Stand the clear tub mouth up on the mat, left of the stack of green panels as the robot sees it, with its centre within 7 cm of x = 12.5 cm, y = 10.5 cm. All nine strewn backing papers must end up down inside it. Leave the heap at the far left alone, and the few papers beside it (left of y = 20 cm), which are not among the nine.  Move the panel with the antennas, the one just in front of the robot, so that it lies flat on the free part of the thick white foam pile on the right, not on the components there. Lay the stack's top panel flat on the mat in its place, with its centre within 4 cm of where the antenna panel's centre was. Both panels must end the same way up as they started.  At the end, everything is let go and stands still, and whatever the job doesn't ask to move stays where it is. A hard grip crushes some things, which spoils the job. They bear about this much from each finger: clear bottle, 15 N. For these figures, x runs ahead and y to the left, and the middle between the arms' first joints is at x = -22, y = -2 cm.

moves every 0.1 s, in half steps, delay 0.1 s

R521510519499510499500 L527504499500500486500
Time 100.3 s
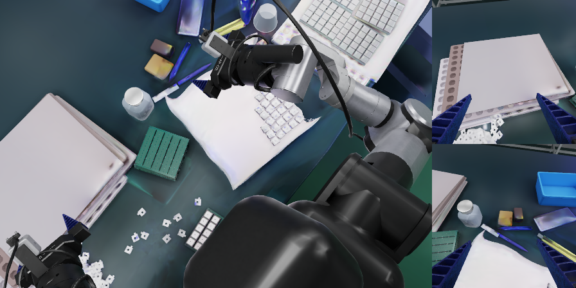C577 R495731352428560535543498590104e600701298 L409731250448560561575498566103e480725172

R540518536496520499500 L552510500501500472500
R550524543494524497495 L558504500502498470500e476496492
R550524543496522496495 L558504500502498470500e469494482
R550524543496522496495 L562508501501502472500
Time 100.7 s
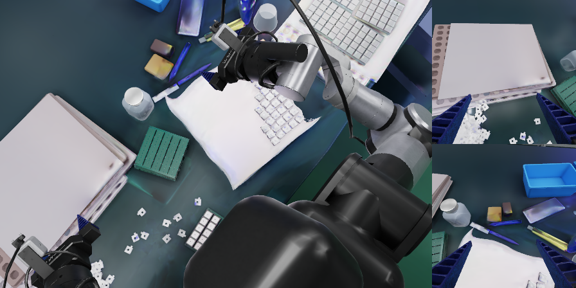C577 R503734359435562543555499584100e601702296 L420732249460569561572483567103e479725173

R551524545493524496500 L564508503501502472500
R551522545493524496500 L561506500501500469500e482496495
R549522545494524497500 L558504500501498469500e475494485
R547522543496524499494 L557508498501500472500
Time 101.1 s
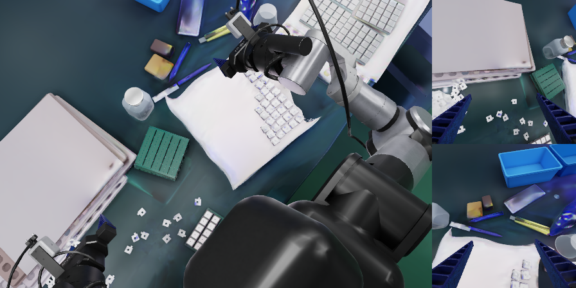C577 R514739368445566551568501573097e601702295 L433734249477576561566466567103e476724172

R550522543494522497494 L564508503502502470500
R550522543494522497495 L561508500501498469500e492496486
R550520546496524496500 L558508497501498469500e482494470
R547522543496524496500 L535508496499502484500
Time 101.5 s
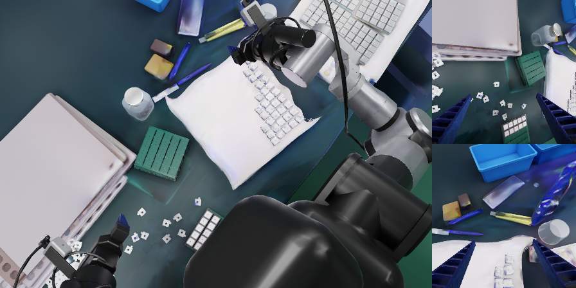C577 R526744379457570557581501559090e600703295 L447736249496578562556450566103e474724170

R547520543496522499500 L510504499
R547522543494522497495 Le475488471
R549520545494524497495 Le467484463
R547520543496524499495 L501504499
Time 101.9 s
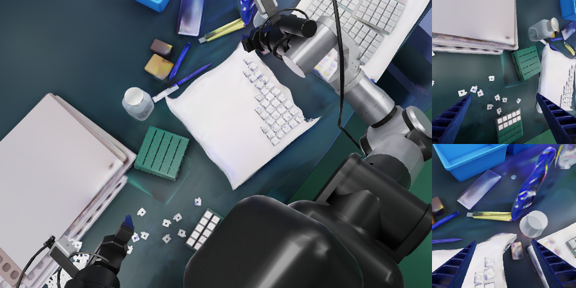C577 R534749386467572560589502546086e598703297 L447736249496578562555450567103e471722166

R549520545496524496500
R544518540494522497500 Le471482467
R536514535496516499500 Le460476455
R531512529499514499500 L503504497
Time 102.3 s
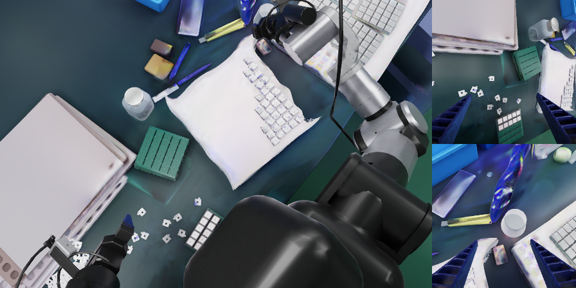C577 R544753394478575562595501533084e595703300 L447736249496578562556450566103e468720162

R517506517500508500500
R511504512499506499494 Le465474464
R514506514499508499494 Le457468458
R514504514499508499500
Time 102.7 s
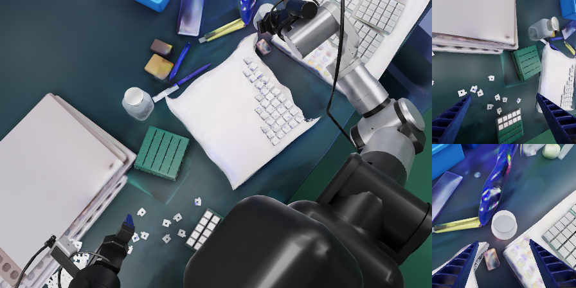C577 R547754398482576563596500527078e594703301 L447736249496578562556450566103e464718158

R511506512
R508504509500504500500 Le471476473
R508504509500504500500 Le465472470
R505502509500504500500
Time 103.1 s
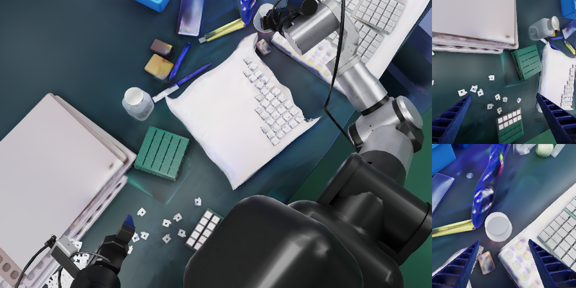C577 R549755399485576563597500523078e593703302 L447736249496578562556450566103e461715155

R507502510499504499500
R505502509499504499500
R504502504 Le481482483
Le483484486
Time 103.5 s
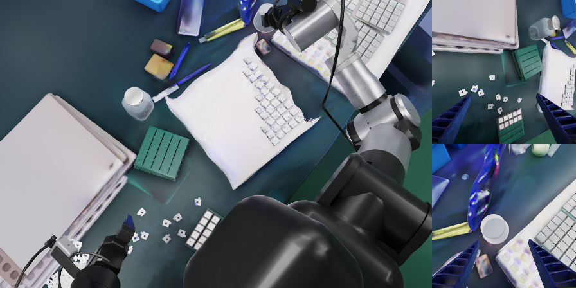C577 R551756401487577563598500521078e592702303 L448736249496578562556450566103e459714153

hold
hold
hold
hold
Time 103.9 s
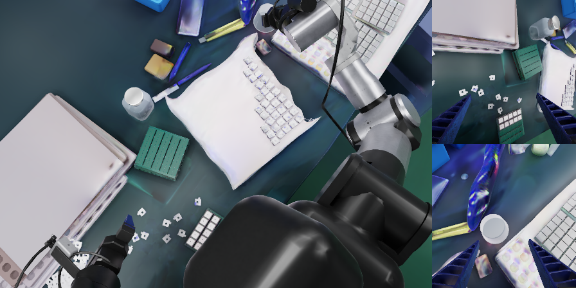C577 R551756401487577563598500521078e592702303 L448736249497578562556450566103e458713152

hold
hold
hold
hold
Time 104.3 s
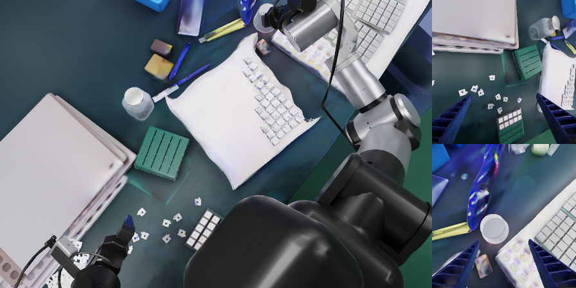C577 R551756401487577563598500521078e590703303 L448736249497578562556450566103e458712152

R483520505
R464540512
R460552516499500501495
R467552521499500501495
R480554528499500501495
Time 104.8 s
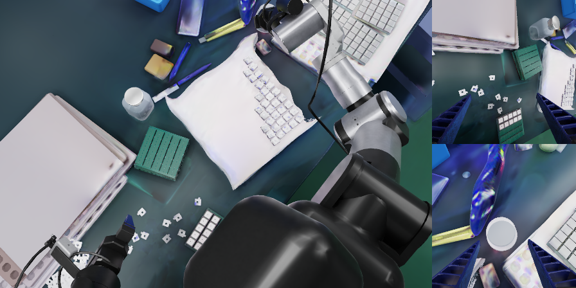C577 R544765405487576563598500521074e584704306 L448736249497578562556450566103e458712152

R487554535
R495532521500500500495
R497510503500500500495
R499502499500500500495
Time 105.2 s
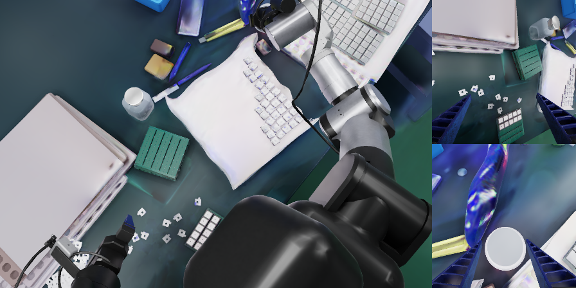C577 R543771409487576563598500521068e578704308 L448736249497578562556450566103e458712152

R499502499499500501495
R499502499499500501495
R499500499500500500495
R500500500500500500495
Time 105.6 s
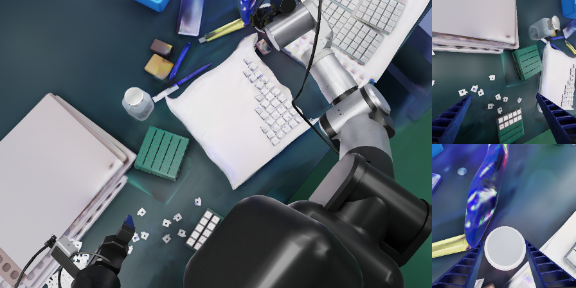C577 R543771409487577563598500521061e578704308 L448736249497578562556450566103e458712152

R499500499500500500495
R499500499500500500495
R500500500500500500495
R500500500500500500495
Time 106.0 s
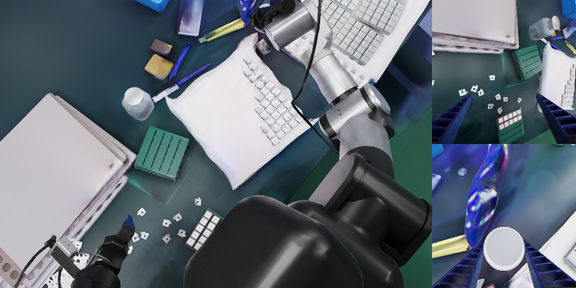C577 R542771409487577563598500521059e578704309 L448736249497578562556450566103e458712152

R500476500500500500508
R500452500
R499438501
R497440497
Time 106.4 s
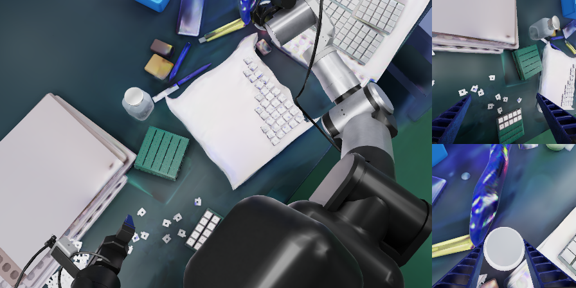C577 R542764409487577563598500521059e580702309 L448736249497578562556450566103e458712152

R493442493
R487442490
R492466494
R497488500
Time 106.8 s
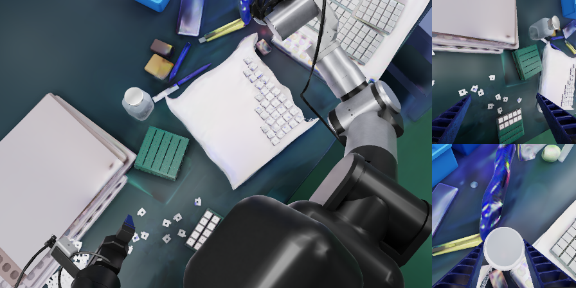C577 R540754407486576563598500521059e583701309 L448736249497578562556450566103e458712152

hold
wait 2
R486496477494496508500 L503500509506500494500
R470492451488494517500 L508498517512500489500
R466488444488492520500 L507500519513500488500
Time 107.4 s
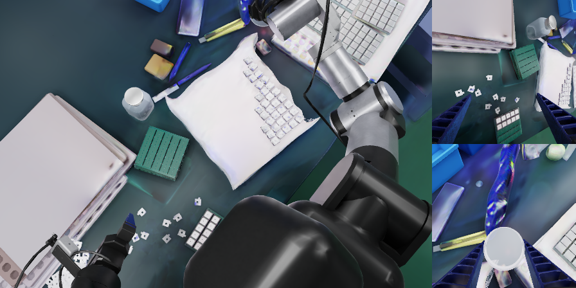C577 R537753402480578559597507523059e584702308 L449736251500576565554445564103e459713152

R463488444490492521500 L505500520512500489500
R466490444490492521500 L504500518512498489500
R466490444488492520500 L505500520513498488500
R467490446488494520500 L505500517513500488500
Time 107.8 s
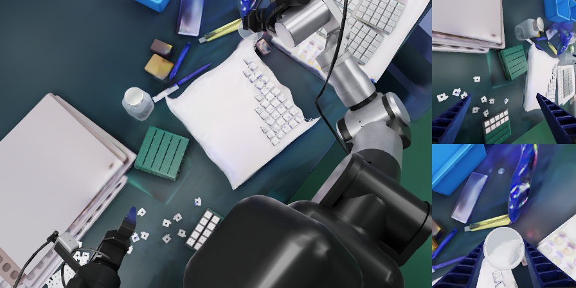C577 R528751388463579549592526528059e588705303 L452736256508568573549434556103e463715152

R464490446488494520500 L504500518513500488500
R464490443488492520500 L504500518513498488500
R464488443488492520500 L504500518513498488500
R466490444488492520500 L504502518513500488500
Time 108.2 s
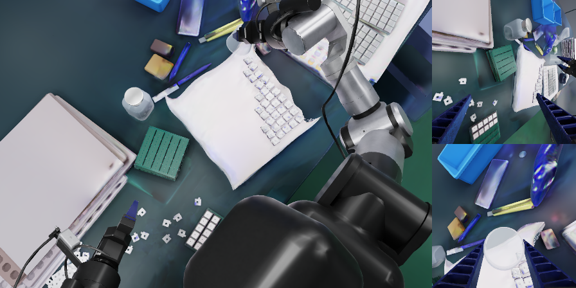C577 R521749377451577541587540529059e590707299 L454736260514561578544425550103e467717152

R464490446490492521500 L504502518512500489500
R466490444488492520500 L504500518512498489500
R466490444488494520500 L507500519513500488500
R466490444488494520500 L507502519513500488500
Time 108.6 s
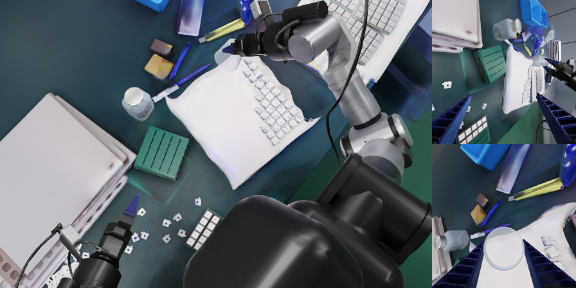C577 R513747365437572531578555530059e591710294 L456735265520551583538417542103e470719154

R466490444488492520500 L504502518513498488500
R464488446490492521500 L507502519512500486495
R466490444490492521500 L507504519510500487495
R466490444488492520500 L507502521512500489500
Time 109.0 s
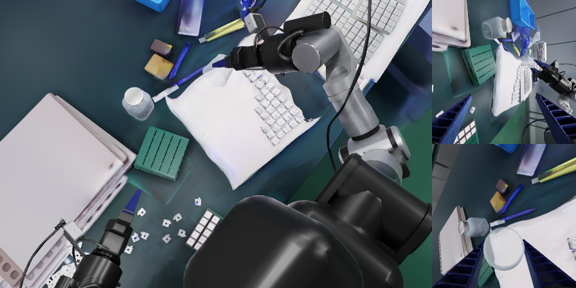C577 R506745353425563520566569529059e590714288 L457735269524542588530411534099e473721156

R466490447488494520500 L511500520513502488500
R464490446488494520500 L511502520513502488500
R464490443488492520500 L509502521513500488500
R463490441488492520500 L509502521513500488500
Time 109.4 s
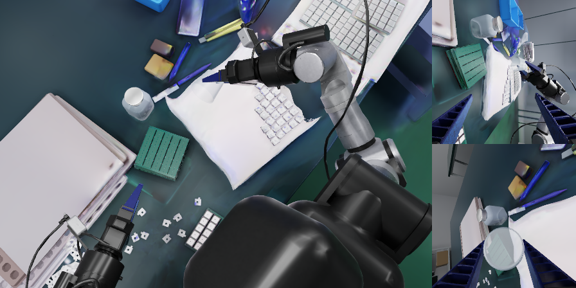C577 R498742341416553511554580525059e588717282 L460735273528530591523406524099e476722159

R464490443487492521500 L511502520512500486500
R464490443487492521500 L509502521512500486500e498502507
R466492444488494520500 L509500521513502488500e493500507
R464494443488492520500 L510504519512502489500
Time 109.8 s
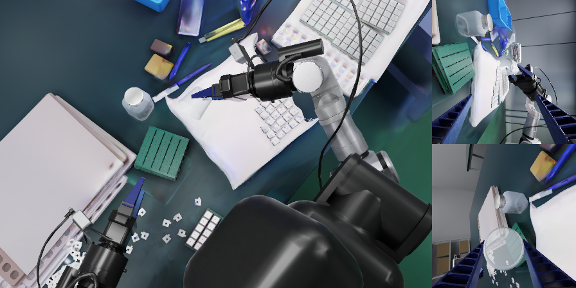C577 R491740329408540502540590520059e586720276 L462734277531518593514402515099e478723162

R463492441487492521500e500504477 L511502520512500489500
R464492443485494520500e505502479 L512502521512502489500
R466496441487492518500 L509502521513502488500e493502515
R463494441488492520500 L509502521512502486495e490500513
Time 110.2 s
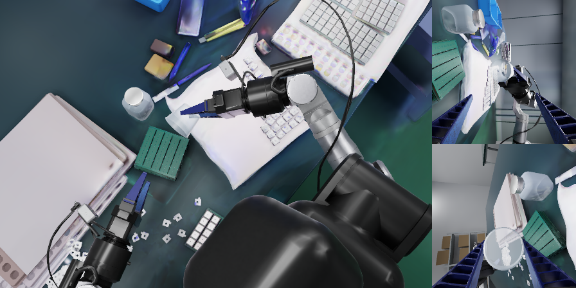C577 R482737315403523493522597513059e584721270 L464734282534505594504400504098e478724166

R464494443487492518500 L510506519510502487495
R468492447487492518500e506498492 L507502513507500493500
R474494456490494515500e516496502 L503504503
R481504463493496510500 Le480494485
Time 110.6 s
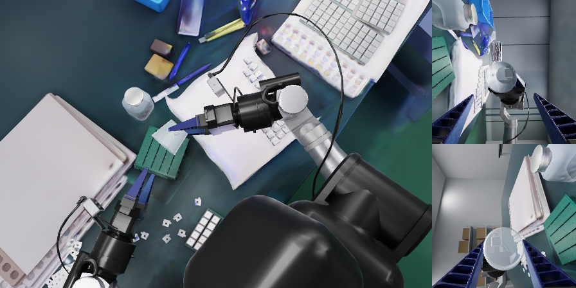C577 R476735305401510486509599506059e583722267 L465734284534500594500400500095e477724167

R488502479494498506500 Le478492483
R489500483494498506500e513496510 L503504500
R488498481496498507500e517494514
R489506480496496504500 L494500500
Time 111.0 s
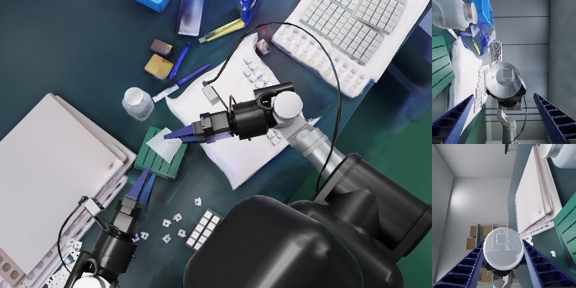C577 R473734302401505485505600504059e584722267 L466734285534500594500400500095e475724166

R492502486 L496500499
R492498489497498503500 Le482492487
R492498489497498506500e508496511 Le480492488
R492498489e512494516 L506502500
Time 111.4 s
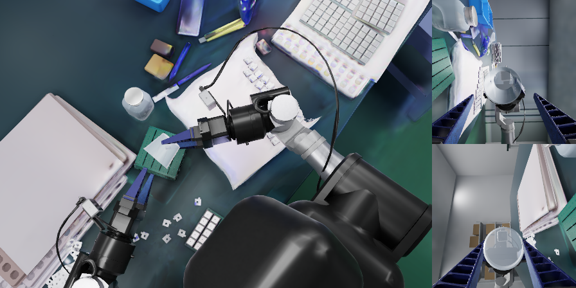C577 R472734299401501483501600501059e585721267 L465735284534500594500400500095e474723165

R495504489497498500500
R495500489497498503500
R497500494
R497502497
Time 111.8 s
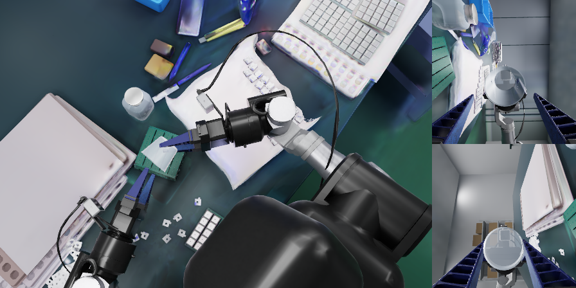C577 R471734298402500483500600500059e586721269 L465734284534500594500400500095e474723165

hold
Re504498507
Re504498507
hold
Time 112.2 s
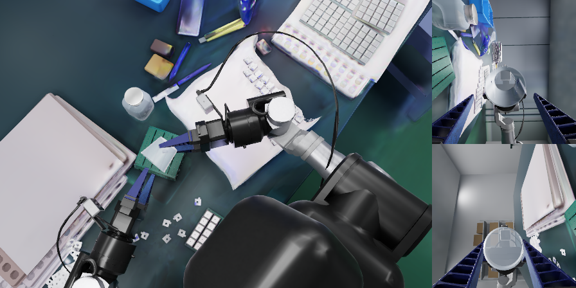C577 R471734297402500482500600500059e586721269 L465734284534500594500400500095e473723165

hold
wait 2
L507500516500500500495
L514500526500500500495
L515500527
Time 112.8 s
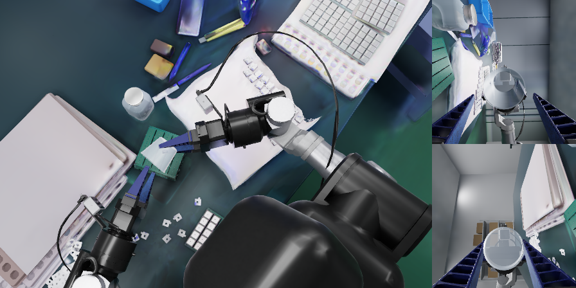C577 R471734297402500482500600500059e586721269 L467734287534500594500400499091e473723166

L508502514
L507502513499500499495
L507504513499500499495e489496503
L507502513e486496503
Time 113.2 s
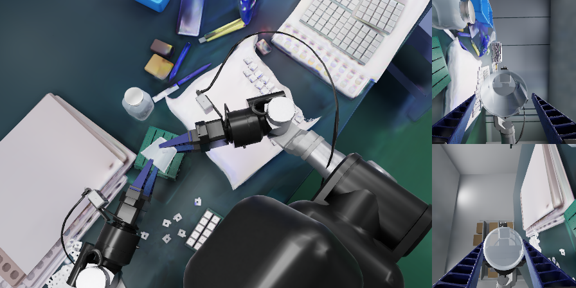C577 R471734297402500482500600500059e586721269 L468734290534499594500400499086e473723168

L507504510
L505502511
L505502511
L505502511
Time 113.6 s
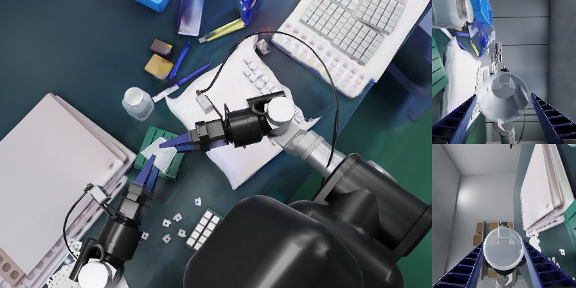C577 R471734297402500482500600500059e586721269 L469734292534500594500400500086e471723169

L504502507
L503502503500500500495
L501504501500500500495e492496497
L500504500500500500495e492496497
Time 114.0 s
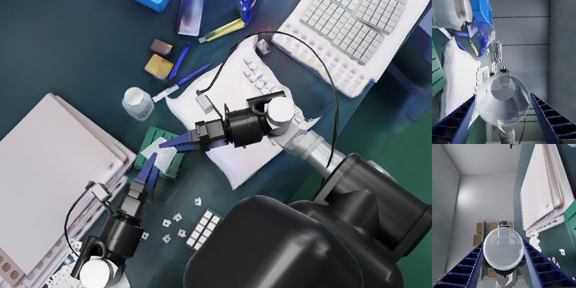C577 R471734297402500482500600500059e586721269 L470734293534499594500400499082e471723170

L499504499497500500495
L500502500499500499495
L500500500500500500495
L500502500500500500495
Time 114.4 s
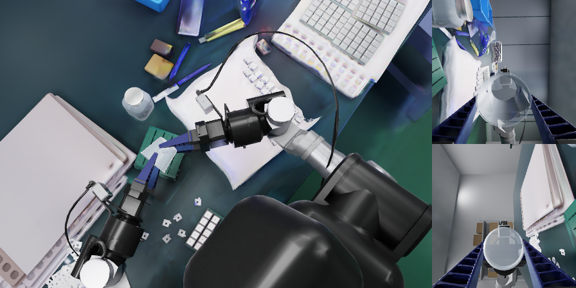C577 R471734297402500482500600500059e586721269 L470734293534500594500400500075e470723169

L500500500500500500495
L500500500500500500495
L500500500500500500495
L500500500500500500495
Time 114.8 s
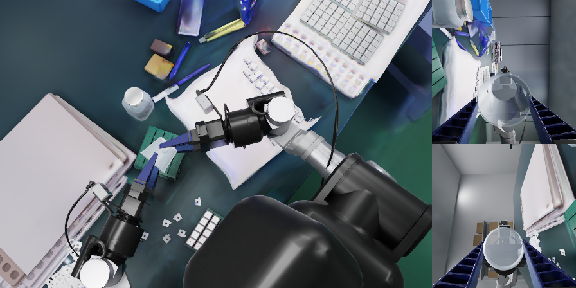C577 R471734297402500482500600500059e586721269 L470734293534500594500400500072e470723169

L500500500500500500495
L500500500500500500508
hold
hold
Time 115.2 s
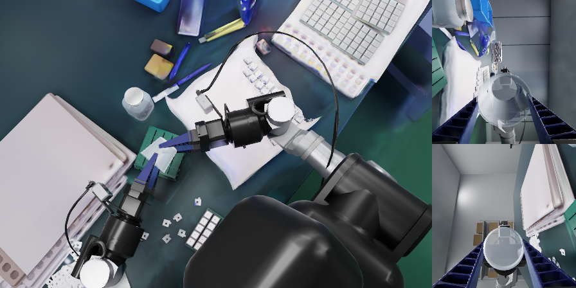C577 R471734297402500482500600500059e586721269 L470734293534500594500400500072e470723169

hold
R500498500500500500517
R500498500500500500517 L500498500
R528502501500500500510 L485502481497500503500
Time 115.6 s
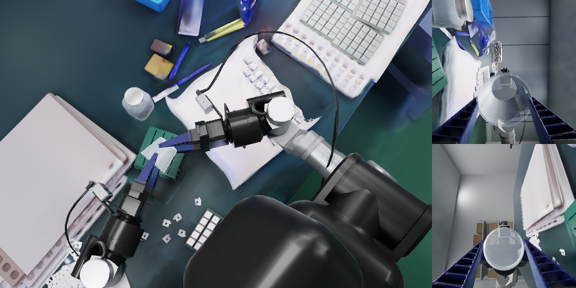C577 R471734298402500483500600500074e587720270 L470734293534500594500400500072e469722168

R555504500 L470506463496502507500
R547510494513488496500e535482522 L467512463486502517500
R523510486526478495500e519484551 L474514473480504525500
R512512480528474495500 L486510477478508529500
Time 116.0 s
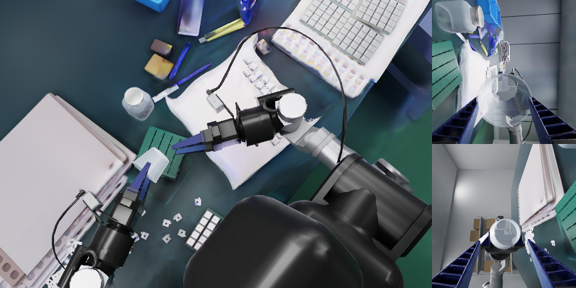C577 R479736296403504475501600510075e591718273 L464737286535513593511401510072e463718163

R509516475526472495500 L486514477478508529500
R509514475526474495500 L485512476480508528500
R509514475527474493500 L485514476478508529500
R509514472527472493500 L485514476478508529500
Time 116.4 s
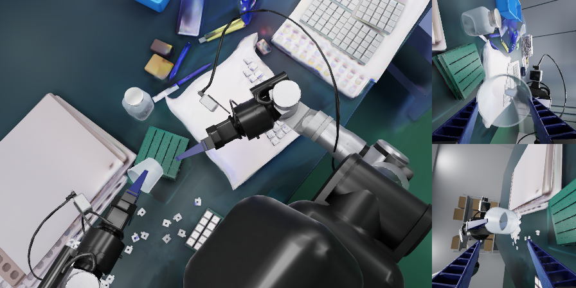C577 R481740291410515458503596529075e591716282 L460741281534537586532409526072e452710159

R508512470527472496500 L485514476480508528500
R508512470527474496500 L486516474477508528500
R509512472528474495500 L485514476477508528500
R509512472528472495500 L485512476478508529500
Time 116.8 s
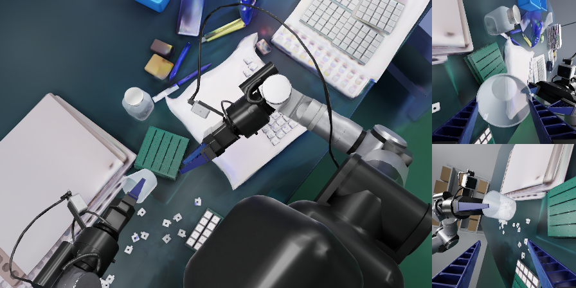C577 R483743286420529447499587549075e590713289 L456745275529557577551423539072e444703158

R509512472527472496500 L484516474478508529500e481482512
R509512472527472496495 L485516476477508528500e483486517
R509514472528472495495 L483514477478506526500
R509512472528472495500 L483512477480508528500
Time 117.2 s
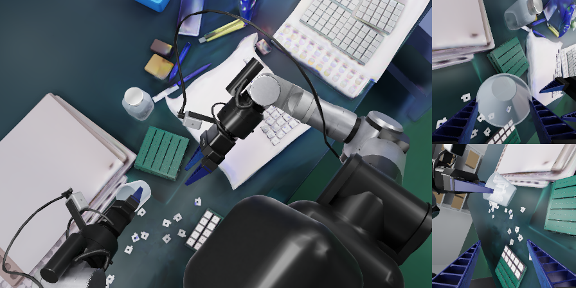C577 R486747281434544439491576565071e587710296 L452749270518575564567443547072e439699162

R509512472526472495500 L484516474477508528500
R509512472526472495500 L484514474477508528500
R509512472528474495500 L482514476477508528500
R509512472528474495500 L483516477477506528500
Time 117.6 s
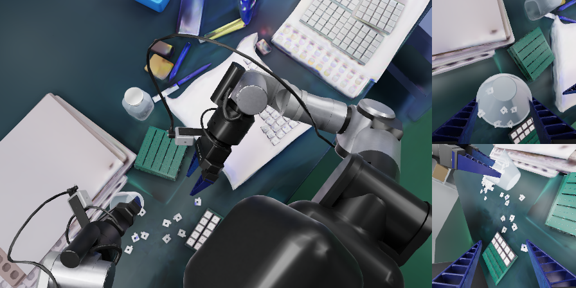C577 R488750276448559439480562576070e583708301 L447753264504587549579467552072e435695167

R510512470526472495500 L485516478477506528500
R510514470526472495500 L489516480478508526500
R509514472528472495500 L489516483478508526500
R509512472528472495500 L488530481484506521500
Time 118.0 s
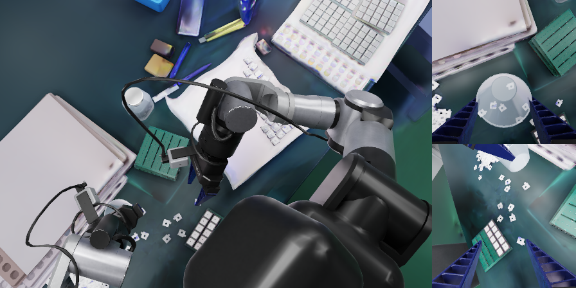C577 R490754270462573443467547582070e577707306 L444756259487593533586493551072e434694174

R510512473527472496500 L483542480490504513500
R510512470526472495495 L488558479494502506500
R510512470526472495495 L490566484e522532479
R508512470527472496500 L497552489e520528486
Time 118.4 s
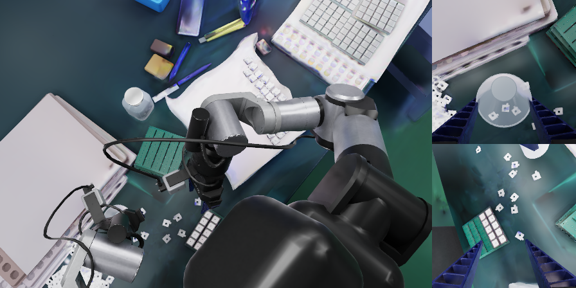C577 R492757266476585453453532582066e568706308 L441767256482594530587501549072e435696175

R510512470526472495500 L501530496
R510512470526472495500 L500510503501498499515
R510514473528472495500e432482513 L501506499499498499515
R509512472527472493500e426474513 L500502500500500500509
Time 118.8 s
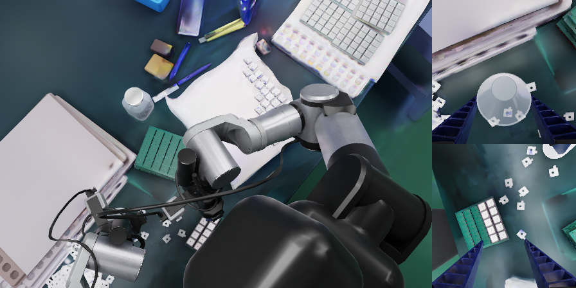C577 R494760260489595470436516576066e554705308 L441771255483594530587500550085e437699174

R510514476528470495500
R509514475528472495500 L500482500
R510512476527472493500e420478489 L500464500
R506512480526474495500e418468490 L497452506
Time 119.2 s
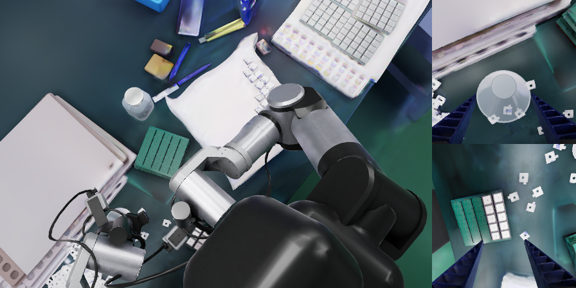C577 R496763255496599486424506565066e541703306 L442768255483594529587500550086e437698174

R504512487526476495500 L497456506
R504508490517484495500 L496468504
R500508489507492499500e462476495 L496484504
R499512487e467470504 L497494503
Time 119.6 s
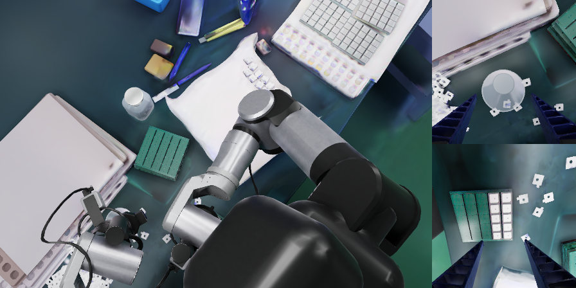C577 R497765252499600498417501556066e530699304 L442762255483594529587500550086e435696174

R499510490 L497496503
R499508490501498499500 L497496503
R497508489e472476497 L497496503
R499508490503498500500e469468499 L497496503
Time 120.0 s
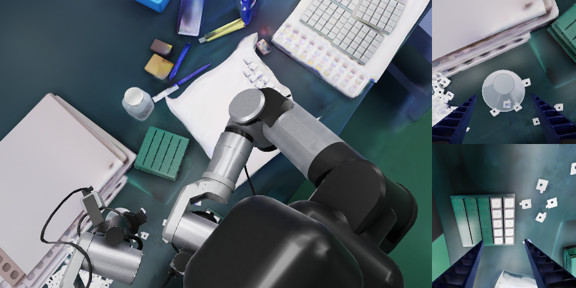C577 R496767250500600498417501555066e525695303 L441762255483594530587500550086e435696174

R499506496 L499498501
R499506490
R499506493
R500502497e483480500
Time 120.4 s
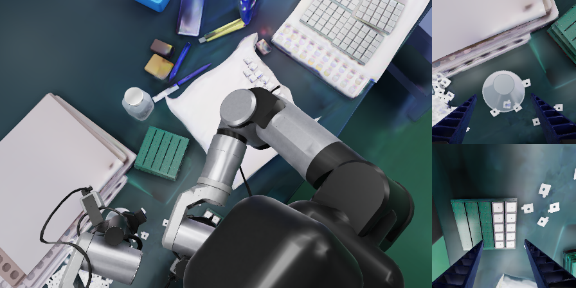C577 R496768249500600500416500554066e522692303 L441762255483594530587500550086e435696174

R501500499e484480501
hold
hold
hold
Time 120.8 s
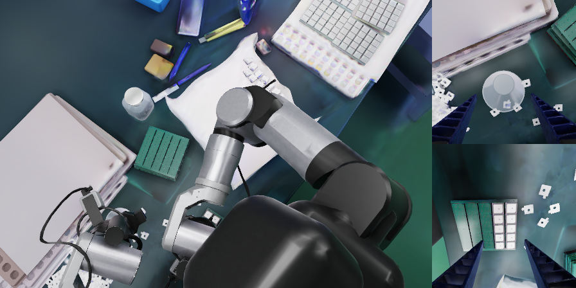C577 R496769249499600500416500554065e521691303 L441762255483594530587500550086e435696174

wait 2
R500520503500500500495
R500540506500500500495
R503548509
R503548506
R501534501
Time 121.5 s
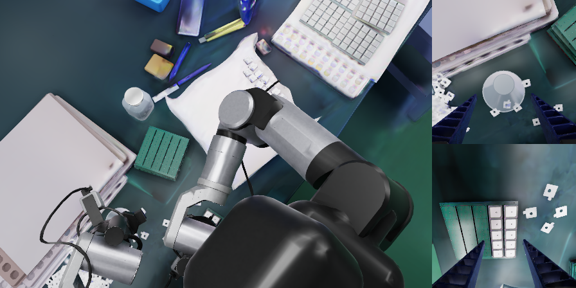C577 R496777250499600500416499554062e522693303 L441762255483594530587500550086e435696174

R503518500
R500508500500500500472
R500504500501500499472
R500502500501500499484
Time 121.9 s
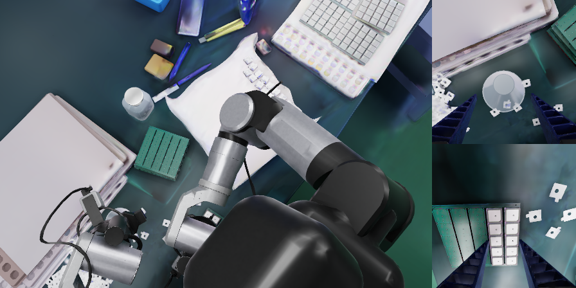C577 R496779250500600500416500555044e523694302 L441762255483594530587500550086e435696174

R500502500500500500489
R500502500500500500489
R500502500499500499489
R500474500
R500448500
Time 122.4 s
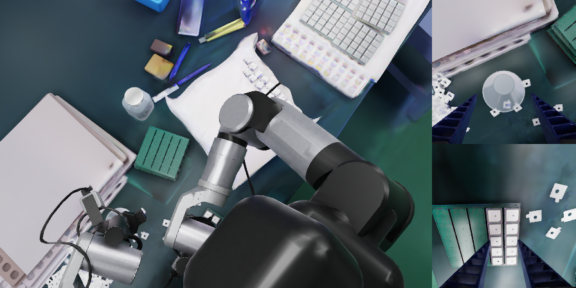C577 R497778250501600500416501555044e522693303 L441762255483594530587500550086e435696174

R496436507
R497436514e487454524
R496462510e490464515
R494486503
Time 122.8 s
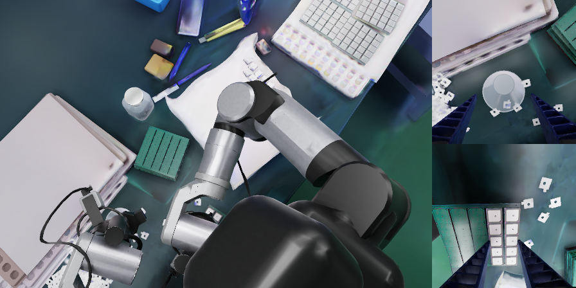C577 R496767251501600500416501555044e521688305 L441762255483594530587500550086e435696174

hold
hold
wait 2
R501498530501504501490
R503498558501508501490
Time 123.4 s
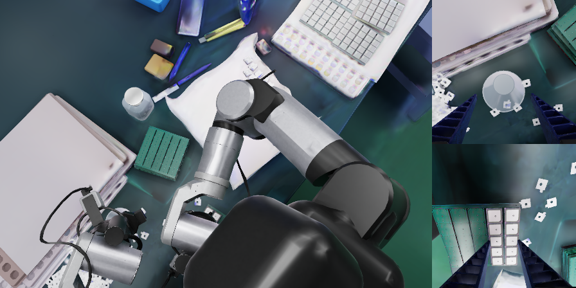C577 R497766256500600501417500556044e523685309 L441762255483594530587500550086e435696174

R504500568500510500490
R506500564497510500490
R506498564499510501490
R506498564500508500490
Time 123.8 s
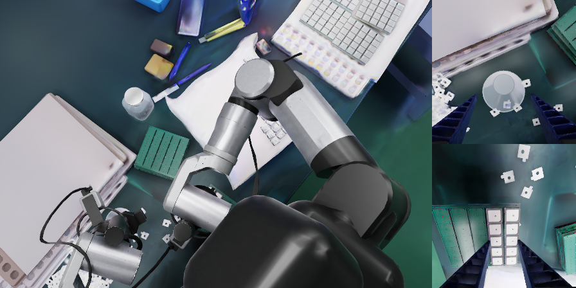C577 R497766269500600500421499561044e531682316 L441762255483594530587500550086e435696174

R506500564499508499490
R506500567500510500490
R506500569500510500490
R506500567500510500490
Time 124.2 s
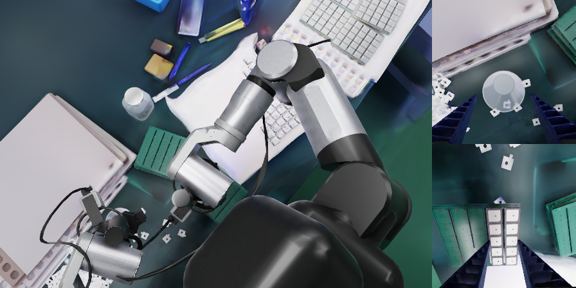C577 R499766282500600500424500565044e540677322 L441762255483594530587500550086e435696174

R503500569500512500490
R504500568500510500490
R506500569500510500490 L526500495494488494491
R506500567500510500490 L553500491490476490491
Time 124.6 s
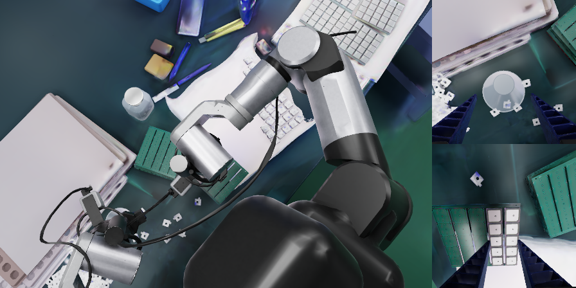C577 R500765296500600500429500570044e548673326 L443762254483595527584500554083e436697176

R503500569500512500490 L567498494490474487485
R506500569500510500490 L565502490490474487490
R506500572500510500490 L565502487490474487485e506504535
R506502569500512500490e528500503 L567502486489474488490e502496537
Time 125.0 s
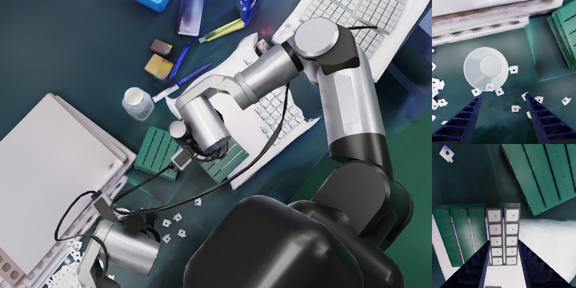C577 R501765311500600500433500574044e554670328 L456762252488598517570496572064e440701183

R504500571501512501490e524502502 L562502487489476491485
R507500568500510500490 L567502489489476488490
R506500569500510500490 L567504486488474487485
R506502572500512500490 L564504486489474488489e507496530
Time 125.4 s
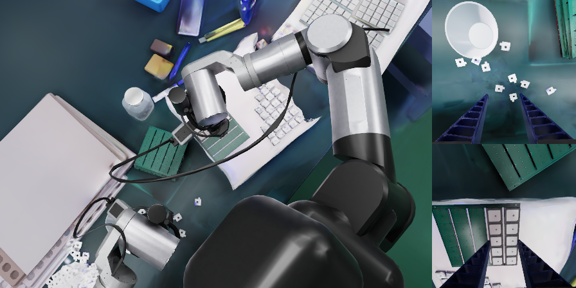C577 R502765325500600500438500579044e558669328 L470762249493599507554498584046e442703190

R506516561500510500490 L562502487490474487485e499490528
R503532550500508500490 L558502486489476488490
R502528523 L537504489493486493495
R504516507 L513504496
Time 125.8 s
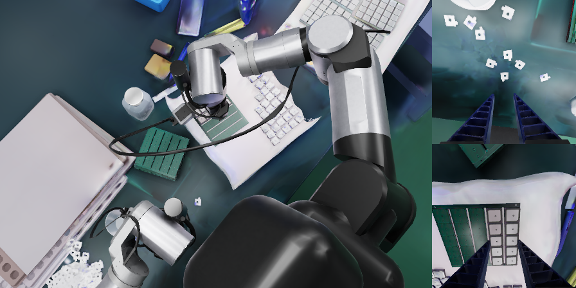C577 R503769335500600500443500582044e558670328 L481762247500600501539499592032e444702195

R501506499500500500514 Le473466512
R503502500500500500512 Le467458515
R501482499500500500508 L492500497
R501466499 L499502496
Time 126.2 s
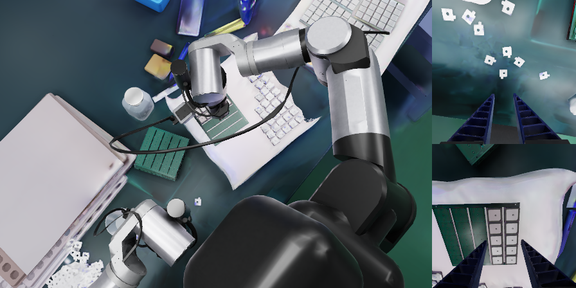C577 R503769334500600500443500582055e559670328 L481763247500600500539500592032e441698197

R496462501 Le477464514
R497470500 Le471454516
R500484500 L493500498
R499486499 L500502497
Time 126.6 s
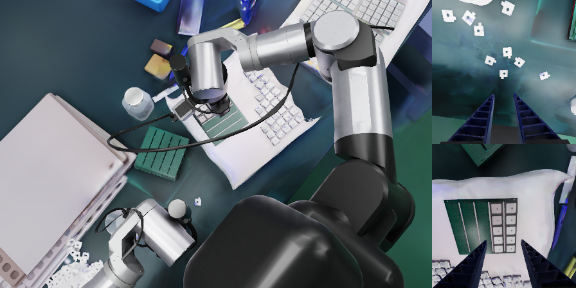C577 R503763335500600500443500582055e560667329 L481762247500600501539499592032e438695198

R500484500 Le480462514
R497484500 Le477456517
R499486501 L494498500
R497488500
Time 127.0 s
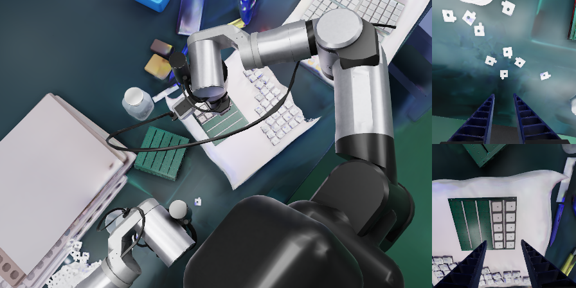C577 R503760335500600500443500582055e560665329 L481762247500600501539499592032e436691199

R500488500
R499488499 Le487468512
R499490501 Le487468512
R500494500 L497500500
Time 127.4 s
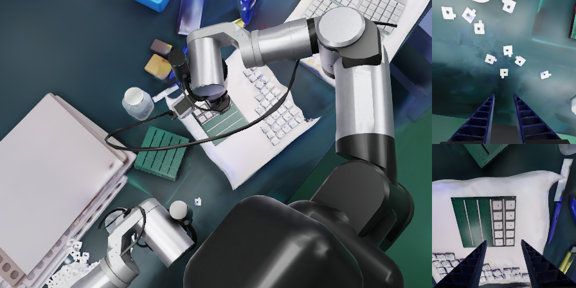C577 R503758335500600500443500582055e561664329 L481762247500600500539500592032e435689200

R500498500
hold
hold
hold
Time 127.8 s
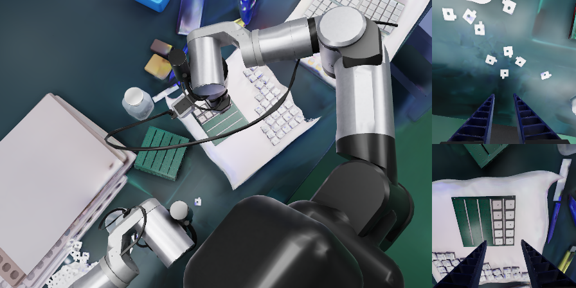C577 R503758335500600500443500582055e561664329 L481762247500600500538500592032e435688200

hold
hold
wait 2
L499522501
L499546501500502500500
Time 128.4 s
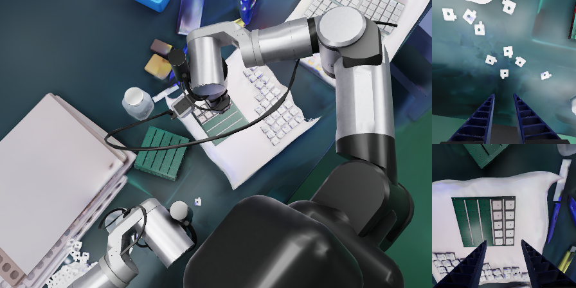C577 R503758335500600500443500582055e561664329 L481764248500600501539499592032e435688200

L501556499
L501548499
L500534500499502501500
L500528500
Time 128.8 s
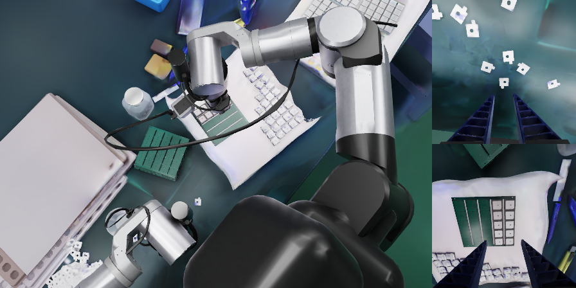C577 R503758335500600500443500582055e561664329 L481774248500600500540500592032e437692200

L503526500
L501524499
L500520500
L500516500
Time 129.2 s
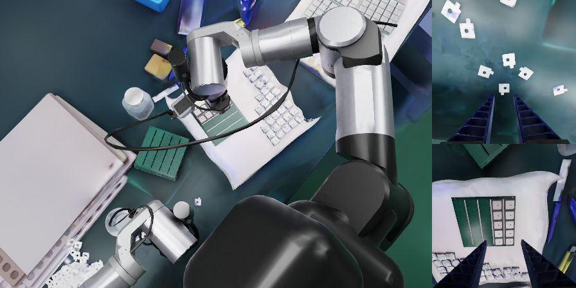C577 R503758335500600500443500582055e561664329 L481778248500600500540500592032e438693200

L500514500
L501510501
L501508501
L503508500
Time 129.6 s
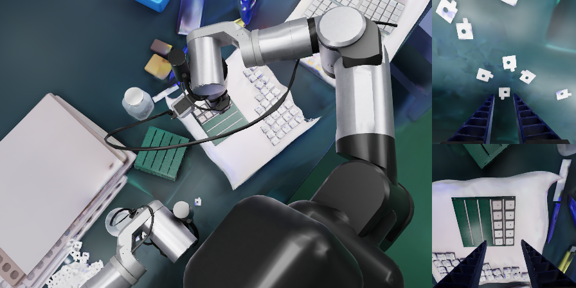C577 R503758335500600500443500582055e561664329 L481780248500600500540500592032e439694200

L501510499
L500510500
L500506500
L500504500
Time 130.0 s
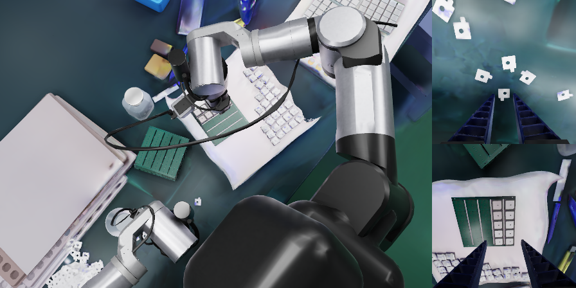C577 R503758335500600500443500582055e561664329 L481780248500600500540500592031e439695200

L500504500
L500504500
L500504500
L500504500
L500504500
L500504500
L500504500
L500504500
L500504500
L500504500
L500504500
L500502500500500500479
L500500500500500500479
L499500499499500499488
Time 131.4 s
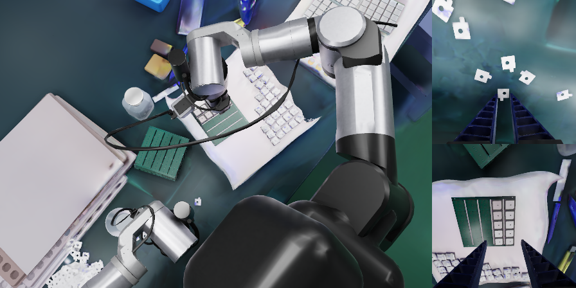C577 R503758335500600500443500582055e561664329 L481780248500600501540500592016e439695200

L499500499499500499494
L499502499500498500494
L499500499500498500494
L499500499500500500504
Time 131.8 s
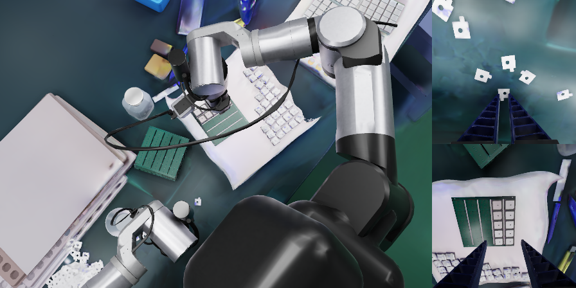C577 R503758335500600500443500582055e561664329 L481780248500600500540500592016e439694200

L496474499
L493448501
L480436514
L470440515
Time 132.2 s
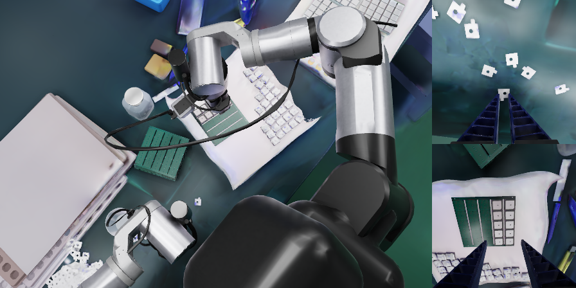C577 R503758335500600500443500582055e561664329 L478771247500600499540501592016e436690199

L462444515
L462446515
L476466512
L494486508
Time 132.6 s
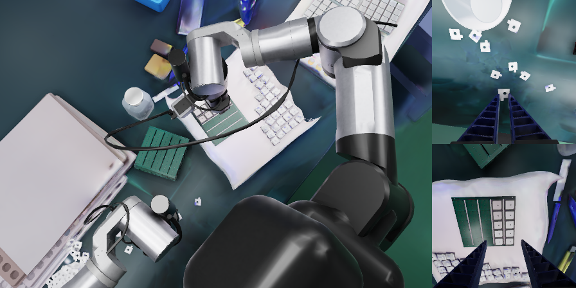C577 R503758335500600500443500582055e561664329 L472764248500600500540500592016e433685198

L503496503
L501496504
L501496504
L501496504
L501496504
L500498503
L501498501500500500490
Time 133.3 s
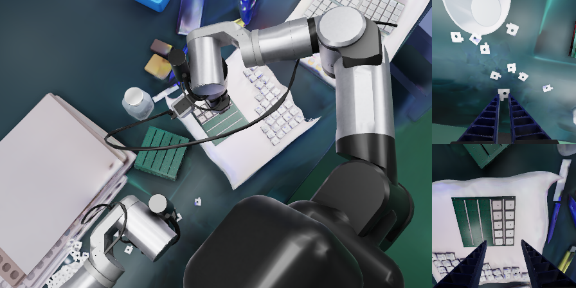C577 R503758335500600500443500582055e561664329 L472763249500600500540500592016e433685198

hold
L501500501500500500504
hold
hold
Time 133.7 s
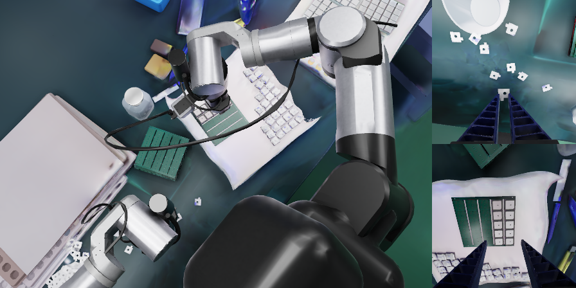C577 R503758335500600500443500582055e561664329 L473763249500600500540500591016e432684197

L473500504500498500490
L447500509
L433498511501494501504
L436498512500494500500
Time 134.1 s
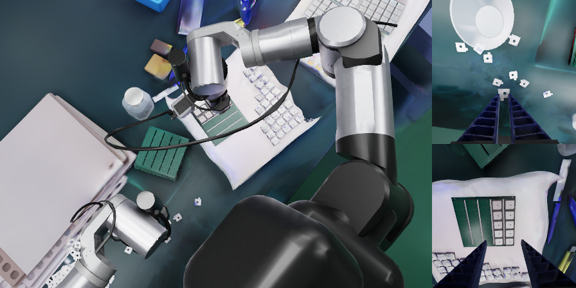C577 R503758335500600500443500582055e561664329 L465763250500600500539500592016e431683196

L436498512500494500490
L435498513
L436500512500496500504
L436500512500494500500
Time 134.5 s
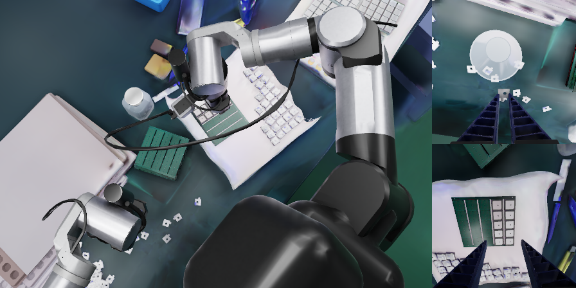C577 R503758335500600500443500582055e561664329 L450763253501600500537500593016e430681193

L440510510500494503490
L443522510e504516499
L469544505500496500504e511530500
L490560498499494499500
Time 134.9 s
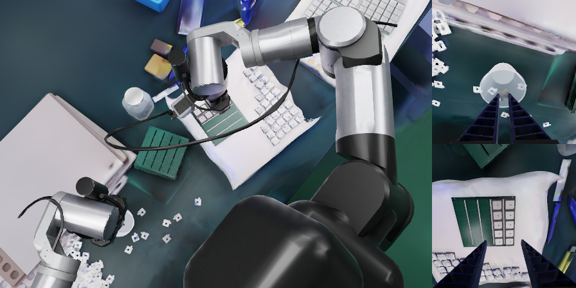C577 R503758335500600500443500582055e561664329 L442767255499600501534500594016e430682193

L499538496499496499514
L500514492497496500508
L504478496
L507452496500496500500
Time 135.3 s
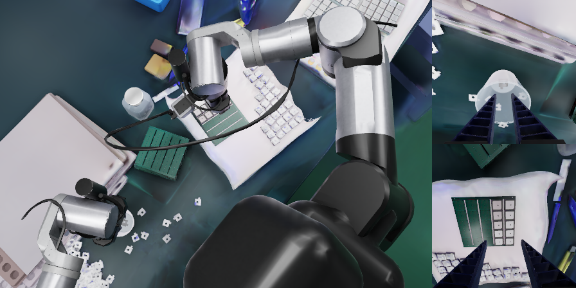C577 R503758335500600500443500582055e561664329 L442770254500600499532501595024e431684193

L518442502
L531448501500498500500
L523472500
L504492501
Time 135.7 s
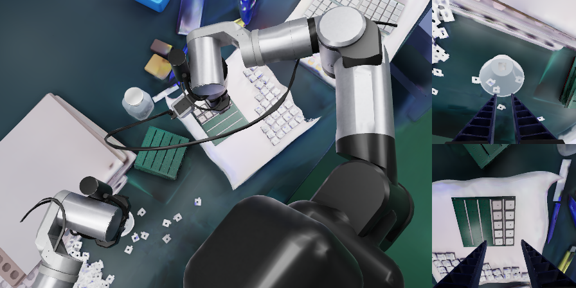C577 R503758335500600500443500582055e561664329 L447760255500600500530500595024e430681193

hold
hold
L527510499e507510507
L593530499e522534526
L650542494e537550542
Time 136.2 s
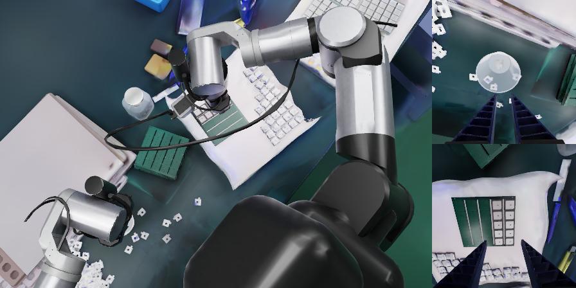C577 R503758335500600500443500582055e561664329 L454762256499600501527499596024e431683195

L632532490e533542535
L558514491e515520516
L510506493
L499504496
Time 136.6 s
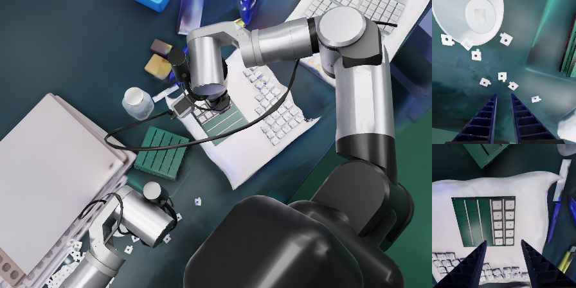C577 R503758335500600500443500582055e561664329 L471766255501600500529499596024e435688200

L499504496
L499504496
L499504496
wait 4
L500526500500500500505
L499552501500500500505
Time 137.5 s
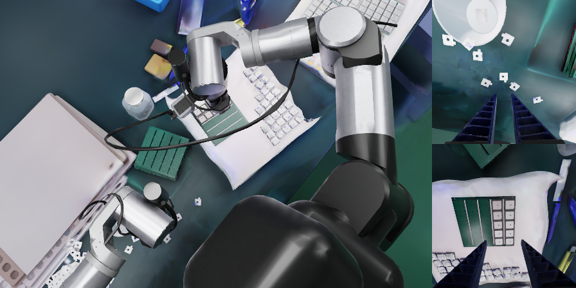C577 R503758335500600500443500582055e561664329 L470768255500600500530500596026e436690200

L503564497
L501562499
L503540497
L504518499
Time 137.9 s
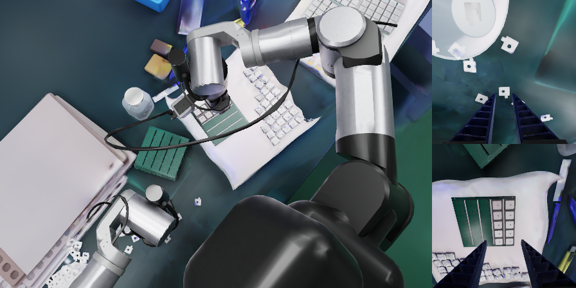C577 R503758335500600500443500582055e561664329 L470780254500600500529500596028e438694199

L503506503500500500481
L503502503500500500481
L501502499500500500490
L500502497500500500495
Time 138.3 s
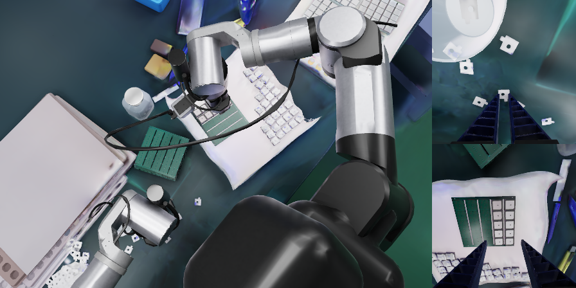C577 R503758335500600500443500582055e561664329 L470780255500600500530500596016e439694199

L500502497500500500495
L500502497500500500495
L499476499500500500504
L497450497
L486436508
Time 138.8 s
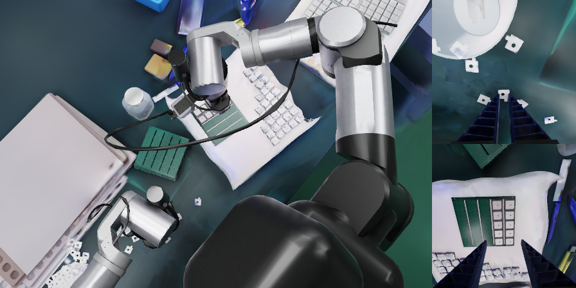C577 R503758335500600500443500582055e561664329 L470776253500600499530501596016e437692199

L474438511
L466440511
L467442512
L480464511
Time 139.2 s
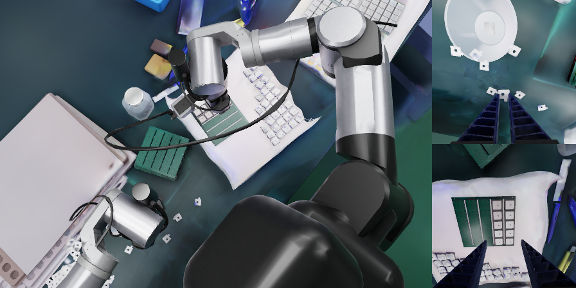C577 R503758335500600500443500582055e561664329 L463765253500600499530501596016e434687198

L496484510
L503492506
L503494506
L501494507
L501494507
L501494504
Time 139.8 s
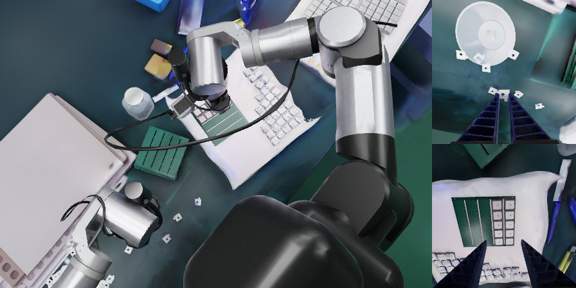C577 R503758335500600500443500582055e561664329 L463764254500600500529500596016e433685197

L501496504
L500498503
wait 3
L472500499500484500500
L443500502500468500500
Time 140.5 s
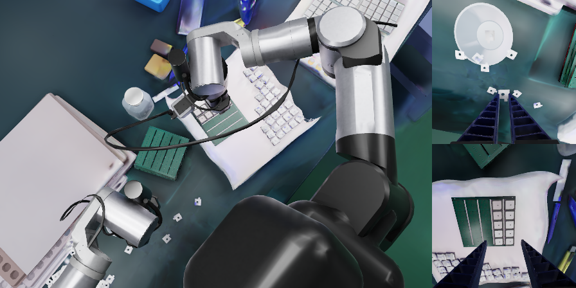C577 R503758335500600500443500582055e561664329 L461763255500600500526500597016e432685196

L428500500500460500500
L434500500500462500500
L435510499500462500500
L439518500500462500500
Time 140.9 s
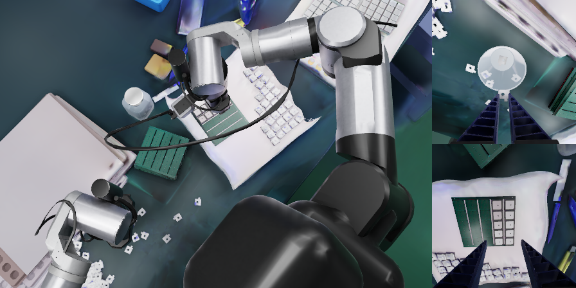C577 R503758335500600500443500582055e561664329 L445764255500600500495500600016e431685192

L462542498499462499500
L484558498500462500500
L500542497499478499500
L502516493497480500514
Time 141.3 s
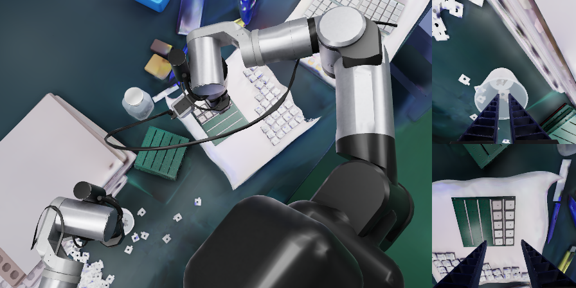C577 R503758335500600500443500582055e561664329 L442771255500600500474500597016e432687191

L501502496500468500508
L507476496500464500500
L507452496500464500500
L520446495500466500500
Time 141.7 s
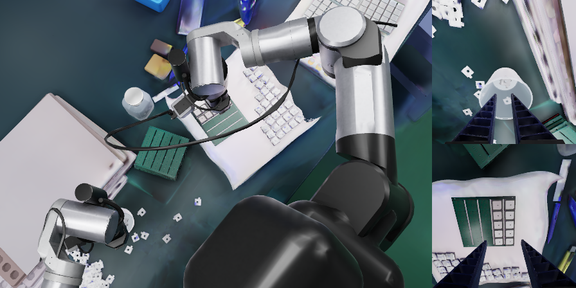C577 R503758335500600500443500582055e561664329 L443767254500600500450500586024e432687190

L530450491500466500500
L521470493501482501500
L506490497
hold
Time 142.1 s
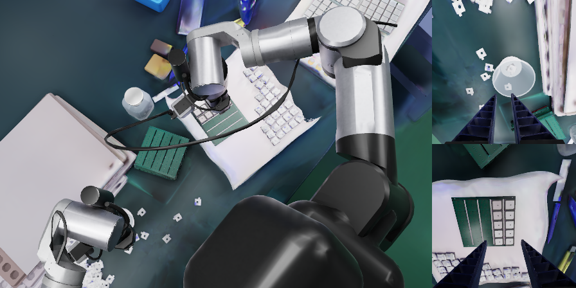C577 R503758335500600500443500582055e561664329 L447760253500600500437500578024e431686188

hold
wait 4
L514506495e501506499
L550516480497498500500e509518497
L593524464497496500500e516532496
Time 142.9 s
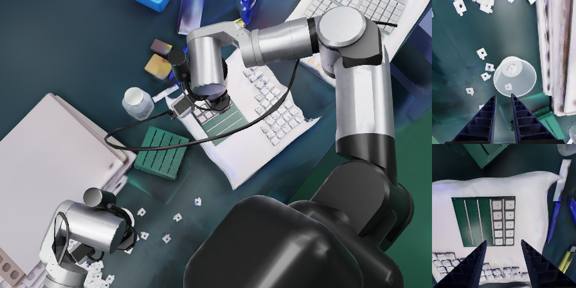C577 R503758335500600500443500582055e561664329 L450761252499600500435499576024e431688188

L615522456499496499500e521540493
L608512457500496497500e521538493
L576504472e514526495
L536502488e506510497
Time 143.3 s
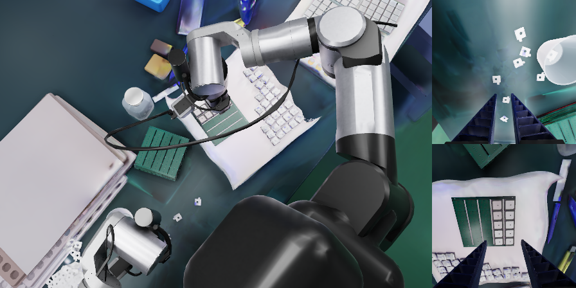C577 R503758335500600500443500582055e561664329 L470764244499600500432500573024e434694187

L510502496
L503502497
hold
hold
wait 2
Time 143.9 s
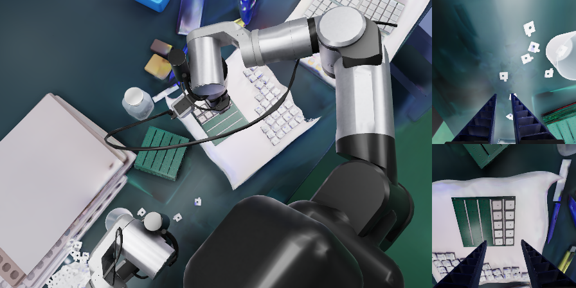C577 R503758335500600500443500582055e561664329 L471764244500600499433500574024e435695187

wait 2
L501520501501498499500
L501542501
L501552496499498499506
L501550499499498499506e507508502
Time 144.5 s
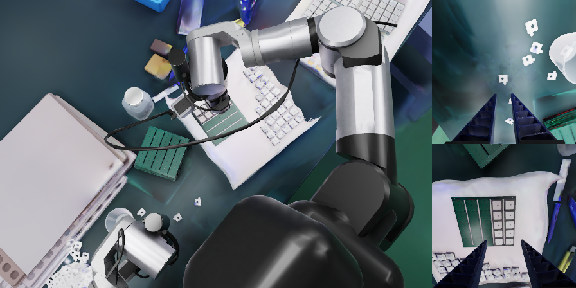C577 R503758335500600500443500582055e561664329 L471771244500600501432500573026e436697186

L501550499e506508503
L497550500
L500534497
L501518496
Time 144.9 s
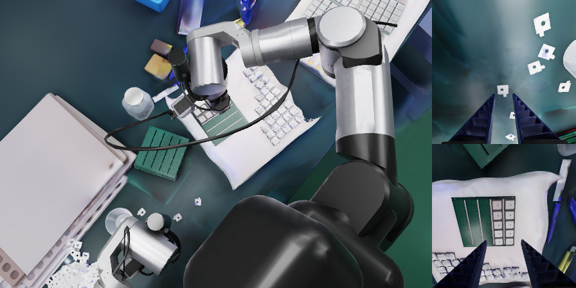C577 R503758335500600500443500582055e561664329 L471780244500600500431500573029e438699186

L500506500499500501480
L501504499499500501480
L499502499500500500490
L499502499500500500495
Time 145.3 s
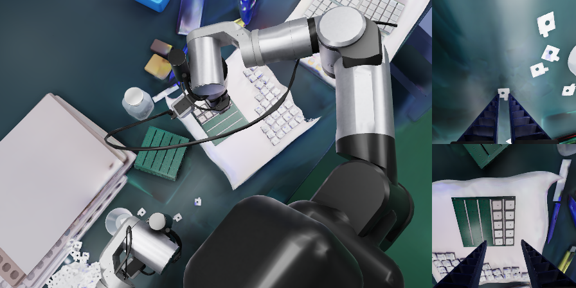C577 R503758335500600500443500582055e561664329 L471780245500600500431500573016e438699186

L499502499500500500495
L500502497500500500495
L496476499500500500504
L494448500
L478436515
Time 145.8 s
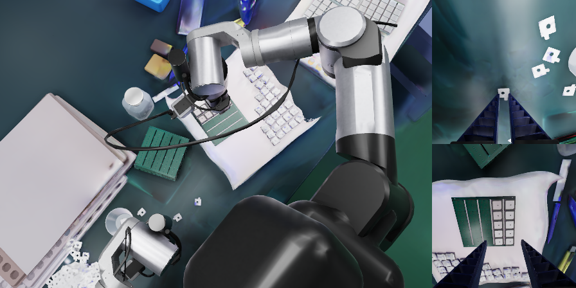C577 R503758335500600500443500582055e561664329 L470774244500600499432501573016e436697186

L469440519
L460444519
L460444522
L474466516
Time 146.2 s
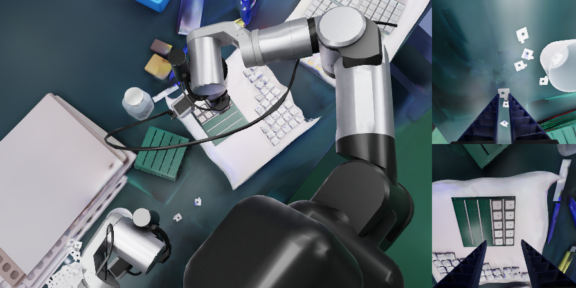C577 R503758335500600500443500582055e561664329 L464765246500600499432501573016e433692186

L489488508e491482505
L497496503e494488503
hold
hold
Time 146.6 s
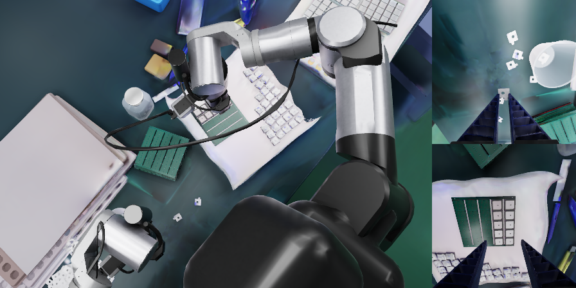C577 R503758335500600500443500582055e561664329 L463763247500600500431500573016e432689187

hold
L473498512
L444498523
L427496528
L429494527
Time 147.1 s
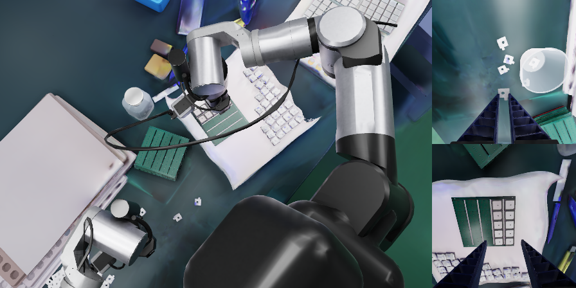C577 R503758335500600500443500582055e561664329 L454764250500600500432500574016e431687187

L432502527
L432510527
L459534518
L484546510
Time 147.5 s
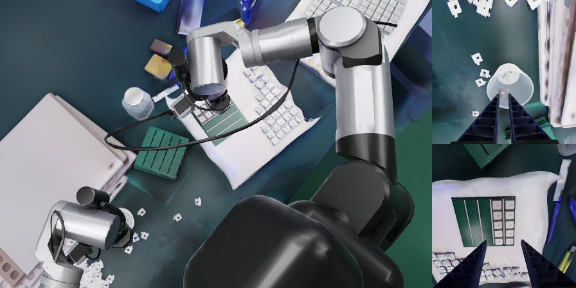C577 R503758335500600500443500582055e561664329 L442766255500600501432499573016e431686189

L499542499
L499520496497498500514
L500504500499500501508
L501480501
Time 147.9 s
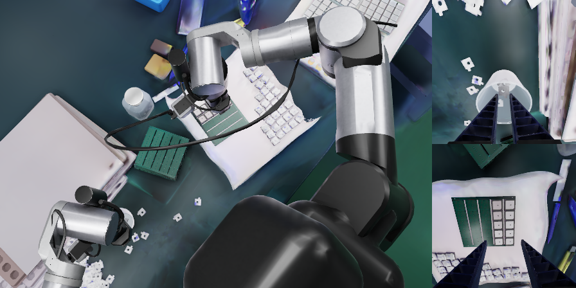C577 R503758335500600500443500582055e561664329 L442772255500600500431500573025e432688190

L501460501
L505452509
L510454513
L507472510
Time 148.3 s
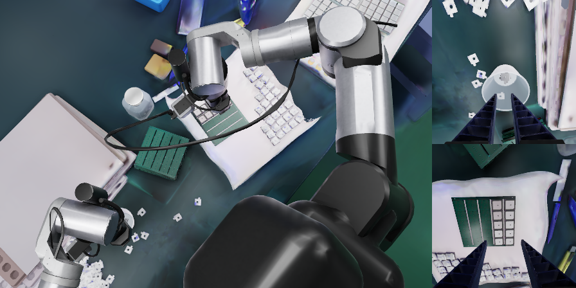C577 R503758335500600500443500582055e561664329 L443764255500600499432501573024e431686190

L500488506
L499496501
L499496501
L499496501
L500496503
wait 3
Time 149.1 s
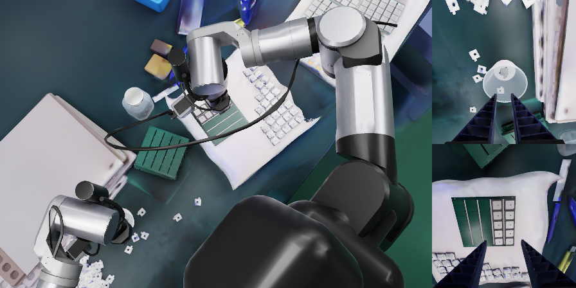C577 R503758335500600500443500582055e561664329 L444762256500600500431500573024e431685193

hold
L521500513e505504514
L562500538e518512544
L571502542e522514551
L536504518e512508524
L503504500
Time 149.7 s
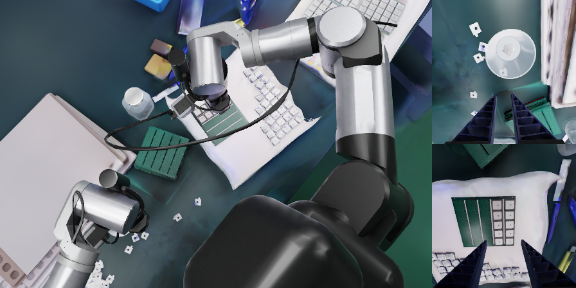C577 R503758335500600500443500582055e561664329 L454762263500600501432500573024e433686198

L499504496
L499504496
L500504497
L500504497
L500504497
hold
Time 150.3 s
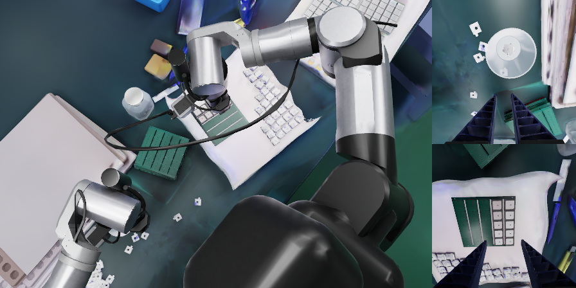C577 R503758335500600500443500582055e561664329 L454762262500600500431500573024e434687198

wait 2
L499524499500498500500
L499548499500496500500
L500558497499496499506
L500556500499496499506
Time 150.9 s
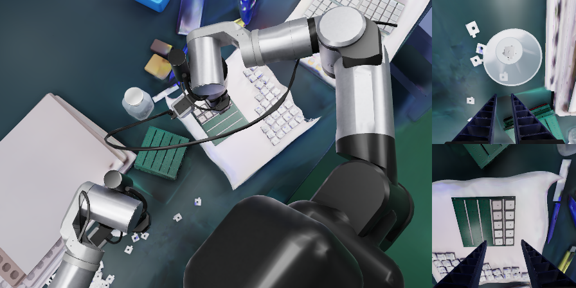C577 R503758335500600500443500582055e561664329 L454771262500600500430500571027e436690198

L499554499
L500554497
L500536497
L500518497
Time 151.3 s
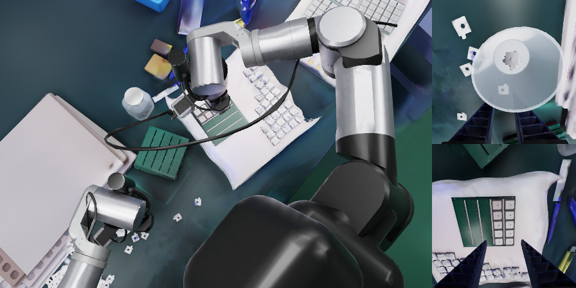C577 R503758335500600500443500582055e561664329 L453780262500600499429500571029e438694198

L499506501501500499481
L500502500501500499481
L501502499500500500489
L500502497500500500494
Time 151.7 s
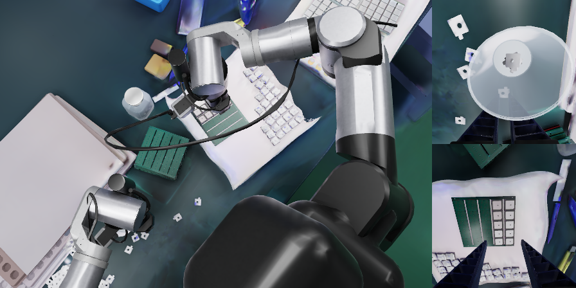C577 R503758335500600500443500582055e561664329 L453780262500600500430500571016e438694198

L500502497500500500494
L500502497500500500495
L500478497500500500504
L500456497
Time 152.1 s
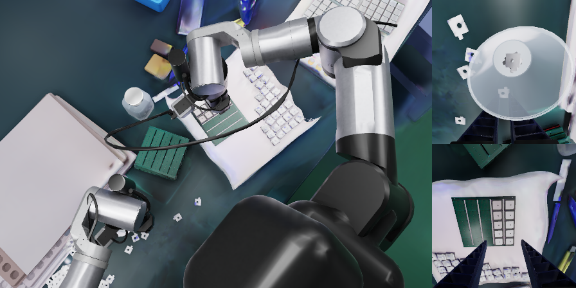C577 R503758335500600500443500582055e561664329 L454780261500600499430501571016e437693198

L498440507
L497436511
L498436510
L498438510
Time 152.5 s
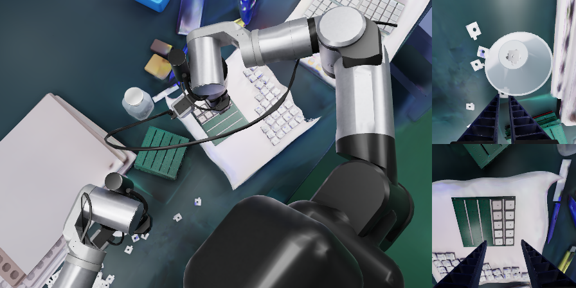C577 R503758335500600500443500582055e561664329 L454768261500600499430501571016e435690197

L498462507
L498484507
L499494504
L499494504
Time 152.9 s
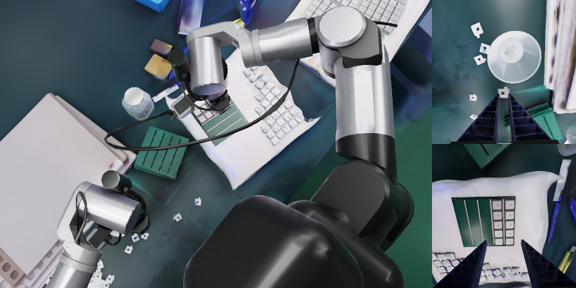C577 R503758335500600500443500582055e561664329 L454764261500600500430500571016e434687197

L500494506
L500494506
L499494504
L500496503
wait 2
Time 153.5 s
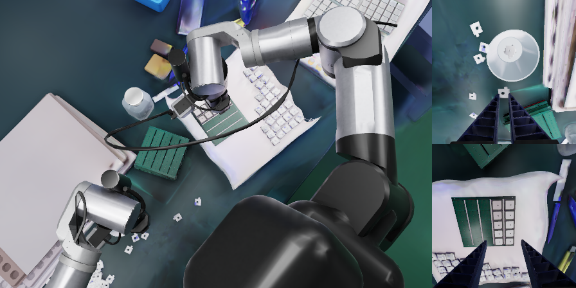C577 R503758335500600500443500582055e561664329 L454763262500600500430500571016e433687196

hold
L476498487500504500500
L452498471500508500500
L443508466500506500500
L451516469500508500500
L469540480499508499500
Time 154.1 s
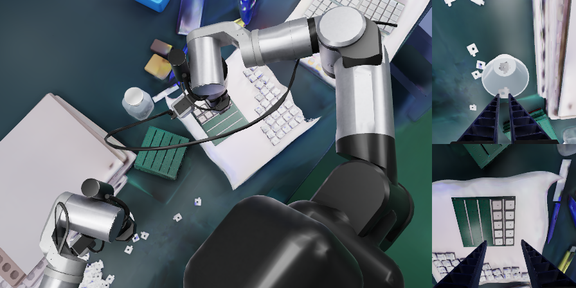C577 R503758335500600500443500582055e561664329 L443764256500600501435499576016e431686192

L487558490499506499500
L500544492
L502516493497506500514
L500504497499510501508
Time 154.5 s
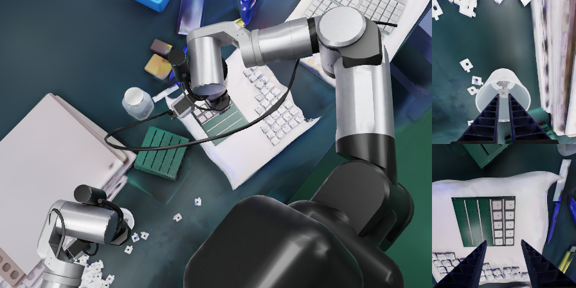C577 R503758335500600500443500582055e561664329 L442771255500600500438500578020e431687190

L506480497499510501500
L511458497500510500500
L523448503500510500500
L532450505500510500500
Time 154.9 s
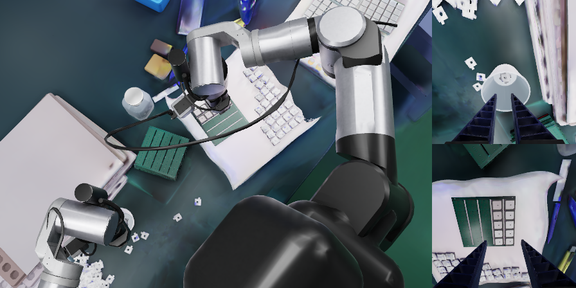C577 R503758335500600500443500582055e561664329 L444764255500600499443500582024e431685190

L521472505501506499500
L506494503
hold
hold
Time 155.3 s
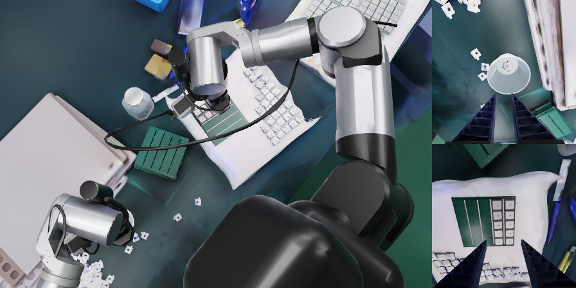C577 R503758335500600500443500582055e561664329 L447760256500600500445500584024e431684192

hold
L518508502e505508509
L565520507499500501500e518524527
L620532509e534540547
L648532507497506500500e546546556
L637522504e546542550
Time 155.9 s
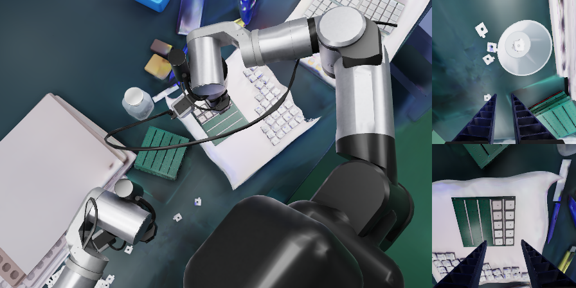C577 R503758335500600500443500582055e561664329 L470765259500600500444500583024e436690198

L595512500501504499500e532526533
L538508496e513510510
L507504496
L501504496
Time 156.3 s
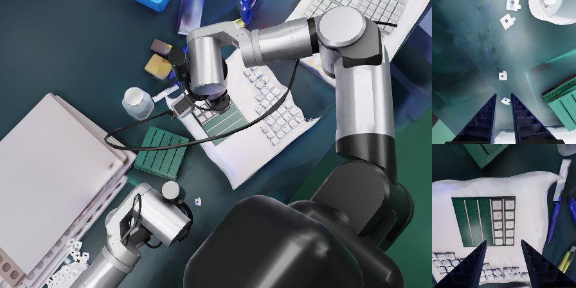C577 R503758335500600500443500582055e561664329 L478766259500600501445500584024e440694203

L501504496
L501502496
L501502496
hold
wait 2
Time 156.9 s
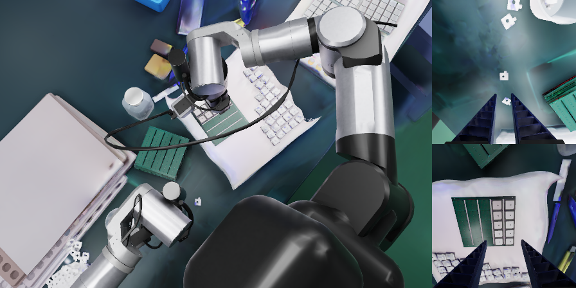C577 R503758335500600500443500582055e561664329 L478767259500600501446499584025e441695203

hold
L499526501500500500505
L499552501500500500505
L500564497497500500505
L501564499
L501542499
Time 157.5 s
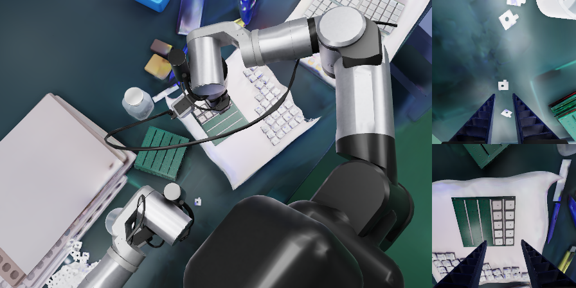C577 R503758335500600500443500582055e561664329 L478778259500600500446500584030e442697202

L500520497
L501506501500500500480
L503502500500502500480
L500502500500500500488
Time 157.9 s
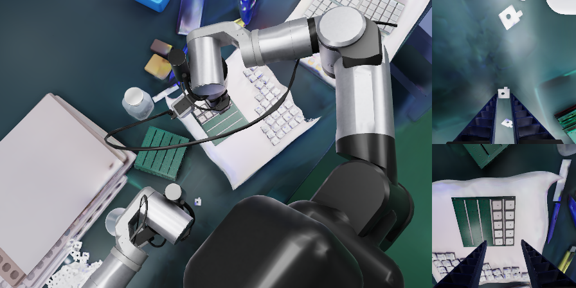C577 R503758335500600500443500582055e561664329 L478780259500600500446500584016e443699202

L500502500500500500495
L500502500500500500495
L500502500500500500495
L497476500500500500504
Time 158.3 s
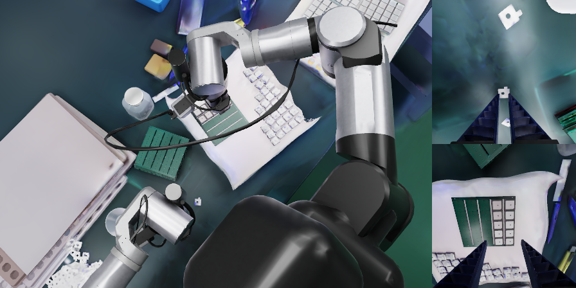C577 R503758335500600500443500582055e561664329 L478780259500600500446500584016e443698202

L493448498
L479436504
L469440505
L462442504
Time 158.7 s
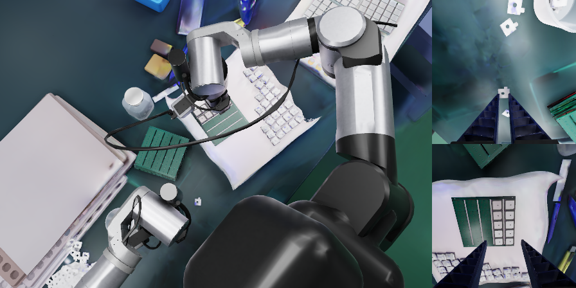C577 R503758335500600500443500582055e561664329 L475770257500600499446501584016e439694201

L460442505
L474466505e480468497
L493486507e490482501
hold
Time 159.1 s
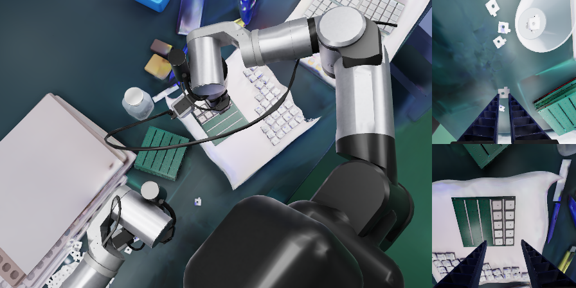C577 R503758335500600500443500582055e561664329 L470764258500600500446500584016e435689199

hold
hold
L473498498500514500500
L445498495500528500500
L427498496500530500500
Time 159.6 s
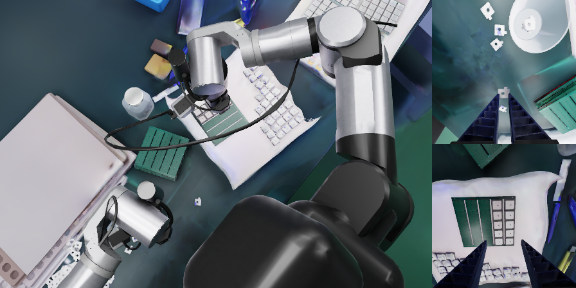C577 R503758335500600500443500582055e561664329 L464764256500600500456500590016e434687198

L432496499500530500500
L431494500501528501500
L431494500503530500500
L431502500503530500500
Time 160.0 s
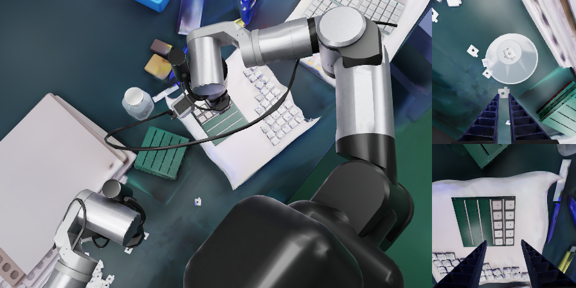C577 R503758335500600500443500582055e561664329 L449764255500600500483500599016e430683194

L434508500501528501500
L459530501500528500500
L482548501500526500500
L497542497499518499500
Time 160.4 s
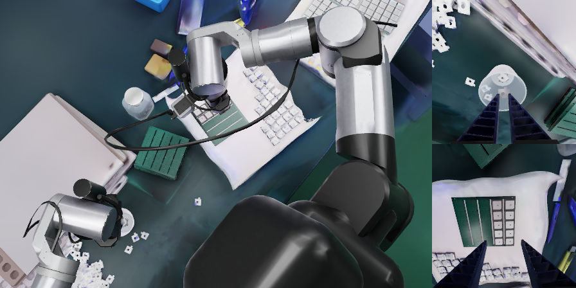C577 R503758335500600500443500582055e561664329 L442769255500600500503500600016e430682193

L497516497500520500514
L499500501500528500508
L500480500500532500500
L501464501500532500500
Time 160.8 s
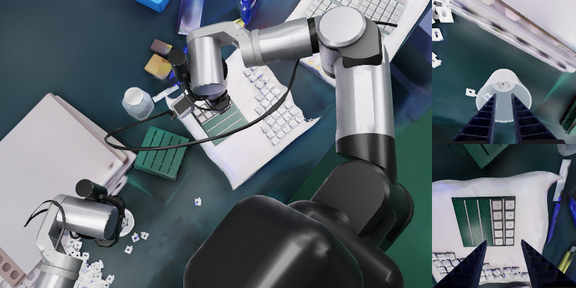C577 R503758335500600500443500582055e561664329 L442770255500600500522500598024e430682193

L506456497501532501500
L510456496501534501500
L507474499500520500500
L501490504
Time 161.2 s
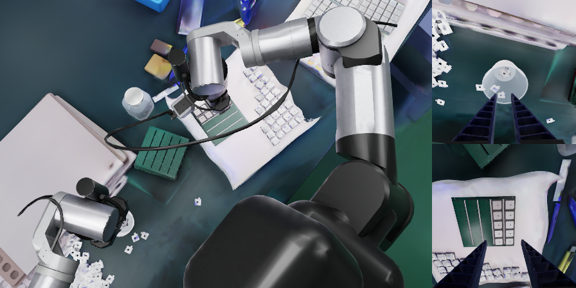C577 R503758335500600500443500582055e561664329 L444763254500600499542501591024e429678193

L500496503
L499496504
L499498504
L500498503
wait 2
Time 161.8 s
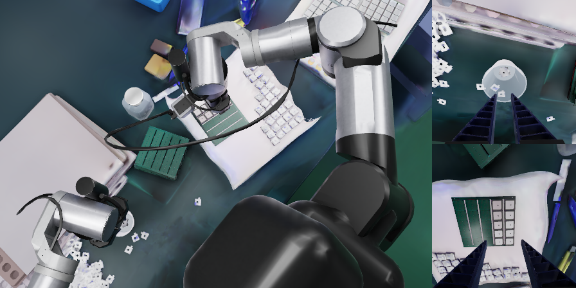C577 R503758335500600500443500582055e561664329 L443762254500600500541500591024e428678193

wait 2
L517500492e500502494
L553502471e497508483
L580502451e498510474
L570502452e499510479
L533504474e500504489
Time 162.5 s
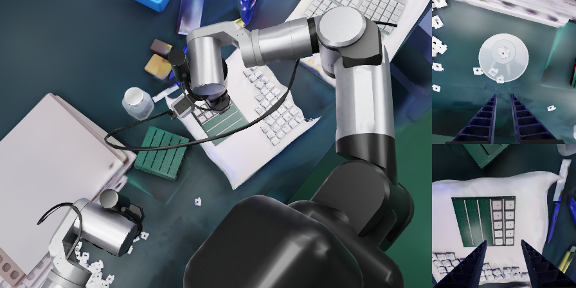C577 R503758335500600500443500582055e561664329 L456762247500600500541500591024e428679191

L506504489
L497504494
L499504496
L499504496
L499504496
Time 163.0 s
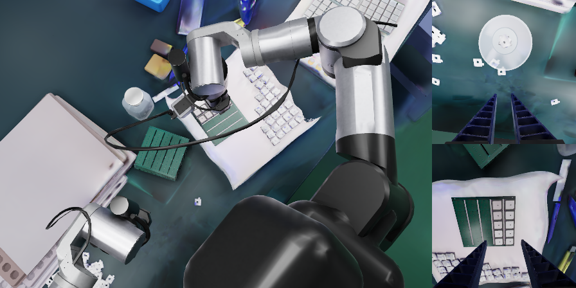C577 R503758335500600500443500582055e561664329 L457762246500600500542500591024e428680190

hold
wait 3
L499522499
L499546499500502500500
L503558494499504499506
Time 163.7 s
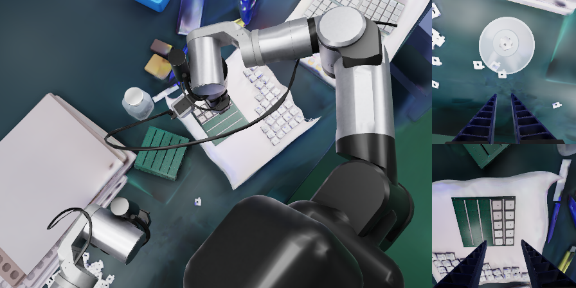C577 R503758335500600500443500582055e561664329 L456767246499600500542500591024e429681190

L503556494499504499506
L503556494
L501556496
L501538496
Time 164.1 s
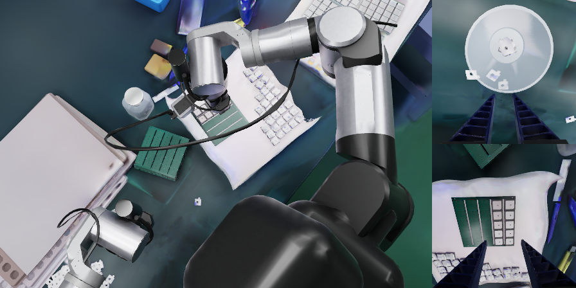C577 R503758335500600500443500582055e561664329 L456778246500600500544500590029e431686190

L503520497
L503508500500500500480
L504502499500500500481
L503502497500500500490
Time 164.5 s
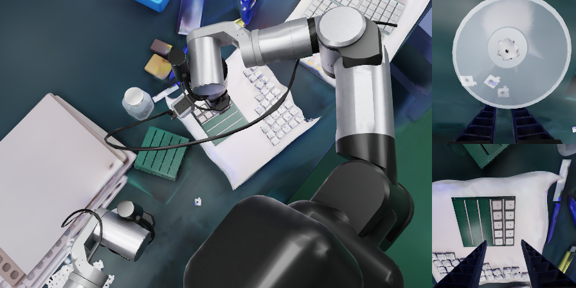C577 R503758335500600500443500582055e561664329 L456780246499600500543500590016e432688190

L503502497499500499494
L501502496499500499494
L501502496500500500495
L503478497500500500504
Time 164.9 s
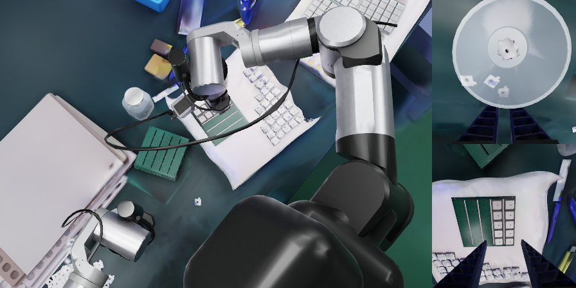C577 R503758335500600500443500582055e561664329 L457780245500600500543500590016e431687190

L503456497
L497440508
L497438511
L496438510
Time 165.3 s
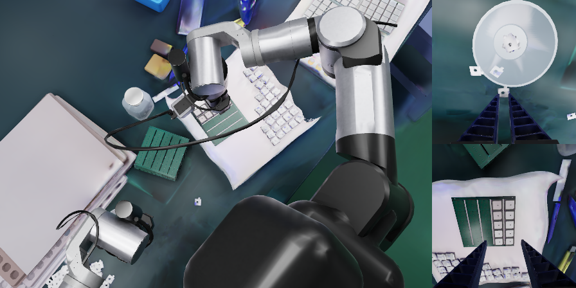C577 R503758335500600500443500582055e561664329 L457771245500600499543501590016e430684189

L496440510
L496462510
L498486510
L501496504
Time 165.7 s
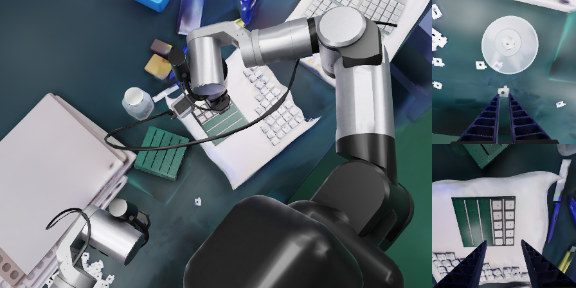C577 R503758335500600500443500582055e561664329 L456764245500600500543501590016e428680189

L500496506
L500496506
L500496506
L501496504
L500496503
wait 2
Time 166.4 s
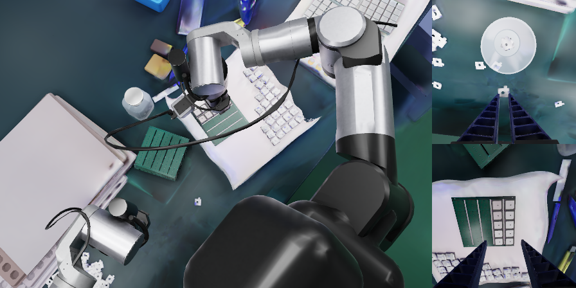C577 R503758335500600500443500582055e561664329 L456763246500600500543500590016e428679189

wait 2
L481500512500512500500
L461498523500522500500
L450498532500522500500
L451498533500524500500
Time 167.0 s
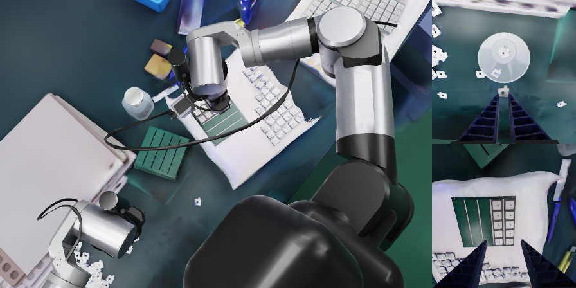C577 R503758335500600500443500582055e561664329 L450763249500600500556500583016e428678191

L454510530500524500500
L457520527500522500500
L474538514500522500500
L490550501499522501500
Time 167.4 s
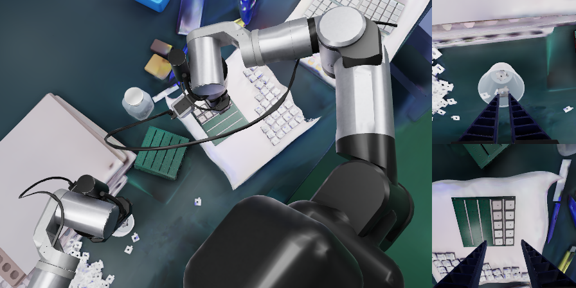C577 R503758335500600500443500582055e561664329 L442766256500600501570499571016e429679195

L499540493497514500500
L499516493499514501514
L497504494499522501508
L500484494500526500500
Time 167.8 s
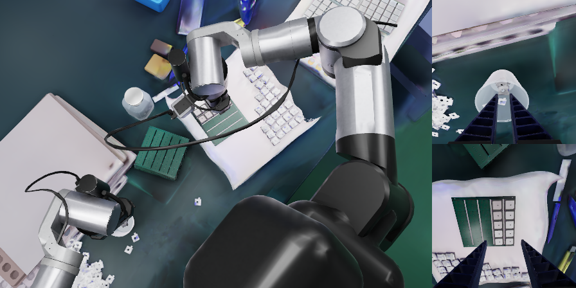C577 R503758335500600500443500582055e561664329 L442770255500600500580500560025e430680196

L500468494500526500500
L504462490499526501500
L509460489500526500500
L506476494500514500500
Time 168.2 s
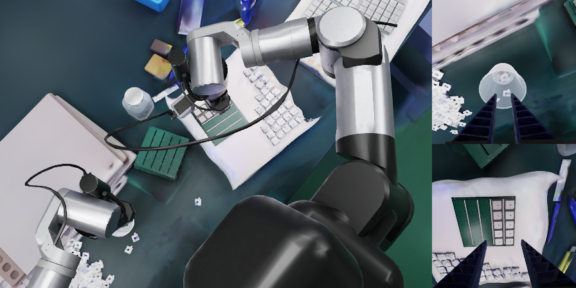C577 R503758335500600500443500582055e561664329 L443763253500600500590500543024e429676196

L500494500
hold
hold
hold
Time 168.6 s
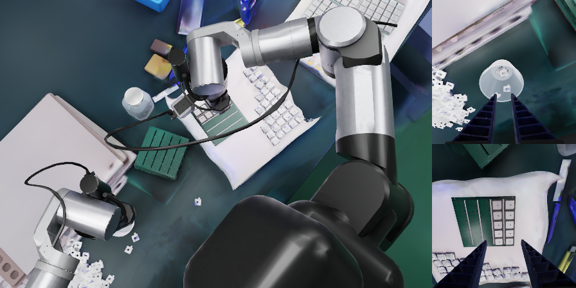C577 R503758335500600500443500582055e561664329 L443762253500600500591500542024e428675194

L507502487e497500491
L528502462e492500472
L544504441e489500457
L541504447e492500466
L520504472e496500482
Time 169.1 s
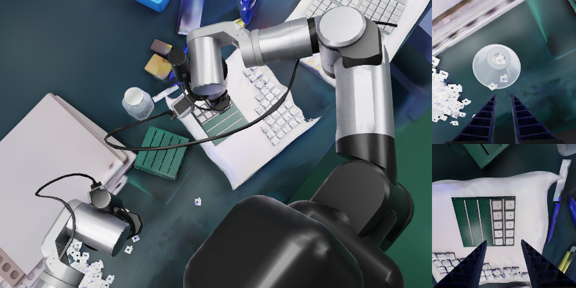C577 R503758335500600500443500582055e561664329 L450762245500600501590500543024e427675190

L503504489
L499504493
L500504494
L500504494
L500504494
L501502496
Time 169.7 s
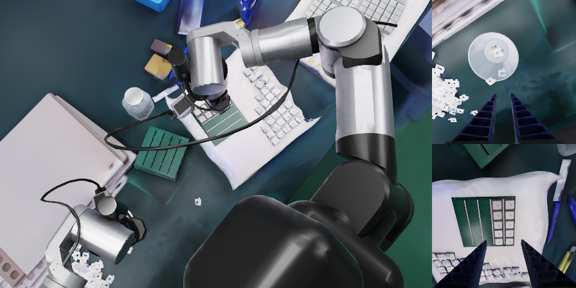C577 R503758335500600500443500582055e561664329 L450762244500600500590500543024e427675189

hold
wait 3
L499524499
L500546500
L503556497499500499506
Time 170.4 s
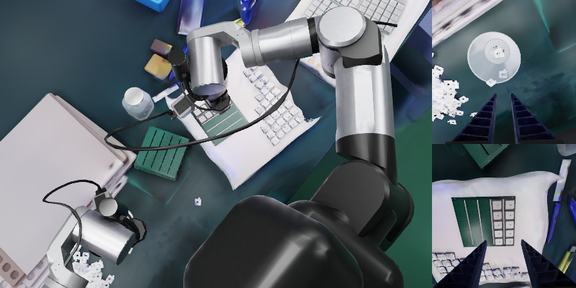C577 R503758335500600500443500582055e561664329 L450767244500600500590500543024e427677189

L503556500500500500506
L500556500
L503556500
L500536500
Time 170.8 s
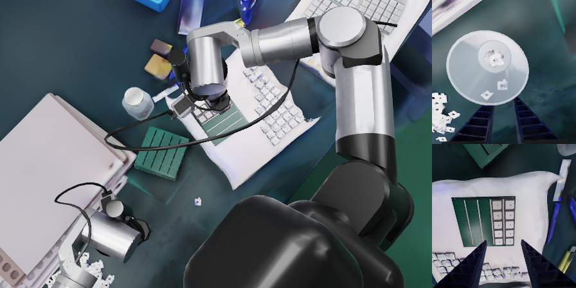C577 R503758335500600500443500582055e561664329 L450779244499600500590500543029e429683190

L501518499
L500506503501500499480
L503502500500502500481
L499502499500500500490
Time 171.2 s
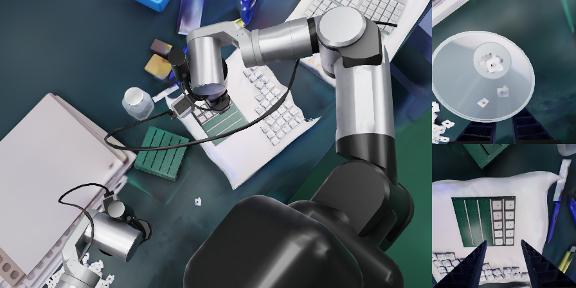C577 R503758335500600500443500582055e561664329 L450780244500600500590500543016e430684190

L500498500500500500494
L501498501500500500494
L501498501500500500494
L501476501500500500504
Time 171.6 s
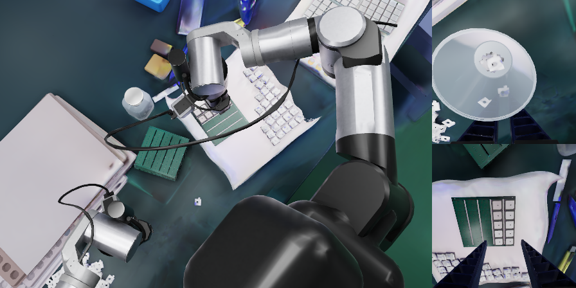C577 R503758335500600500443500582055e561664329 L450780244500600500590500543016e430683190

L501452501
L497440508
L498440510
L500440508
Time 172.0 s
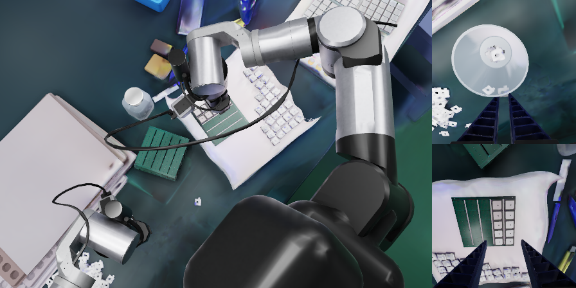C577 R503758335500600500443500582055e561664329 L450771243500600499590500543016e428679189

L501438510
L500462508
L500486508
L501496504
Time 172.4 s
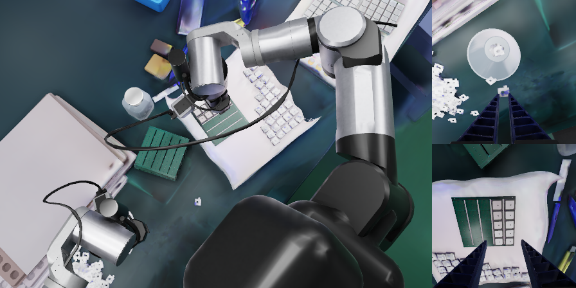C577 R503758335500600500443500582055e561664329 L450763244500600500591500542016e427675188

L500496506
L500496506
L500496503
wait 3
L484498521500516500500
L468498542500532500500
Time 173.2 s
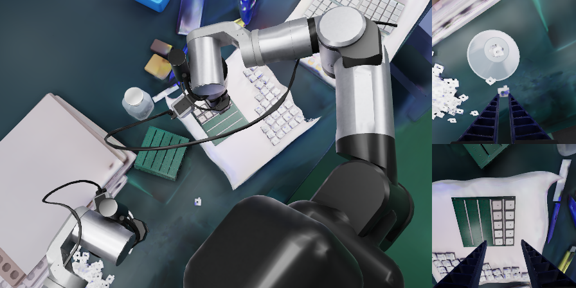C577 R503758335500600500443500582055e561664329 L449763245500600500593500537016e427675190

L459504550500534500500
L459512547500534500500
L474536528500534500500
L489550508499530501500
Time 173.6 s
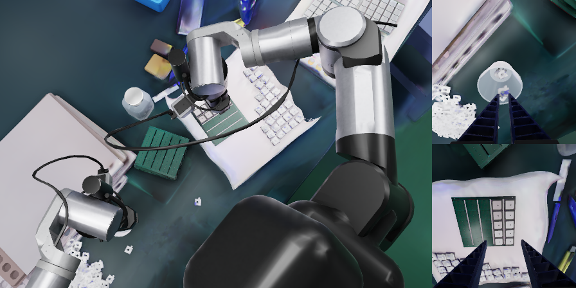C577 R503758335500600500443500582055e561664329 L442766255500600501600500508016e429676196

L499542496499520501500
L499520496499524501514
L499506496497534500508
L500486494499536501500
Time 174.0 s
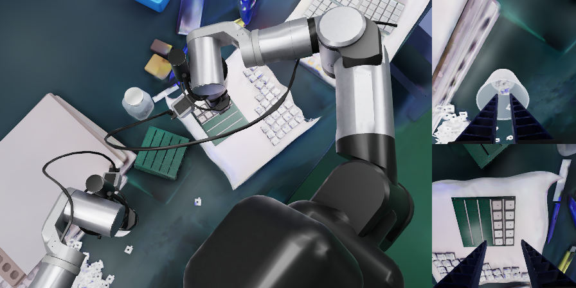C577 R503758335500600500443500582055e561664329 L442770255500600500599500489025e429676197

L502468493500536500500
L503462486500536500500
L503464483500536500500
L503480489500522500500
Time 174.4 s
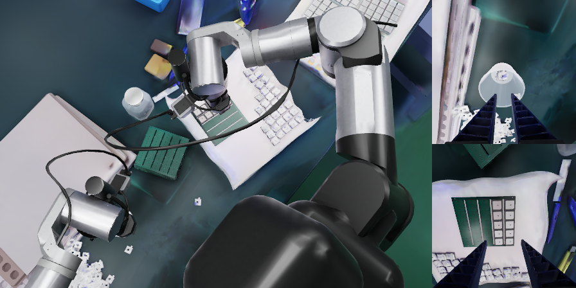C577 R503758335500600500443500582055e561664329 L442762253500600500593500463024e428673196

L500494497
hold
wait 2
L502502482499502501500e496498487
L505504439499508501500e487494452
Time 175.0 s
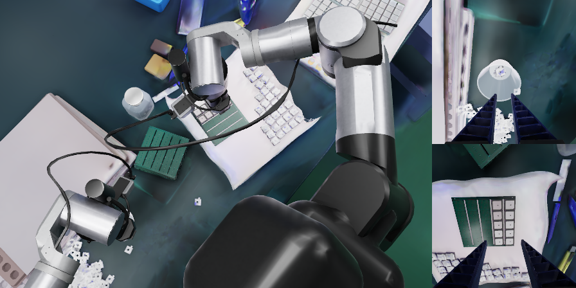C577 R503758335500600500443500582055e561664329 L442761252500600501592501460024e427671192

L517508403499514499500e483490422
L523508411499512499500e487490432
L519506457499506499500e496496470
L510504487
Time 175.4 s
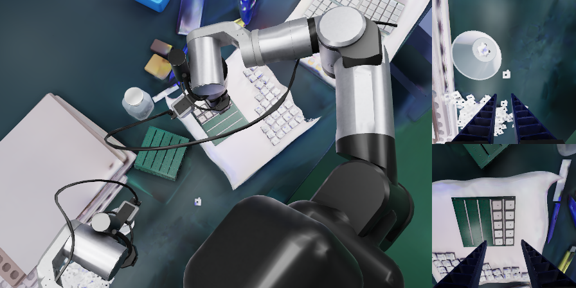C577 R503758335500600500443500582055e561664329 L445762237500600501589500454024e424669183

L501504496
L501504496
L501504496
L501504496
L501504496
hold
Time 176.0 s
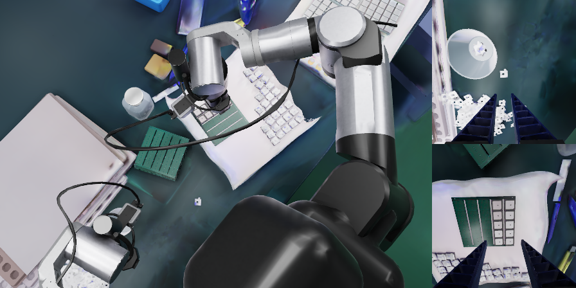C577 R503758335500600500443500582055e561664329 L445762237500600500589500454024e424670182

hold
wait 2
L500524500
L497546500500498500500
L500556497499498499506
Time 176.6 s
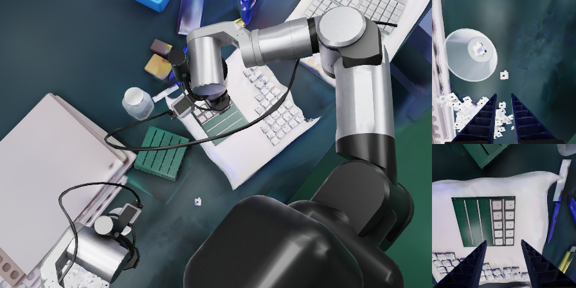C577 R503758335500600500443500582055e561664329 L445767237500600501589500454024e425672183

L499554499500498500506
L500554497
L500556497
L500538497
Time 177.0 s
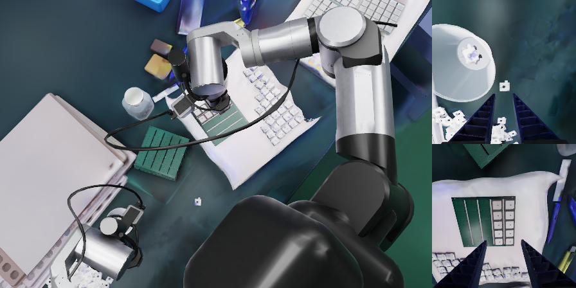C577 R503758335500600500443500582055e561664329 L445778237500600501589500455029e427677184

L500518497
L500506500500500500480
L501502501500500500480
L499502501500500500489
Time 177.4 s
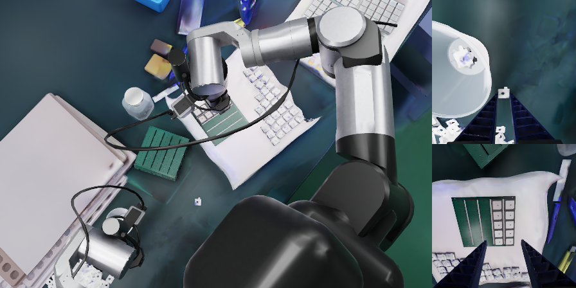C577 R503758335500600500443500582055e561664329 L445780237500600500590500455016e427680184

L499502501499500501495
L499502501499500501495
L499502501500500500495
L499478501500500500504
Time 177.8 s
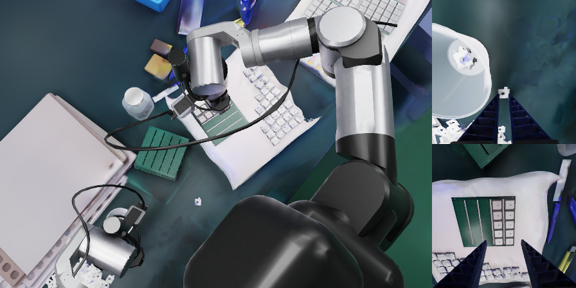C577 R503758335500600500443500582055e561664329 L445780237500600500589500455016e427679185

L499454501
L497440508
L498440513
L498440513
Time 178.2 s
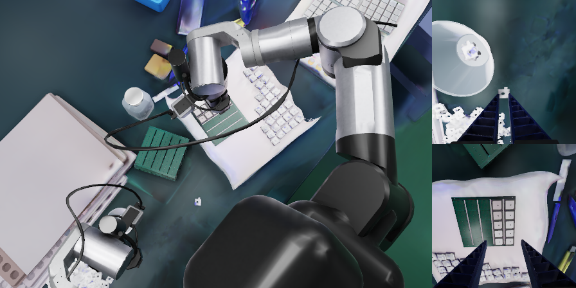C577 R503758335500600500443500582055e561664329 L445770236500600499590499456016e426674184

L497440514
L497462511
L500484508
L501496504
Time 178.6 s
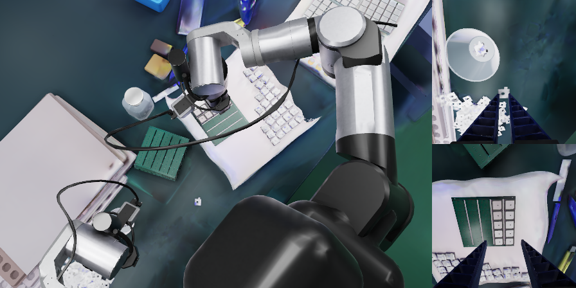C577 R503758335500600500443500582055e561664329 L445764237500600499590500455016e425670184

L500496506
L499496504
L499496504
L500496503
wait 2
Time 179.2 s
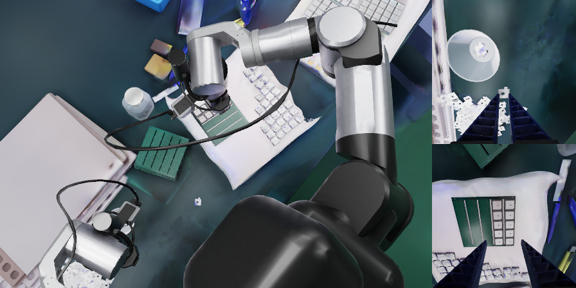C577 R503758335500600500443500582055e561664329 L445763238500600500590500455016e425671185

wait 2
L497498523500494500500
L492498547500486500500
L489498558503484500500
L486500555500484500500
L488508551500484500500
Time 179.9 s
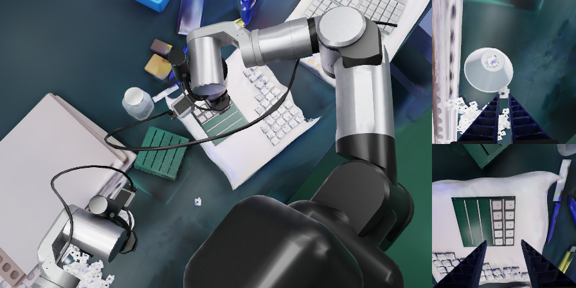C577 R503758335500600500443500582055e561664329 L443763248500600500594500465016e427672191

L488514551501484501500
L492534530500484500500
L497548514500484500500
L499536499499484501514
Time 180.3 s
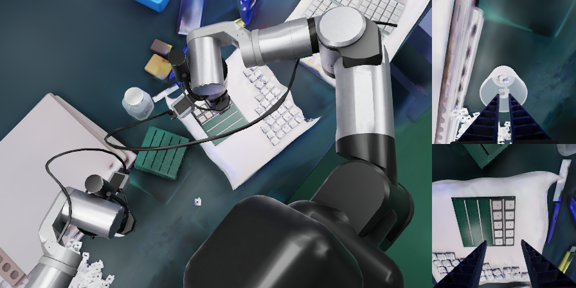C577 R503758335500600500443500582055e561664329 L441768255500600501597500476016e429675197

L502514493497486500508
L506482497500486500500
L511460500500484500500
L522452509500486500500
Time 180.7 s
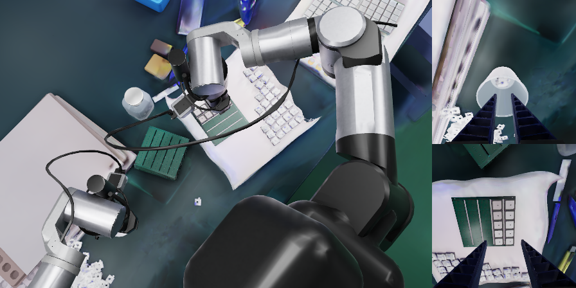C577 R503758335500600500443500582055e561664329 L443766254500600500599500488024e429676198

L530456510500486500500
L521476507500494500500
L507494504
hold
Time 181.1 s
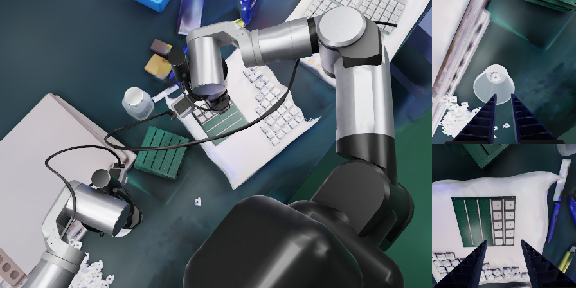C577 R503758335500600500443500582055e561664329 L446760256500600500600500494024e429673200

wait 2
L513504504e504504507
L543514519e515514527
L583524534e532526553
L615532539499500499500e547534572
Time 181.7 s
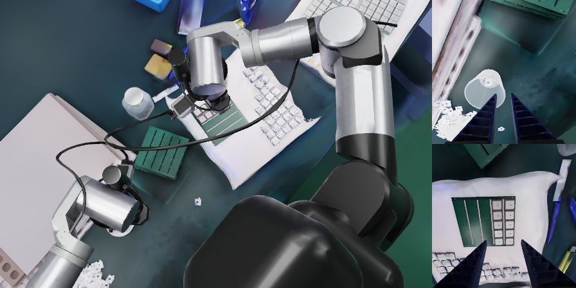C577 R503758335500600500443500582055e561664329 L459764261500600500600500494024e435677208

L632532539e561536578
L638528534e569534578
L628520524e571528568
L603514515e560522551
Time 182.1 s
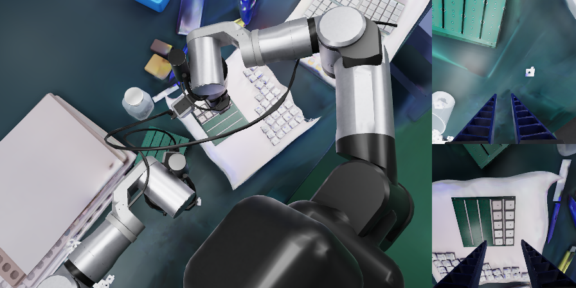C577 R503758335500600500443500582055e561664329 L485768268501600500600499494024e444682219

L562510507500502503500e539512529
L520506500e515504510
L499504499
L496504499
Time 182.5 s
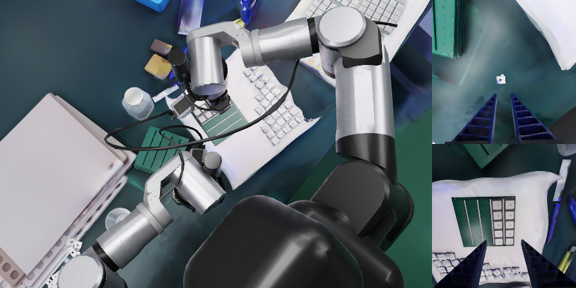C577 R503758335500600500443500582055e561664329 L493769269501600500600499493024e451685224

L496502499
L496502499
L496502499
L496502499
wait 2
L496522499500500500505
L496542499500500500505
L500552494
L503552497
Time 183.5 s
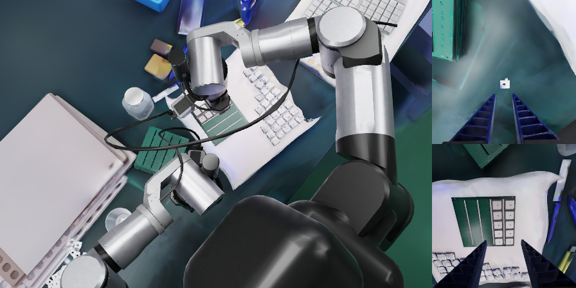C577 R503758335500600500443500582055e561664329 L491777269500600500600500493028e452687224

L501536496
L503518497
L503506500500502500481
L504502499500502500481
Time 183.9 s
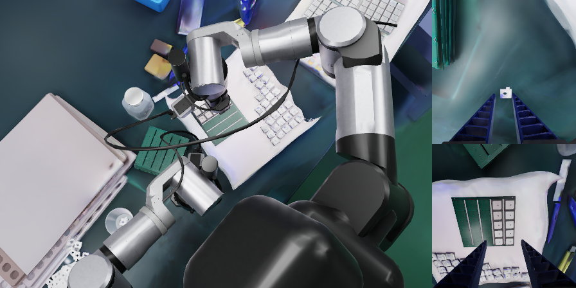C577 R503758335500600500443500582055e561664329 L491780269500600500600500493018e453690223

L501502499500500500490
L501502499500500500495
L501502499500500500495
L501502499500500500495
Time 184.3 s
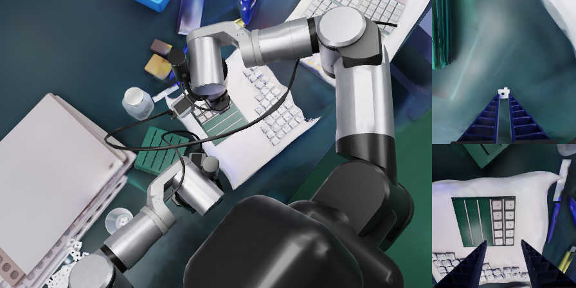C577 R503758335500600500443500582055e561664329 L492780269500600500600500493016e453689223

L497476497500500500504
L494450497
L486438500
L476442498
L466444494
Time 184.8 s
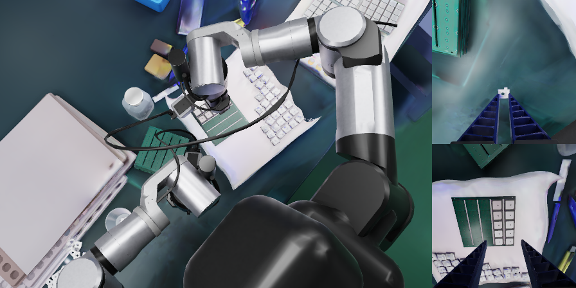C577 R503758335500600500443500582055e561664329 L487770267499600499600501493016e448684222

L466444494e464460485
L484466498e479472493
L499488504
L507498502
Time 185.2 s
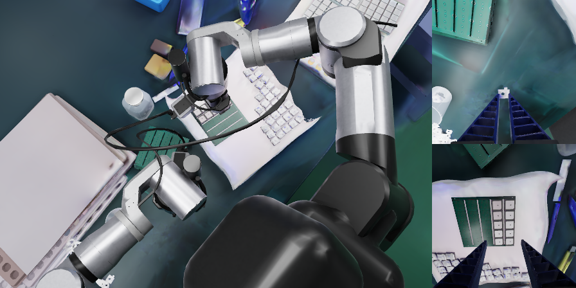C577 R503758335500600500443500582055e561664329 L482764266499600500600501493016e444679220

L507498502
L506498503
L506498503
L504498501
L504498501
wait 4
R485502490493512501492 L473500492500486500500
R469502480484526504492 L447500485500470500500
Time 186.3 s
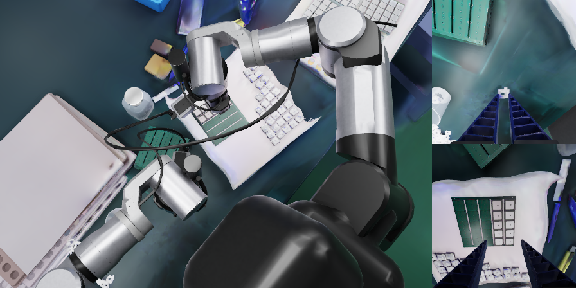C577 R502758333500600498446502584052e560665329 L482763266500600500600500496016e442679218

R462500481482530504487 L430500482500464500500
R464500482483530505491 L435500482500466500500
R462502481483530505487 L435500482500464500500
R464504480480528505490 L437498480500466500500
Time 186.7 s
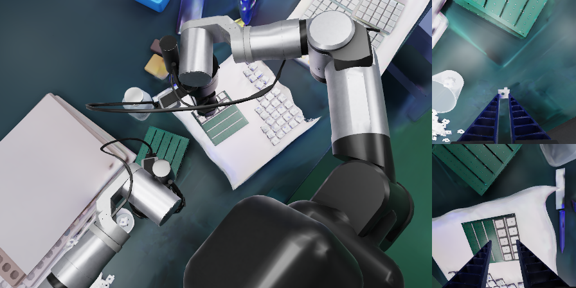C577 R494758328494599485465512593036e556668328 L468763262500600500597500523016e436678210

R465504481480530505486 L435498482500466500500
R464506482483530505491 L435500482500464500500
R464508480483530505495 L432502482500464500500
R465508478482530504500 L434500480500464500500
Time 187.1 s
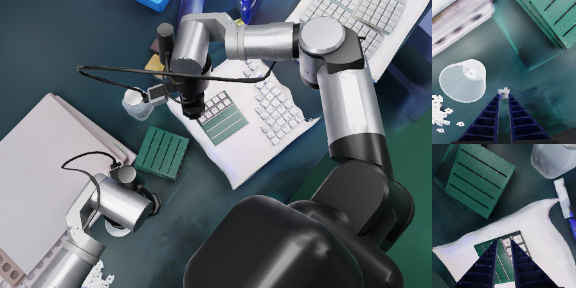C577 R485759323485595472487526596023e552672327 L453763258500600500587500550016e431677201

R465508481482530504500 L434504480500464500500
R465510481480530505500 L432508482500464500500
R465512481480530505500 L455532488499464501500
R465512481482530504500 L476554492499464501500
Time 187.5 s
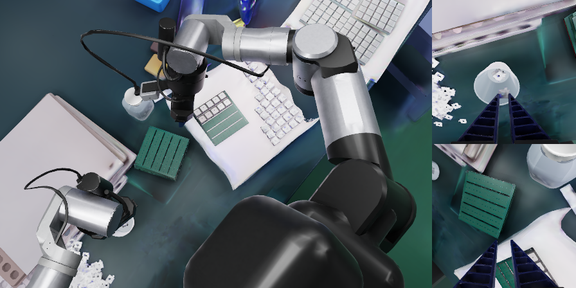C577 R479761319476590464504538592022e551676326 L442765256500600501573500569016e429678196

R464510480482530504500 L493538493499466499514
R464512480482530504500 L493514490497466500508
R480508488489516503500 L499484501499468501500
R497504497e504514496 L500470506500474500500
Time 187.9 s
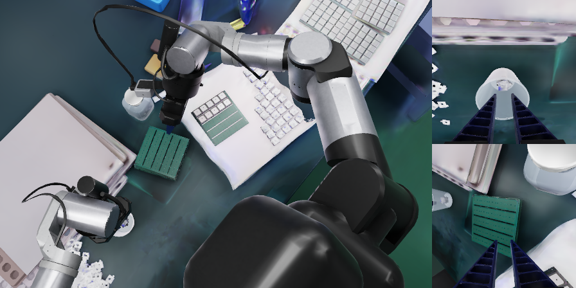C577 R472763315467585459519549585022e550680324 L442769255500600500553500585024e430680196

L501468510501480501500
L497482503500488503500
L500486506500492500500
L501486507500490500500
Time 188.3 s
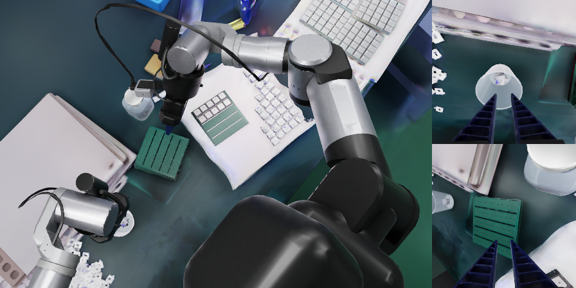C577 R472763315466585459519549585022e550681324 L443765256500600500544500590024e429679196

L500486508500490500500
L501488507500492500500
L500490508499492501500
L501490507499492501500
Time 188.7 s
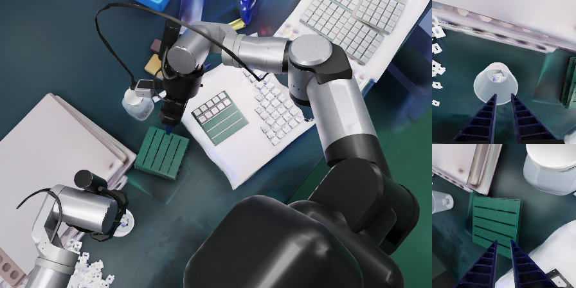C577 R472763315466585459519549585022e550681324 L444762258500600500538500592024e430678197

L501490507500492500500
L500490506500492500500
L500494503
hold
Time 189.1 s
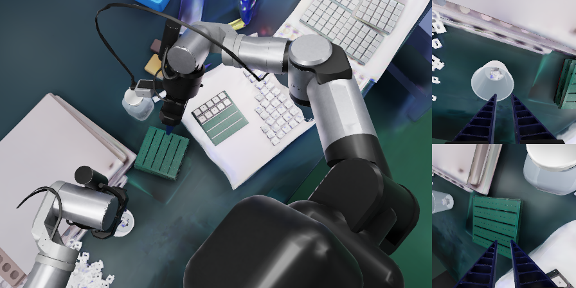C577 R472763315466585459519549585022e550681324 L444761259500600500534500594024e430677198

hold
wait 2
L512500524511500497500
L529498547523500492500
L536500554527500491500
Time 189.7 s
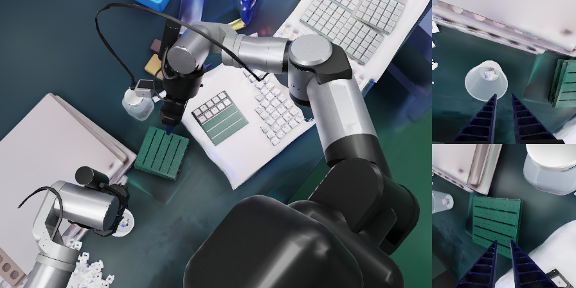C577 R472763315466585459519549585022e550681324 L447760264503600508534491594024e430679197

L532500553527500491500
L534504553527500491500
L534506553526500492500
L522504529514500495500
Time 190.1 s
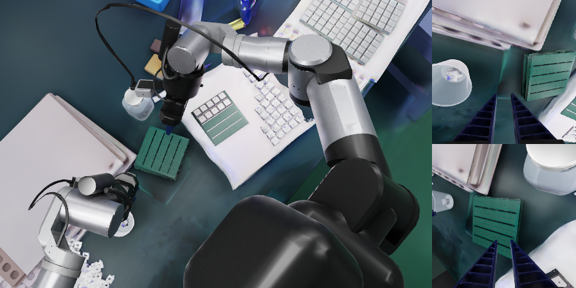C577 R472763315466585459519549585022e550681324 L454761276509596528532471590024e431682195

L519504526511500495500
L519506534516500493500
L522508532516500493500
L510506516509500497500
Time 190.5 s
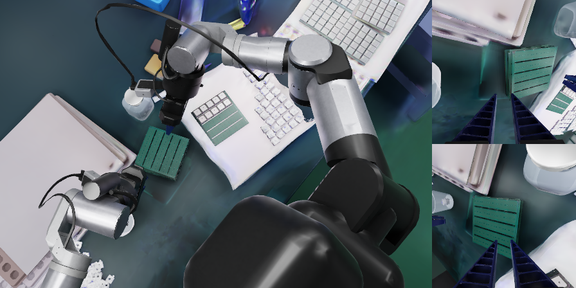C577 R472763315466585459519549585022e550681324 L459762283514592538531460586024e432686194

L511506514507500499500
L510504519509500497500
L512506516507500496500
L507504513506500497500
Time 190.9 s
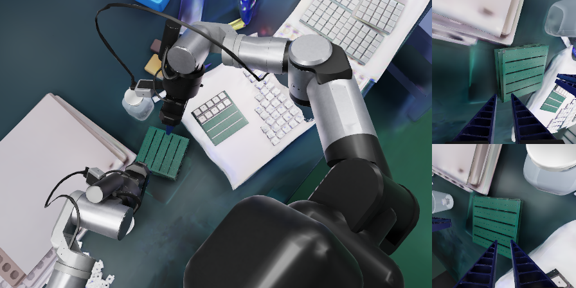C577 R472763315466585459519549585022e550681324 L461762286515589542530455584024e433688194

L507504510506500497500
L504504510506500500500
L505504509504500499500
L507504507504500499500
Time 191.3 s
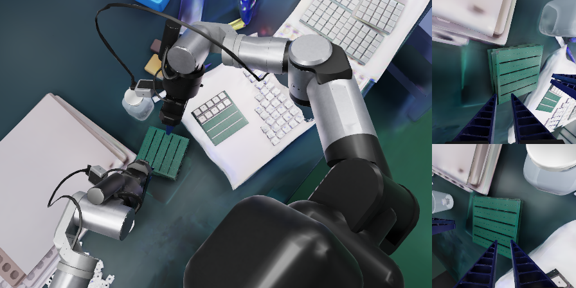C577 R472763315466585459519549585022e550681324 L462762288516588546530452582024e434689194

L504504507504500499500
L503504503
L500502500
hold
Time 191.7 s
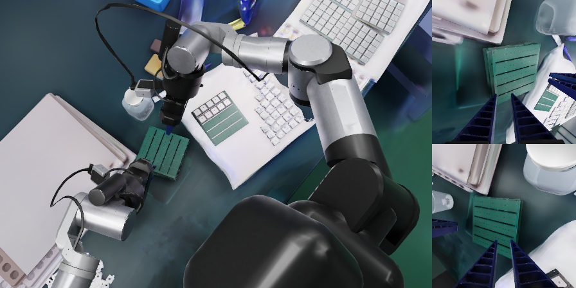C577 R472763315466585459519549585022e549681323 L463763289517587547529450581024e434690194

hold
R501520504 L499522504
R503540509 L500542508
R503528506 L501534501
R501522501 L501528496
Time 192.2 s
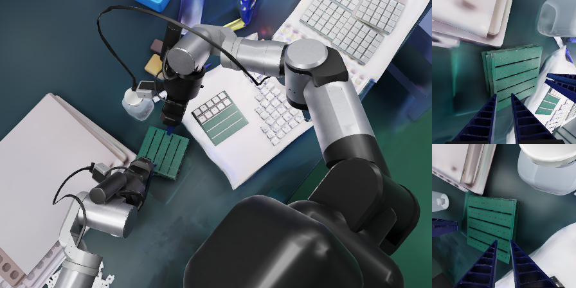C577 R472768316466585459519549585022e548684322 L462768291517586548529449581024e436693195

R497524500 L501530499
R499518496 L504526499
R499506493 L504512501
R496502490 L504506507
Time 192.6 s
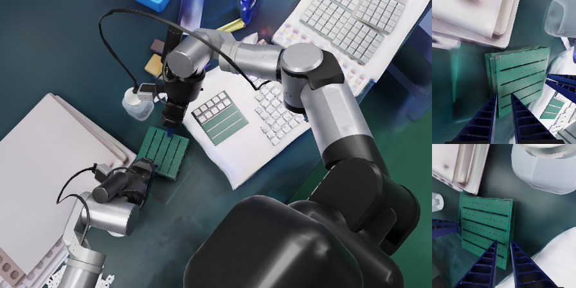C577 R472771315466585459520549585022e547685321 L463770291517586548529449581024e437694196

R497502489 L504504507
R499500493 L503504503
R499500490 L504504501
R499490490 L503494500
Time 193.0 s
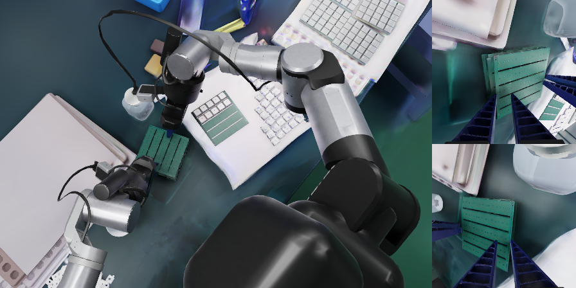C577 R472771315466585460520548585022e548685322 L463771292517587547529450582024e437694197

R499478490 L503484500
R497472491 L503476500
R494472494 L503472503
R496480496 L501480504
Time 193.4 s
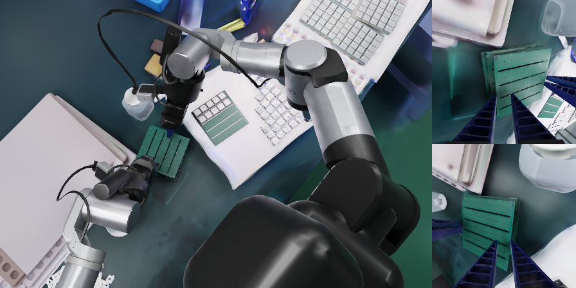C577 R472767315467585459520549585022e549683323 L463767292517587546529451582024e437693197

R496490496 L501490504
R496494493 L500496503
R494496494 L500496503
R496496496 L500496503
R496496496
R497496494
R497496494
R497498494
R499498496
R499498496
R499498496
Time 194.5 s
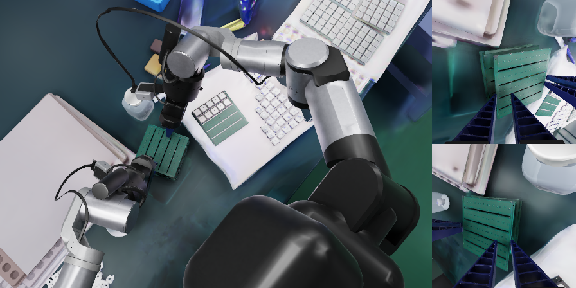C577 R472766315467585459520549585023e551682323 L463766292517587547529450582024e436692195

R499498496
R499498496
R499498496
R499500496
R499500496
R499498496
R515498472500504500500 L516498479500504500500
R531500448500508500500 L528498457500508500500
R541506433499506501500 L538504444500510500500
R542504432499506501500 L538506441500510500500
R542502432499506499500 L538504441499512499500
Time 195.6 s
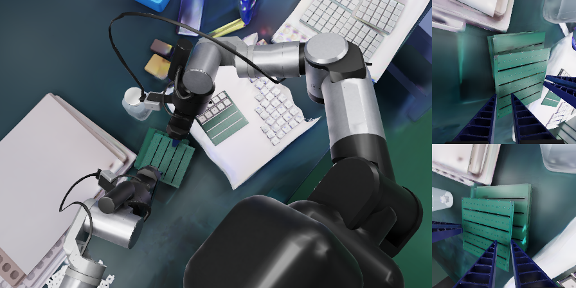C577 R478765303463584461525550583022e561681325 L469764283519586548534449579024e434692189

R546504444501506499500 L532512433497510500500
R545504446503508500500 L532514433497510500500
R545506446501508499500 L537514431496510499500
R545506443500506500500e543504492 L534512434496510501500
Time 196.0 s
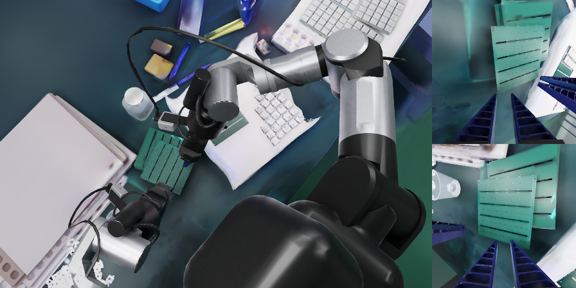C577 R486765291461585464531549581022e570679325 L476765272523586546539448576024e433692181

R544506444500508500500e544508491 L534514434496510501500
R541508444500508500500 L534518431497510500500
R538512447501506501500 L534522431496508499500
R542518446 L535526433494504500500
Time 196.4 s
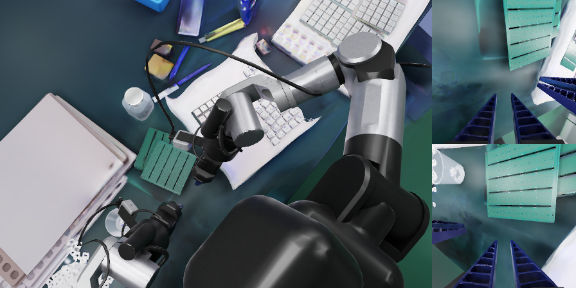C577 R494767279458584466536549579022e577681324 L482766260526586545544449574024e433692173

R541522447 L535528436496502501500
R539524448501502499500 L537530431496504499500
R538524447 L537530431496504499500
R541524444499502499500 L535532433
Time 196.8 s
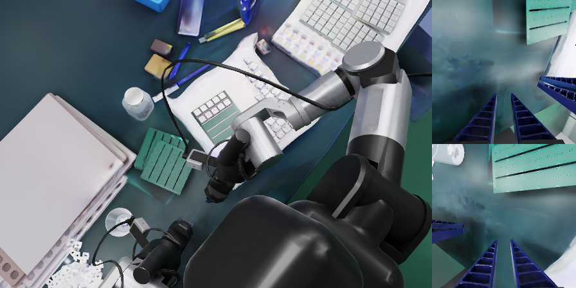C577 R501771268458585467536549579022e582685320 L488770250526586544546449573024e435694165

R539524446 L538530433496504499500
R539524446499504499500 L537530431496504499500
R539524446e538540458 L537530431
R527522468e526528469 L525528454
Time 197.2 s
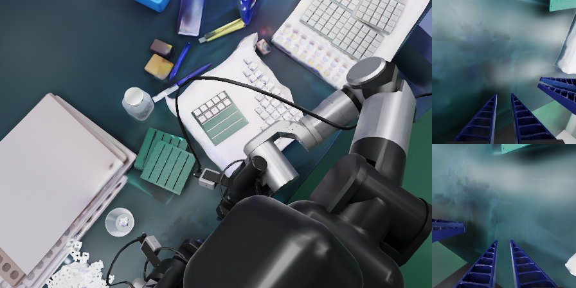C577 R508775256458585467538549578022e586691315 L495775239526586544547449572024e438696158

R509520495 L513526476
R501516513 L499520484
R508510514 L498514477
R511504517 L493508476
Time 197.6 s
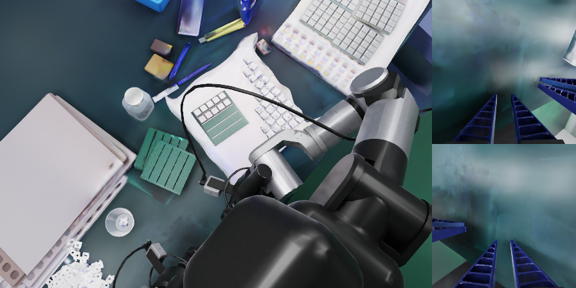C577 R510777255458584467538550578022e589693313 L495777236527586544547449572024e439696154

R512502519 L495506474
R508482523 L493486476
R504462524 L489468477
R492450530 L479454493
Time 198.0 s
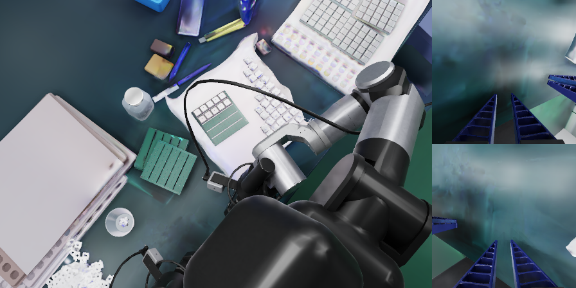C577 R511772259458584466539550577022e590688316 L493772233528586543546449572024e437692152

R487448532 L474450502
R488470522 L483472503
R496494513 L493494496
R501504507 L499504490
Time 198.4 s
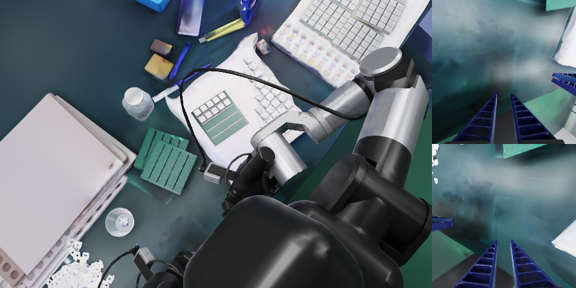C577 R510766261458584467539550578022e590684318 L491766234528586543547449572024e435687152

R501504507 L497506491
R501502507 L499506493
R500502508 L499506493
R500502506 L499506493
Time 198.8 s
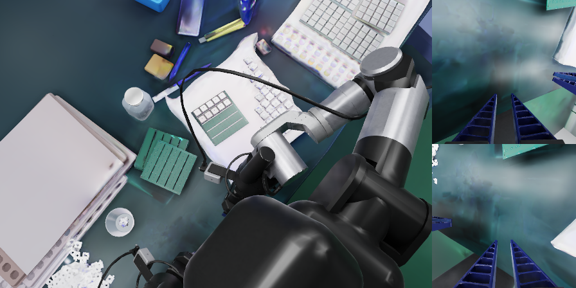C577 R510766262458585467539550578022e590684318 L491766234527586543547449572024e435687152

L499504496
L500504497
hold
hold
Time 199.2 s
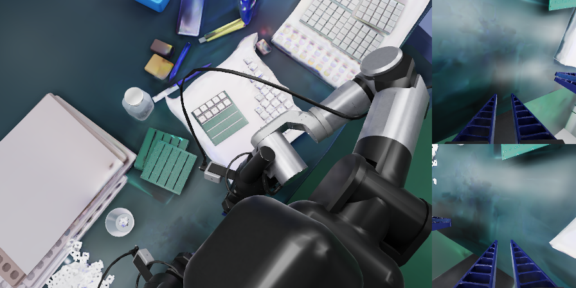C577 R510766262458585467539549578022e588683319 L491767234527586542547450573024e434688154

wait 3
R484498521500498497500 L485496525
R468494542499496496500 L472492552500496500500
R459492556499496496500 L460486569503494503500
R458490557497496494500 L460486569501494501500
R458490557499496496500 L460486569501492501500
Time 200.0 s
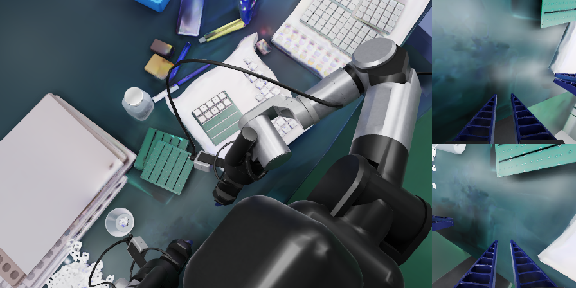C577 R503765271463585463538550578022e582680322 L485765244527587542544450575024e432688161

R456492556499496496500 L460486571503492503500
R458494552497496494500 L463488569501494501500
R458492554499496493500 L460488569501494501500
R458494554499496493500 L459490570501492501500
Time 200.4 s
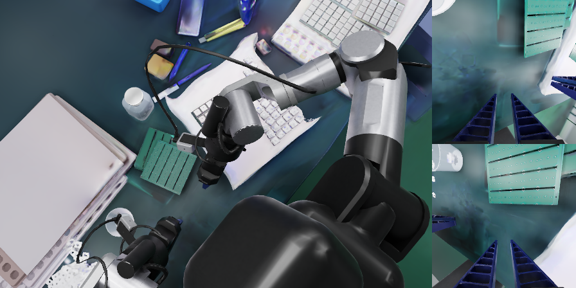C577 R495764282468586461537549579022e574680325 L478764257524587543541451577024e431689170

R457496553497496494500e458516499 L462492570503492500500
R459498553497496494500e455520496 L463494569503494500500
R459498553496498496500 L462494567501494501500
R474498531 L475492543
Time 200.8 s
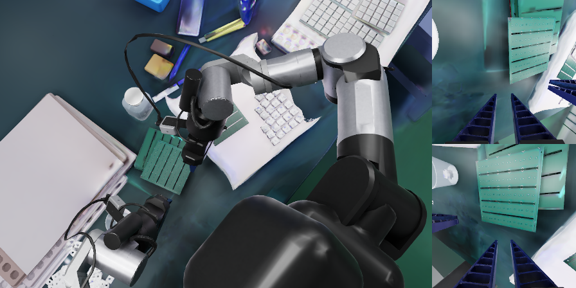C577 R487763293473587458535550579022e565682325 L472764270522587544538451578024e431689179

R478498526499500496500 L478492538503496500500
R477498525497496494500 L478494541501496499500
R475498529 L477492545503494500500
R486500517497498497500 L484492529
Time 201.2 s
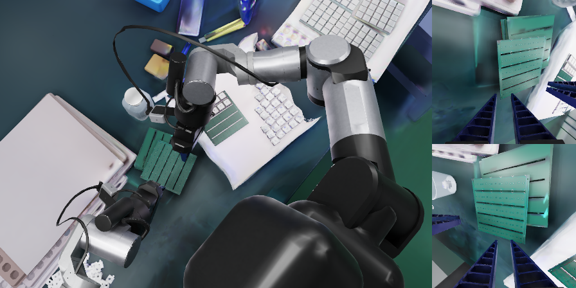C577 R483763298476587457536549579022e558683324 L468764277521587545536451579024e431689184

R488500514 L493494513
R486498514 L497494508
R488498514499500499500 L498494507
R490498510 L498492507
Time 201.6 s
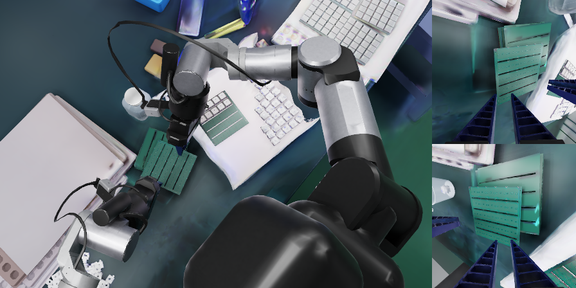C577 R480763302478587456536550579022e553683324 L467764278520587545535451579024e432689186

R490498507499498499500 L498492507
R491498505 L498492507
R491498505499500499500 L499496504
R493500507
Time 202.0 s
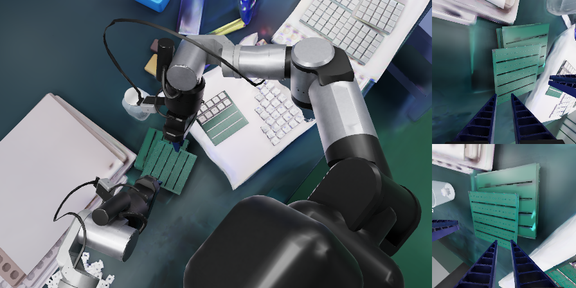C577 R479763304479587455536550579022e551683323 L467763279520587546535450579024e432689186

R493500504499498499500
hold
hold
R501500496
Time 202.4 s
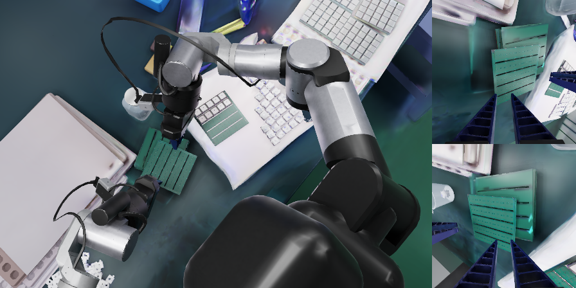C577 R478763305479587455535550579022e548684322 L467763279520587546535450579024e432690186

R501500496
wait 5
R500520503 L500520503
R500540506 L500540506
R501530507 L503536497
R501522504 L504530493
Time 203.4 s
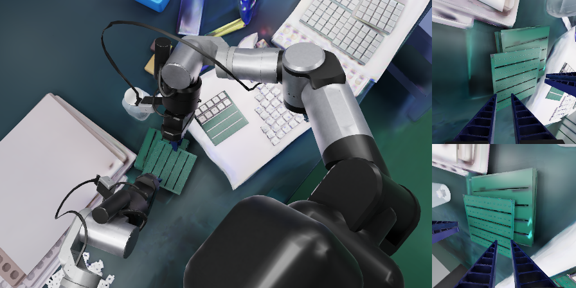C577 R478768305480587454535550579022e547685321 L466767280520586546535449579024e433691187

R499526501 L503530497
R500520497 L506526497
R499508496 L507514502
R496502493 L508506506
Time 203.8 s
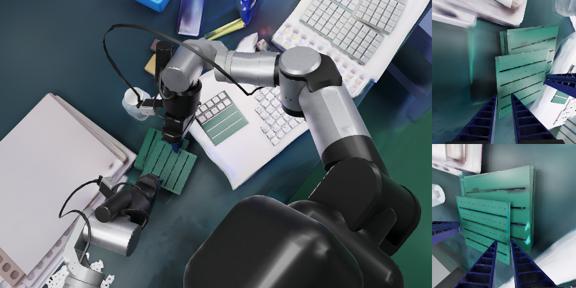C577 R477771304480587455535550579022e546687320 L467770282521586546535449579024e434693188

R496502490 L506506506
R497500491 L504506501
R497500491 L506504500
R497490491 L506494500
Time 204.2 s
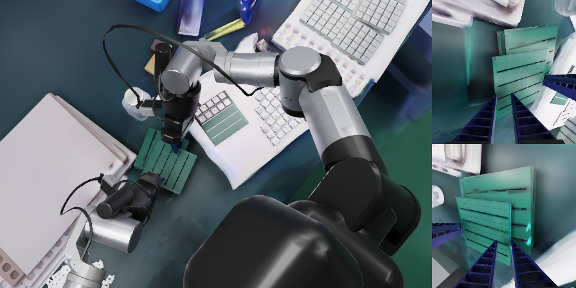C577 R477771304480587455535549580023e546687320 L467770282520586546535450579024e434693189

R497480491 L506484497
R499474499 L504478496
R497474506 L499476499
R497484503 L500486500
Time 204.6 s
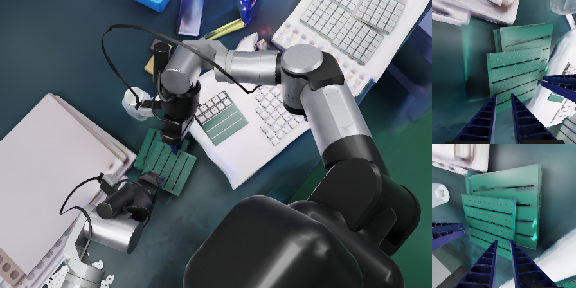C577 R477767303480587454535550579022e547686321 L468767282521586546535450579024e434692189

R499492501 L501496499
R499496504
R499498504
R499498504
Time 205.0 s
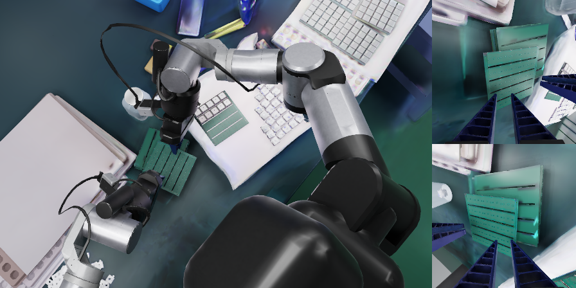C577 R477766303480587454535550579022e547685321 L468766282520586546535450579024e433691188

R499498504
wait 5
R500508508 L490512487
R500516514500502500500 L481520477500502500500
R500524506 L488528484
R499528499 L499532496
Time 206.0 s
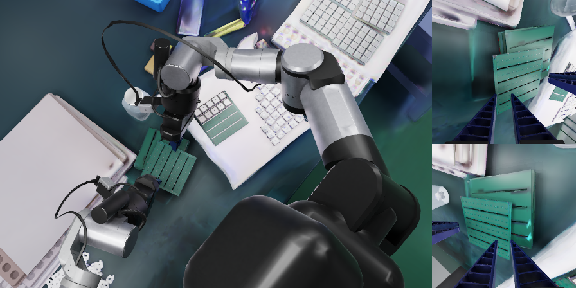C577 R477769305479587455535550579022e546686321 L465770280521586546536449579024e433692187

R500522492 L506520503
R502510490 L507508507
R499504487 L507502510
R497504486 L507502510
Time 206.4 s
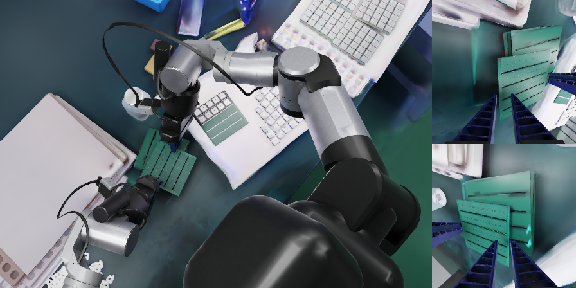C577 R476770304479587455536550579022e546687320 L466771281521586546536449579024e434693187

R500504489 L503502506
R500504492 L503500503
R500494492 L503490503
R502484493 L503480503
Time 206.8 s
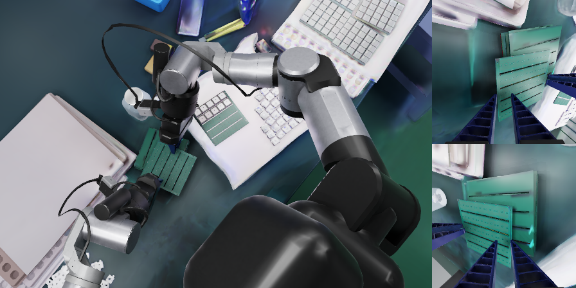C577 R476770303479587455536550579022e546686320 L466771281521587546536450579024e434693188

R501476496 L503474503
R500474497 L500472503
R500484497 L499482504
R500496497 L500490506
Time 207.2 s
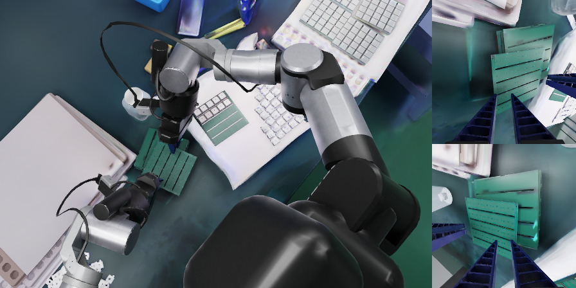C577 R476766303479587455536550579022e547685321 L467767281521587545536450579024e433691188

L500496503
L500496503
L500496503
L500496503
L500498503
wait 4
R507508510 L499506493
R512514519 L497512486
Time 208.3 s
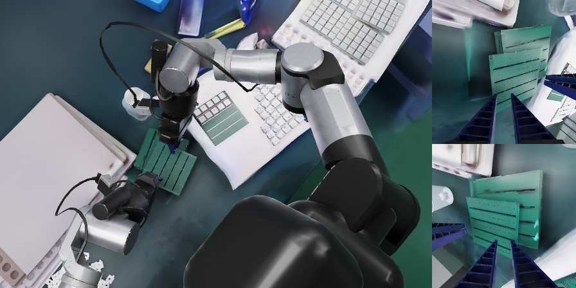C577 R476766303479587455535550579022e547685321 L466767281521586546536449579024e433691188

R512514516 L497512483
R506514506 L502516490
R501516501 L503520494
R501516501 L503520494
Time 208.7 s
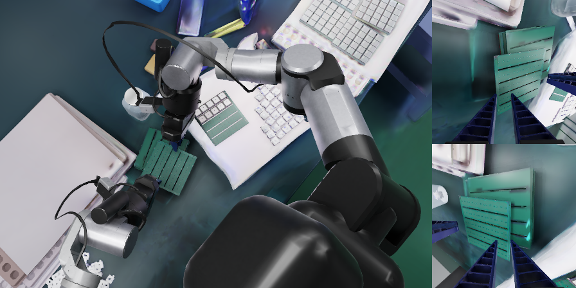C577 R477769305479587454535550579022e547686321 L466769280521586547536449578024e433692186

R501512501 L503516494
R501510501 L504514496
R500508500 L506512497
R501506499 L504508499
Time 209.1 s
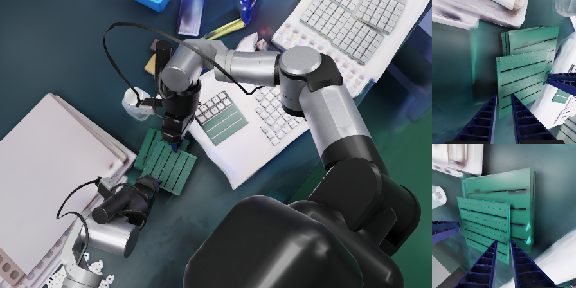C577 R477770304479587454535550579022e546687320 L466770280521586546535449578024e434693187

R500504497 L504508499
R500504497 L506506500
R499504496 L507506502
R500502494 L504506501
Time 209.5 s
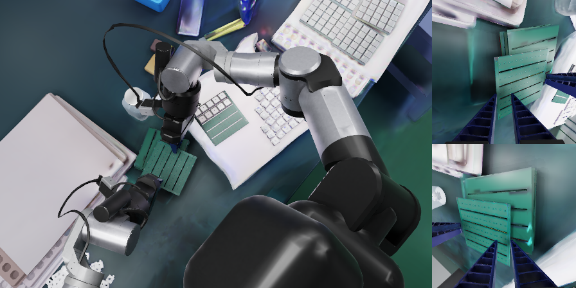C577 R477771304479587455536550579022e546687320 L467770281521586547535449578024e434693188

R500502494 L504506501
R499502493 L504506501
R499502493 L506506500
R499502493 L506504500
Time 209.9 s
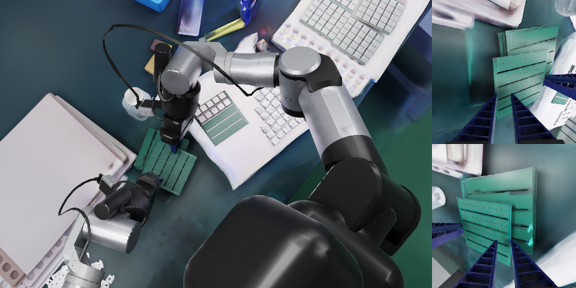C577 R477771304479587455536549579022e546687320 L466771282521586546536450579024e435693189

R499502493 L507504499
R499502493 L507504499
R499500493 L506504497
R499500493 L506504497
R499500493 L506504497
R499500493 L506504497
R499500493 L506504497
R499500493 L506504497
R499500493 L506504497
R499500493 L506504497
R499500493 L506504497
R499500496 L504504496
R500500497 L503504492
R501500499 L502504490
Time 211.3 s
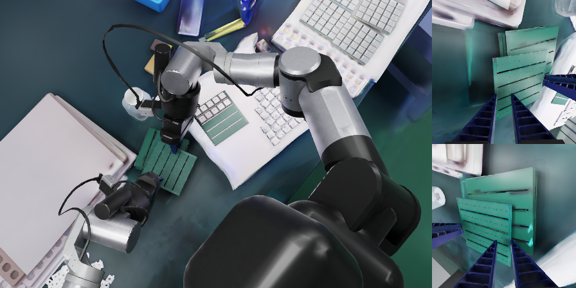C577 R477771303479587455536550579023e546687320 L466770281521586546536449579024e434693188

R501500501 L500506489
L500506489
R503502503 L502508490
R503502503 L502508493
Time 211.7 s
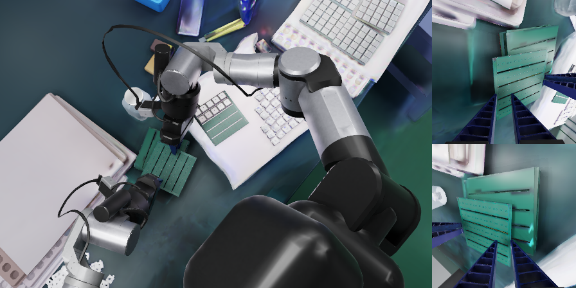C577 R477771303479587455535550579023e546687320 L466770281521586547536449578024e434693187

R501502504 L502506493
R501500504 L502506493
R501500504 L502506493
L501504496
hold
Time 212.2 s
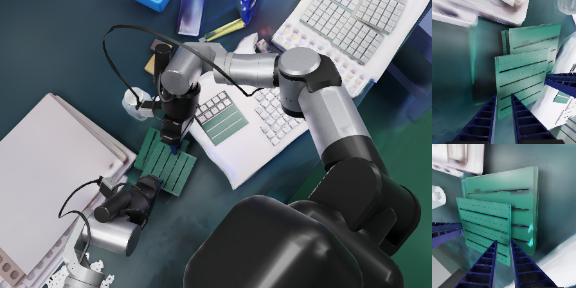C577 R477771303479587454536550579022e546687320 L467771280521586546536449579024e434693187

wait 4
R499500499 L500500503
R499500496
R499500496 L501500504
R497500494 L501500504
R497500494 L501500504
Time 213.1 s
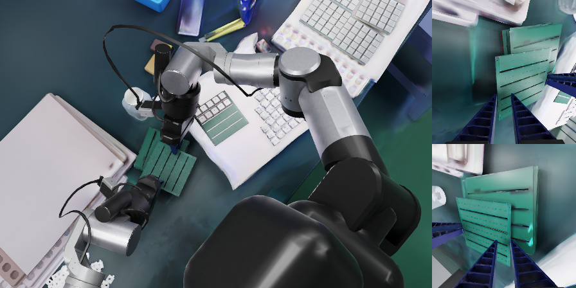C577 R477771303479587455536550579022e546687320 L467771280521586546536450579024e434693188

R497500494 L500500506
R497500494 L500498506
R497500494 L501498504
R499500496 L501498504
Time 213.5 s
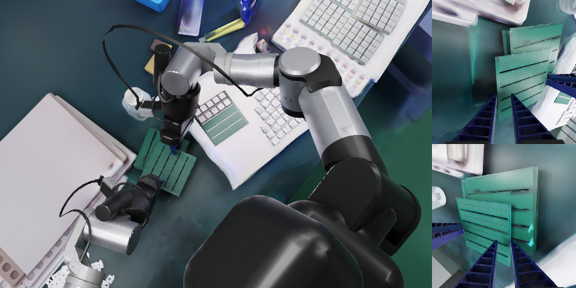C577 R477771303479587455536549579023e546687320 L467772280521587545536450579024e434693188

R499500496 L501496504
R499500496 L501496504
R499500496 L501496504
R499500496 L501498504
L501498504
L501496504
L503496503
L503498503
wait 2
R499500496
R499500496 L503498503
R499496496 L503494503
R499494496 L503492503
R499488496 L501486504
R499480496 L500480503
R496474496 L499474504
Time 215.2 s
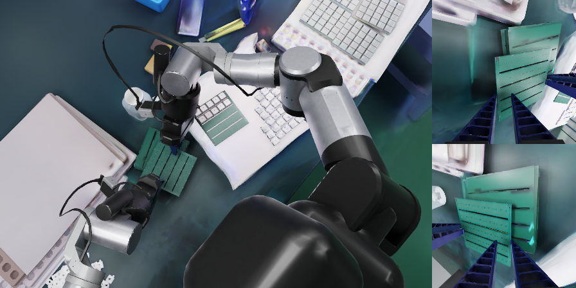C577 R477769303480587455536549579023e547686321 L467770280521587545536450579024e434692188

R494472497 L497470506
R494480497 L497480506
R497490497 L499490504
R496494496 L499494504
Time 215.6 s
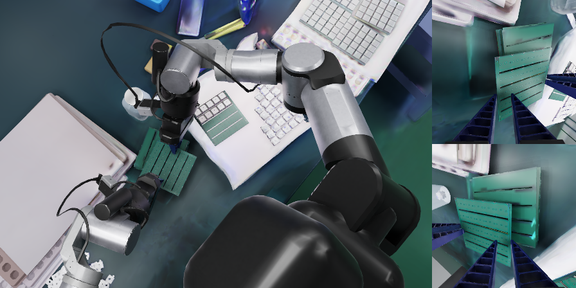C577 R477767303480587456536549579023e548685322 L467767280521587545536450579024e433691188

R496494496 L499494504
R496494496 L499494504
R496494496 L499494504
R496494496 L499494504
R496494496 L499494504
R496494496 L499494504
R496494496 L499494504
R496494496 L499494504
R496494496 L499494504
R496494496 L499494504
R512494475497502500500 L512494483500502500500
R526494452497506500500 L525494462
R535498441 L533498451501506499500
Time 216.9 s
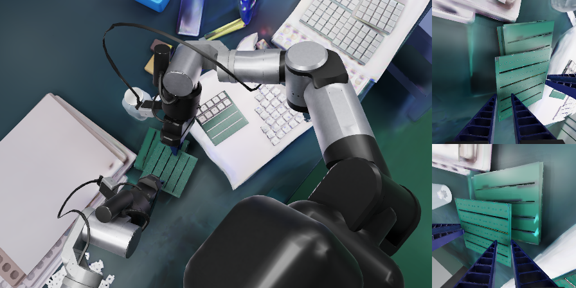C577 R479766299479587456539549578023e551685322 L469766277521587545537451579024e433691185

R537498440499502501500 L536500448501508499500
R535498441499504501500 L535500450500506500500
R537498440499504501500 L538500450500506500500
R537498440499504501500 L536500448501506499500
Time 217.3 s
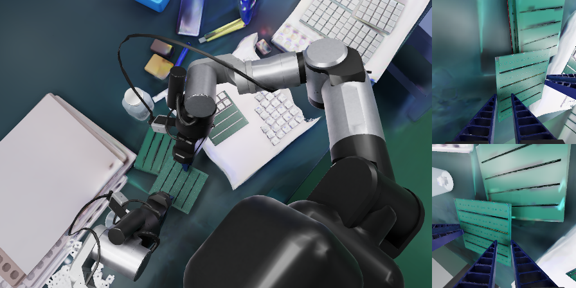C577 R488766287477587457542549577023e562684324 L477767265523587544541450577024e432692177

R537496440497504503500 L536498448501506499500
R535496441497504503500 L535498450500506500500
R535498441499504501500e535510494 L536500448499506499500
R535502441499504501500e534514489 L536504448500506497500
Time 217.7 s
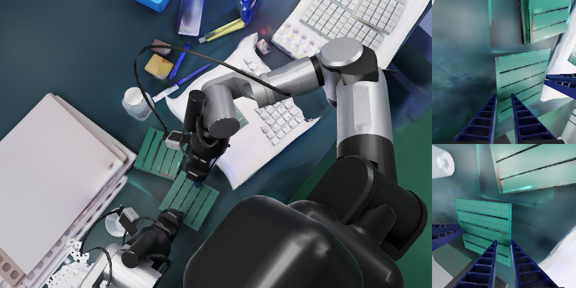C577 R496767276475587458545549575023e569685323 L483767255525587543544450575024e433692170

R534502443497504500500 L535508450500506500500
R532510444 L536516451
R531516445497502503500 L536520451500504497500
R531522445 L535526450
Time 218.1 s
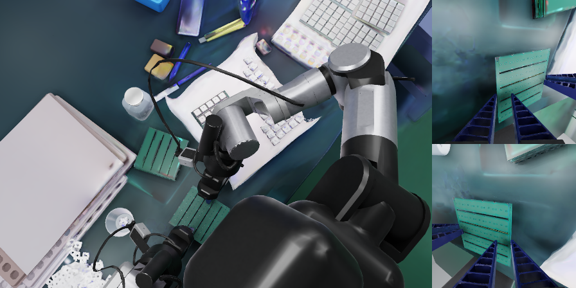C577 R503770266474587459546549574023e575688321 L490770245526587543546450573024e435694163

R531524448499502501500 L532528453
R532524447 L533528451499502499500
R531524445497502500500 L533528451
R518520466 L522524471
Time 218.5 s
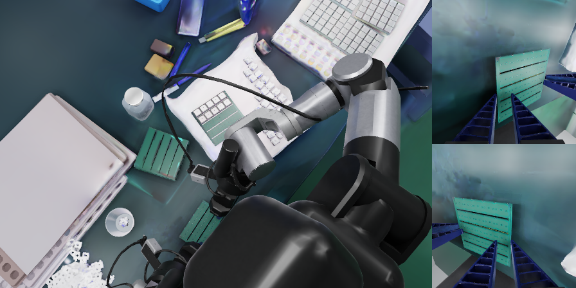C577 R508775257473587459548549573023e578692318 L495775237526587542547450572024e438696157

R505516485 L510520487
R499510504e510508493 L500512494
R504504507e513500496 L497504489
R504498513 L493500484
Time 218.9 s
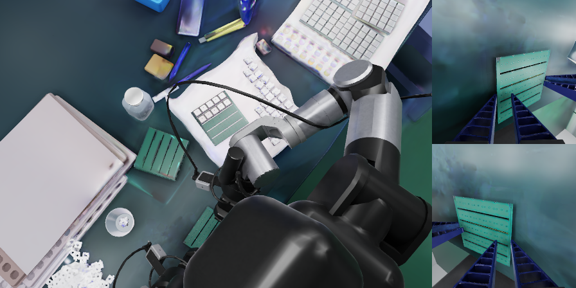C577 R510777256473586458547550572023e580693317 L496777236527586543547449572024e439696154

R507496519 L490500481
R507480524 L486482480
R504462527 L482464481
R492452532 L473452495
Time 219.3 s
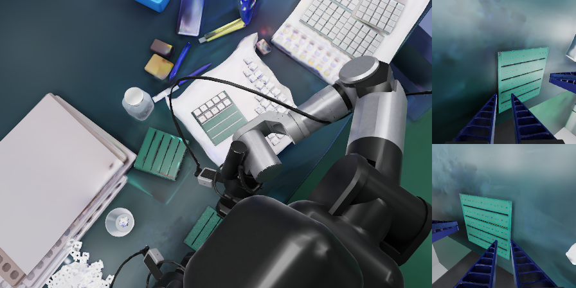C577 R511771259473586457548551572022e581689318 L494772233528586542547449572024e437692153

R485448534 L467450504
R488470525 L476470504
R494492514 L486492500
R500500508 L494504494
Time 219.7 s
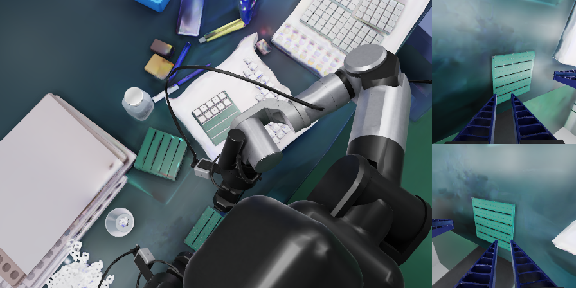C577 R509766261473586457547551572022e581685321 L491766234528586543547449572024e435687152

R500502508 L493504496
R500502508 L493504496
R500502508 L493504496
R500502508 L494502497
R500502506 L496502496
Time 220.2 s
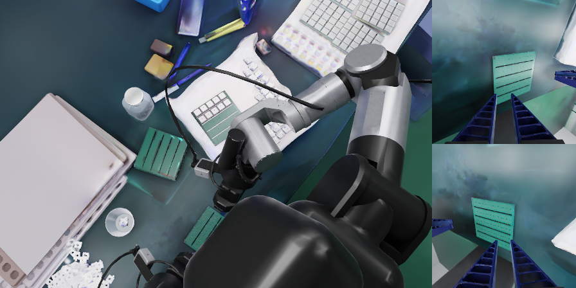C577 R509766262473586458547550572022e581685321 L491766234528586542547450572024e435687152

R500502506
hold
hold
hold
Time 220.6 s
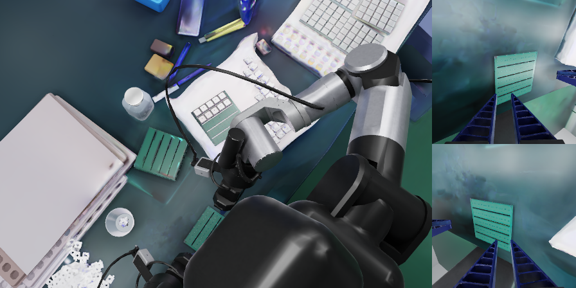C577 R509766262473587458547550573022e581685321 L491766233527586542547450573024e435687152

hold
hold
hold
hold
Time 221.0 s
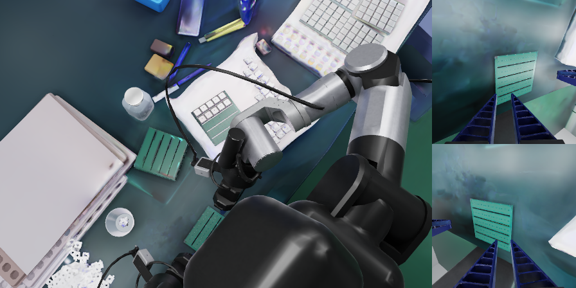C577 R509766262473587458547550573022e581685321 L491766233527587542547450573024e435687152

hold
hold
hold
hold
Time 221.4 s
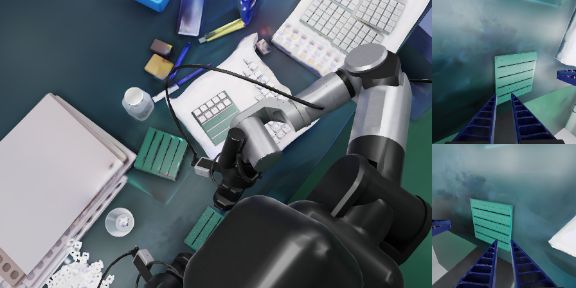C577 R509766262473587458547550573022e581685321 L491766233527587542547450573024e435687152

hold
hold
hold
hold
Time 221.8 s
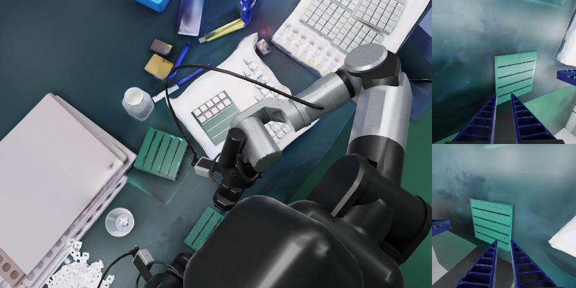C577 R509766262473587458547550573022e581685321 L491766233527587542547450573024e435687152

done
